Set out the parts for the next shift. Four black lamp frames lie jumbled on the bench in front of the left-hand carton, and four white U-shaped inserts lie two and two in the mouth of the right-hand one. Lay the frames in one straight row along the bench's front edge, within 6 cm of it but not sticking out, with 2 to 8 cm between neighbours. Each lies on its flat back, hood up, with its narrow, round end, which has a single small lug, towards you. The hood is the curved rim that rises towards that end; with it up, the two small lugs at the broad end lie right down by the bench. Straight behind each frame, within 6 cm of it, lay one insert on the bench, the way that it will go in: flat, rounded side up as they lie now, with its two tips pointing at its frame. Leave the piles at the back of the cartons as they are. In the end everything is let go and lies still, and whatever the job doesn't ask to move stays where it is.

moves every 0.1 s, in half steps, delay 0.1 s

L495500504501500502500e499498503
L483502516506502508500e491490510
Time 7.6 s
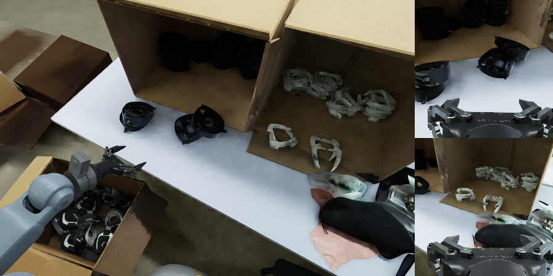C560 R610653245502555583600497500103e551629114 L437694346548557567580503440104e352647220

L463502536512502519500e483476521
L445502550518504527500e479464531
L436498563523508533500e474454540
L430492574528512540500e472444551
L432482584533516547500e472436560
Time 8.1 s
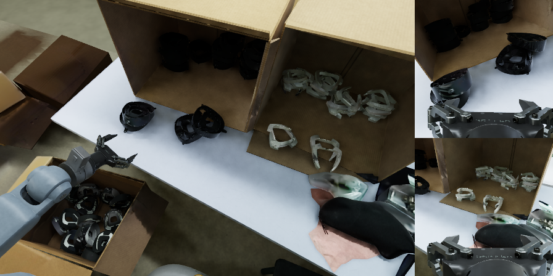C560 R610653245502555583600497500103e551629114 L425692360538554575570535438104e347638229

L439474590535522550500e477430571
L453466592537530554500e482424580
L471462593538538558500e490418587
L493462588537544560500e500416594
L513466579533550562500e510414598
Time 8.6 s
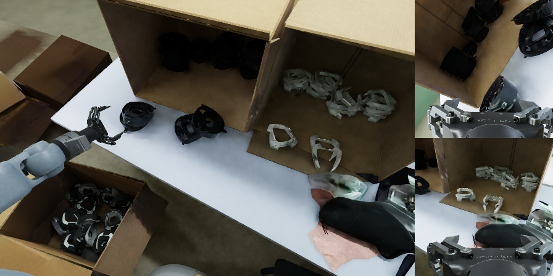C560 R610653245502555583600497500103e551629114 L417682384539544581519582446104e344618250

L532476569530556563500e522416601
L543490560526560565500e534420603
L551506547522562565500e545426603
L552518539517562564500e557430600
L547526532513560564500e566436596
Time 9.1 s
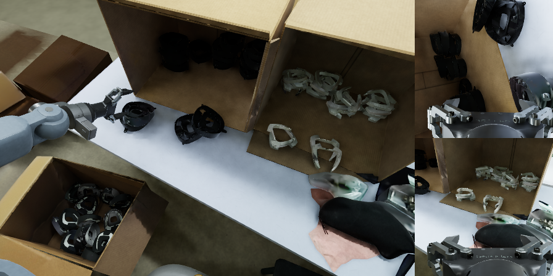C560 R610653245502555583600497500103e551629114 L432680397554555564444580478104e353598276

L539534524510558563500e571446589
L529536522507554560500e577454582
L520536522504548559500e580462574
L512532523502544556500e579470566
L508526523501538552500e577478556
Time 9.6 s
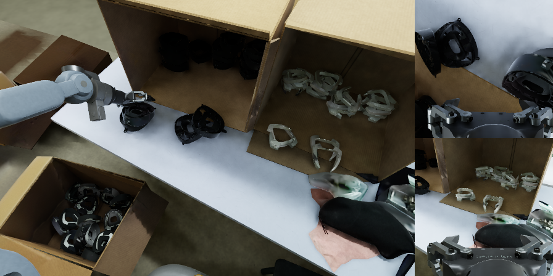C560 R610653245502555583600497500103e551629114 L440689401542581542409536521104e372586296

L501518523502530545500e570484546
L501512522502524539500e560488537
L497508519500520530500e550492529
L500504515501514522500e537494519
L498500510501506513500e520498511
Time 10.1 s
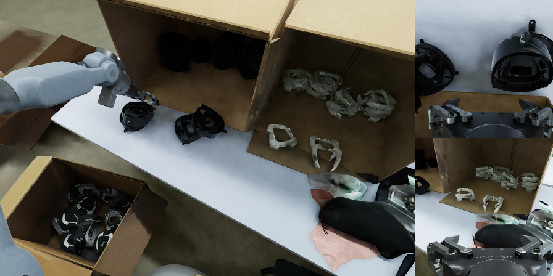C560 R610653245502555583600497500103e551629114 L441692405522591536409506541104e387583306

L499502503e508500503
hold
hold
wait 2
L498510501500500500460
L497518499500500500460
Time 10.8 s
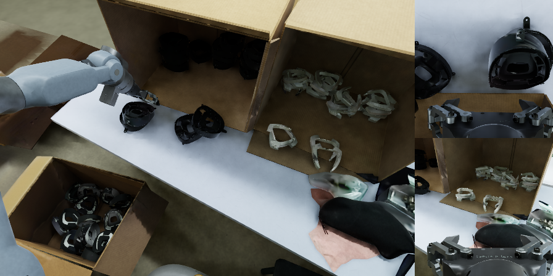C560 R610653245502555583600497500103e551629114 L440693406520591536409504542095e389583307

L498524496500500500460
L498524496500500500460e520488506
L498524495500500500460e523486507
L497518497501502502471
L500520496500500500486
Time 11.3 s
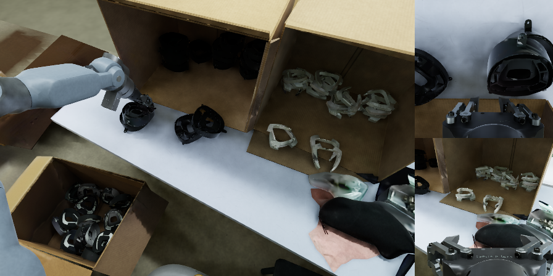C560 R610653245502555583600497500103e551629114 L440699405520591536409503542026e392582309

L502524495
L499524494e516498506
L500524496e518496507
L498524496
L498528495
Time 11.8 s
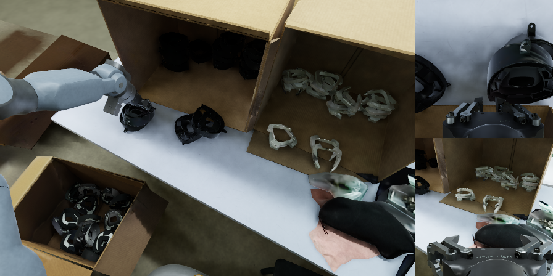C560 R610653245502555583600497500103e551629114 L440705404520591536409503542022e394583310

L497528493
L498524495
L498516496e513500505
L497512499e515496504
L499504503500500500478
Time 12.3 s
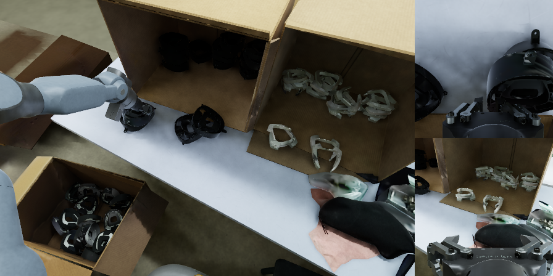C560 R610653245502555583600497500103e551629114 L439710403520591536409504542022e396585311

L499502503500500500478
L500502500500500500487
L499502498500500500491
L499492498500500500491
L499484498500500500491
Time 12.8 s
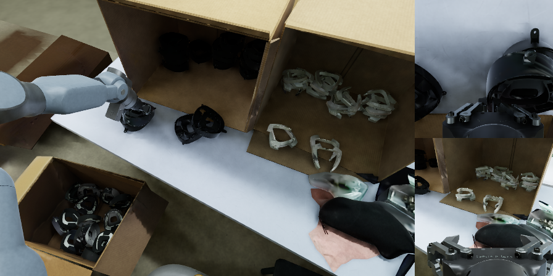C560 R610653245502555583600497500103e551629114 L439710403520591536409503542010e396584311

L500468500
L501460502
L518444492499498492491
L533432481496494486491e491454480
L552432469492490477491e488456477
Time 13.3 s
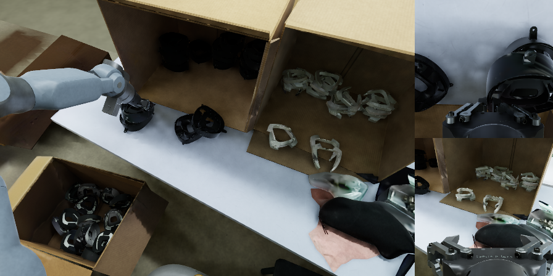C560 R610653245502555583600497500103e551629114 L442699402523591535408509539010e393579308

L565438459490490472491
L564444452489488470491
L568440455489488470491
L572438455489488470491
L570440454489488470491e477480477
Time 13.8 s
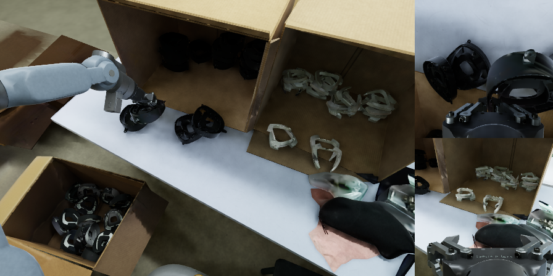C560 R610653245502555583600497500103e551629114 L458683391543585530410536525010e387572302

L542464471495494483491e490484487
L511490491
hold
hold
hold
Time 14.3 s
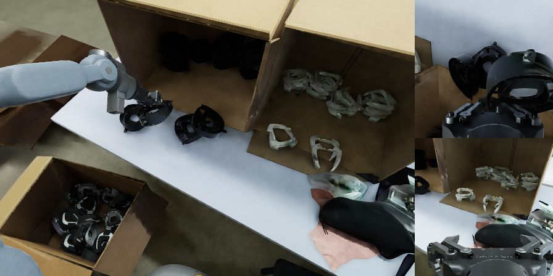C560 R610653245502555583600497500103e551629114 L464679388549582529413544522010e385571300

L516500491497500493491e496504500
L557498466491498475491e489514500
L609488435484494454491e478528499
L642470410477488438491e469538498
L647446401472482427491e463546496
L632424407469478424491e461550491
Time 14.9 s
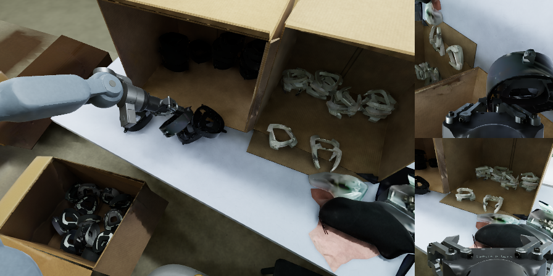C560 R610653245502555583600497500103e551629114 L491671373578557526440580504010e379578299

L603410422468472427491e460552489
L571404443469468433491e461548484
L542416456468468442491e464544483
L518434470473472453491e469536483
L504454479479478468491e477528486
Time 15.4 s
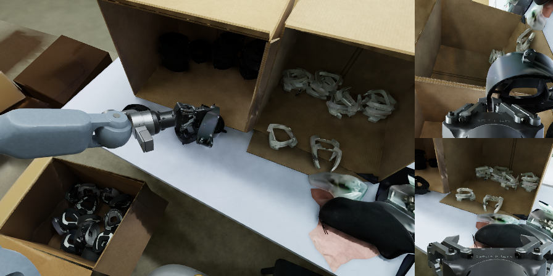C560 R610653245502555583600497500103e551629114 L506649362589515543498595470010e370589296

L501474487488488481491e485516491
L504486489497496493491e494506496
L501496497
L501494497
L500496500
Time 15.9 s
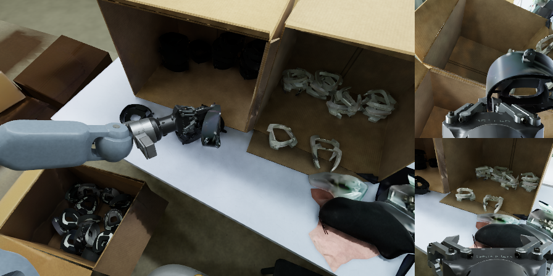C560 R610653245502555583600497500103e552629114 L506646360587511547507593465010e368592294

L500496500
L500496500
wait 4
R502500504e504498500
R506496513499494494500e519490505
R512494527500488489500e541480508
R517492543500484485500e561470515
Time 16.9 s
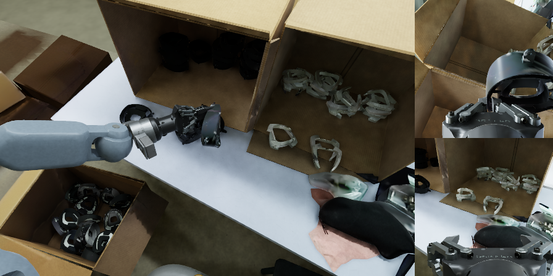C560 R611652248501555584600492504103e557627116 L506646360587511547507593465010e368592294

R519492559500480480500e577460526
R515492574499474478500e590454537
R506492589500468476500e600450550
R495494605502464475500e605446566
R481498617504460474500e608446582
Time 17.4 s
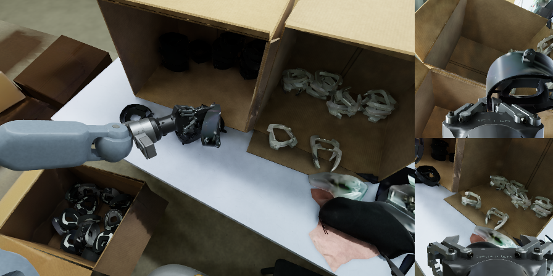C560 R613649270490554584591471530103e579616128 L506646360587511547507593465010e368592294

R462502628505458476500e606450598
R440508633508454479500e600456614
R417514634510450483500e591462628
R399524629510450487500e579470640
R379528623513448490500e565480648
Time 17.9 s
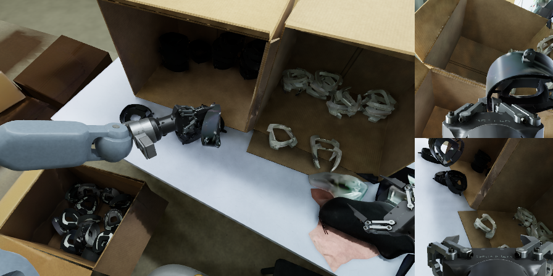C560 R593650305463550578563452561103e603606158 L506646360587511547507593465010e368592294

R363532610513448494500e550492650
R352534595512450497500e535500651
R345532579513452501500e520508646
R343532560513454505500e507514637
R351532543511458506500e495520624
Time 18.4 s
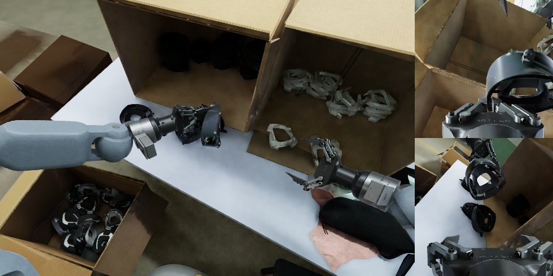C560 R552656328430541559529441575103e612605194 L506646360587511547507593465010e368592294

R364528529509464507500e489522610
R382520519508470508500e485522591
R404516509507476506500e484518573
R431512506505482507500e486514552
R461508502502490504500e492510532
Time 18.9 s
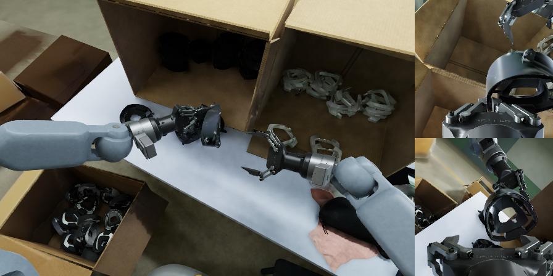C560 R523660332415532541512436576103e610609216 L506646360587511547507593465010e368592294

R488508503e496504511
hold
hold
hold
hold
R491502504500500500460
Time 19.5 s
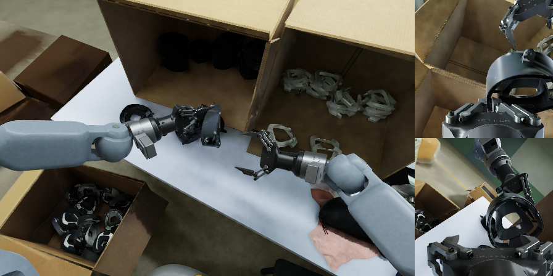C560 R521661333414532540512436576103e609610220 L506646360587511547507593465010e368592294

R481504506500500500460
R475504507500500500460
R472504506500500500460
R481502502501498502461
R482502499501498502475
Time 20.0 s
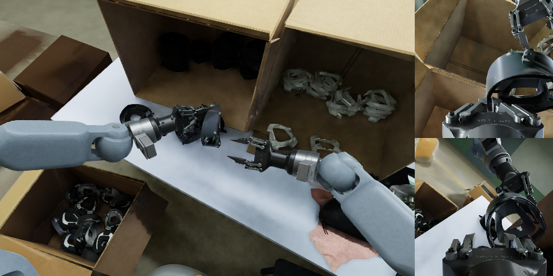C560 R516662334414532540512436576035e608611222 L506646360587511547507593465010e368592294

R483504505500500500489e497490512
R482502504e497488512
R483500501
R484500503
R482502504
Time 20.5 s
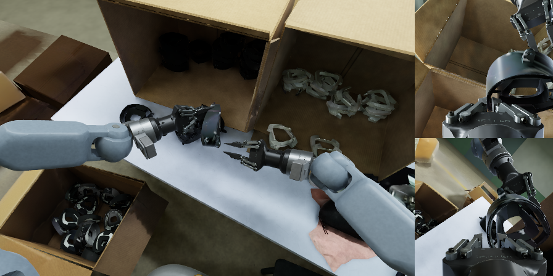C560 R513663336414532540512436576024e607610225 L506646360587511547507593465010e368592294

R487502501
R489502500
R489502500
R487502499
R487504501
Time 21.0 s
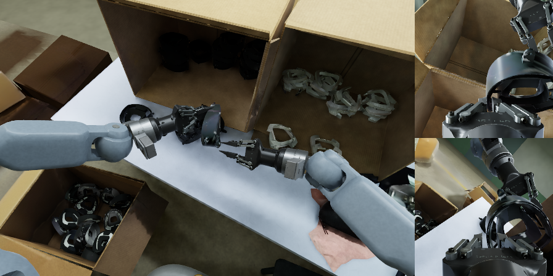C560 R510663337414532540512436576024e606610227 L506646360587511547507593465010e368592294

R487504501e496490511
R492502501e497488508
R492498501
R490498502
R490500502
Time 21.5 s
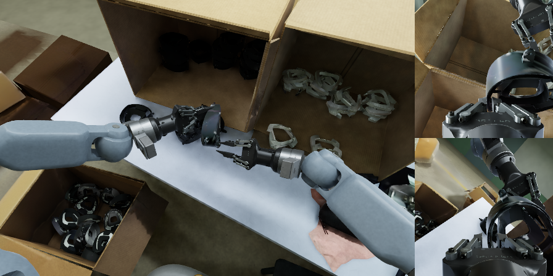C560 R508664337414532540512436576024e605609229 L506646360587511547507593465010e368592294

R490502502
R490502502
R492502501
R493502503
R495502502
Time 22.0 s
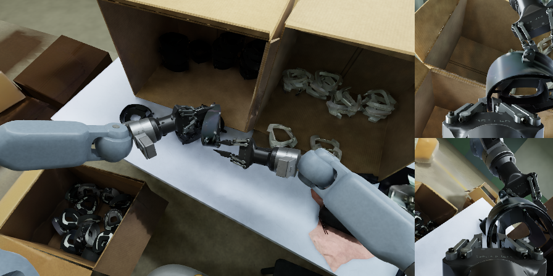C560 R506664338414532540512436576024e605609230 L506646360587511547507593465010e368592294

R496502502500500500476
R498500501500502500476
R498500501500500500487
R500500500500500500491e499490503
R500500500500500500491
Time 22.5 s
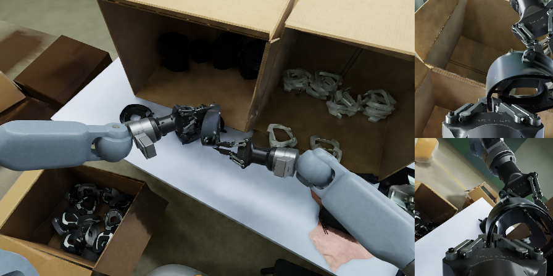C560 R505664338414531540512436576011e605609231 L506646361587511548507593465010e368592294

R500500500500500500491
hold
L500500500500502500514
L500500500500502500509
L498500501500500500506
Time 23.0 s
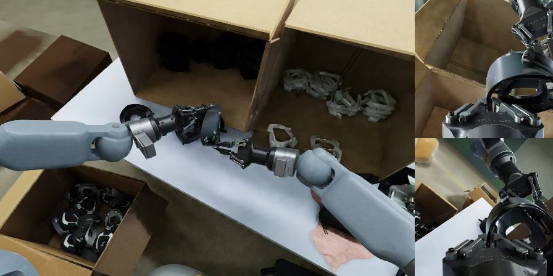C560 R506665338414532540512436576011e604609231 L506646360588511547507593465018e367592294

L497502503
L490502502
L481502502
L467504504
L460504502
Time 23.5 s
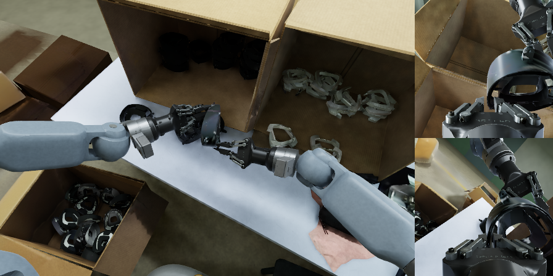C560 R505664338414532540512436576011e604609231 L502646361588511547507593465018e364593291

L448492510501500506505
L447480512500502511505
L454470514501502508500
L474484509
L472466516503502516500
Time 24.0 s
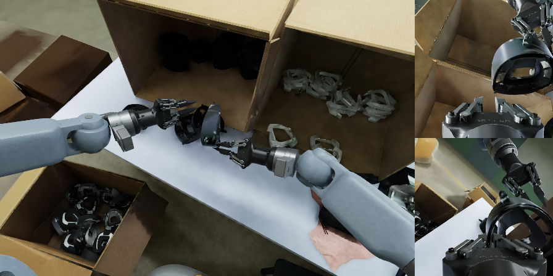C560 R505664338414531540512436576011e604608231 L492642363587516546501594465022e356594281

L462446523504506529500
L474440525506502515500
L490476513
hold
hold
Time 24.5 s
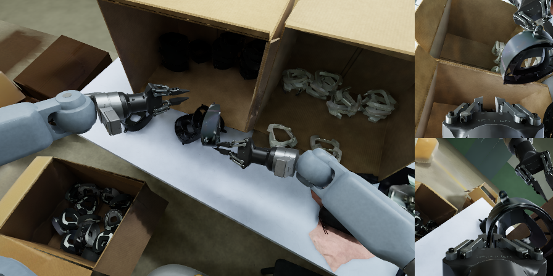C560 R505664338414531540512436576011e604608232 L487635365586526544488594467022e353594277

hold
R494510496498498496491e499500503
R480538485495492483491e492498517
R466574467491482465491e484494533
R458596453487474451491e475492548
R468610446485472441491e466490558
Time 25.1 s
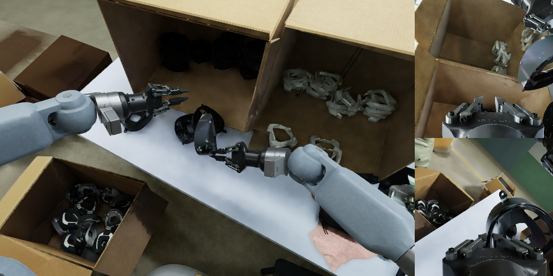C560 R500679333421554528488441580011e600607238 L487635366586527544488594467022e353594277

R487608449486474434491e458486564
R509598455488476427491e453484568
R527580462491480423491e445484570
R538550477494484426491e442482567
R542522486499490433491e441480561
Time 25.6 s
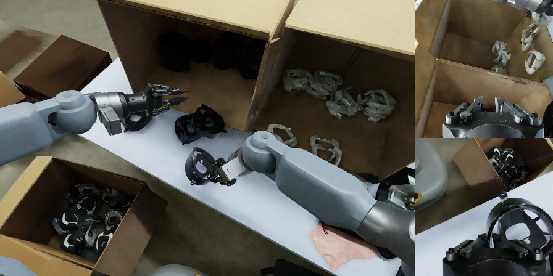C560 R506703322471595509443476578011e588604254 L487635366586527544488594467022e353594277

R540500496504496439491e444480551
R531486497504500448491e446482546
R519480498505502461491e452486536
R512478502507504471491e465490524
R504486498504502483491e480494513
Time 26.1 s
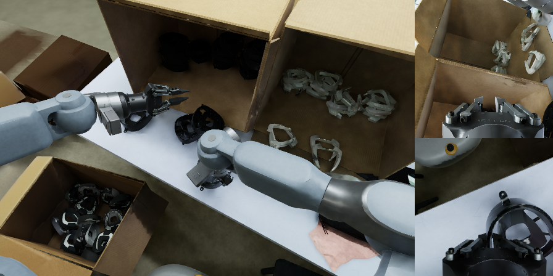C560 R514701323515598513438499579011e576600265 L487636366586527544488594467022e353594277

R498494496e493496505
hold
hold
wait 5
R501512502
R501524502
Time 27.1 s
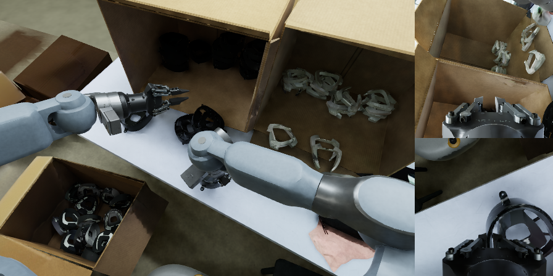C560 R514700322517598513438500579011e574599267 L487636366586527544488594467022e353594277

R500532500501500502491
R498532501e493498505
R498520501e492488506
R500516504502500499491
R498522505
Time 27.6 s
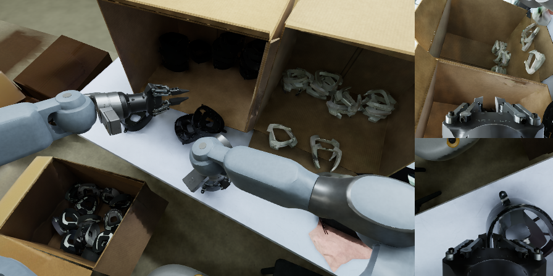C560 R514707323517598514438499579011e573601267 L487636366586527544488594467022e353594277

R498530501503500501491
R498532501
R498520501
R498516501
R497518503
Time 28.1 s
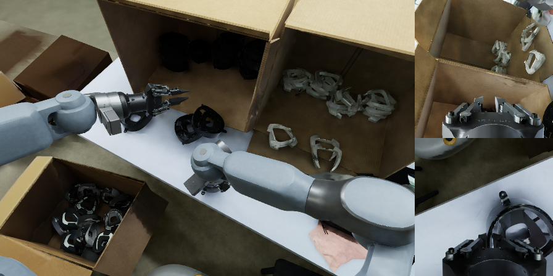C560 R514712323516598515438498579011e573603268 L487636366586527544488594467022e353594277

R497518499
R498514501
R497508503500500500514
R496506502500502500512
R498504501500500500509
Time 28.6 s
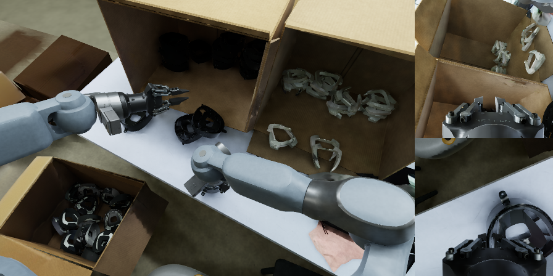C560 R514715323517597515439498579019e572605268 L487636366586527544488594467022e353594277

hold
R497492499
R497482499
R496466500
R496458500
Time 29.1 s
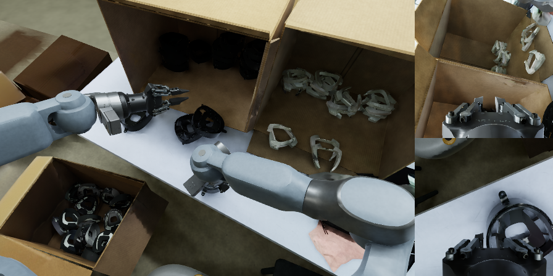C560 R514712322517597515438499579021e572603268 L487636366586527544488594467022e353594277

R491442519501504506500
R487432536499510513500
R493452540500510511500
R499480527501506506500
R497494512500504504500
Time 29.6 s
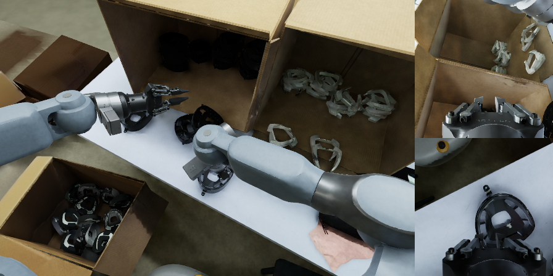C560 R512701328511598514443495582021e574599267 L487636366586527544488594467022e353594277

R494494511501504506500
R495494513501502506500e498488501
R497496512500502504500e496486502
R501494513501502502500
R496496511499502503500
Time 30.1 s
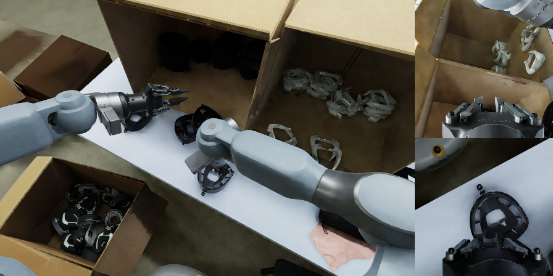C560 R512699331507599513445493583021e573598267 L487636366586527544488594467022e353594277

R496494511500502504500
R496494511
R497496508500504504500
R496496511500504504500
R496496511
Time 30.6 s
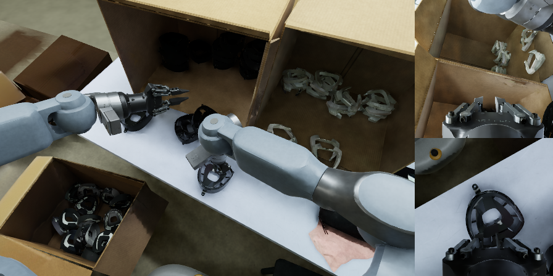C560 R511698333505599513447492584021e573598267 L487636366586527544488594467022e353594277

R496496511500502504500
R493496509
R496496511500504504500
R496498506
R496500502e498492501
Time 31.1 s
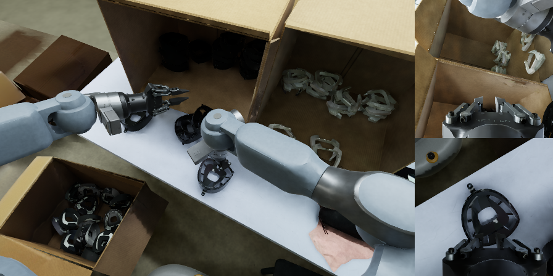C560 R511697335503599513449491585021e573598267 L487636366586527544488594467022e353594277

Re498490501
hold
hold
hold
L494526507501502508500e505494507
L472596530502504530500e521478528
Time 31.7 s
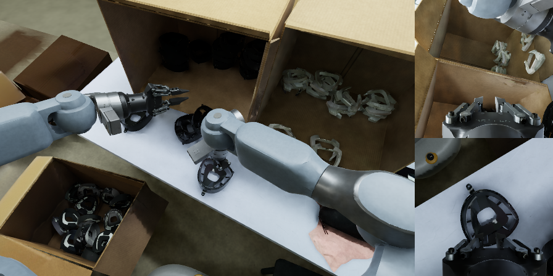C560 R510697335502599513449490585021e573597267 L487637366586528544486594468022e356592280

L432682558506506559500e545456552
L375740579508510584500e567444569
L312756589509516601500e586442578
L254724601511520611500e601446581
L339612566506510565500e561472545
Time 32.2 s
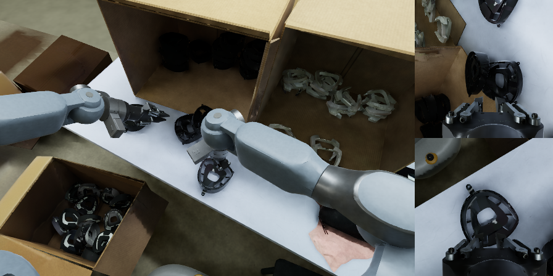C560 R510697335502599513449490585021e573597267 L449695383547580537419556482022e371582293

L334564570507512562500e561476539
L287558582510522587500e585472550
L286522594512518582500e583478545
L370490563506512550500e552486525
L449490529504504518500e522494510
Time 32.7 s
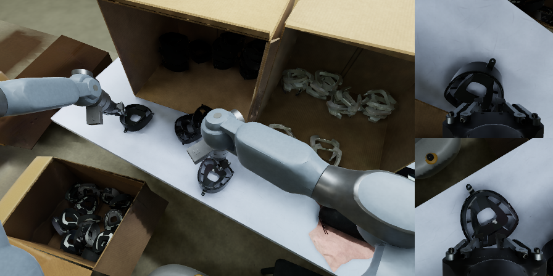C560 R510697335502599513449490585021e573597267 L406704401500592540400502497022e388575304

L491496508
hold
L504498500
L504500500
L504500500
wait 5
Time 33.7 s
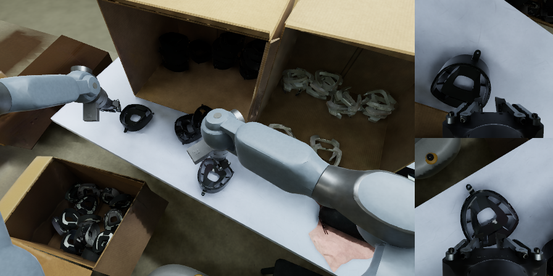C560 R510697335502599513449490585021e573597267 L405704402499591541400501497022e390576305

L499518503
L497538503
L495542502
L498532505
L501524508
L501522506
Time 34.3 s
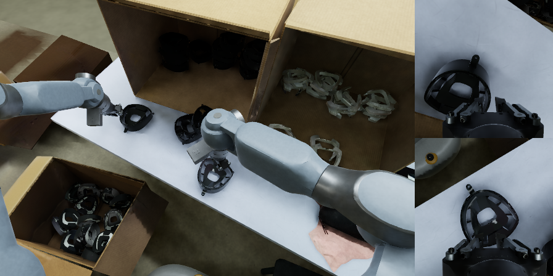C560 R510697335502599513449490585021e573597267 L405713402499591541400501497022e392580308

L500516504
L500510504
L500504504500500500478
L499502503500500500478
L501502502500500500487
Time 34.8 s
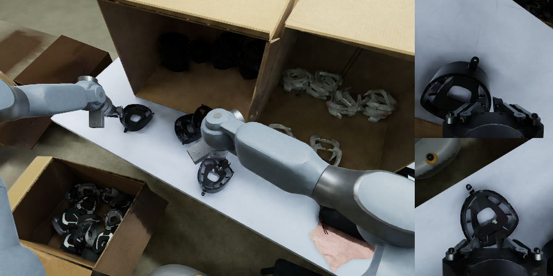C560 R510697335502599513449490585021e573597267 L405715403499591541400500497010e393582309

L501502502500500500491
L500492500500500500491
L500484500500500500491
L500468500
L497462497
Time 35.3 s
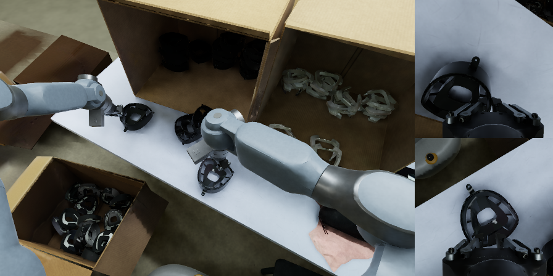C560 R510697335502599513449490585021e573597267 L405712403500591541400501497010e391580307

L464444487501506502491
L433432477501514502491
L452458484500508500491
L489488494
L505502496
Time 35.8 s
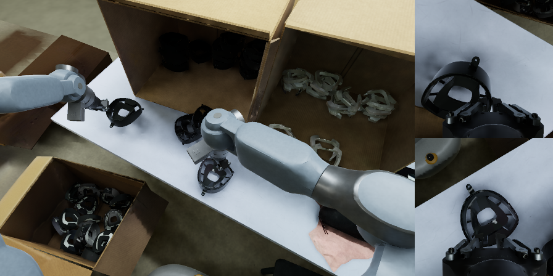C560 R510697335502599513449490585021e573597267 L397701400501591541400500503010e384574301

hold
hold
L481508497500502500491e488506497
L438528483500508500491e463522486
L401548467499510498491e444534476
L410546465499506498491e454530479
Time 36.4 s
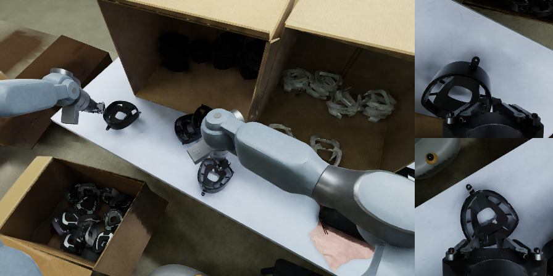C560 R510697335502599513449490585021e573597267 L387707396505591541400501510010e380576299

L459520485e481514491
L495500502
L500498504
L500498504
L500498504
hold
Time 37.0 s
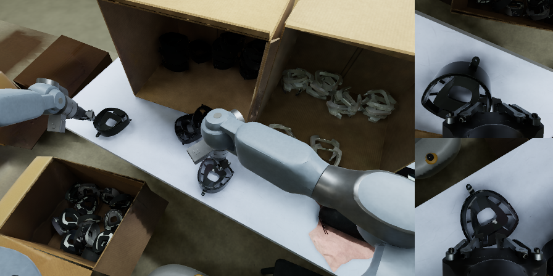C560 R510697335502599513449490585021e573597267 L381709394505591541401501510010e376579297

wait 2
L500508500
L499518498
L498522496
L499522498
L500516500
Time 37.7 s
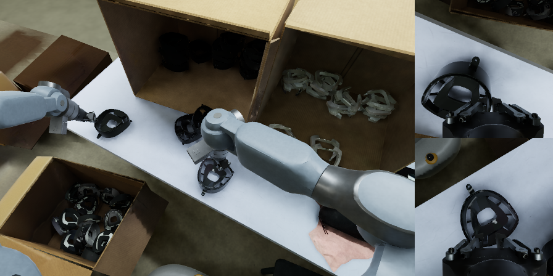C560 R510697335502599513449490585021e573597267 L381713394505591541401501510010e376581298

L500512500
L500506500498500501514
L500504500498500501512
L500502500500500500510
hold
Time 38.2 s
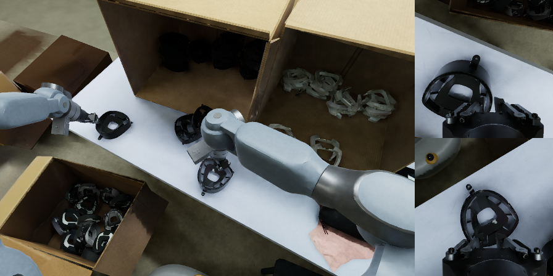C560 R510697335502599513449490585021e573597267 L382714394505591540401501511020e377581299

L498492496
L498482495
L497468493
L498462490
L499458494
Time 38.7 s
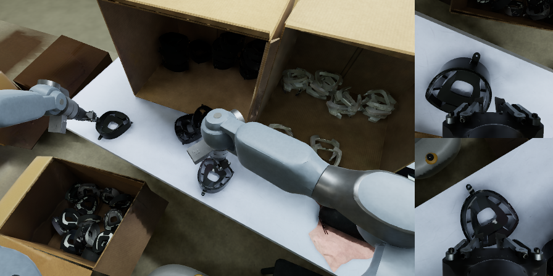C560 R510697335502599513449490585021e573597267 L381708394505591541401501510021e376579297

L500456496
L498474496
L498494496
L497504493
L496502495
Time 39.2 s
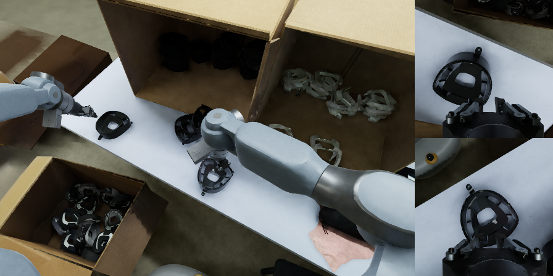C560 R510697335502599513449490585021e573597267 L382703393505591541401501510021e374575294

hold
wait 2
R493504505498502505500e500506500
R477510521494512520500e499520503
R456516543491524539500e496540506
R448516571490536552500e495556504
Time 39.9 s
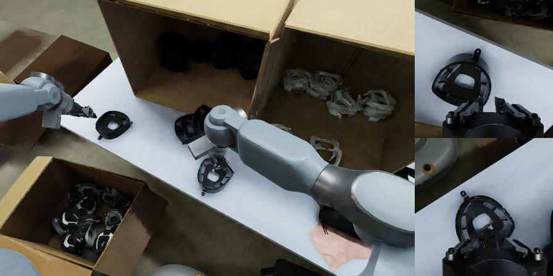C560 R504699338488599509458487590021e572602268 L381703393505591540401501510021e374575294

R450510596490544563500e492568506
R467500619493552569500e490572502
R494492631496556565500e489572500
R520490626501552556500e488564498
R535492605503544542500e492550497
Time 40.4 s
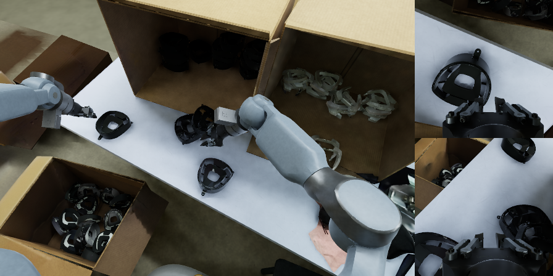C560 R495697366439576521510481598021e570616268 L381703393505591540401501510021e374575294

R533500566501528523500e495532498
R514500527500510511500e496514500
R502500505
hold
hold
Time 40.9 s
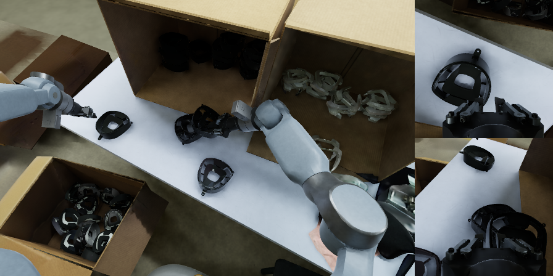C560 R499697375434569529523482596021e568623268 L381703393505591540401501510021e374575294

hold
R497510503
R493520509502500504500
R488526512
R495522509499502503500
R492518508
R491522508e479500511
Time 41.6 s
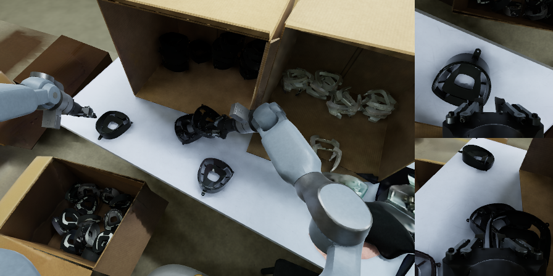C560 R497702377433568529524482595021e564625270 L381703393505591540401501510021e374575294

R491516504e484494509
R501514506
R498512512
R494514507
R496514502
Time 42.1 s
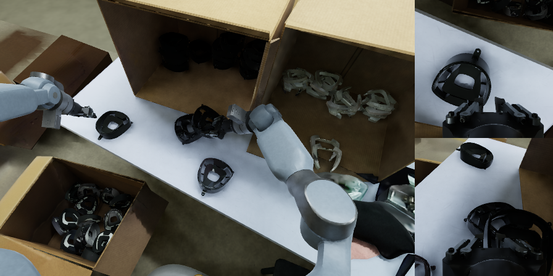C560 R495706378432567529524483596021e560626272 L381703393505591540401501510021e374575294

R502508504500500500480
R499506503500500500480
R500504500500500500489
R500502500500500500492e497490503
R502492499500500500492e503482503
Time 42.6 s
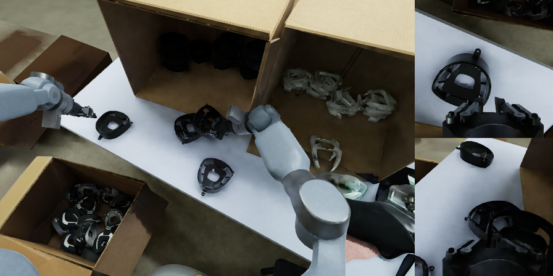C560 R494707379431567529525483595009e559626272 L381703393505591540401501510021e374575294

R504484500501498497492
R504468498
R505460498
R490442467496504506492
R470426437492506512492
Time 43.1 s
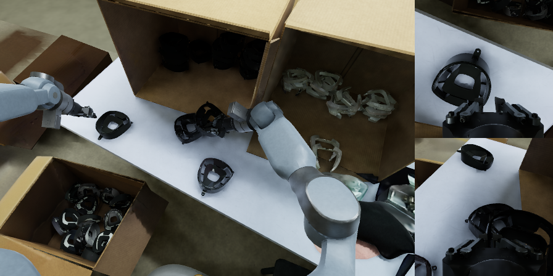C560 R496699377432567530526484595009e563621271 L381703393505591540401501510021e374575294

R471452447495500509492
R476482475
R493500494
R500500500
hold
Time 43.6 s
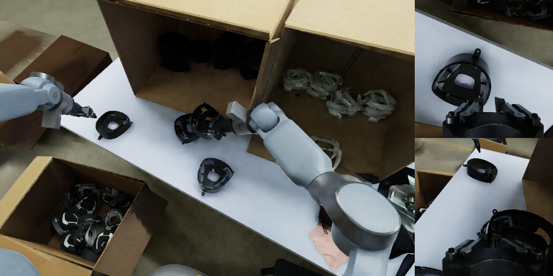C560 R492693370430566528526487596009e572617267 L381703393505591540401501510021e374575294

R502498499499502503492e504500498
R500494496496504506492e508500494
R499486494494508511492e514498492
R500480489491510519492e520498487
R502474484488512523492e525498483
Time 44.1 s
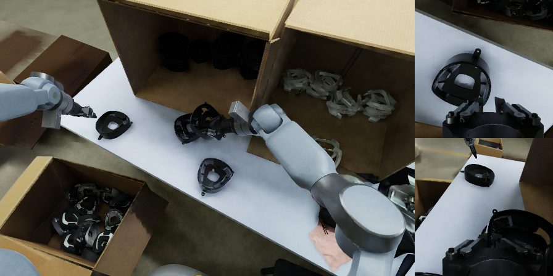C560 R492690369426560530533494594009e575617265 L381703393505591540401501510021e374575294

R504468483485516526492e530498478
R505462481480518530492e533498475
R509458481479518533492e534498472
R514454483478520534492e537498469
R517454479475522537492e539498465
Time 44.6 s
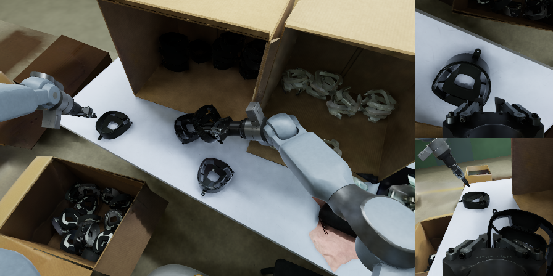C560 R495679366417543535547521586009e583617258 L381703393505591540401501510021e374575294

R522450480474522540492e540498461
R526452480472522541492e539498459
R531448482472522541492e538496457
R533452481472522541492e537496455
R537454484472520541492e534496457
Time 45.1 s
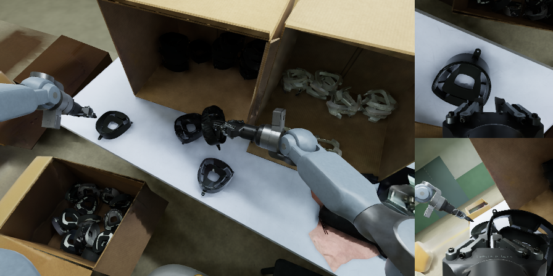C560 R503664362413519546548560564009e593616248 L381703393505591540401501510021e374575294

R538458481473518538492e532496458
R541460484475518537492e529496457
R539464485476516535492e526496460
R537470486477514532492e523496464
R534474487480512530492e521496467
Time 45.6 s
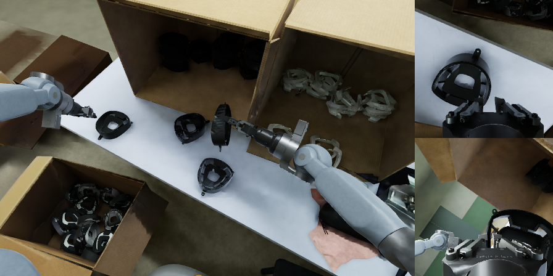C560 R514653359418503558531586540009e600615238 L381703393505591540401501510021e374575294

R530480489483510525492e516498471
R524484490485508520492e513498475
R518486492491506515492e510498483
R508492494495504509492e505500491
R501498497e501500497
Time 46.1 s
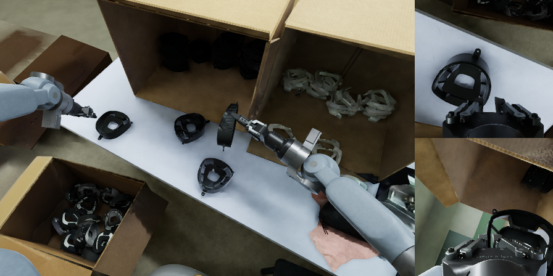C560 R520649358423496564519594529009e603614232 L381703393505591540401501510021e374575294

hold
hold
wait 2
L527508497499500494500e502504504
L600526489496504476500e507514512
L697546471493510453500e513530525
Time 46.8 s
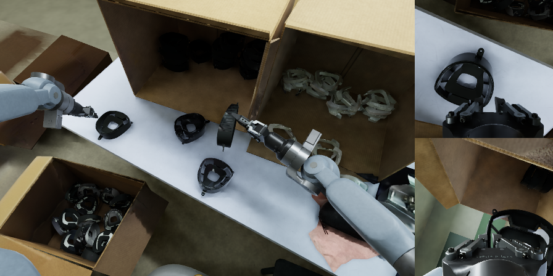C560 R520649357423496564519594528009e604614232 L390704393513591540401509511021e375577296

L770548448491512434500e519544533
L818528423486512419500e523556538
L830498402482510410500e523568538
L814460396481502406500e522578536
L774430398479496407500e519582529
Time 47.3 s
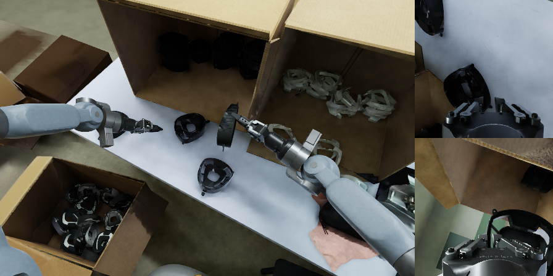C560 R520649358423496564519594528009e604614232 L468704376576559529436576511021e379591303

L721408412479490411500e519584522
L661404434479486422500e513578514
L608416453481484436500e509568507
L567436473484484454500e506552504
L536464482491492474500e504532500
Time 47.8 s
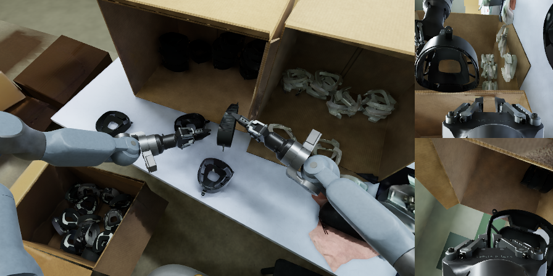C560 R520649358423496564519594528009e604614232 L506681363593506536496600493021e382608307

L515486489495498489500e503512501
L503498497
L505500496
L503500497
L503500497
L503500497
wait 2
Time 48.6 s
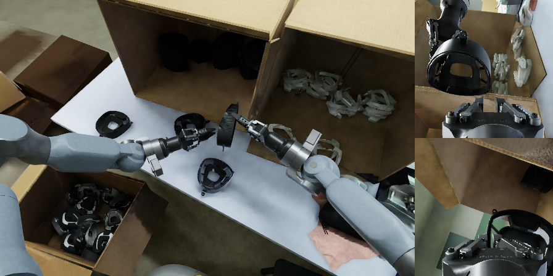C560 R520649358423496564519594528009e604614232 L508679361593502537501600491021e383611307

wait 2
L519500498
L533500496
L528500494503500501500
L519500498
L519500498e523490514
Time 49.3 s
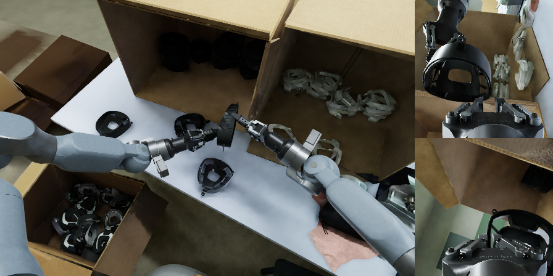C560 R520649358423496564519594528009e604614232 L514679361593502537501600492021e387611309

L519500498e526488515
L515498500
L512500502
L512498503
L508498503
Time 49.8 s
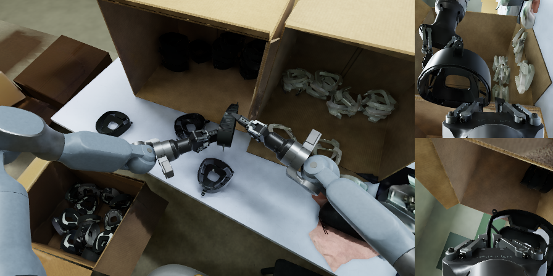C560 R520649358423496564519594528009e604614232 L518679360593502537501600491021e391610311

L506498504
L508498503e514490507
L508498503500500500479e517488508
L503498503500500500479
L500500504500498500488
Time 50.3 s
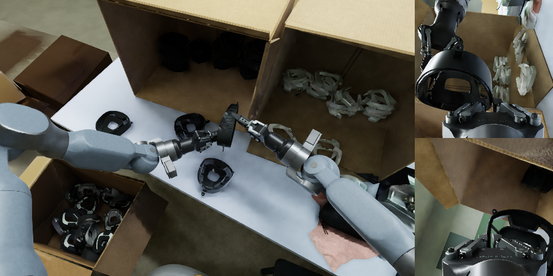C560 R520649358423496564519594528009e604614232 L520679360593502537501600491009e393609312

L499500503500500500491
L499500503500500500491
L499500503501500502491
hold
hold
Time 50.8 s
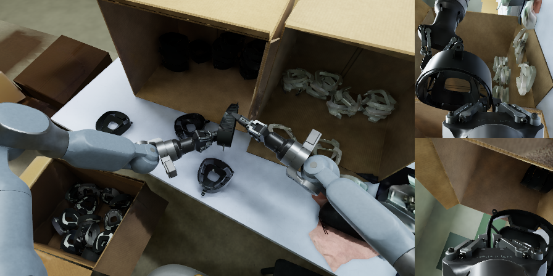C560 R520649358423496564519594528009e604614232 L520679360593502537501600491009e393609313

hold
R501500497500498500514
R504500498500498500510
R502500499500500500507
R503500503e500490504
R512500497e501484502
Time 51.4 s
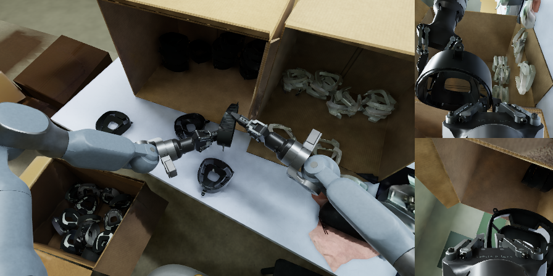C560 R520650357423496563519594528018e604613232 L520679360593503537500600492009e393609313

R517498495
R528502494
R532502493
R535502491
R524500494e503482497
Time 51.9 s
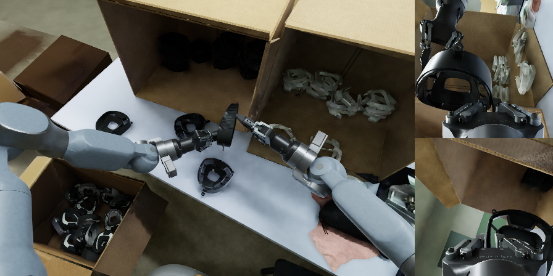C560 R525649355422496563518594528018e605611230 L520679360593503537500600492009e393609313

R523496497501502497496e503474497
R524490494500502496500
R529484492499502494500
R526488491498500495500
R524488494498500496500
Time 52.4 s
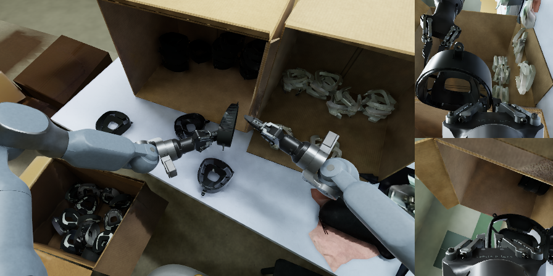C560 R530647353423499563522593528015e606606227 L520679360593503537500600492009e393609313

R524492494499502494500
R520494496
R530468489495502485500
R542446482492502471500
R534444492500502480500
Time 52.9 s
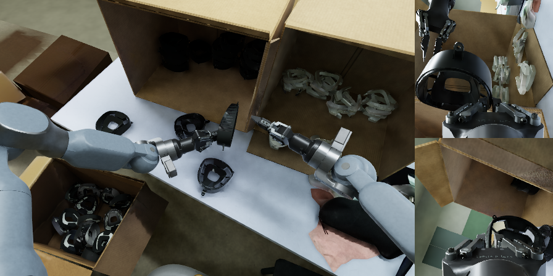C560 R538641351424512564535591524015e608601222 L520679360593503537501600492009e393609313

R505480498
R498510496
R501506497
R502504499
R502504499
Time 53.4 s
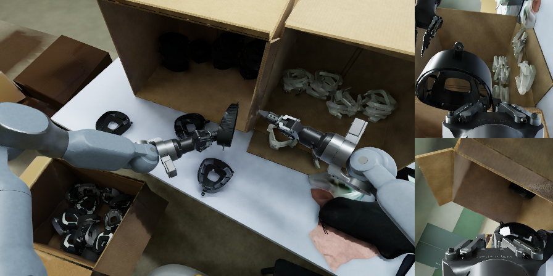C560 R538638350424513564537590525015e609597218 L520679360593503537501600492009e393609312

hold
hold
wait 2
L497502499501500502491e497500499
L491510495504506509491e489492496
L481520491509512520491e479482492
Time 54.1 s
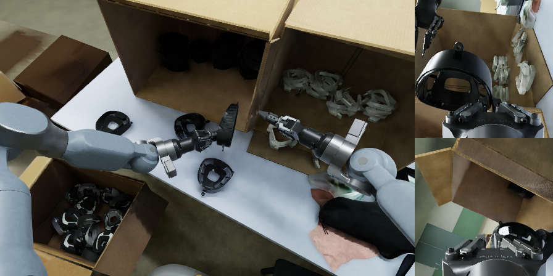C560 R538639350424513564537590525015e609597218 L519680359593505535498600493009e391607312

L466530491513514529491e469472485
L448542492515516539491e461466480
L428554494518518547491e454464474
L405560507523516553491e449464468
L381568517524514559491e446464462
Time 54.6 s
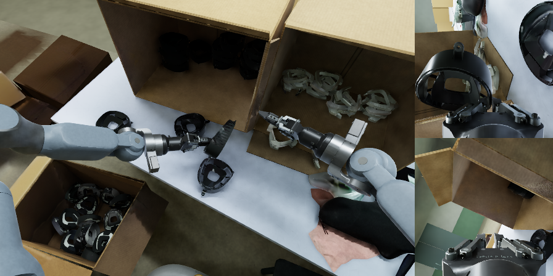C560 R538639350424513564537590525015e609597218 L502693357590537524459591511009e381600306

L360564528525510561491e445468459
L339558546530506563491e445472454
L326548556530502563491e446478452
L322532562529498562491e451486452
L324514566530496559491e453490453
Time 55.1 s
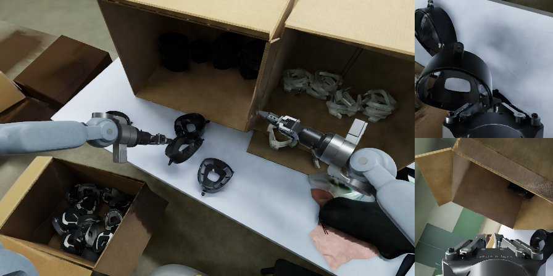C560 R538638350424513564537590525015e609597218 L458709369555576535417546533009e368594294

L336498565529494553491e459496457
L355486559525494543491e466500462
L381482548520494535491e474502470
L413482536516494526491e481502478
L452486521511496515491e490502487
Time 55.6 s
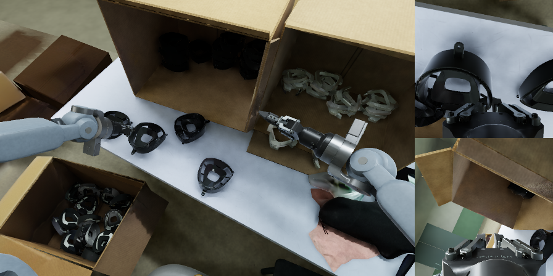C560 R538638350424513564537590525015e609597218 L423706383522581554406504533009e360593285

L484494507505498507491e496500495
L496498502
hold
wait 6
L500528500498502501491
L500558500
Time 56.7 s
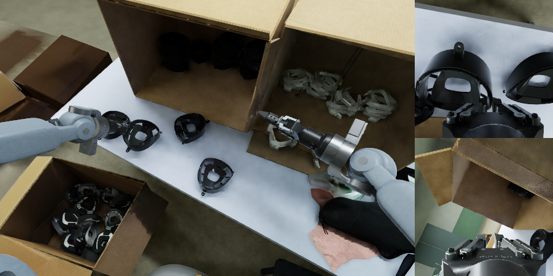C560 R538638350424513564537590525015e609597218 L421707384520581556406500533009e359593285

L495554498
L495534498
L498516501
L500512500
L501508502499500498514
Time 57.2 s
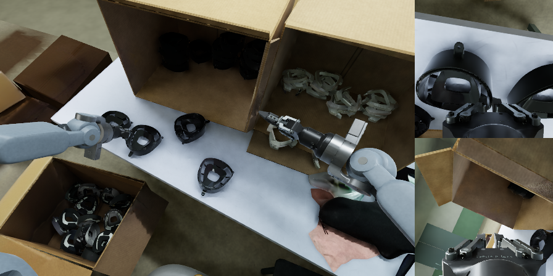C560 R538638350424513564537590525015e609597218 L421716383520581555406500533009e363594289

L501504502499500498509
L498502501500500500507
hold
L499492498
L498484496
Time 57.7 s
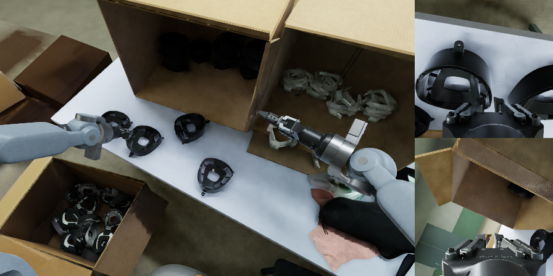C560 R538638350424513564537590525015e609597218 L421716384520581555406501534017e362594289

L498468495
L498462490
L520446491493502503509
L540434491485504506509
L570424506481508506506
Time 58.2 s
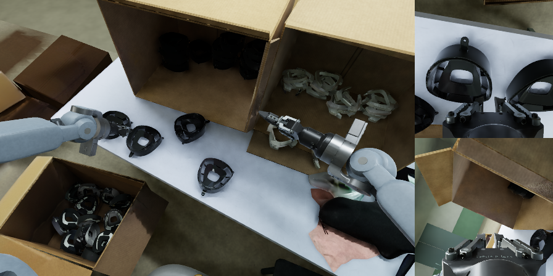C560 R538638350424513564537590525015e609597218 L423704381518585549406500534024e363590288

L584430507474510511500
L584428513473510514500
L582428517473508514500
L575432517475506513500e628418553
L578432518479506511500e705364535
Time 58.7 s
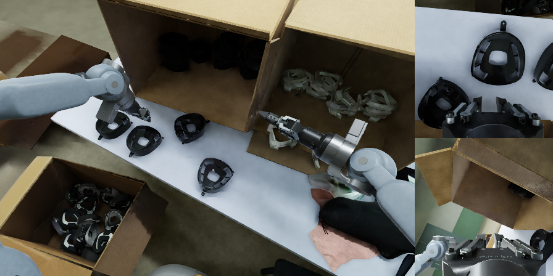C560 R538638350424513564537590525015e609597218 L447688381513597523409502542025e384574300

L536458517491504508500
L489476524503500507500
L479506502
hold
hold
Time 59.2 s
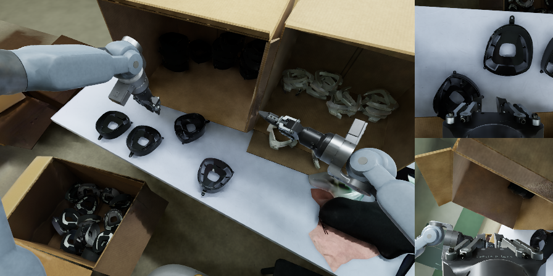C560 R538638350424513564537590525015e609597218 L452682383509598519410500544025e409563305

hold
L517508510e519506509
L571530532503498503500e573526533
L646560543504498505500e632554554
L699588527e664584555
L703598501498502496500e650594539
L641574489e599570518
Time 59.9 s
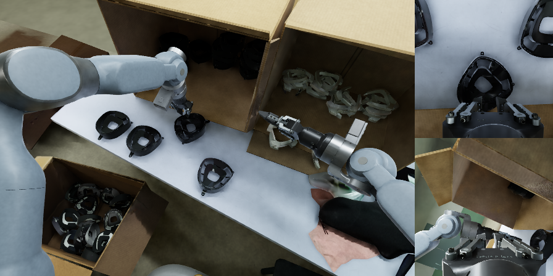C560 R538638350424513564537590525015e609597218 L489699387509598518410500543025e430573313

L555530500e539530505
L508500508
L499494507
L500496504
hold
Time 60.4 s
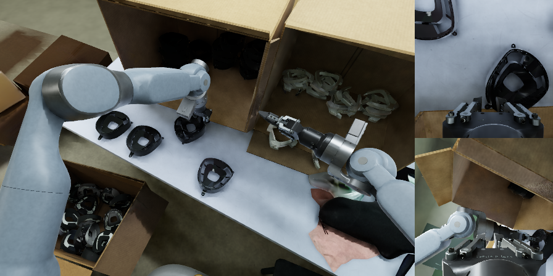C560 R538638350424513564537590525015e609597218 L496703387509598519410500543026e441581315

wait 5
L503518501
L503538503
L503544497
L501536497
L501528502
L500528500e494526507
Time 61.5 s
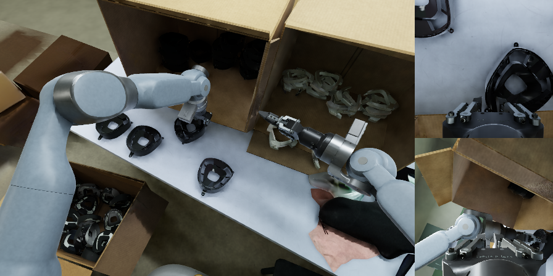C560 R538638350424513564537590525015e609597218 L497711388509598519410500543026e442585316

L501522497e492520506
L501514497
L500508500500500500474
L499506498500502500474
L500506496500502500485
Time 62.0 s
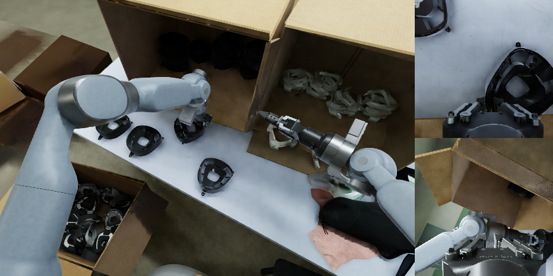C560 R538638350424513564537590525015e609597218 L497713388509598520410500543010e441588317

L500506496497500499491
L499496494497500499491
L499488494498500501491
L501474493
L502464495
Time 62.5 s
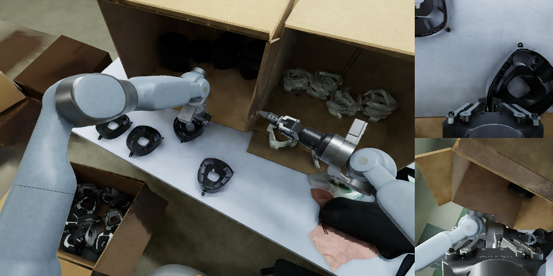C560 R538638350424513564537590525015e609597218 L496711388509598519410500543010e440586316

L503440497
L500424496
L502414499e477452488
L501418497e510434474
L502454495
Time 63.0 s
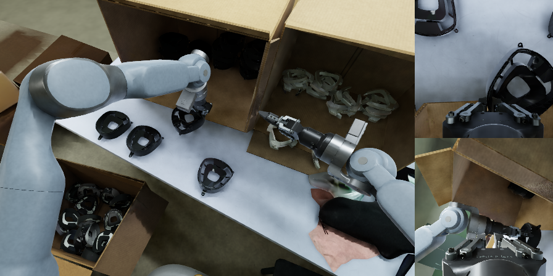C560 R538638350424513564537590525015e609597218 L497692388510598518410502543010e438576314

L496484500e504484494
L491508495e485508506
L498506495e487508506
L499504494e489506505
L499504494e489506505
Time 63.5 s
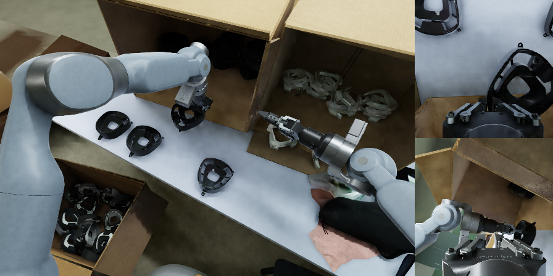C560 R538638350424513564537590525015e609597218 L497690388509598520410500543010e442571311

L500504496e489506505
Le489506505
hold
hold
Le486504504
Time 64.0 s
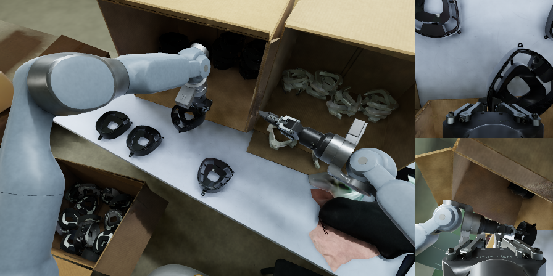C560 R538638350424513564537590525015e609597218 L496691387509598519410500543010e442571311

L502496504e483506505
L501496502e483506505
Le487506506
Le489506505
L500502500e498502501
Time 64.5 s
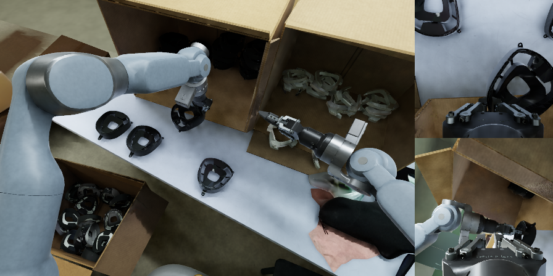C560 R538638350424513564537590525015e609597218 L497690388509598519410500543010e441571311

L498502505502502499491e496502502
L496498515506504499491e488502503
L498500520507504497491e486502504
L499502522510508498491e486504504
L497502528512510497491e484504503
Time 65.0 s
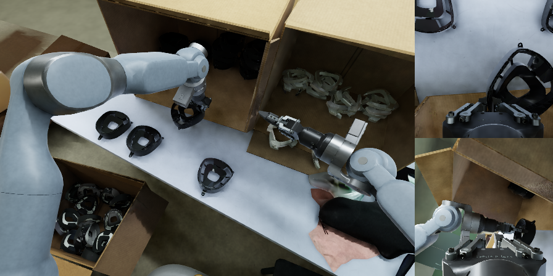C560 R538638350424513564537590525015e609597218 L496690392511596525412497547010e440571312

L499502527514512496491e482502504
L498500529516514497491e478504505
L501498528515518495491e476504504
L506496530515522495491e476506504
L508496527518524496491e474506505
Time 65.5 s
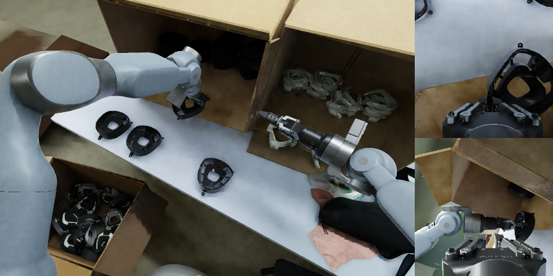C560 R538638350424513564537590525015e609597218 L495689401518591537420492560010e434572313

L514496522517528495491e471506504
L518496512515532495491e471506504
L520494506515534495491e469506503
L524496494515538495491e467506504
L524498485514542496491e466506502
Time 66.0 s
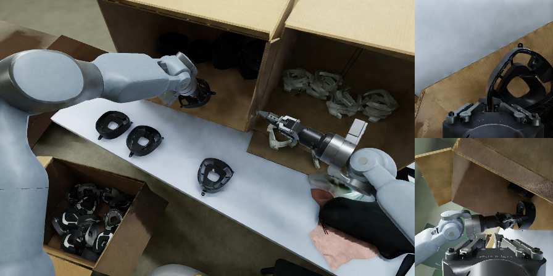C560 R538638350424513564537590525015e609597218 L500686405534583544442482579010e426574314

L527502471512546497491e466508502
L524502461512548497491e465508500
L519508448509550500491e463508501
L514512437508552503491e465510500
L508514429506552504491e464508498
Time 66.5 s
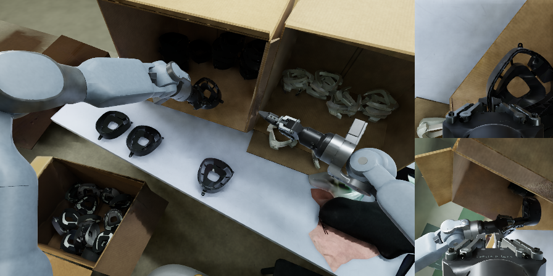C560 R538638350424513564537590525015e609597218 L505687395551579533484472595010e417576314

L498520420504552505491e464508498
L489524415503554507491e466510497
L476528410502554510491e466510497
L466528412501554513491e465510495
L453530413502552514491e467510495
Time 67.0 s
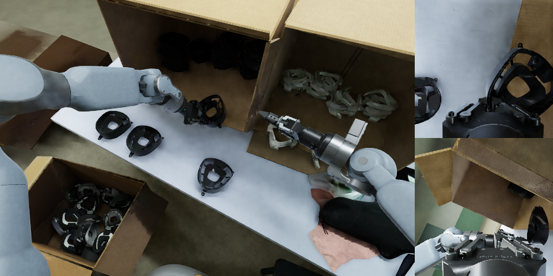C560 R538638350424513564537590525015e609597218 L500694373554584508535469589010e409578313

L447530418502550514491e469508494
L438532422499550518491e472508495
L434528433499546518491e473510494
L427528442501542517491e473508494
L423526448501540517491e473508494
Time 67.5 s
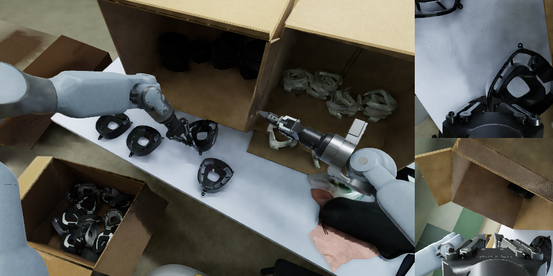C560 R538638350424513564537590525015e609597218 L482702355538592489574477563010e401580312

L426522456499538518491e478508494
L430516465501534517491e481506495
L434516474503530516491e481506495
L441512480502526514491e482506495
L452508484501520513491e488504497
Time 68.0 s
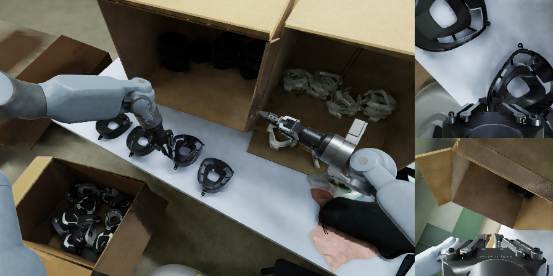C560 R538638350424513564537590525015e609597218 L463707347517597482592490538010e396582310

L459506487500516509491e490504498
L472504490499512507491e493504499
L483502496500506504491e496502500
L497500497e497500499
hold
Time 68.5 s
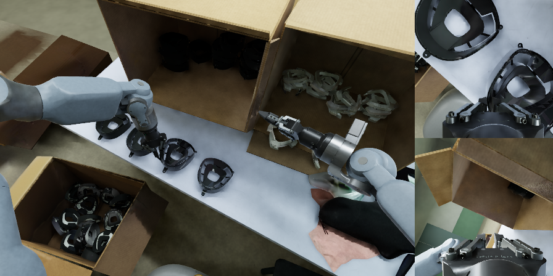C560 R538638350424513564537590525015e609597218 L456708346510598481595496530010e394583310

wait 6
L499508498
L497516499499498498491
L499522498
L499520503e520492506
L499516503e527484506
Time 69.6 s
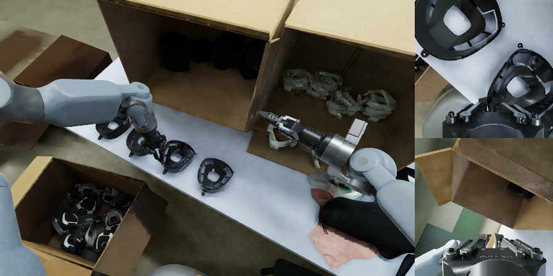C560 R538638350424513564537590525015e609597218 L456712345512597480595495530010e395583310

L498510505
L498506505502500499517
L499504503500500500517
L497504499500500500514e514488503
L498504501e514488503
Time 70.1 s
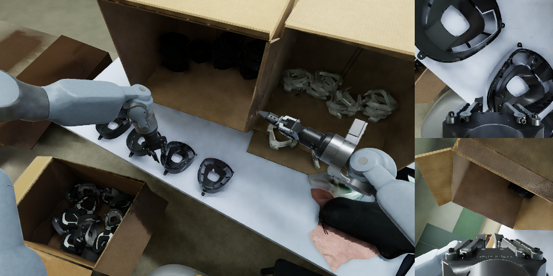C560 R538638350424513564537590525015e609597218 L456713345512597481595494530025e398581311

L498490501
L500480500
L502466504
L502458504e507466491
L502454504e506462489
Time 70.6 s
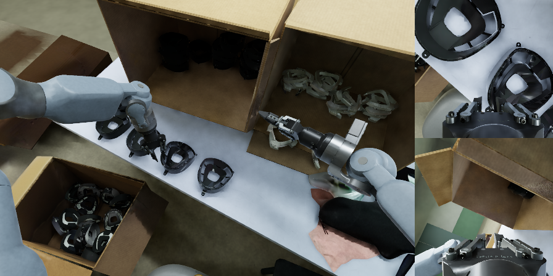C560 R538638350424513564537590525015e609597218 L456707346512597480595495530025e398578310

L499454503
L498474501
L498492501
L497502497
hold
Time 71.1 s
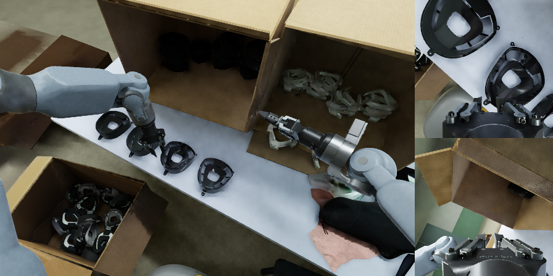C560 R538638350424513564537590525015e609597218 L456701346512597481595494529025e398573308

hold
hold
hold
hold
hold
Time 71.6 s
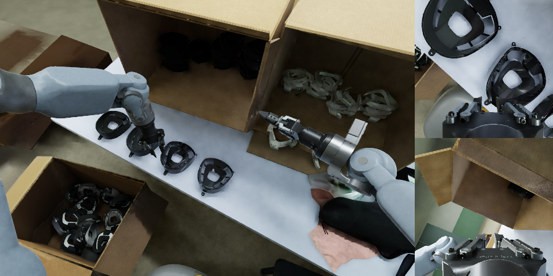C560 R538638350424513564537590525015e607597222 L456701346512597481595495530025e398573308

R500528509497500493500e495498513
R499604529485500470500e484492548
R509692551474500440500e465486590
R540738561470500417500e443480619
R586734567474502400500e425476629
R625686572482502394500e412476623
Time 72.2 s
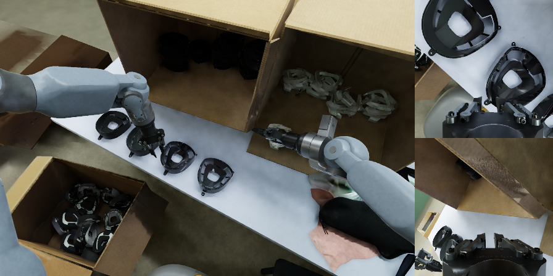C560 R547687361449566556582556508015e598594240 L456701346512597481595495530025e398573308

R638612577492500401500e409476607
R623548573500500419500e420482581
R580508553504500448500e448488547
R532496523502500480500e479496518
R509498507
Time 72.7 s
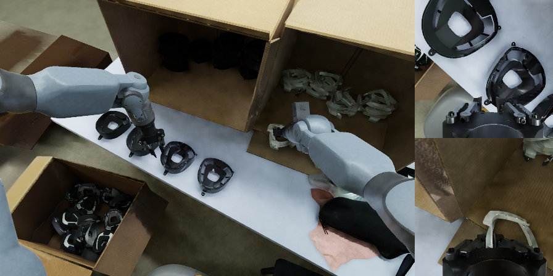C560 R570702375495584554600501507015e582590259 L456701346512597481595495530025e398573308

R503498503
hold
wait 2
R499512503
R501524506
R501532506
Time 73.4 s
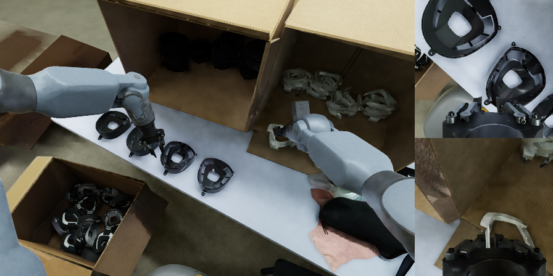C560 R571704376496584554600501507015e581591260 L456701346512597481595495530025e398573308

R504522505501502502500
R502522504
R500526504
R497518503
R499514503
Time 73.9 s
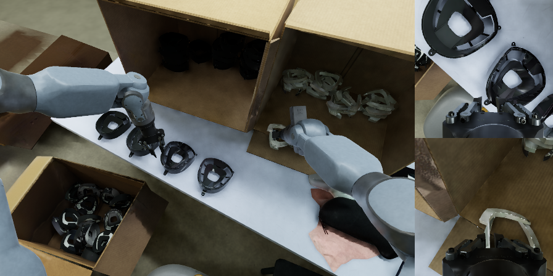C560 R571710376495584554600502506015e580596262 L456701346512597481595495530025e398573308

R502516504
R498518501
R499514503
R502506504500500500486
R501504502500500500486
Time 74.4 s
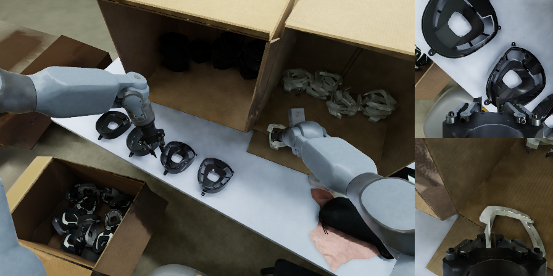C560 R571713377495584554600502506007e579598262 L456701346512597481595495530025e398573308

R500502500499500498494
hold
R499492498
R501484497
R502468499
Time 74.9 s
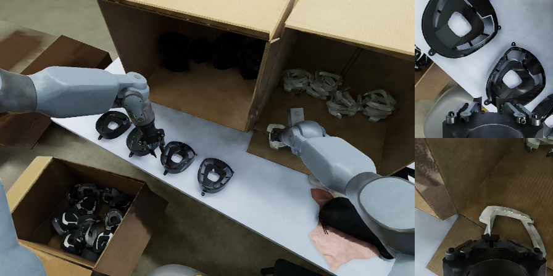C560 R570712377496584553600501506002e580596262 L456701346512597481595495530025e398573308

R504460498
R495442483502492499499
R485432465502486499499
R474428441503476497499
R463434425502466495499
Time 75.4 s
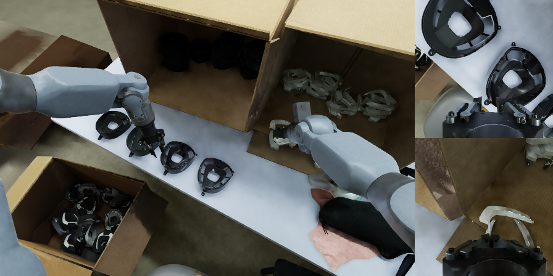C560 R569697371492584554599498516002e584585255 L456701346512597481595495530025e398573308

R461436415502464495499e522418440
R461434416502466495499e517422438
R463434416502466495499
R462434418503466497499
R464434418502466495499
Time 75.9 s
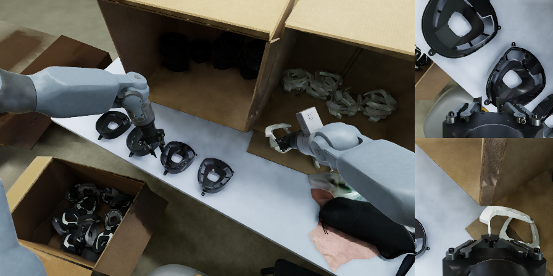C560 R560680350480583551588493547002e590567239 L456701346512597481595495530025e398573308

R464432418502466495499
R477460451502480499499
R492488486
R498502496
hold
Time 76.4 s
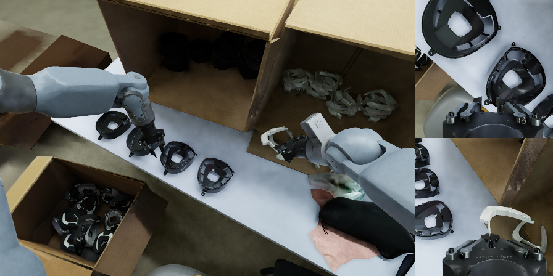C560 R556671340474583549580490559002e592560229 L456701346512597481595495530025e398573308

hold
R493498503502498499499e499500503
R477494517505488498499e497504512
R453488533510474498499e491508526
R430482546514462498499e486514539
R414480548518452496499e483518547
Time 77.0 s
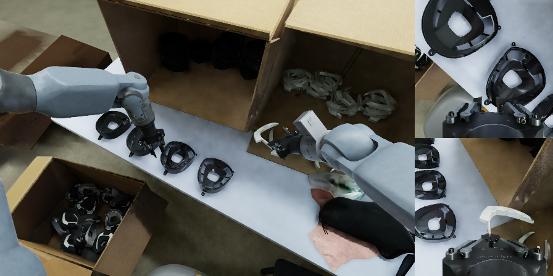C560 R547670345466580549568485572002e590562234 L456701346512597481595495530025e398573308

R398486540518444496499e480524554
R390494528517436495499e476532561
R388504514514430492499e473538564
R394514498512428488499e470544566
R409526485511426486499e467546565
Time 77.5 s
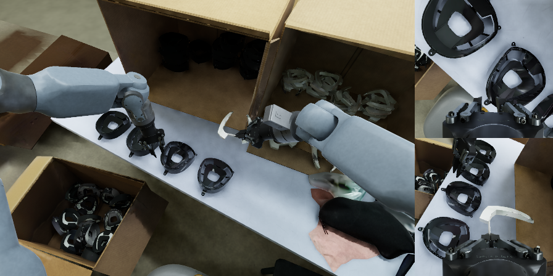C560 R519670349446578531511470595002e584570248 L456701346512597481595495530025e398573308

R428536475506426484499e465550561
R451544473505432481499e464554557
R469546479506438480499e467552549
R485546480504446479499e466548543
R498542486503454481499e470544537
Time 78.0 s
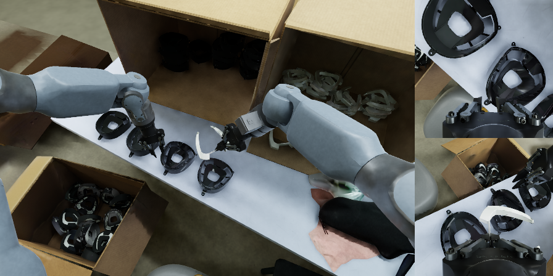C560 R508682340452588500448471580002e576582261 L456701346512597481595495530025e398573308

R504534494502462484499e473538529
R505526498501474487499e479530522
R501512502501486493499e488516512
R499502503e495506504
hold
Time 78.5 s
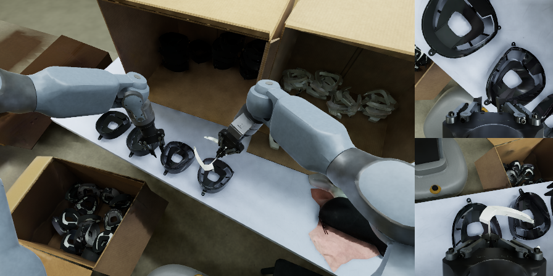C560 R509688339462592492429477567002e571589267 L456701346512597481595495530025e398573308

hold
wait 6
L550470494501496493500e501494497
L655402470502486480500e503482492
L721340436499484472500e504472489
L675358426497492477500e505476491
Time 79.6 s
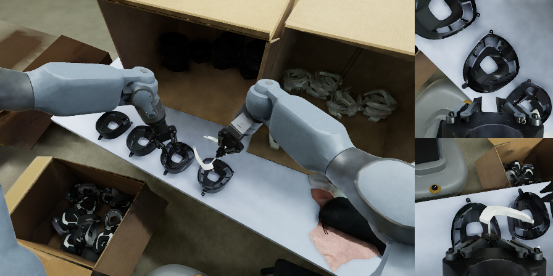C560 R509688339462592492429477567002e571589267 L483683340525595482591484539025e398571307

L572436460498498490500e500490496
L509492490
L496502500
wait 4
L502516504
L503532507
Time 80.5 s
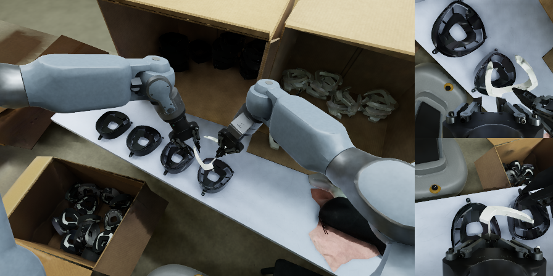C560 R509688339462592492429477567002e571589267 L492676335529594481590480540025e399569306

L502540510
L502536510
L503522507
L502518505
L503518507
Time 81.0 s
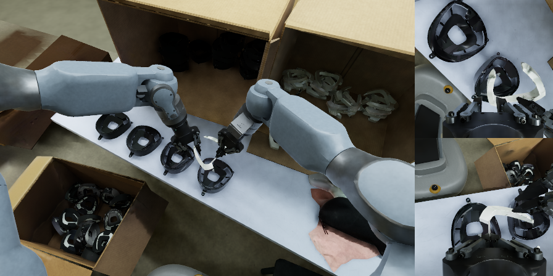C560 R509688339462592492429477567002e571589267 L492684336529594481590480540025e401572308

L502518505
L504514505
L502512505
L502514505
L502512505
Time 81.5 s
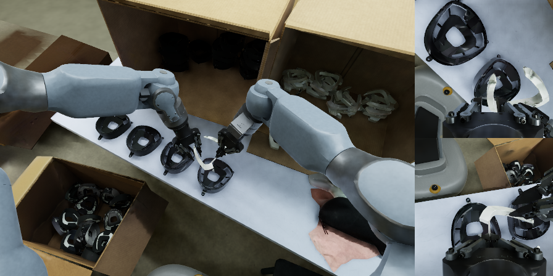C560 R509688339462592492429477567002e571589267 L492688337529594481590480540025e403574310

L502510505
L502506505501500502475
L503504503501500502475
L500502500500500500484
L498502501500500500486
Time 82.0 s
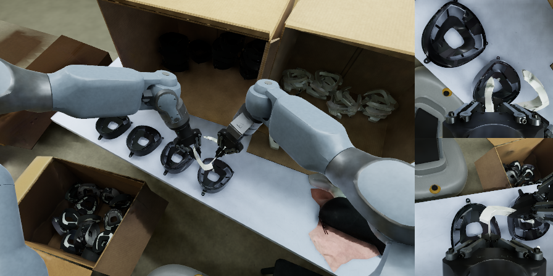C560 R508688339462592492429476566002e571589267 L493689338529594482590481540015e404574310

L498502501500500500486
L498502501500500500486
hold
R503498501500500500514
R503498501500500500512
R502498499500500500509
Re508514499
R498492496e513514494
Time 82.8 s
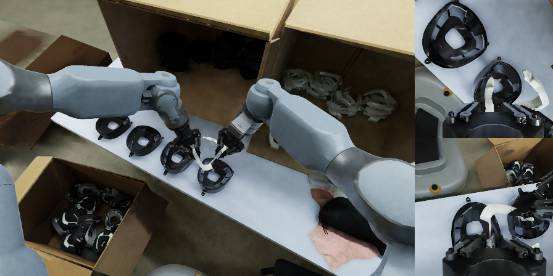C560 R509687339462592492429477567013e572589266 L493690338528594481590481540015e404575310

R495486493
R500472491
R504460489
R520442487507500495515
R537434480510498489515e539458459
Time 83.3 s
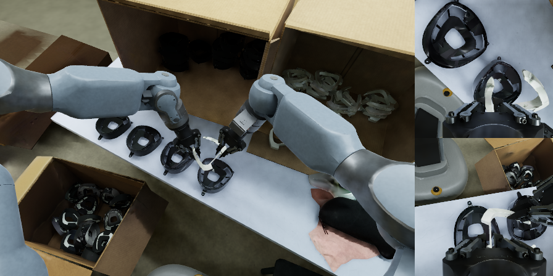C560 R511680337463593493429477567018e575587263 L493690338529594481590481540015e404575310

R530452483509498490510e531472467
R512480488507498495500
R509496492505498496500
R509492496
R507492497503498497500
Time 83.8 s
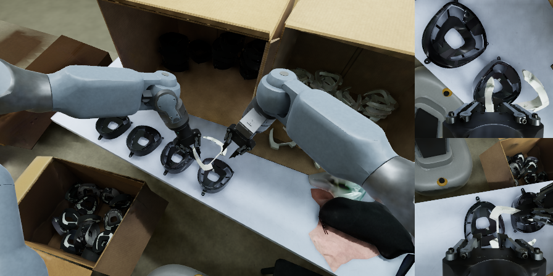C560 R516673334468595498427477565027e580581258 L493690338529594482590481540015e404575310

R510494498504498494500
R510496498
R507496497503500497500
R510496498
R507494497503500497500
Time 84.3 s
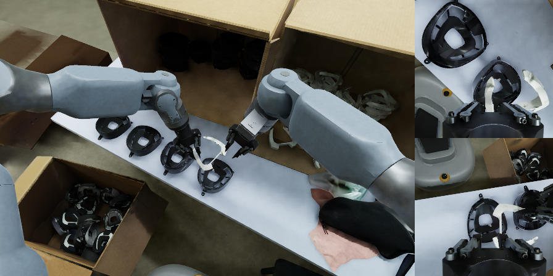C560 R519672334471596500426478564027e581579256 L493690338529594482590481540015e404575310

R510494498
R507494497503498497500
R508494499505498496500
R505494498
R507496497503500497500
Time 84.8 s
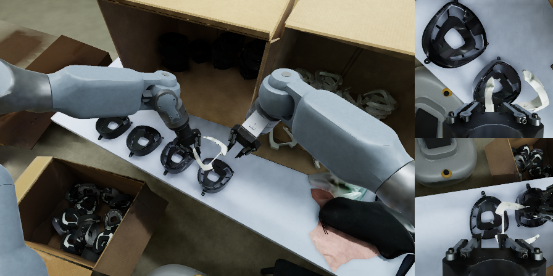C560 R521670333474596502425478563027e582577254 L493690338529594482590481540015e404575310

R510496498
R504496498
hold
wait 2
L512500503498494496490e501506502
L539498516493476484490e492522506
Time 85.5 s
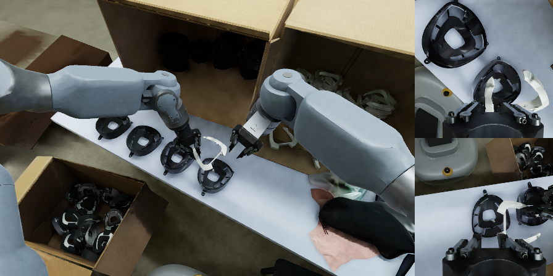C560 R522670333475597503425479563027e583577253 L494689338530594482589480542015e402577311

L567500538485452471490e475546509
L570500574480428463490e465568509
L553502617478410459490e454578505
L508514654476398465490e446586497
L448538671471392473490e443588490
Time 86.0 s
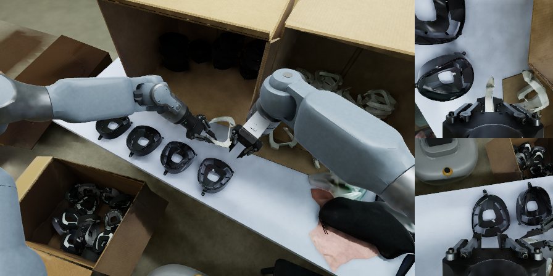C560 R522670333475597503425479563027e583577253 L509688362566575503530470591015e393591311

L388564669469390483490e442584482
L338588645467396495490e443574475
L316598604468408501490e448562470
L321594565471424504490e455548472
L354578531476446506490e465534476
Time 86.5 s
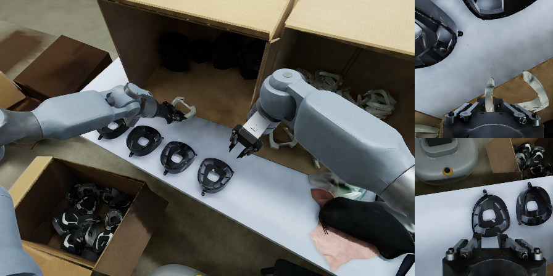C560 R522670333475597503425479563027e583577253 L469708396551577538443497582015e380608306

L413548510485468505490e481520486
L468520501495488502490e494508496
L497506497
L501504497
L501504497
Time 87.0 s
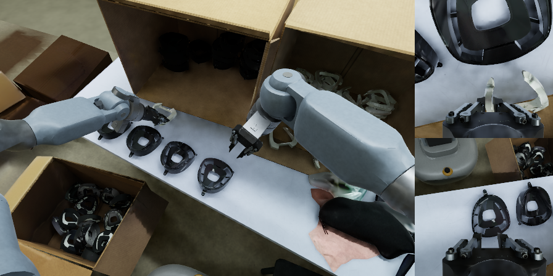C560 R522670333475597503425479563027e583577253 L458714398544580540432500574015e377611303

L501504497
L501502497
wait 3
L501512497
L498524496
L497526497
L494522501e513492510
L497516503e514488511
L496508506
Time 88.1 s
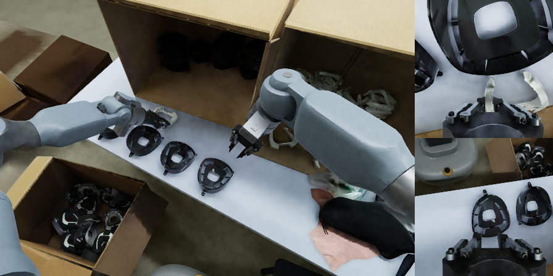C560 R522670333475597503425479563027e583577253 L459719396544581539433501574015e378612304

L495504504500500500514
L496504502500500500514
L496504502500500500511
L496504502e506492504
L496492500e501486502
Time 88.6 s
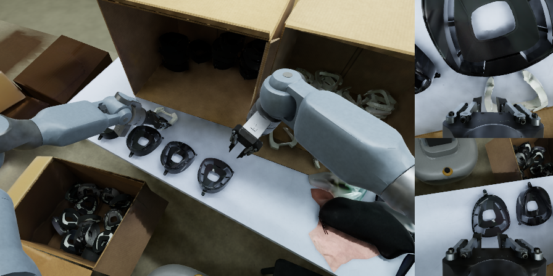C560 R522670333475597503425479563027e583577253 L458720397544581539433501574026e379611305

L496478500
L495464498
L491460495
L496452500500500500510
L500450500500500500510
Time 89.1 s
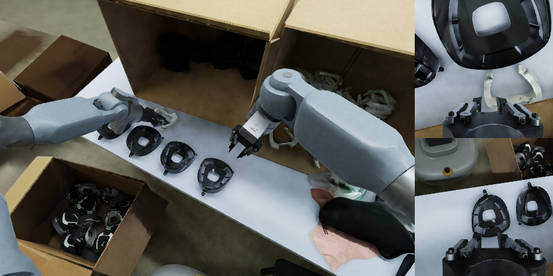C560 R522670333475597503425479563027e583577253 L457712396544581539433500574029e377607303

L503468501502500499507
L500488500
hold
hold
hold
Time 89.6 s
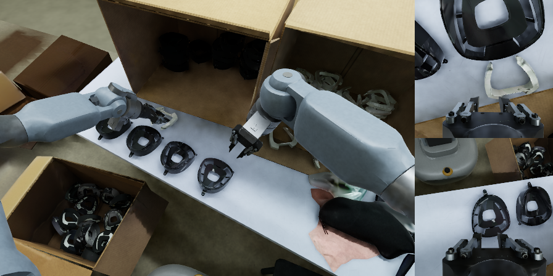C560 R522670333475597503425479563027e584577253 L457708396544581540433500574036e375605302

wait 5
R510506509504502498500e502500499
R540520531509506496500e507504495
R582538554514510492500e512508493
R625554572521514489500e517514488
R663564577526516484500e523516483
R692570569526514480500e525520483
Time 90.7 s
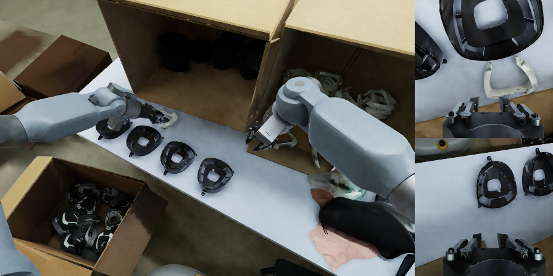C560 R546680348485596522428474565027e587579251 L457708396544581540433500574036e375605302

R711570554525508476500e524522481
R721568532521504473500e525522478
R722564508517500473500e525522478
R705560485511494476500e525522476
R686554467507492475500e523520477
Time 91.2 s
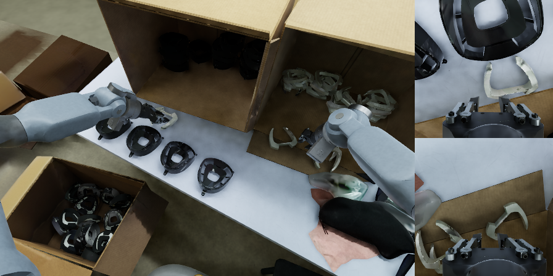C560 R600697355506591540422479560027e593585245 L457708396544581540433500574036e375605302

R661546454502490480500e519516479
R627538451497490484500e514514483
R596528456496494486500e511510486
R552516473499496494500e506506493
R520506491e503502497
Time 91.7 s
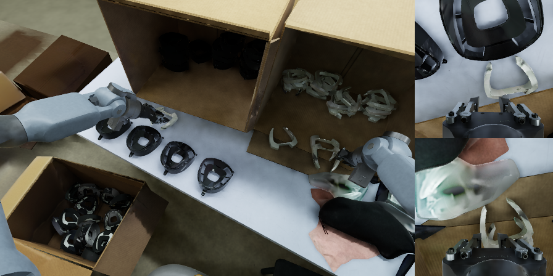C560 R629706344516590541416491553027e597588241 L457708396544581540433500574036e375605302

R506498499
hold
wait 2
R502510505
R504520509497500499500
R504530509
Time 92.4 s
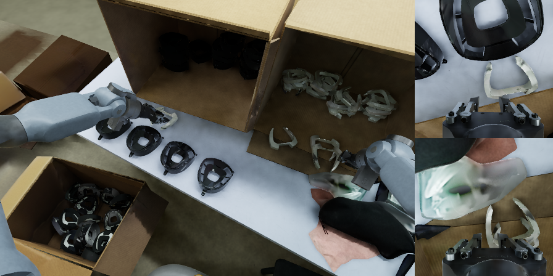C560 R630708344516590540416491553027e597590242 L457708396544581540433500574036e375605302

R502520510
R503520507
R502524510
R500526511
R501522508
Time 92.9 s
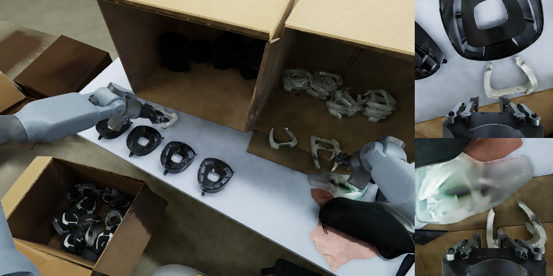C560 R631714346516591539416492553027e595594246 L457708396544581540433500574036e375605302

R501514508
R501510506e489504514
R500506504500500500473e490498513
R503504503499500498473
R503500503502500499484
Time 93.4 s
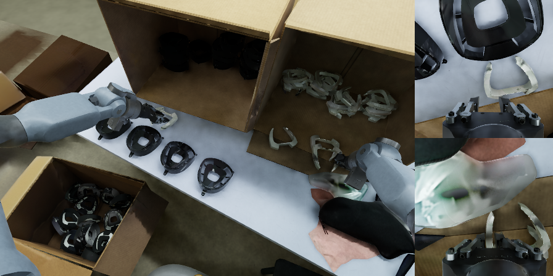C560 R631717347516590539416492553014e593596248 L457708396544581540433500574036e375605302

R501500502500500500487
R499492498500500500487
R499482498500500500487
R499470498
R501462497
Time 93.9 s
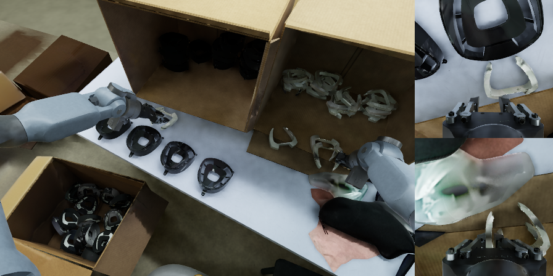C560 R631713347516590540416492553014e593593247 L457708396544581540433500574036e375605302

R467446499499508498490
R432432499498516496490
R435456506500506500490
R471488504
R499506494
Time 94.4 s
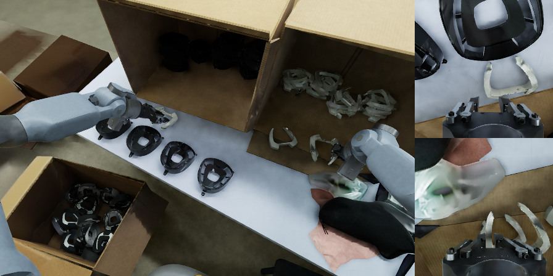C560 R622702348520590538419493559014e593584245 L457708396544581540433500574036e375605302

R501504497
R501504497
hold
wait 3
R485494511502502499490e497498503
R443478540508504499490e485490515
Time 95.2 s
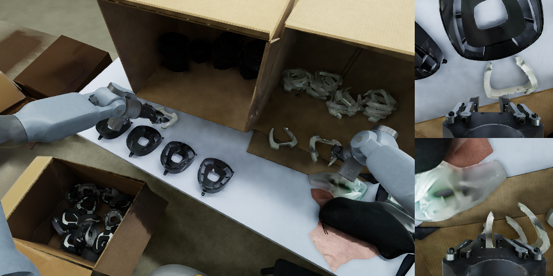C560 R623702348521590538420494560014e592584247 L457708396544581540433500574036e375605302

R380460570512506497490e468480531
R327444578512508497490e454472544
R291442556507512501490e445468548
R281448517501516502490e439468546
R287458477495516502490e440468542
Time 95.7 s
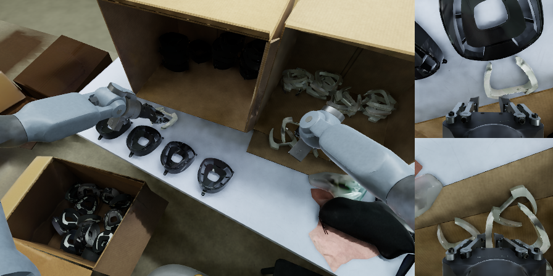C560 R582690361529586541429490570014e582578255 L457708396544581540433500574036e375605302

R308470446488512503490e443472534
R353478438487510501490e454478524
R410486454491506500490e470486515
R463494481e487494506
R492498497
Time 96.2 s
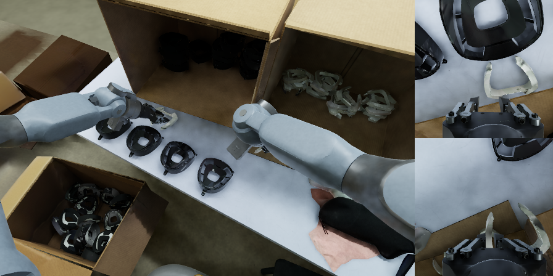C560 R551686350532590531436496576014e572574261 L457708396544581540433500574036e376605303

hold
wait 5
L528490499500506500500e513498510
L598462494504522500500e541490528
L686424482510544502500e578478549
L747394460512558503500e609464559
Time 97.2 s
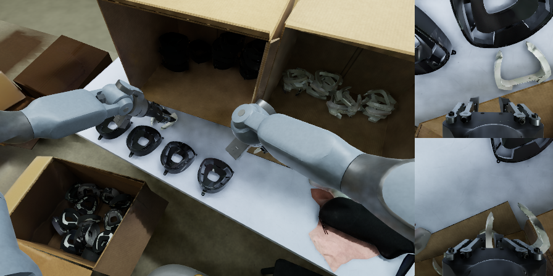C560 R551685350532590531436496576014e572573261 L476701394549580534446497584036e385602307

L764380435515564504500e630454557
L747384412517562508500e633450545
L710398402517554510500e624450529
L660422411515544509500e602458514
L591454443509526507500e563474505
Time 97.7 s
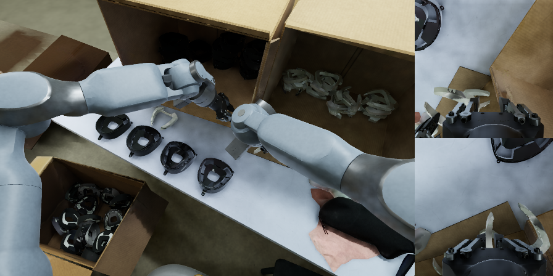C560 R551685350532590531436496576014e572573261 L535675371557581516497482598036e412592317

L531482482503508503500e525492502
L503498501
hold
hold
hold
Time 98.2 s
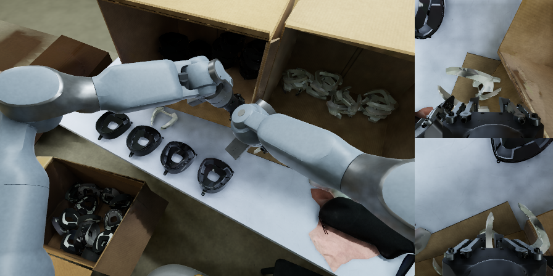C560 R551685350532590531436496576014e572573261 L539673369556581516501480598036e418590318

L506516504
L509530507
L509528505
L505522507e518494501
L507520506e520490500
L505516507
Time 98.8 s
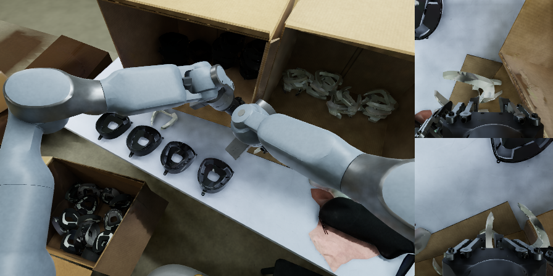C560 R551685350532590531436496576014e572573261 L541679369556581515501481598036e421592318

L503512507
L504514505
L505516502
L503510501e513492499
L501508502e513488499
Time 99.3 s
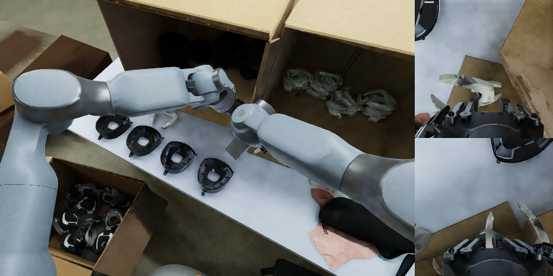C560 R551685350532590531436496576014e572573261 L542682370556581515501481598036e423592318

L502506505
L503504503500500500464
L503504501500500500464
L501504502500500500476
L500502504500500500479
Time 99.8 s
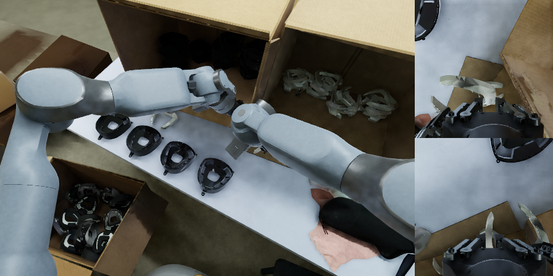C560 R551685350532589531436496577014e572573261 L542683370556581515501481598022e425591318

L500502504501500502479
L500502504503500501479
L498502505
L498500505
L497500503
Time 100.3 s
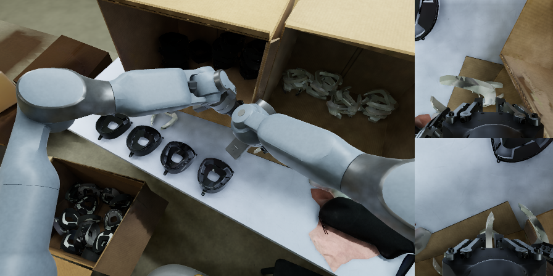C560 R551685350532590531436496576014e572573261 L542683370556581515502481598022e425591318

L497500503
L497500503
L497500503
L497500503
hold
R500498500500500500514
R499498498500500500514
R500498500500500500512
Re508506499 L505498496
R502490499e511506495 L505500496
R500484496 L505500496
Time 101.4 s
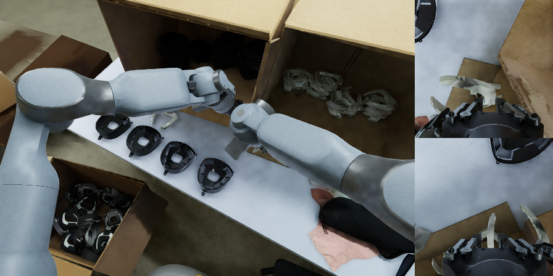C560 R550685350531590531436496576028e572573261 L542683371556581516501480598022e425591318

R495470493 L503500497
R492460491
R496428495501496493500
R499400498503494488500e499460478
R495430504505494491500e502476484
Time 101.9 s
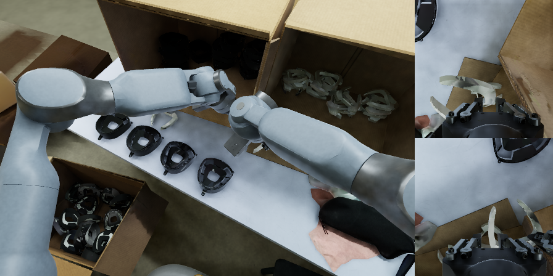C560 R550670348535588532434499575028e573569258 L542683371556581516501480598022e425591318

R496480502
R503504497
R504502498
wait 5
L493504509498498501490e498506501
L472520536496498500490e497518503
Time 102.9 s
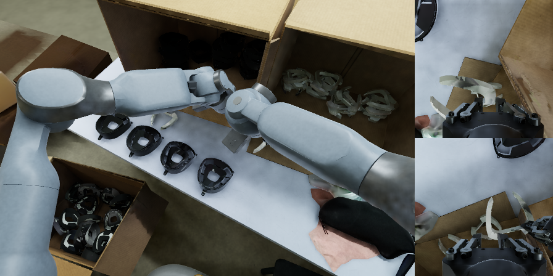C560 R549667348535587534433498574028e573566257 L542683371556581515501481598022e425593319

L437544571493496503490e495536504
L395568600492492508490e492550506
L362582608489492509490e489560505
L334592599487492515490e488564503
L313592586488490518490e487562501
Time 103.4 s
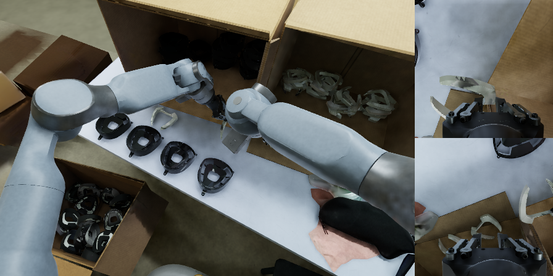C560 R549667348535587534433498574028e573566257 L516701390550586507501491600022e424603319

L321580561488492518490e487554499
L348562538489494516490e492542497
L402536521493494509490e495526498
L455514513498496505490e497510499
L489502505
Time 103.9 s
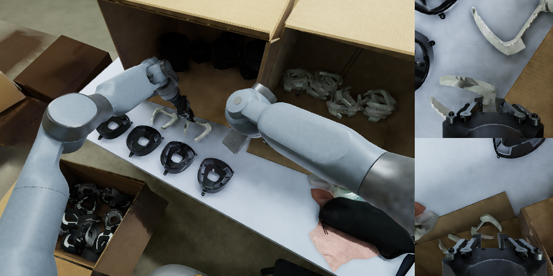C560 R549667348535587534433498574028e573566257 L485714398540592502497500600022e421613319

hold
hold
hold
L500510500
L500522500
L500526500
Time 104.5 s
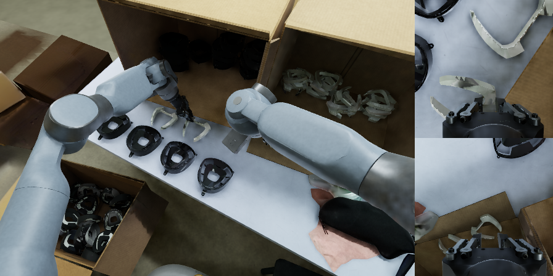C560 R549667348535587534433498574028e573566257 L485716398540592501498500600022e422614319

L496522502
L497514503
L499510503
L501506502500500500515
L501504502500500500515
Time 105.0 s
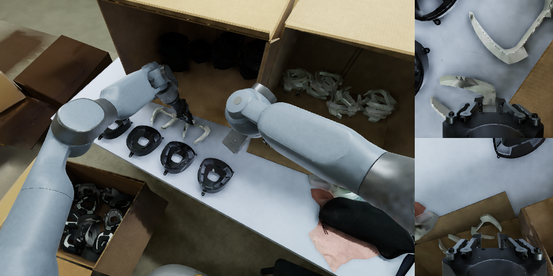C560 R549667348535587534433498574028e573566257 L485720398540592501498500600023e424617319

L500502500500500500512
hold
L498492501
L498482501
L495466502
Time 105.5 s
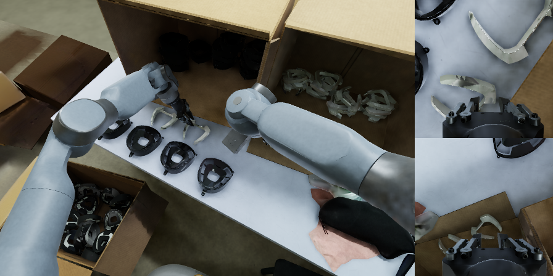C560 R549667348535587534433498574028e573566257 L485718398540592501498500600035e422615319

L494458501
L488444481499504494492
L481434462497508488492e425438493
L484452459497510488494e435454491
L496478465498510490500
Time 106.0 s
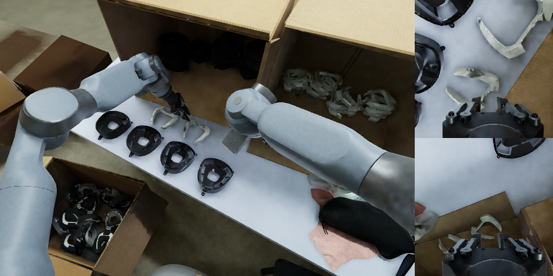C560 R549667348535587534433498574028e573566257 L482705394546589499501500600028e412607318

L497492469499508492500
L495490478499506494500
L497490484499504494500
L498492486498504495500
L496492486498504495500
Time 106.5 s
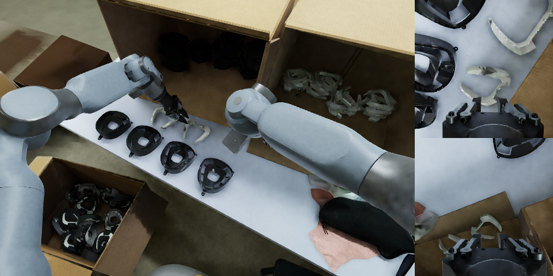C560 R549667348535587534433498574028e573566257 L480703388551586495507502600028e404605317

L497492488
L495492489500502496500
L499494494
hold
hold
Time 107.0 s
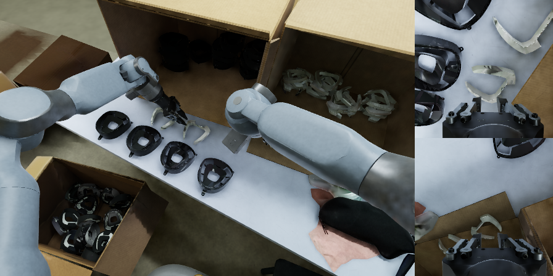C560 R549667348535587534433498574028e573567257 L480702386554584494509502600028e402604316

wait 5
R517508514502502499500e502508504
R566532547509502496500e510528509
R636564582515504489500e521552513
R701594587516504482500e527574517
R742610575513500475500e530588513
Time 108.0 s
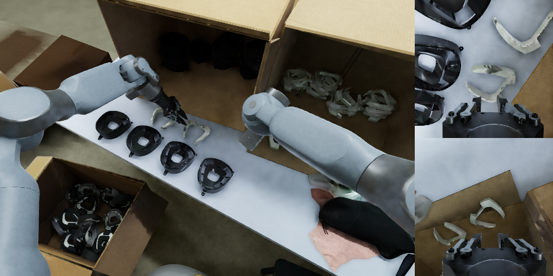C560 R573679363542580543432496573028e576576258 L480702386554584494509502600028e402604316

R761616543508494468500e530596509
R750612513503488466500e528594503
R718598485495486467500e522584499
R664574476491486474500e514566498
R599542481493492484500e508540499
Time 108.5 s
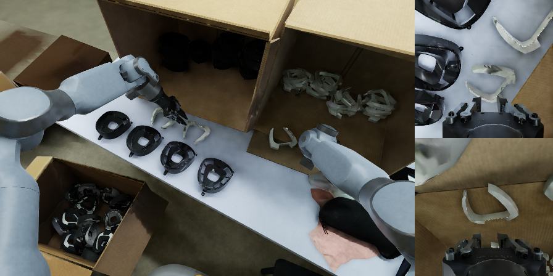C560 R629705366556567549425516564028e582596260 L480702386554584494509502600028e402604316

R541512493497498493500e504516498
R508498503
R500496504
hold
hold
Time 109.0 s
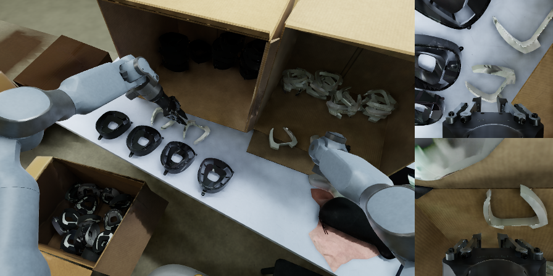C560 R634707365558565549425519563028e583601260 L480702386554584494509502600028e402604316

R505510502
R508522503
R506530504501498502500
R502518504
R505516502
R507522506
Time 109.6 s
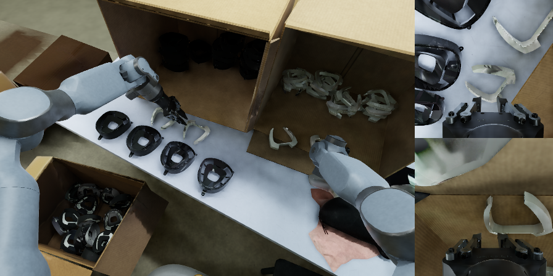C560 R636712365557566549424518563028e583605260 L480702386554584494509502600028e402604316

R502518504
R500512504
R503512507
R502516504
R499512503
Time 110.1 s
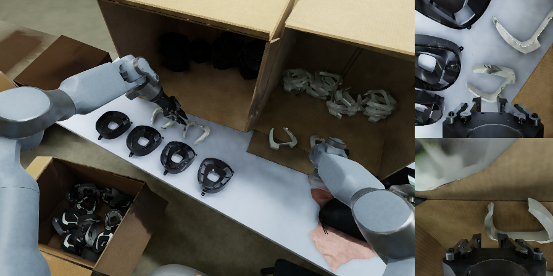C560 R638717365557566549424518563028e582608261 L480702386554584494509502600028e402604316

R498506505500498500473
R498504505500498500473
R497502503500500500484
R496502502500500500487
R494494501500500500487
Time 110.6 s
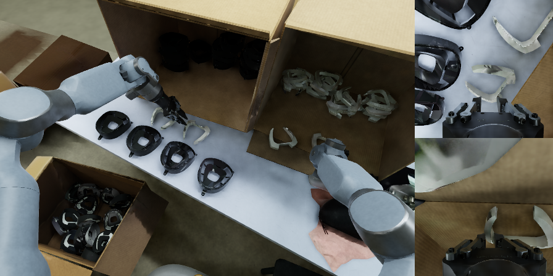C560 R638717366557565550424518563015e582609261 L480702386554584494509502600028e402604316

R494484501500500500487
R495470502
R498458501
R490444482
R482434464
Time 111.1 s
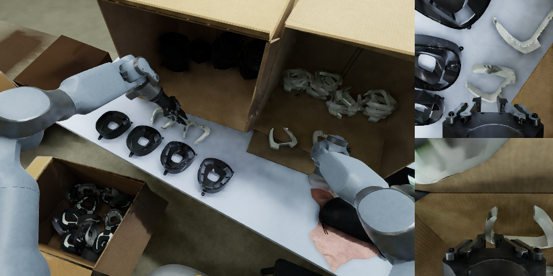C560 R637709365557565549425518563015e584602258 L480702386554584494509502600028e402604316

R472438447
R466450436
R464458428
R464456428
R475474458
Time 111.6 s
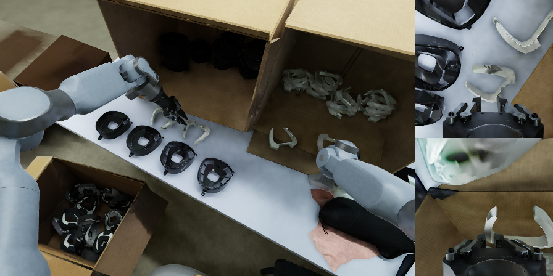C560 R632694349558565550425518563015e591585249 L480702386554584494509502600028e402604316

R486496489
R497502497
hold
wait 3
R491502500500496500490e500498500
R465510494497488497490e498496501
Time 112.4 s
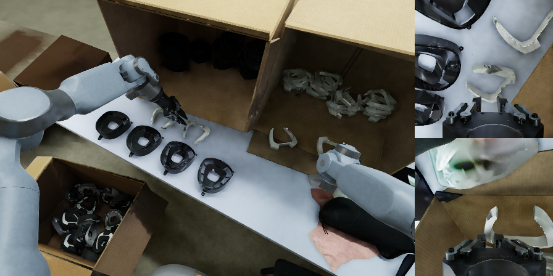C560 R629694347557565550424519562015e592581245 L480702386554584494509502600028e402604316

R426524484495478493490e496494502
R387534471494466492490e495490502
R353542457493458494490e494486501
R331542443493454499490e494486501
R316538428495452502490e492484501
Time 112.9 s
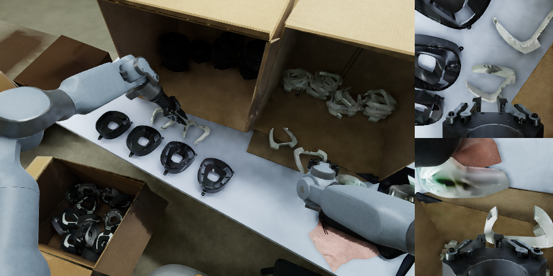C560 R601700340543563564410526535015e591579245 L480702386554584494509502600028e402604316

R313528416496454506490e492484501
R318520409496458511490e492486501
R342508414497464512490e494486501
R379502428498472510490e496490500
R427500453499484507490e496494502
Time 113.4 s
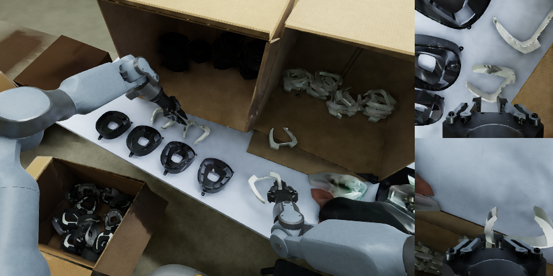C560 R560703321514566574402519502015e590576245 L480702386554584494509502600028e402604316

R471502478497494503490e498496501
R493500494
hold
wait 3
R498512501
R498524501
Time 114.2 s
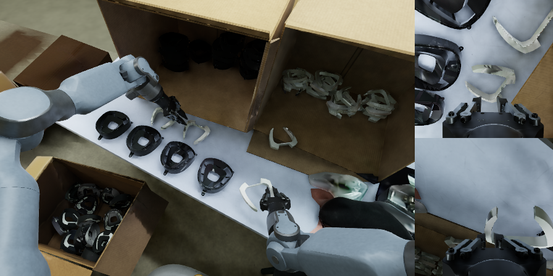C560 R556704318511567573402518499014e590576246 L480702386554584494509502600028e402604316

R498530501e517540499
R501528502502498499490e523544492
R504530500
R505530502
R503530503
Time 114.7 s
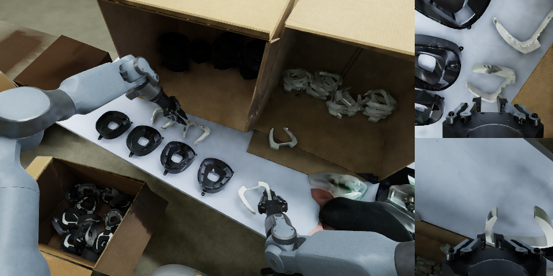C560 R556712318510567574402518498014e592584246 L480702386554584494509502600028e402604316

R501528502e518540492
R503524501e521540484
R506522499
R503516503
R502512504
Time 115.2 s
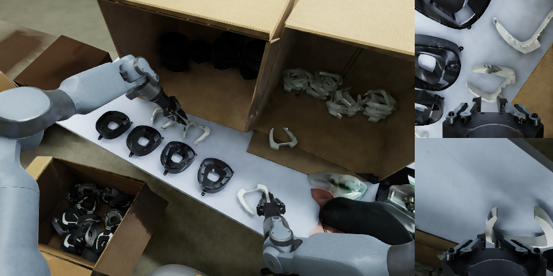C560 R556718317510567574402518498014e595591245 L480702386554584494509502600028e402604316

R500506504502500499514e513518485
R502504504502500499514e516518482
R506504499501502502512
hold
R502490499
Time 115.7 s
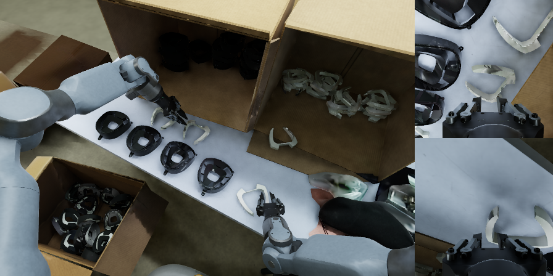C560 R556718318510566574402517498027e596593243 L480702386554584494509502600028e402604316

R501480497
R501468493
R503462488
R503442488492498501500
R502424490485498505500
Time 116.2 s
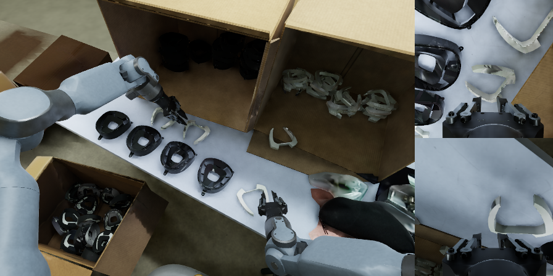C560 R556710315509569572402517497027e598586238 L480702386554584494509502600028e402604316

R500402504480496509500
R494398507474494511500
R500430515487496506500
R502472514
hold
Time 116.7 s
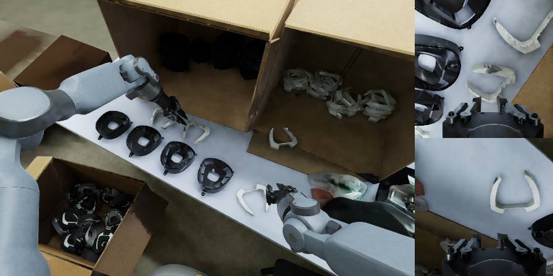C560 R556693316503579561401511491027e598569226 L480702386554584494509502600028e402604316

hold
hold
R503524501492498501500e497506512
R503568501473494508500e489516540
R502590504460494513500e483526560
R504566509468498512500e485524550
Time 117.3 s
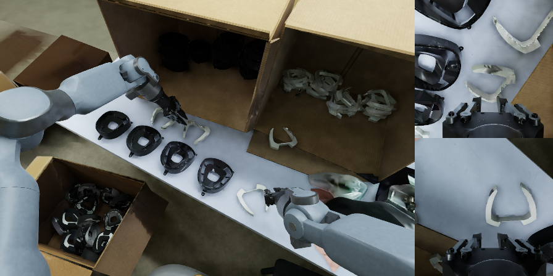C560 R555705314496589545401502486027e597571231 L480702386554584494509502600028e402604316

R506526513489500505500e493512523
R504504509
hold
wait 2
R501512502
R502524504
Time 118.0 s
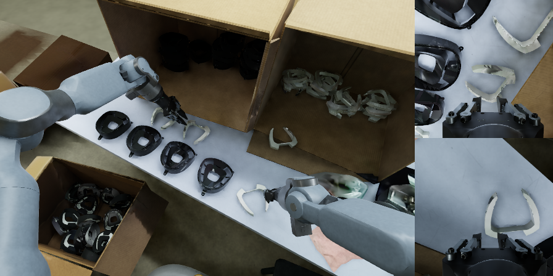C560 R555709316494591541401500486027e595574236 L480702386554584494509502600028e402604316

R502530504
R502520504
R502520504
R500524504
R499526503
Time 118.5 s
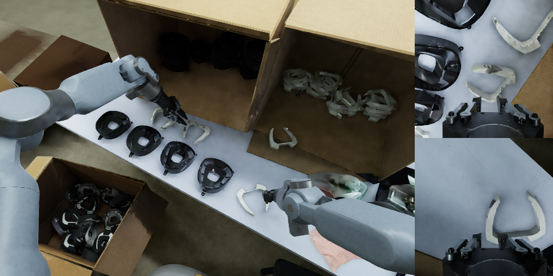C560 R555716317494591541401500486027e595578239 L480702386554584494509502600028e402604316

R499522503
R500516504
R499512503
R499506503500500500473
R499502503500500500473
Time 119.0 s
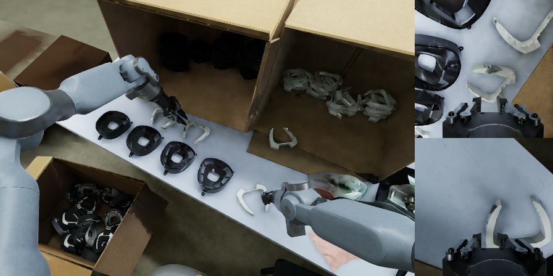C560 R555720317494591540401500486017e594580242 L480702386554584494509502600028e402604316

R499500503500500500484
R500500500500500500487
R500490500500500500487
R500482500500500500487
R500468500
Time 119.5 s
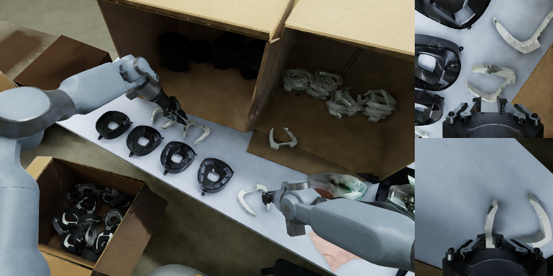C560 R556718317494591540401500486014e594579242 L480702386554584494509502600028e402604316

R499460498
R483442531500508500490
R468430562500514500490
R476450554504506498490
R498482520
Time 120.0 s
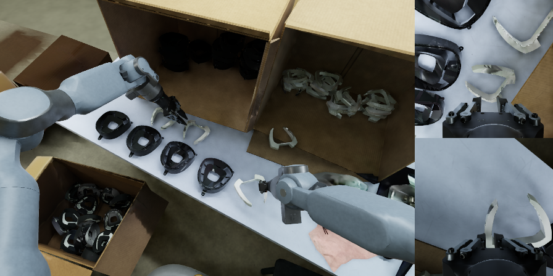C560 R551706325496591541400499492014e592574242 L480702386554584494509502600028e402604316

R505500498
R504502498
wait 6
R501498513502502499490e500506504
R498496546507508497490e494518520
R489490590515514494490e485538541
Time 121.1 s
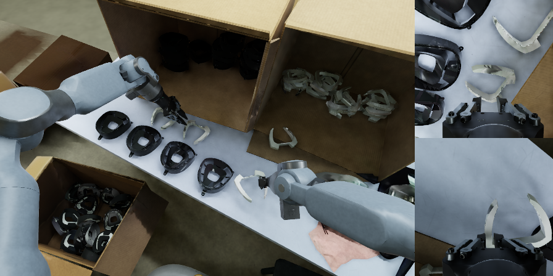C560 R552706329499591542400502495014e590577245 L480702386554584494509502600028e402604316

R478486621518520492490e476558556
R468486632519528494490e470576566
R460490629517536499490e462592567
R455500607512542503490e455602563
R457514577506548508490e450608557
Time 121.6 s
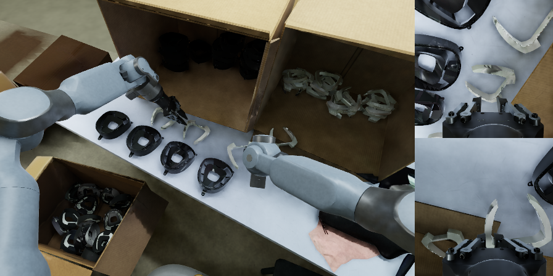C560 R545703359518583552403506524014e582595259 L480702386554584494509502600028e402604316

R457530541497552512490e448610545
R461540510489550514490e449602533
R462546488485544515490e453588523
R473540479486534513490e464566513
R484526483491520508490e478540505
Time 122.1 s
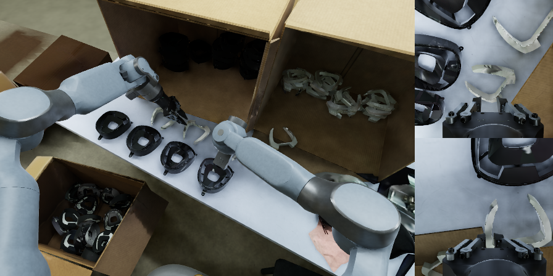C560 R535713360527590534420501560014e571617268 L480702386554584494509502600028e402604316

R494510496495508504490e490516502
R499500503
R499496503
R496498502
R496498502
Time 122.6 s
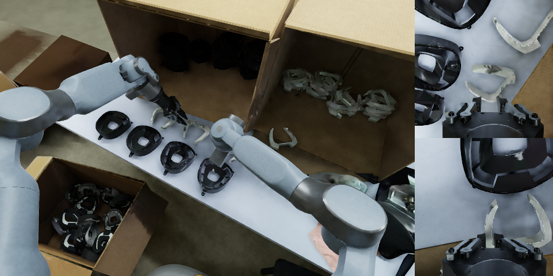C560 R535714359527591531422501563014e569621268 L480702386554584494509502600028e402604316

hold
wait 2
R498508501499502498490
R498516501
R502522499
R506524499e487480510
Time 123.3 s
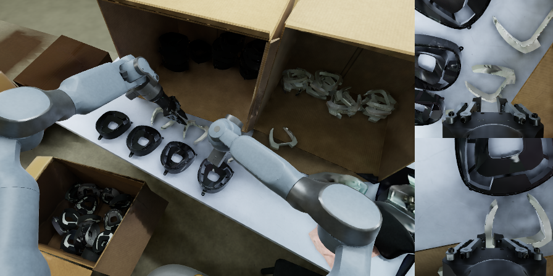C560 R534716360527591531423502564014e567621269 L480702386554584494509502600028e402604316

R503518501e486474513
R509506505
R505504502499502498515
R503506501500502500515
R502504499500500500512
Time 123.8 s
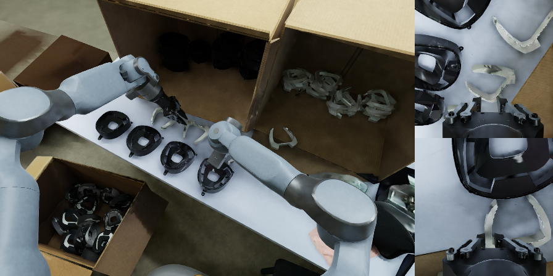C560 R534719360528591531423502564024e566618270 L480702386554584494509502600028e402604316

R504504498e497490503
R504492498e500480504
R502478499
R497466497
R499462494
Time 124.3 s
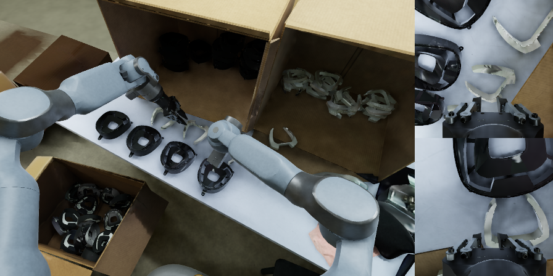C560 R534716359528591530423502564027e566615271 L480702386554584494509502600028e402604316

R499454498
R500452500
R500470500e503470501
R502490499e499482503
R504502498
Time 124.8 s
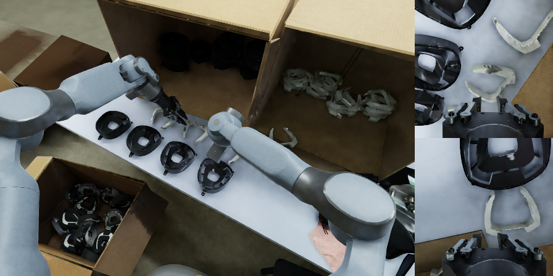C560 R534707359528591531423502564027e568610270 L480702386554584494509502600028e402604316

hold
hold
R508502508502500499500e502500499
R529500527510496498500e512500493
R558500553520490496500e526500484
R587500565526484491500e540502476
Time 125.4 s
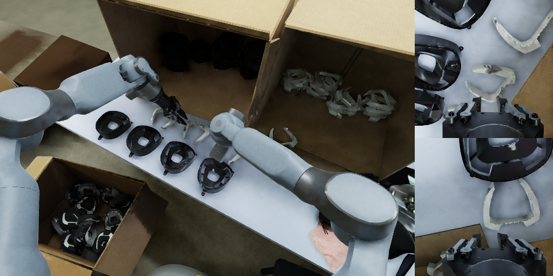C560 R539707366528588539420498561027e571610269 L480702386554584494509502600028e402604316

R595496568530478489500e545502469
R595498559527474488500e550502465
R590500546524470485500e549504463
R579502531519468488500e547502462
R566510511512468488500e544502461
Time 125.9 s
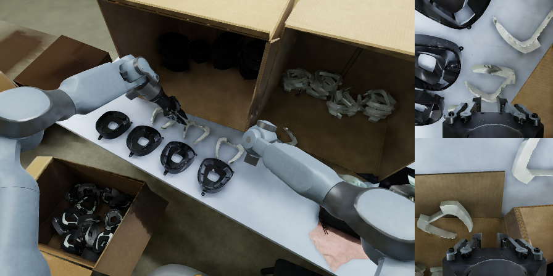C560 R561705382522571567407495536027e581610261 L480702386554584494509502600028e402604316

R554512498509472490500e538502466
R535518489503478492500e527502473
R522514490502488495500e515502485
R508508494e506500493
R501504497
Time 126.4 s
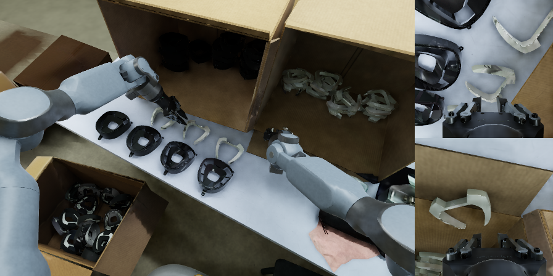C560 R569707381515566574402500520027e588610255 L480702386554584494509502600028e402604316

hold
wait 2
R503514501
R502524504
R502532504
R502520504
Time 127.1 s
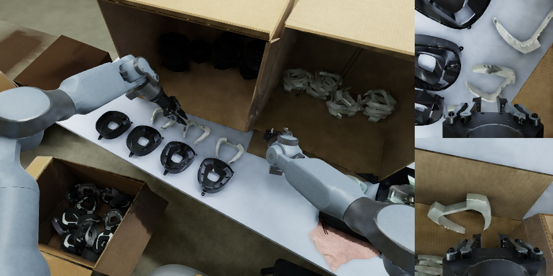C560 R569710382514566574402500520027e587612256 L480702386554584494509502600028e402604316

R504520505
R506522508e485500515
R503518503e487494515
R506512504
R506512508
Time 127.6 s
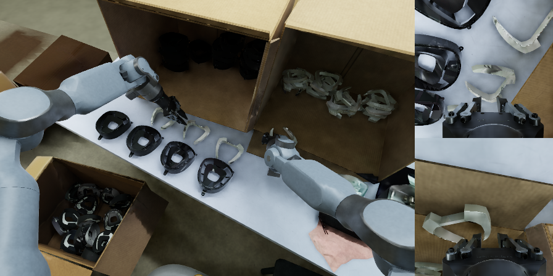C560 R569715383515566574402500520027e584613258 L480702386554584494509502600028e402604316

R502516505
R503514503
R503506503502498499473
R503504501500498500473e491488508
R504504498500500500484e491488510
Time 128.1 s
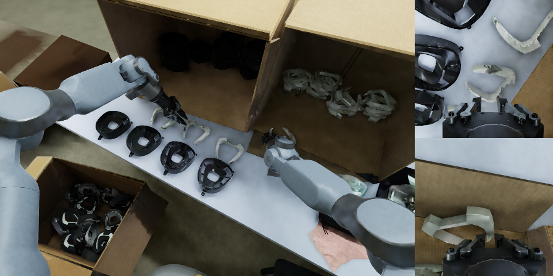C560 R569717384514566574402499519014e583614259 L480702386554584494509502600028e402604316

R504504498499500498487
R503494497499500498487
R501486497497500499487
R502470499
R503456501
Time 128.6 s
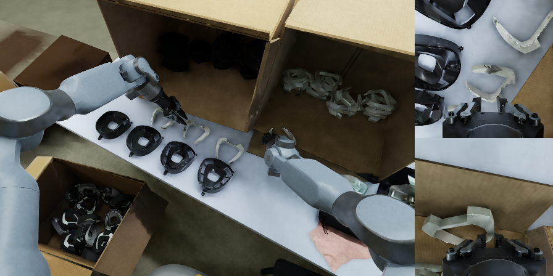C560 R569715383514567573402500519014e584610259 L480702386554584494509502600028e402604316

R495440483500494500490
R484430463499486498490
R486452469498488496490
R487482480497492499490
R491496484497494499490
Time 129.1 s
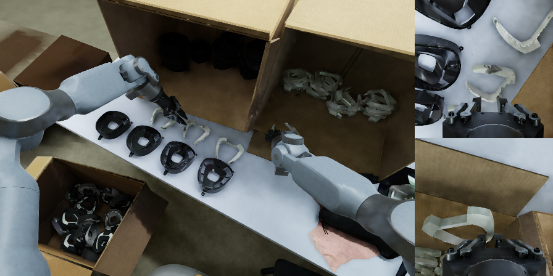C560 R567703378509567573401502511014e589601254 L480702386554584494509502600028e402604316

R500492489499496498490
R496492491500494500490
R497494488
R502496488499498498490
R499496492499496498490
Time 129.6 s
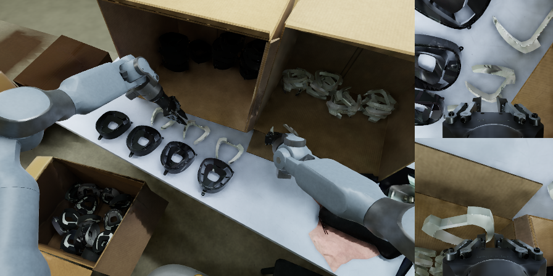C560 R566702375507568573400503507014e590599252 L480702386554584494509502600028e402604316

R499494492
R500494491499496498490
R499494492
R501494493498498501490
R499494492498496501490
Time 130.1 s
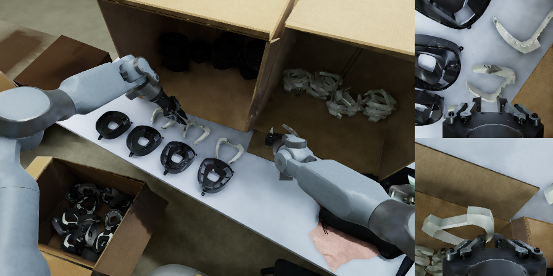C560 R565701373505569573400504503014e591597251 L480702386554584494509502600028e402604316

R499494492
R499496492499496498490
R499496492
R502496495
R503498497
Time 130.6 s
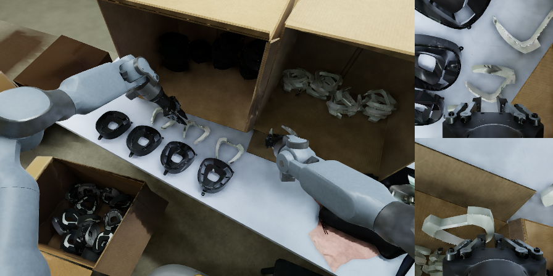C560 R564700371503569572400504501014e592596250 L480702386554584494509502600028e402604316

R504498500
R504498500
hold
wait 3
R455492496497486499490e493490505
R345478476494452496490e476462519
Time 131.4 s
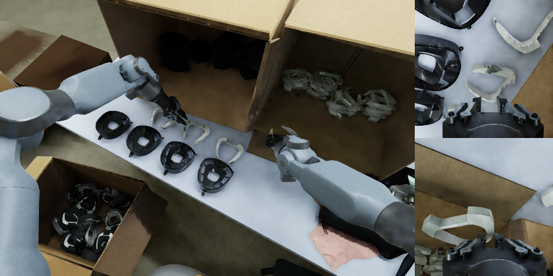C560 R562700371502570572400505498014e590593251 L480702386554584494509502600028e402604316

R236470430487414490490e454432535
R209480369479400483490e442418536
R275496340478412479490e444422527
R371506373482442484490e461448515
R456506443492476492490e483478505
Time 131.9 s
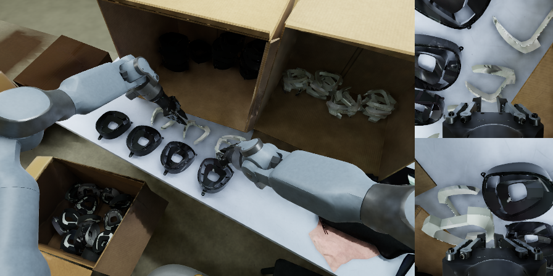C560 R506696343466581547428510431014e581579256 L480702386554584494509502600028e402604316

R493502488
hold
hold
R497500497
R497500497
hold
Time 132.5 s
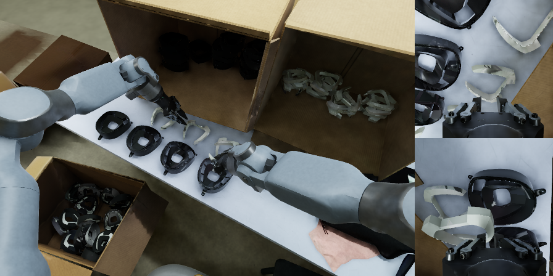C560 R505696341466582546430511430014e580577257 L480702386554584494509502600028e402604316

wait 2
L558482468499510487500e507498501
L677436395495530463500e519490505
L754392326491544445500e530486509
L661426375495530463500e520490506
L581456416496518480500e510494502
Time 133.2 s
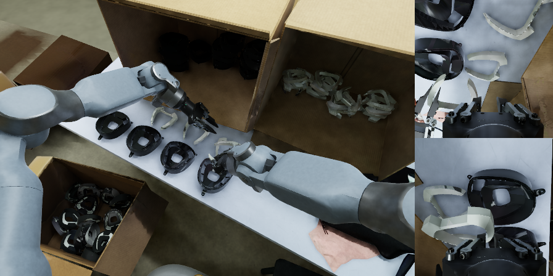C560 R505696341466582546430511430014e579577257 L516686362572565477530500595028e405603317

L535478465498506490500e503496501
L522488480500504496500
hold
hold
hold
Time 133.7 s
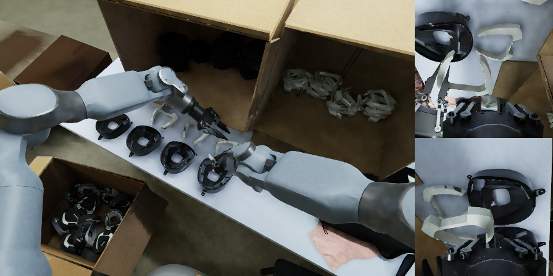C560 R505696341466582546430511430014e579577257 L521684357574562475533499594028e406602317

hold
L507516497
L513528494
L509530492
L507524497
L509520500
L509520496
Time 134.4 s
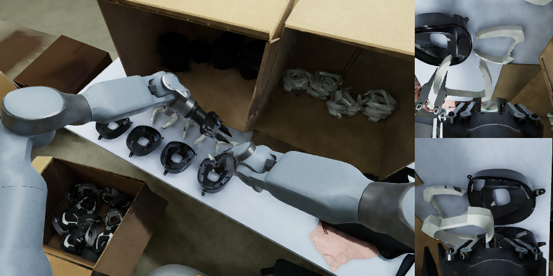C560 R505696341466582546430511430014e579577257 L523689356575562475533499594028e408604317

L506516499
L506516499
L506516499
L504512498
L502508499
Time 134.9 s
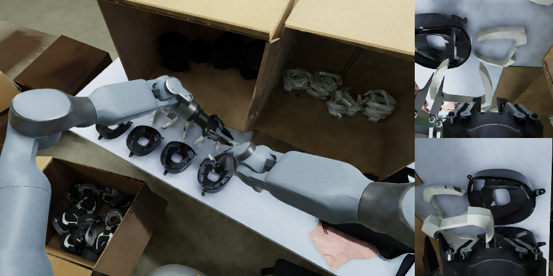C560 R505696341466582546430511430014e579577257 L525692356574562475533499594028e410606318

L504508498
L504510498500500500472
L502508499498500501472
L501504502500500500483
L500504504500500500486
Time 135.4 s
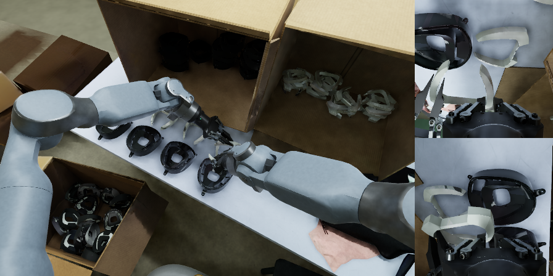C560 R505696341466582546430511430014e579577257 L525693355574561474533500594015e411607318

L500504504500500500486
L500504504500498500486
L499504503
L497504503
L497502503
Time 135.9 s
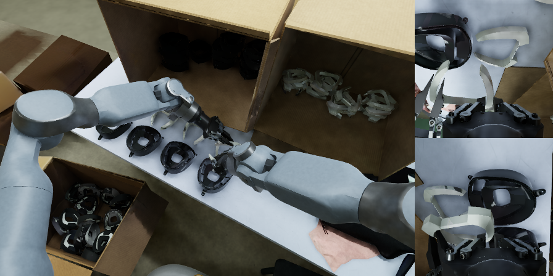C560 R505696341466582546430511430014e579577257 L525693355575561474533499594015e411607318

L497502503
R498498501500500500514 L497502503
R498498501500500500514 L499502503
R500498500500500500512
R504502500
R504492500
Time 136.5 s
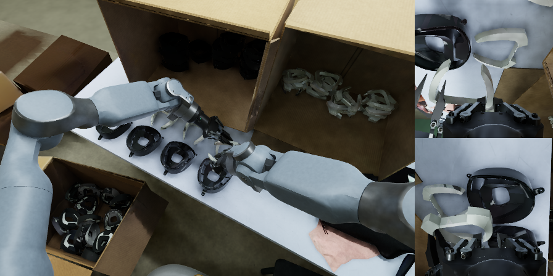C560 R505696341466582546430511429027e579576256 L525694356575561475532499595014e411607318

R502484499
R499468498
R497458497
R516442493500500500518
R535432485500500500518e532466449
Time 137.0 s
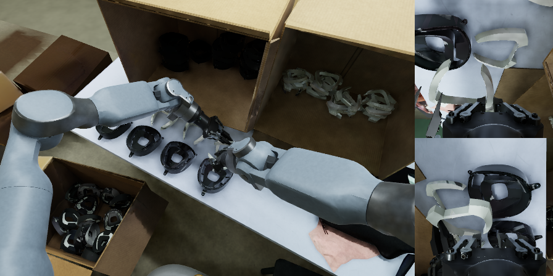C560 R505688340466582545430510429033e581572252 L525694356575561475533499595014e411607318

R556436482502502499512e540470437
R564446476
R571452473
R572452475
R542472486
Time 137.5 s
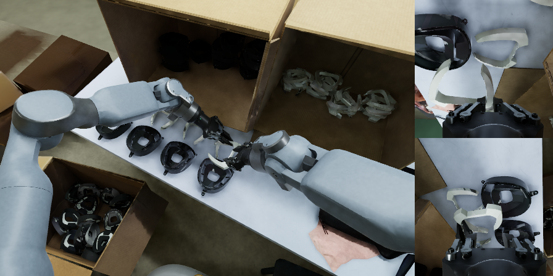C560 R521673334466582546430511429045e589565238 L525694356575561475533499595014e411607318

R516492497
R501502497
hold
hold
R504502500
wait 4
L496502511500496500490e500498500
L481506537497486503490e496492500
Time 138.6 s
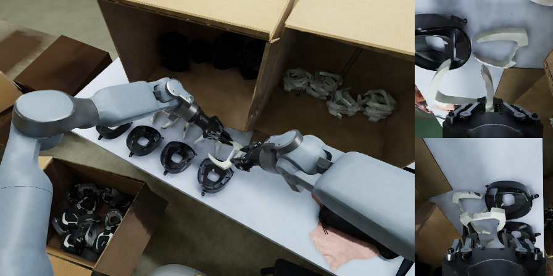C560 R523672333466582546430511430045e591564234 L525694356575561475532500595014e410606318

L456512574496470506490e488484498
L429514612497454508490e478476494
L395522640497444512490e471472493
L363522656495434513490e470468491
L326520667496426515490e467464488
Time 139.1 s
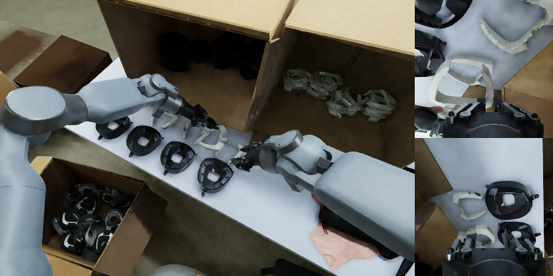C560 R523672333466582546430511430045e591564234 L505698385575566505488507599014e405601316

L289520666497424519490e464464487
L264514653497422519490e465466485
L243506632497422519490e462466484
L237500602496426517490e464468483
L248492573497432514490e469472483
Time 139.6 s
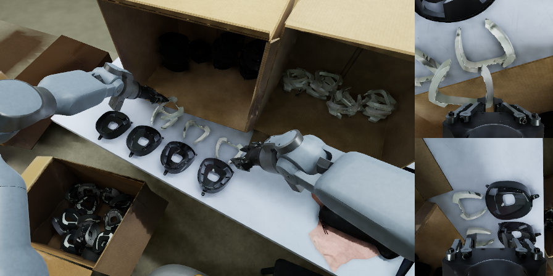C560 R523672333467582546430511430045e591564234 L444702421545577546425505566014e397593313

L272490547497442514490e471478484
L309488527497452512490e475482487
L357486512498464510490e482486488
L415490504501480506490e488490492
L466494502501492502490e495496498
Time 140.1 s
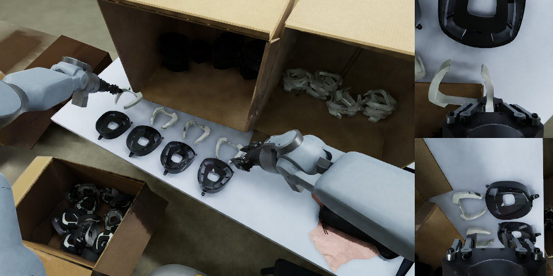C560 R523672333466582546430511430045e591564234 L401700428517581556405498532014e392589310

L492498501
L496498502
L496498502
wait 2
L501522506
L505544511
L507558512
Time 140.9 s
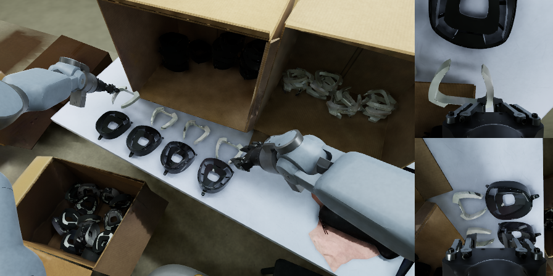C560 R523672333467582546430511430045e591564234 L401704429517581556405498531014e393592311

L506554515
L505552515501500502490
L506552515
L503538512
L499522507
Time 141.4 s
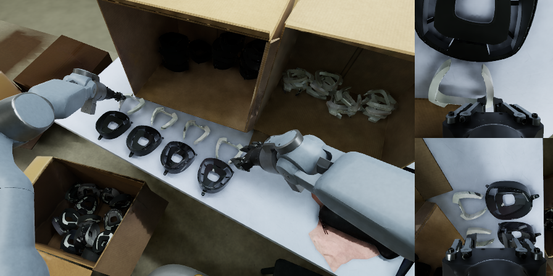C560 R523672333467582546430511430045e591564234 L403717432516581556405497531014e398604315

L498510505
L503510503
L503508501500502500514
L503504501500502500514
L501500502500500500512
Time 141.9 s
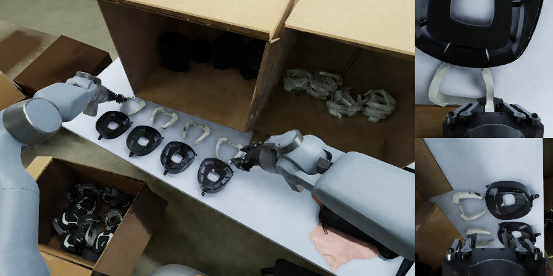C560 R523672333467582546430511430045e591564234 L402719432516581556405497531023e400607315

hold
L501492497
L500482496
L495468493
L494462492
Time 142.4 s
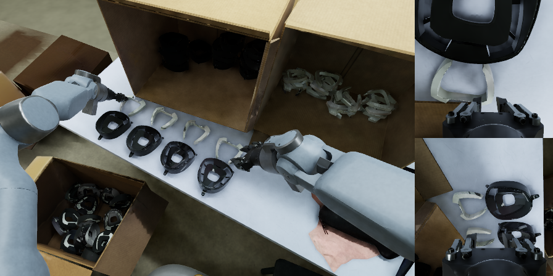C560 R523672333467582546430511430045e591564234 L402716432516581556405497531027e398604315

L480446498500500500518
L463436505500500500518
L441438519500500500513
L433446527
L421448534
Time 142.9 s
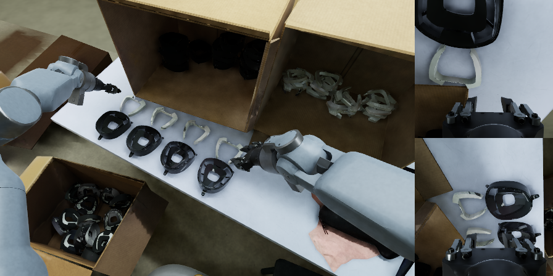C560 R523672333467582546430511430045e591564234 L393702434518582555405498532044e395599313

L419446535
L447464523
L478482514504498505500
hold
hold
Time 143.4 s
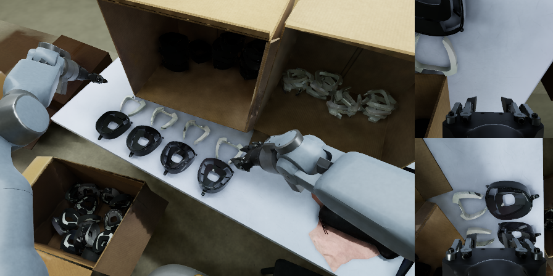C560 R523672333467582546430511430045e591564234 L383695439516581556405497531045e396606314

hold
hold
hold
hold
hold
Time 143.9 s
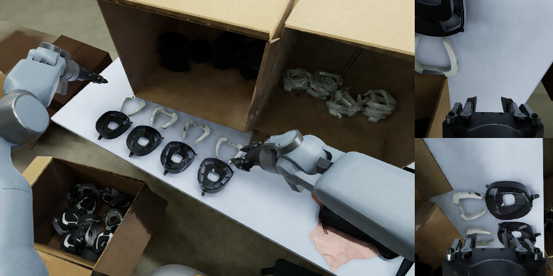C560 R523672333467582546430511430045e591564234 L383695438516581556405497531045e396605314

hold
hold
hold
hold
hold
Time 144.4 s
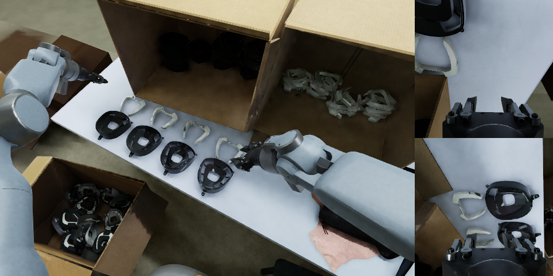C560 R523672333467582546430511430045e591564234 L383695438516581556405497531045e396605314

hold
hold
hold
hold
hold
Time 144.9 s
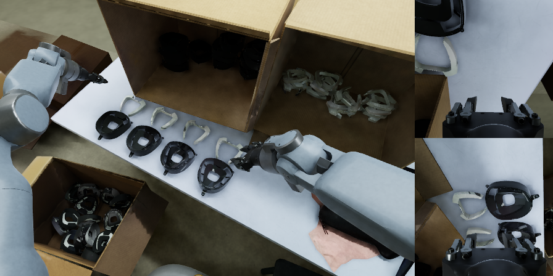C560 R523672333467582546430511430045e591564234 L383695438516581556405497531045e396605314

done
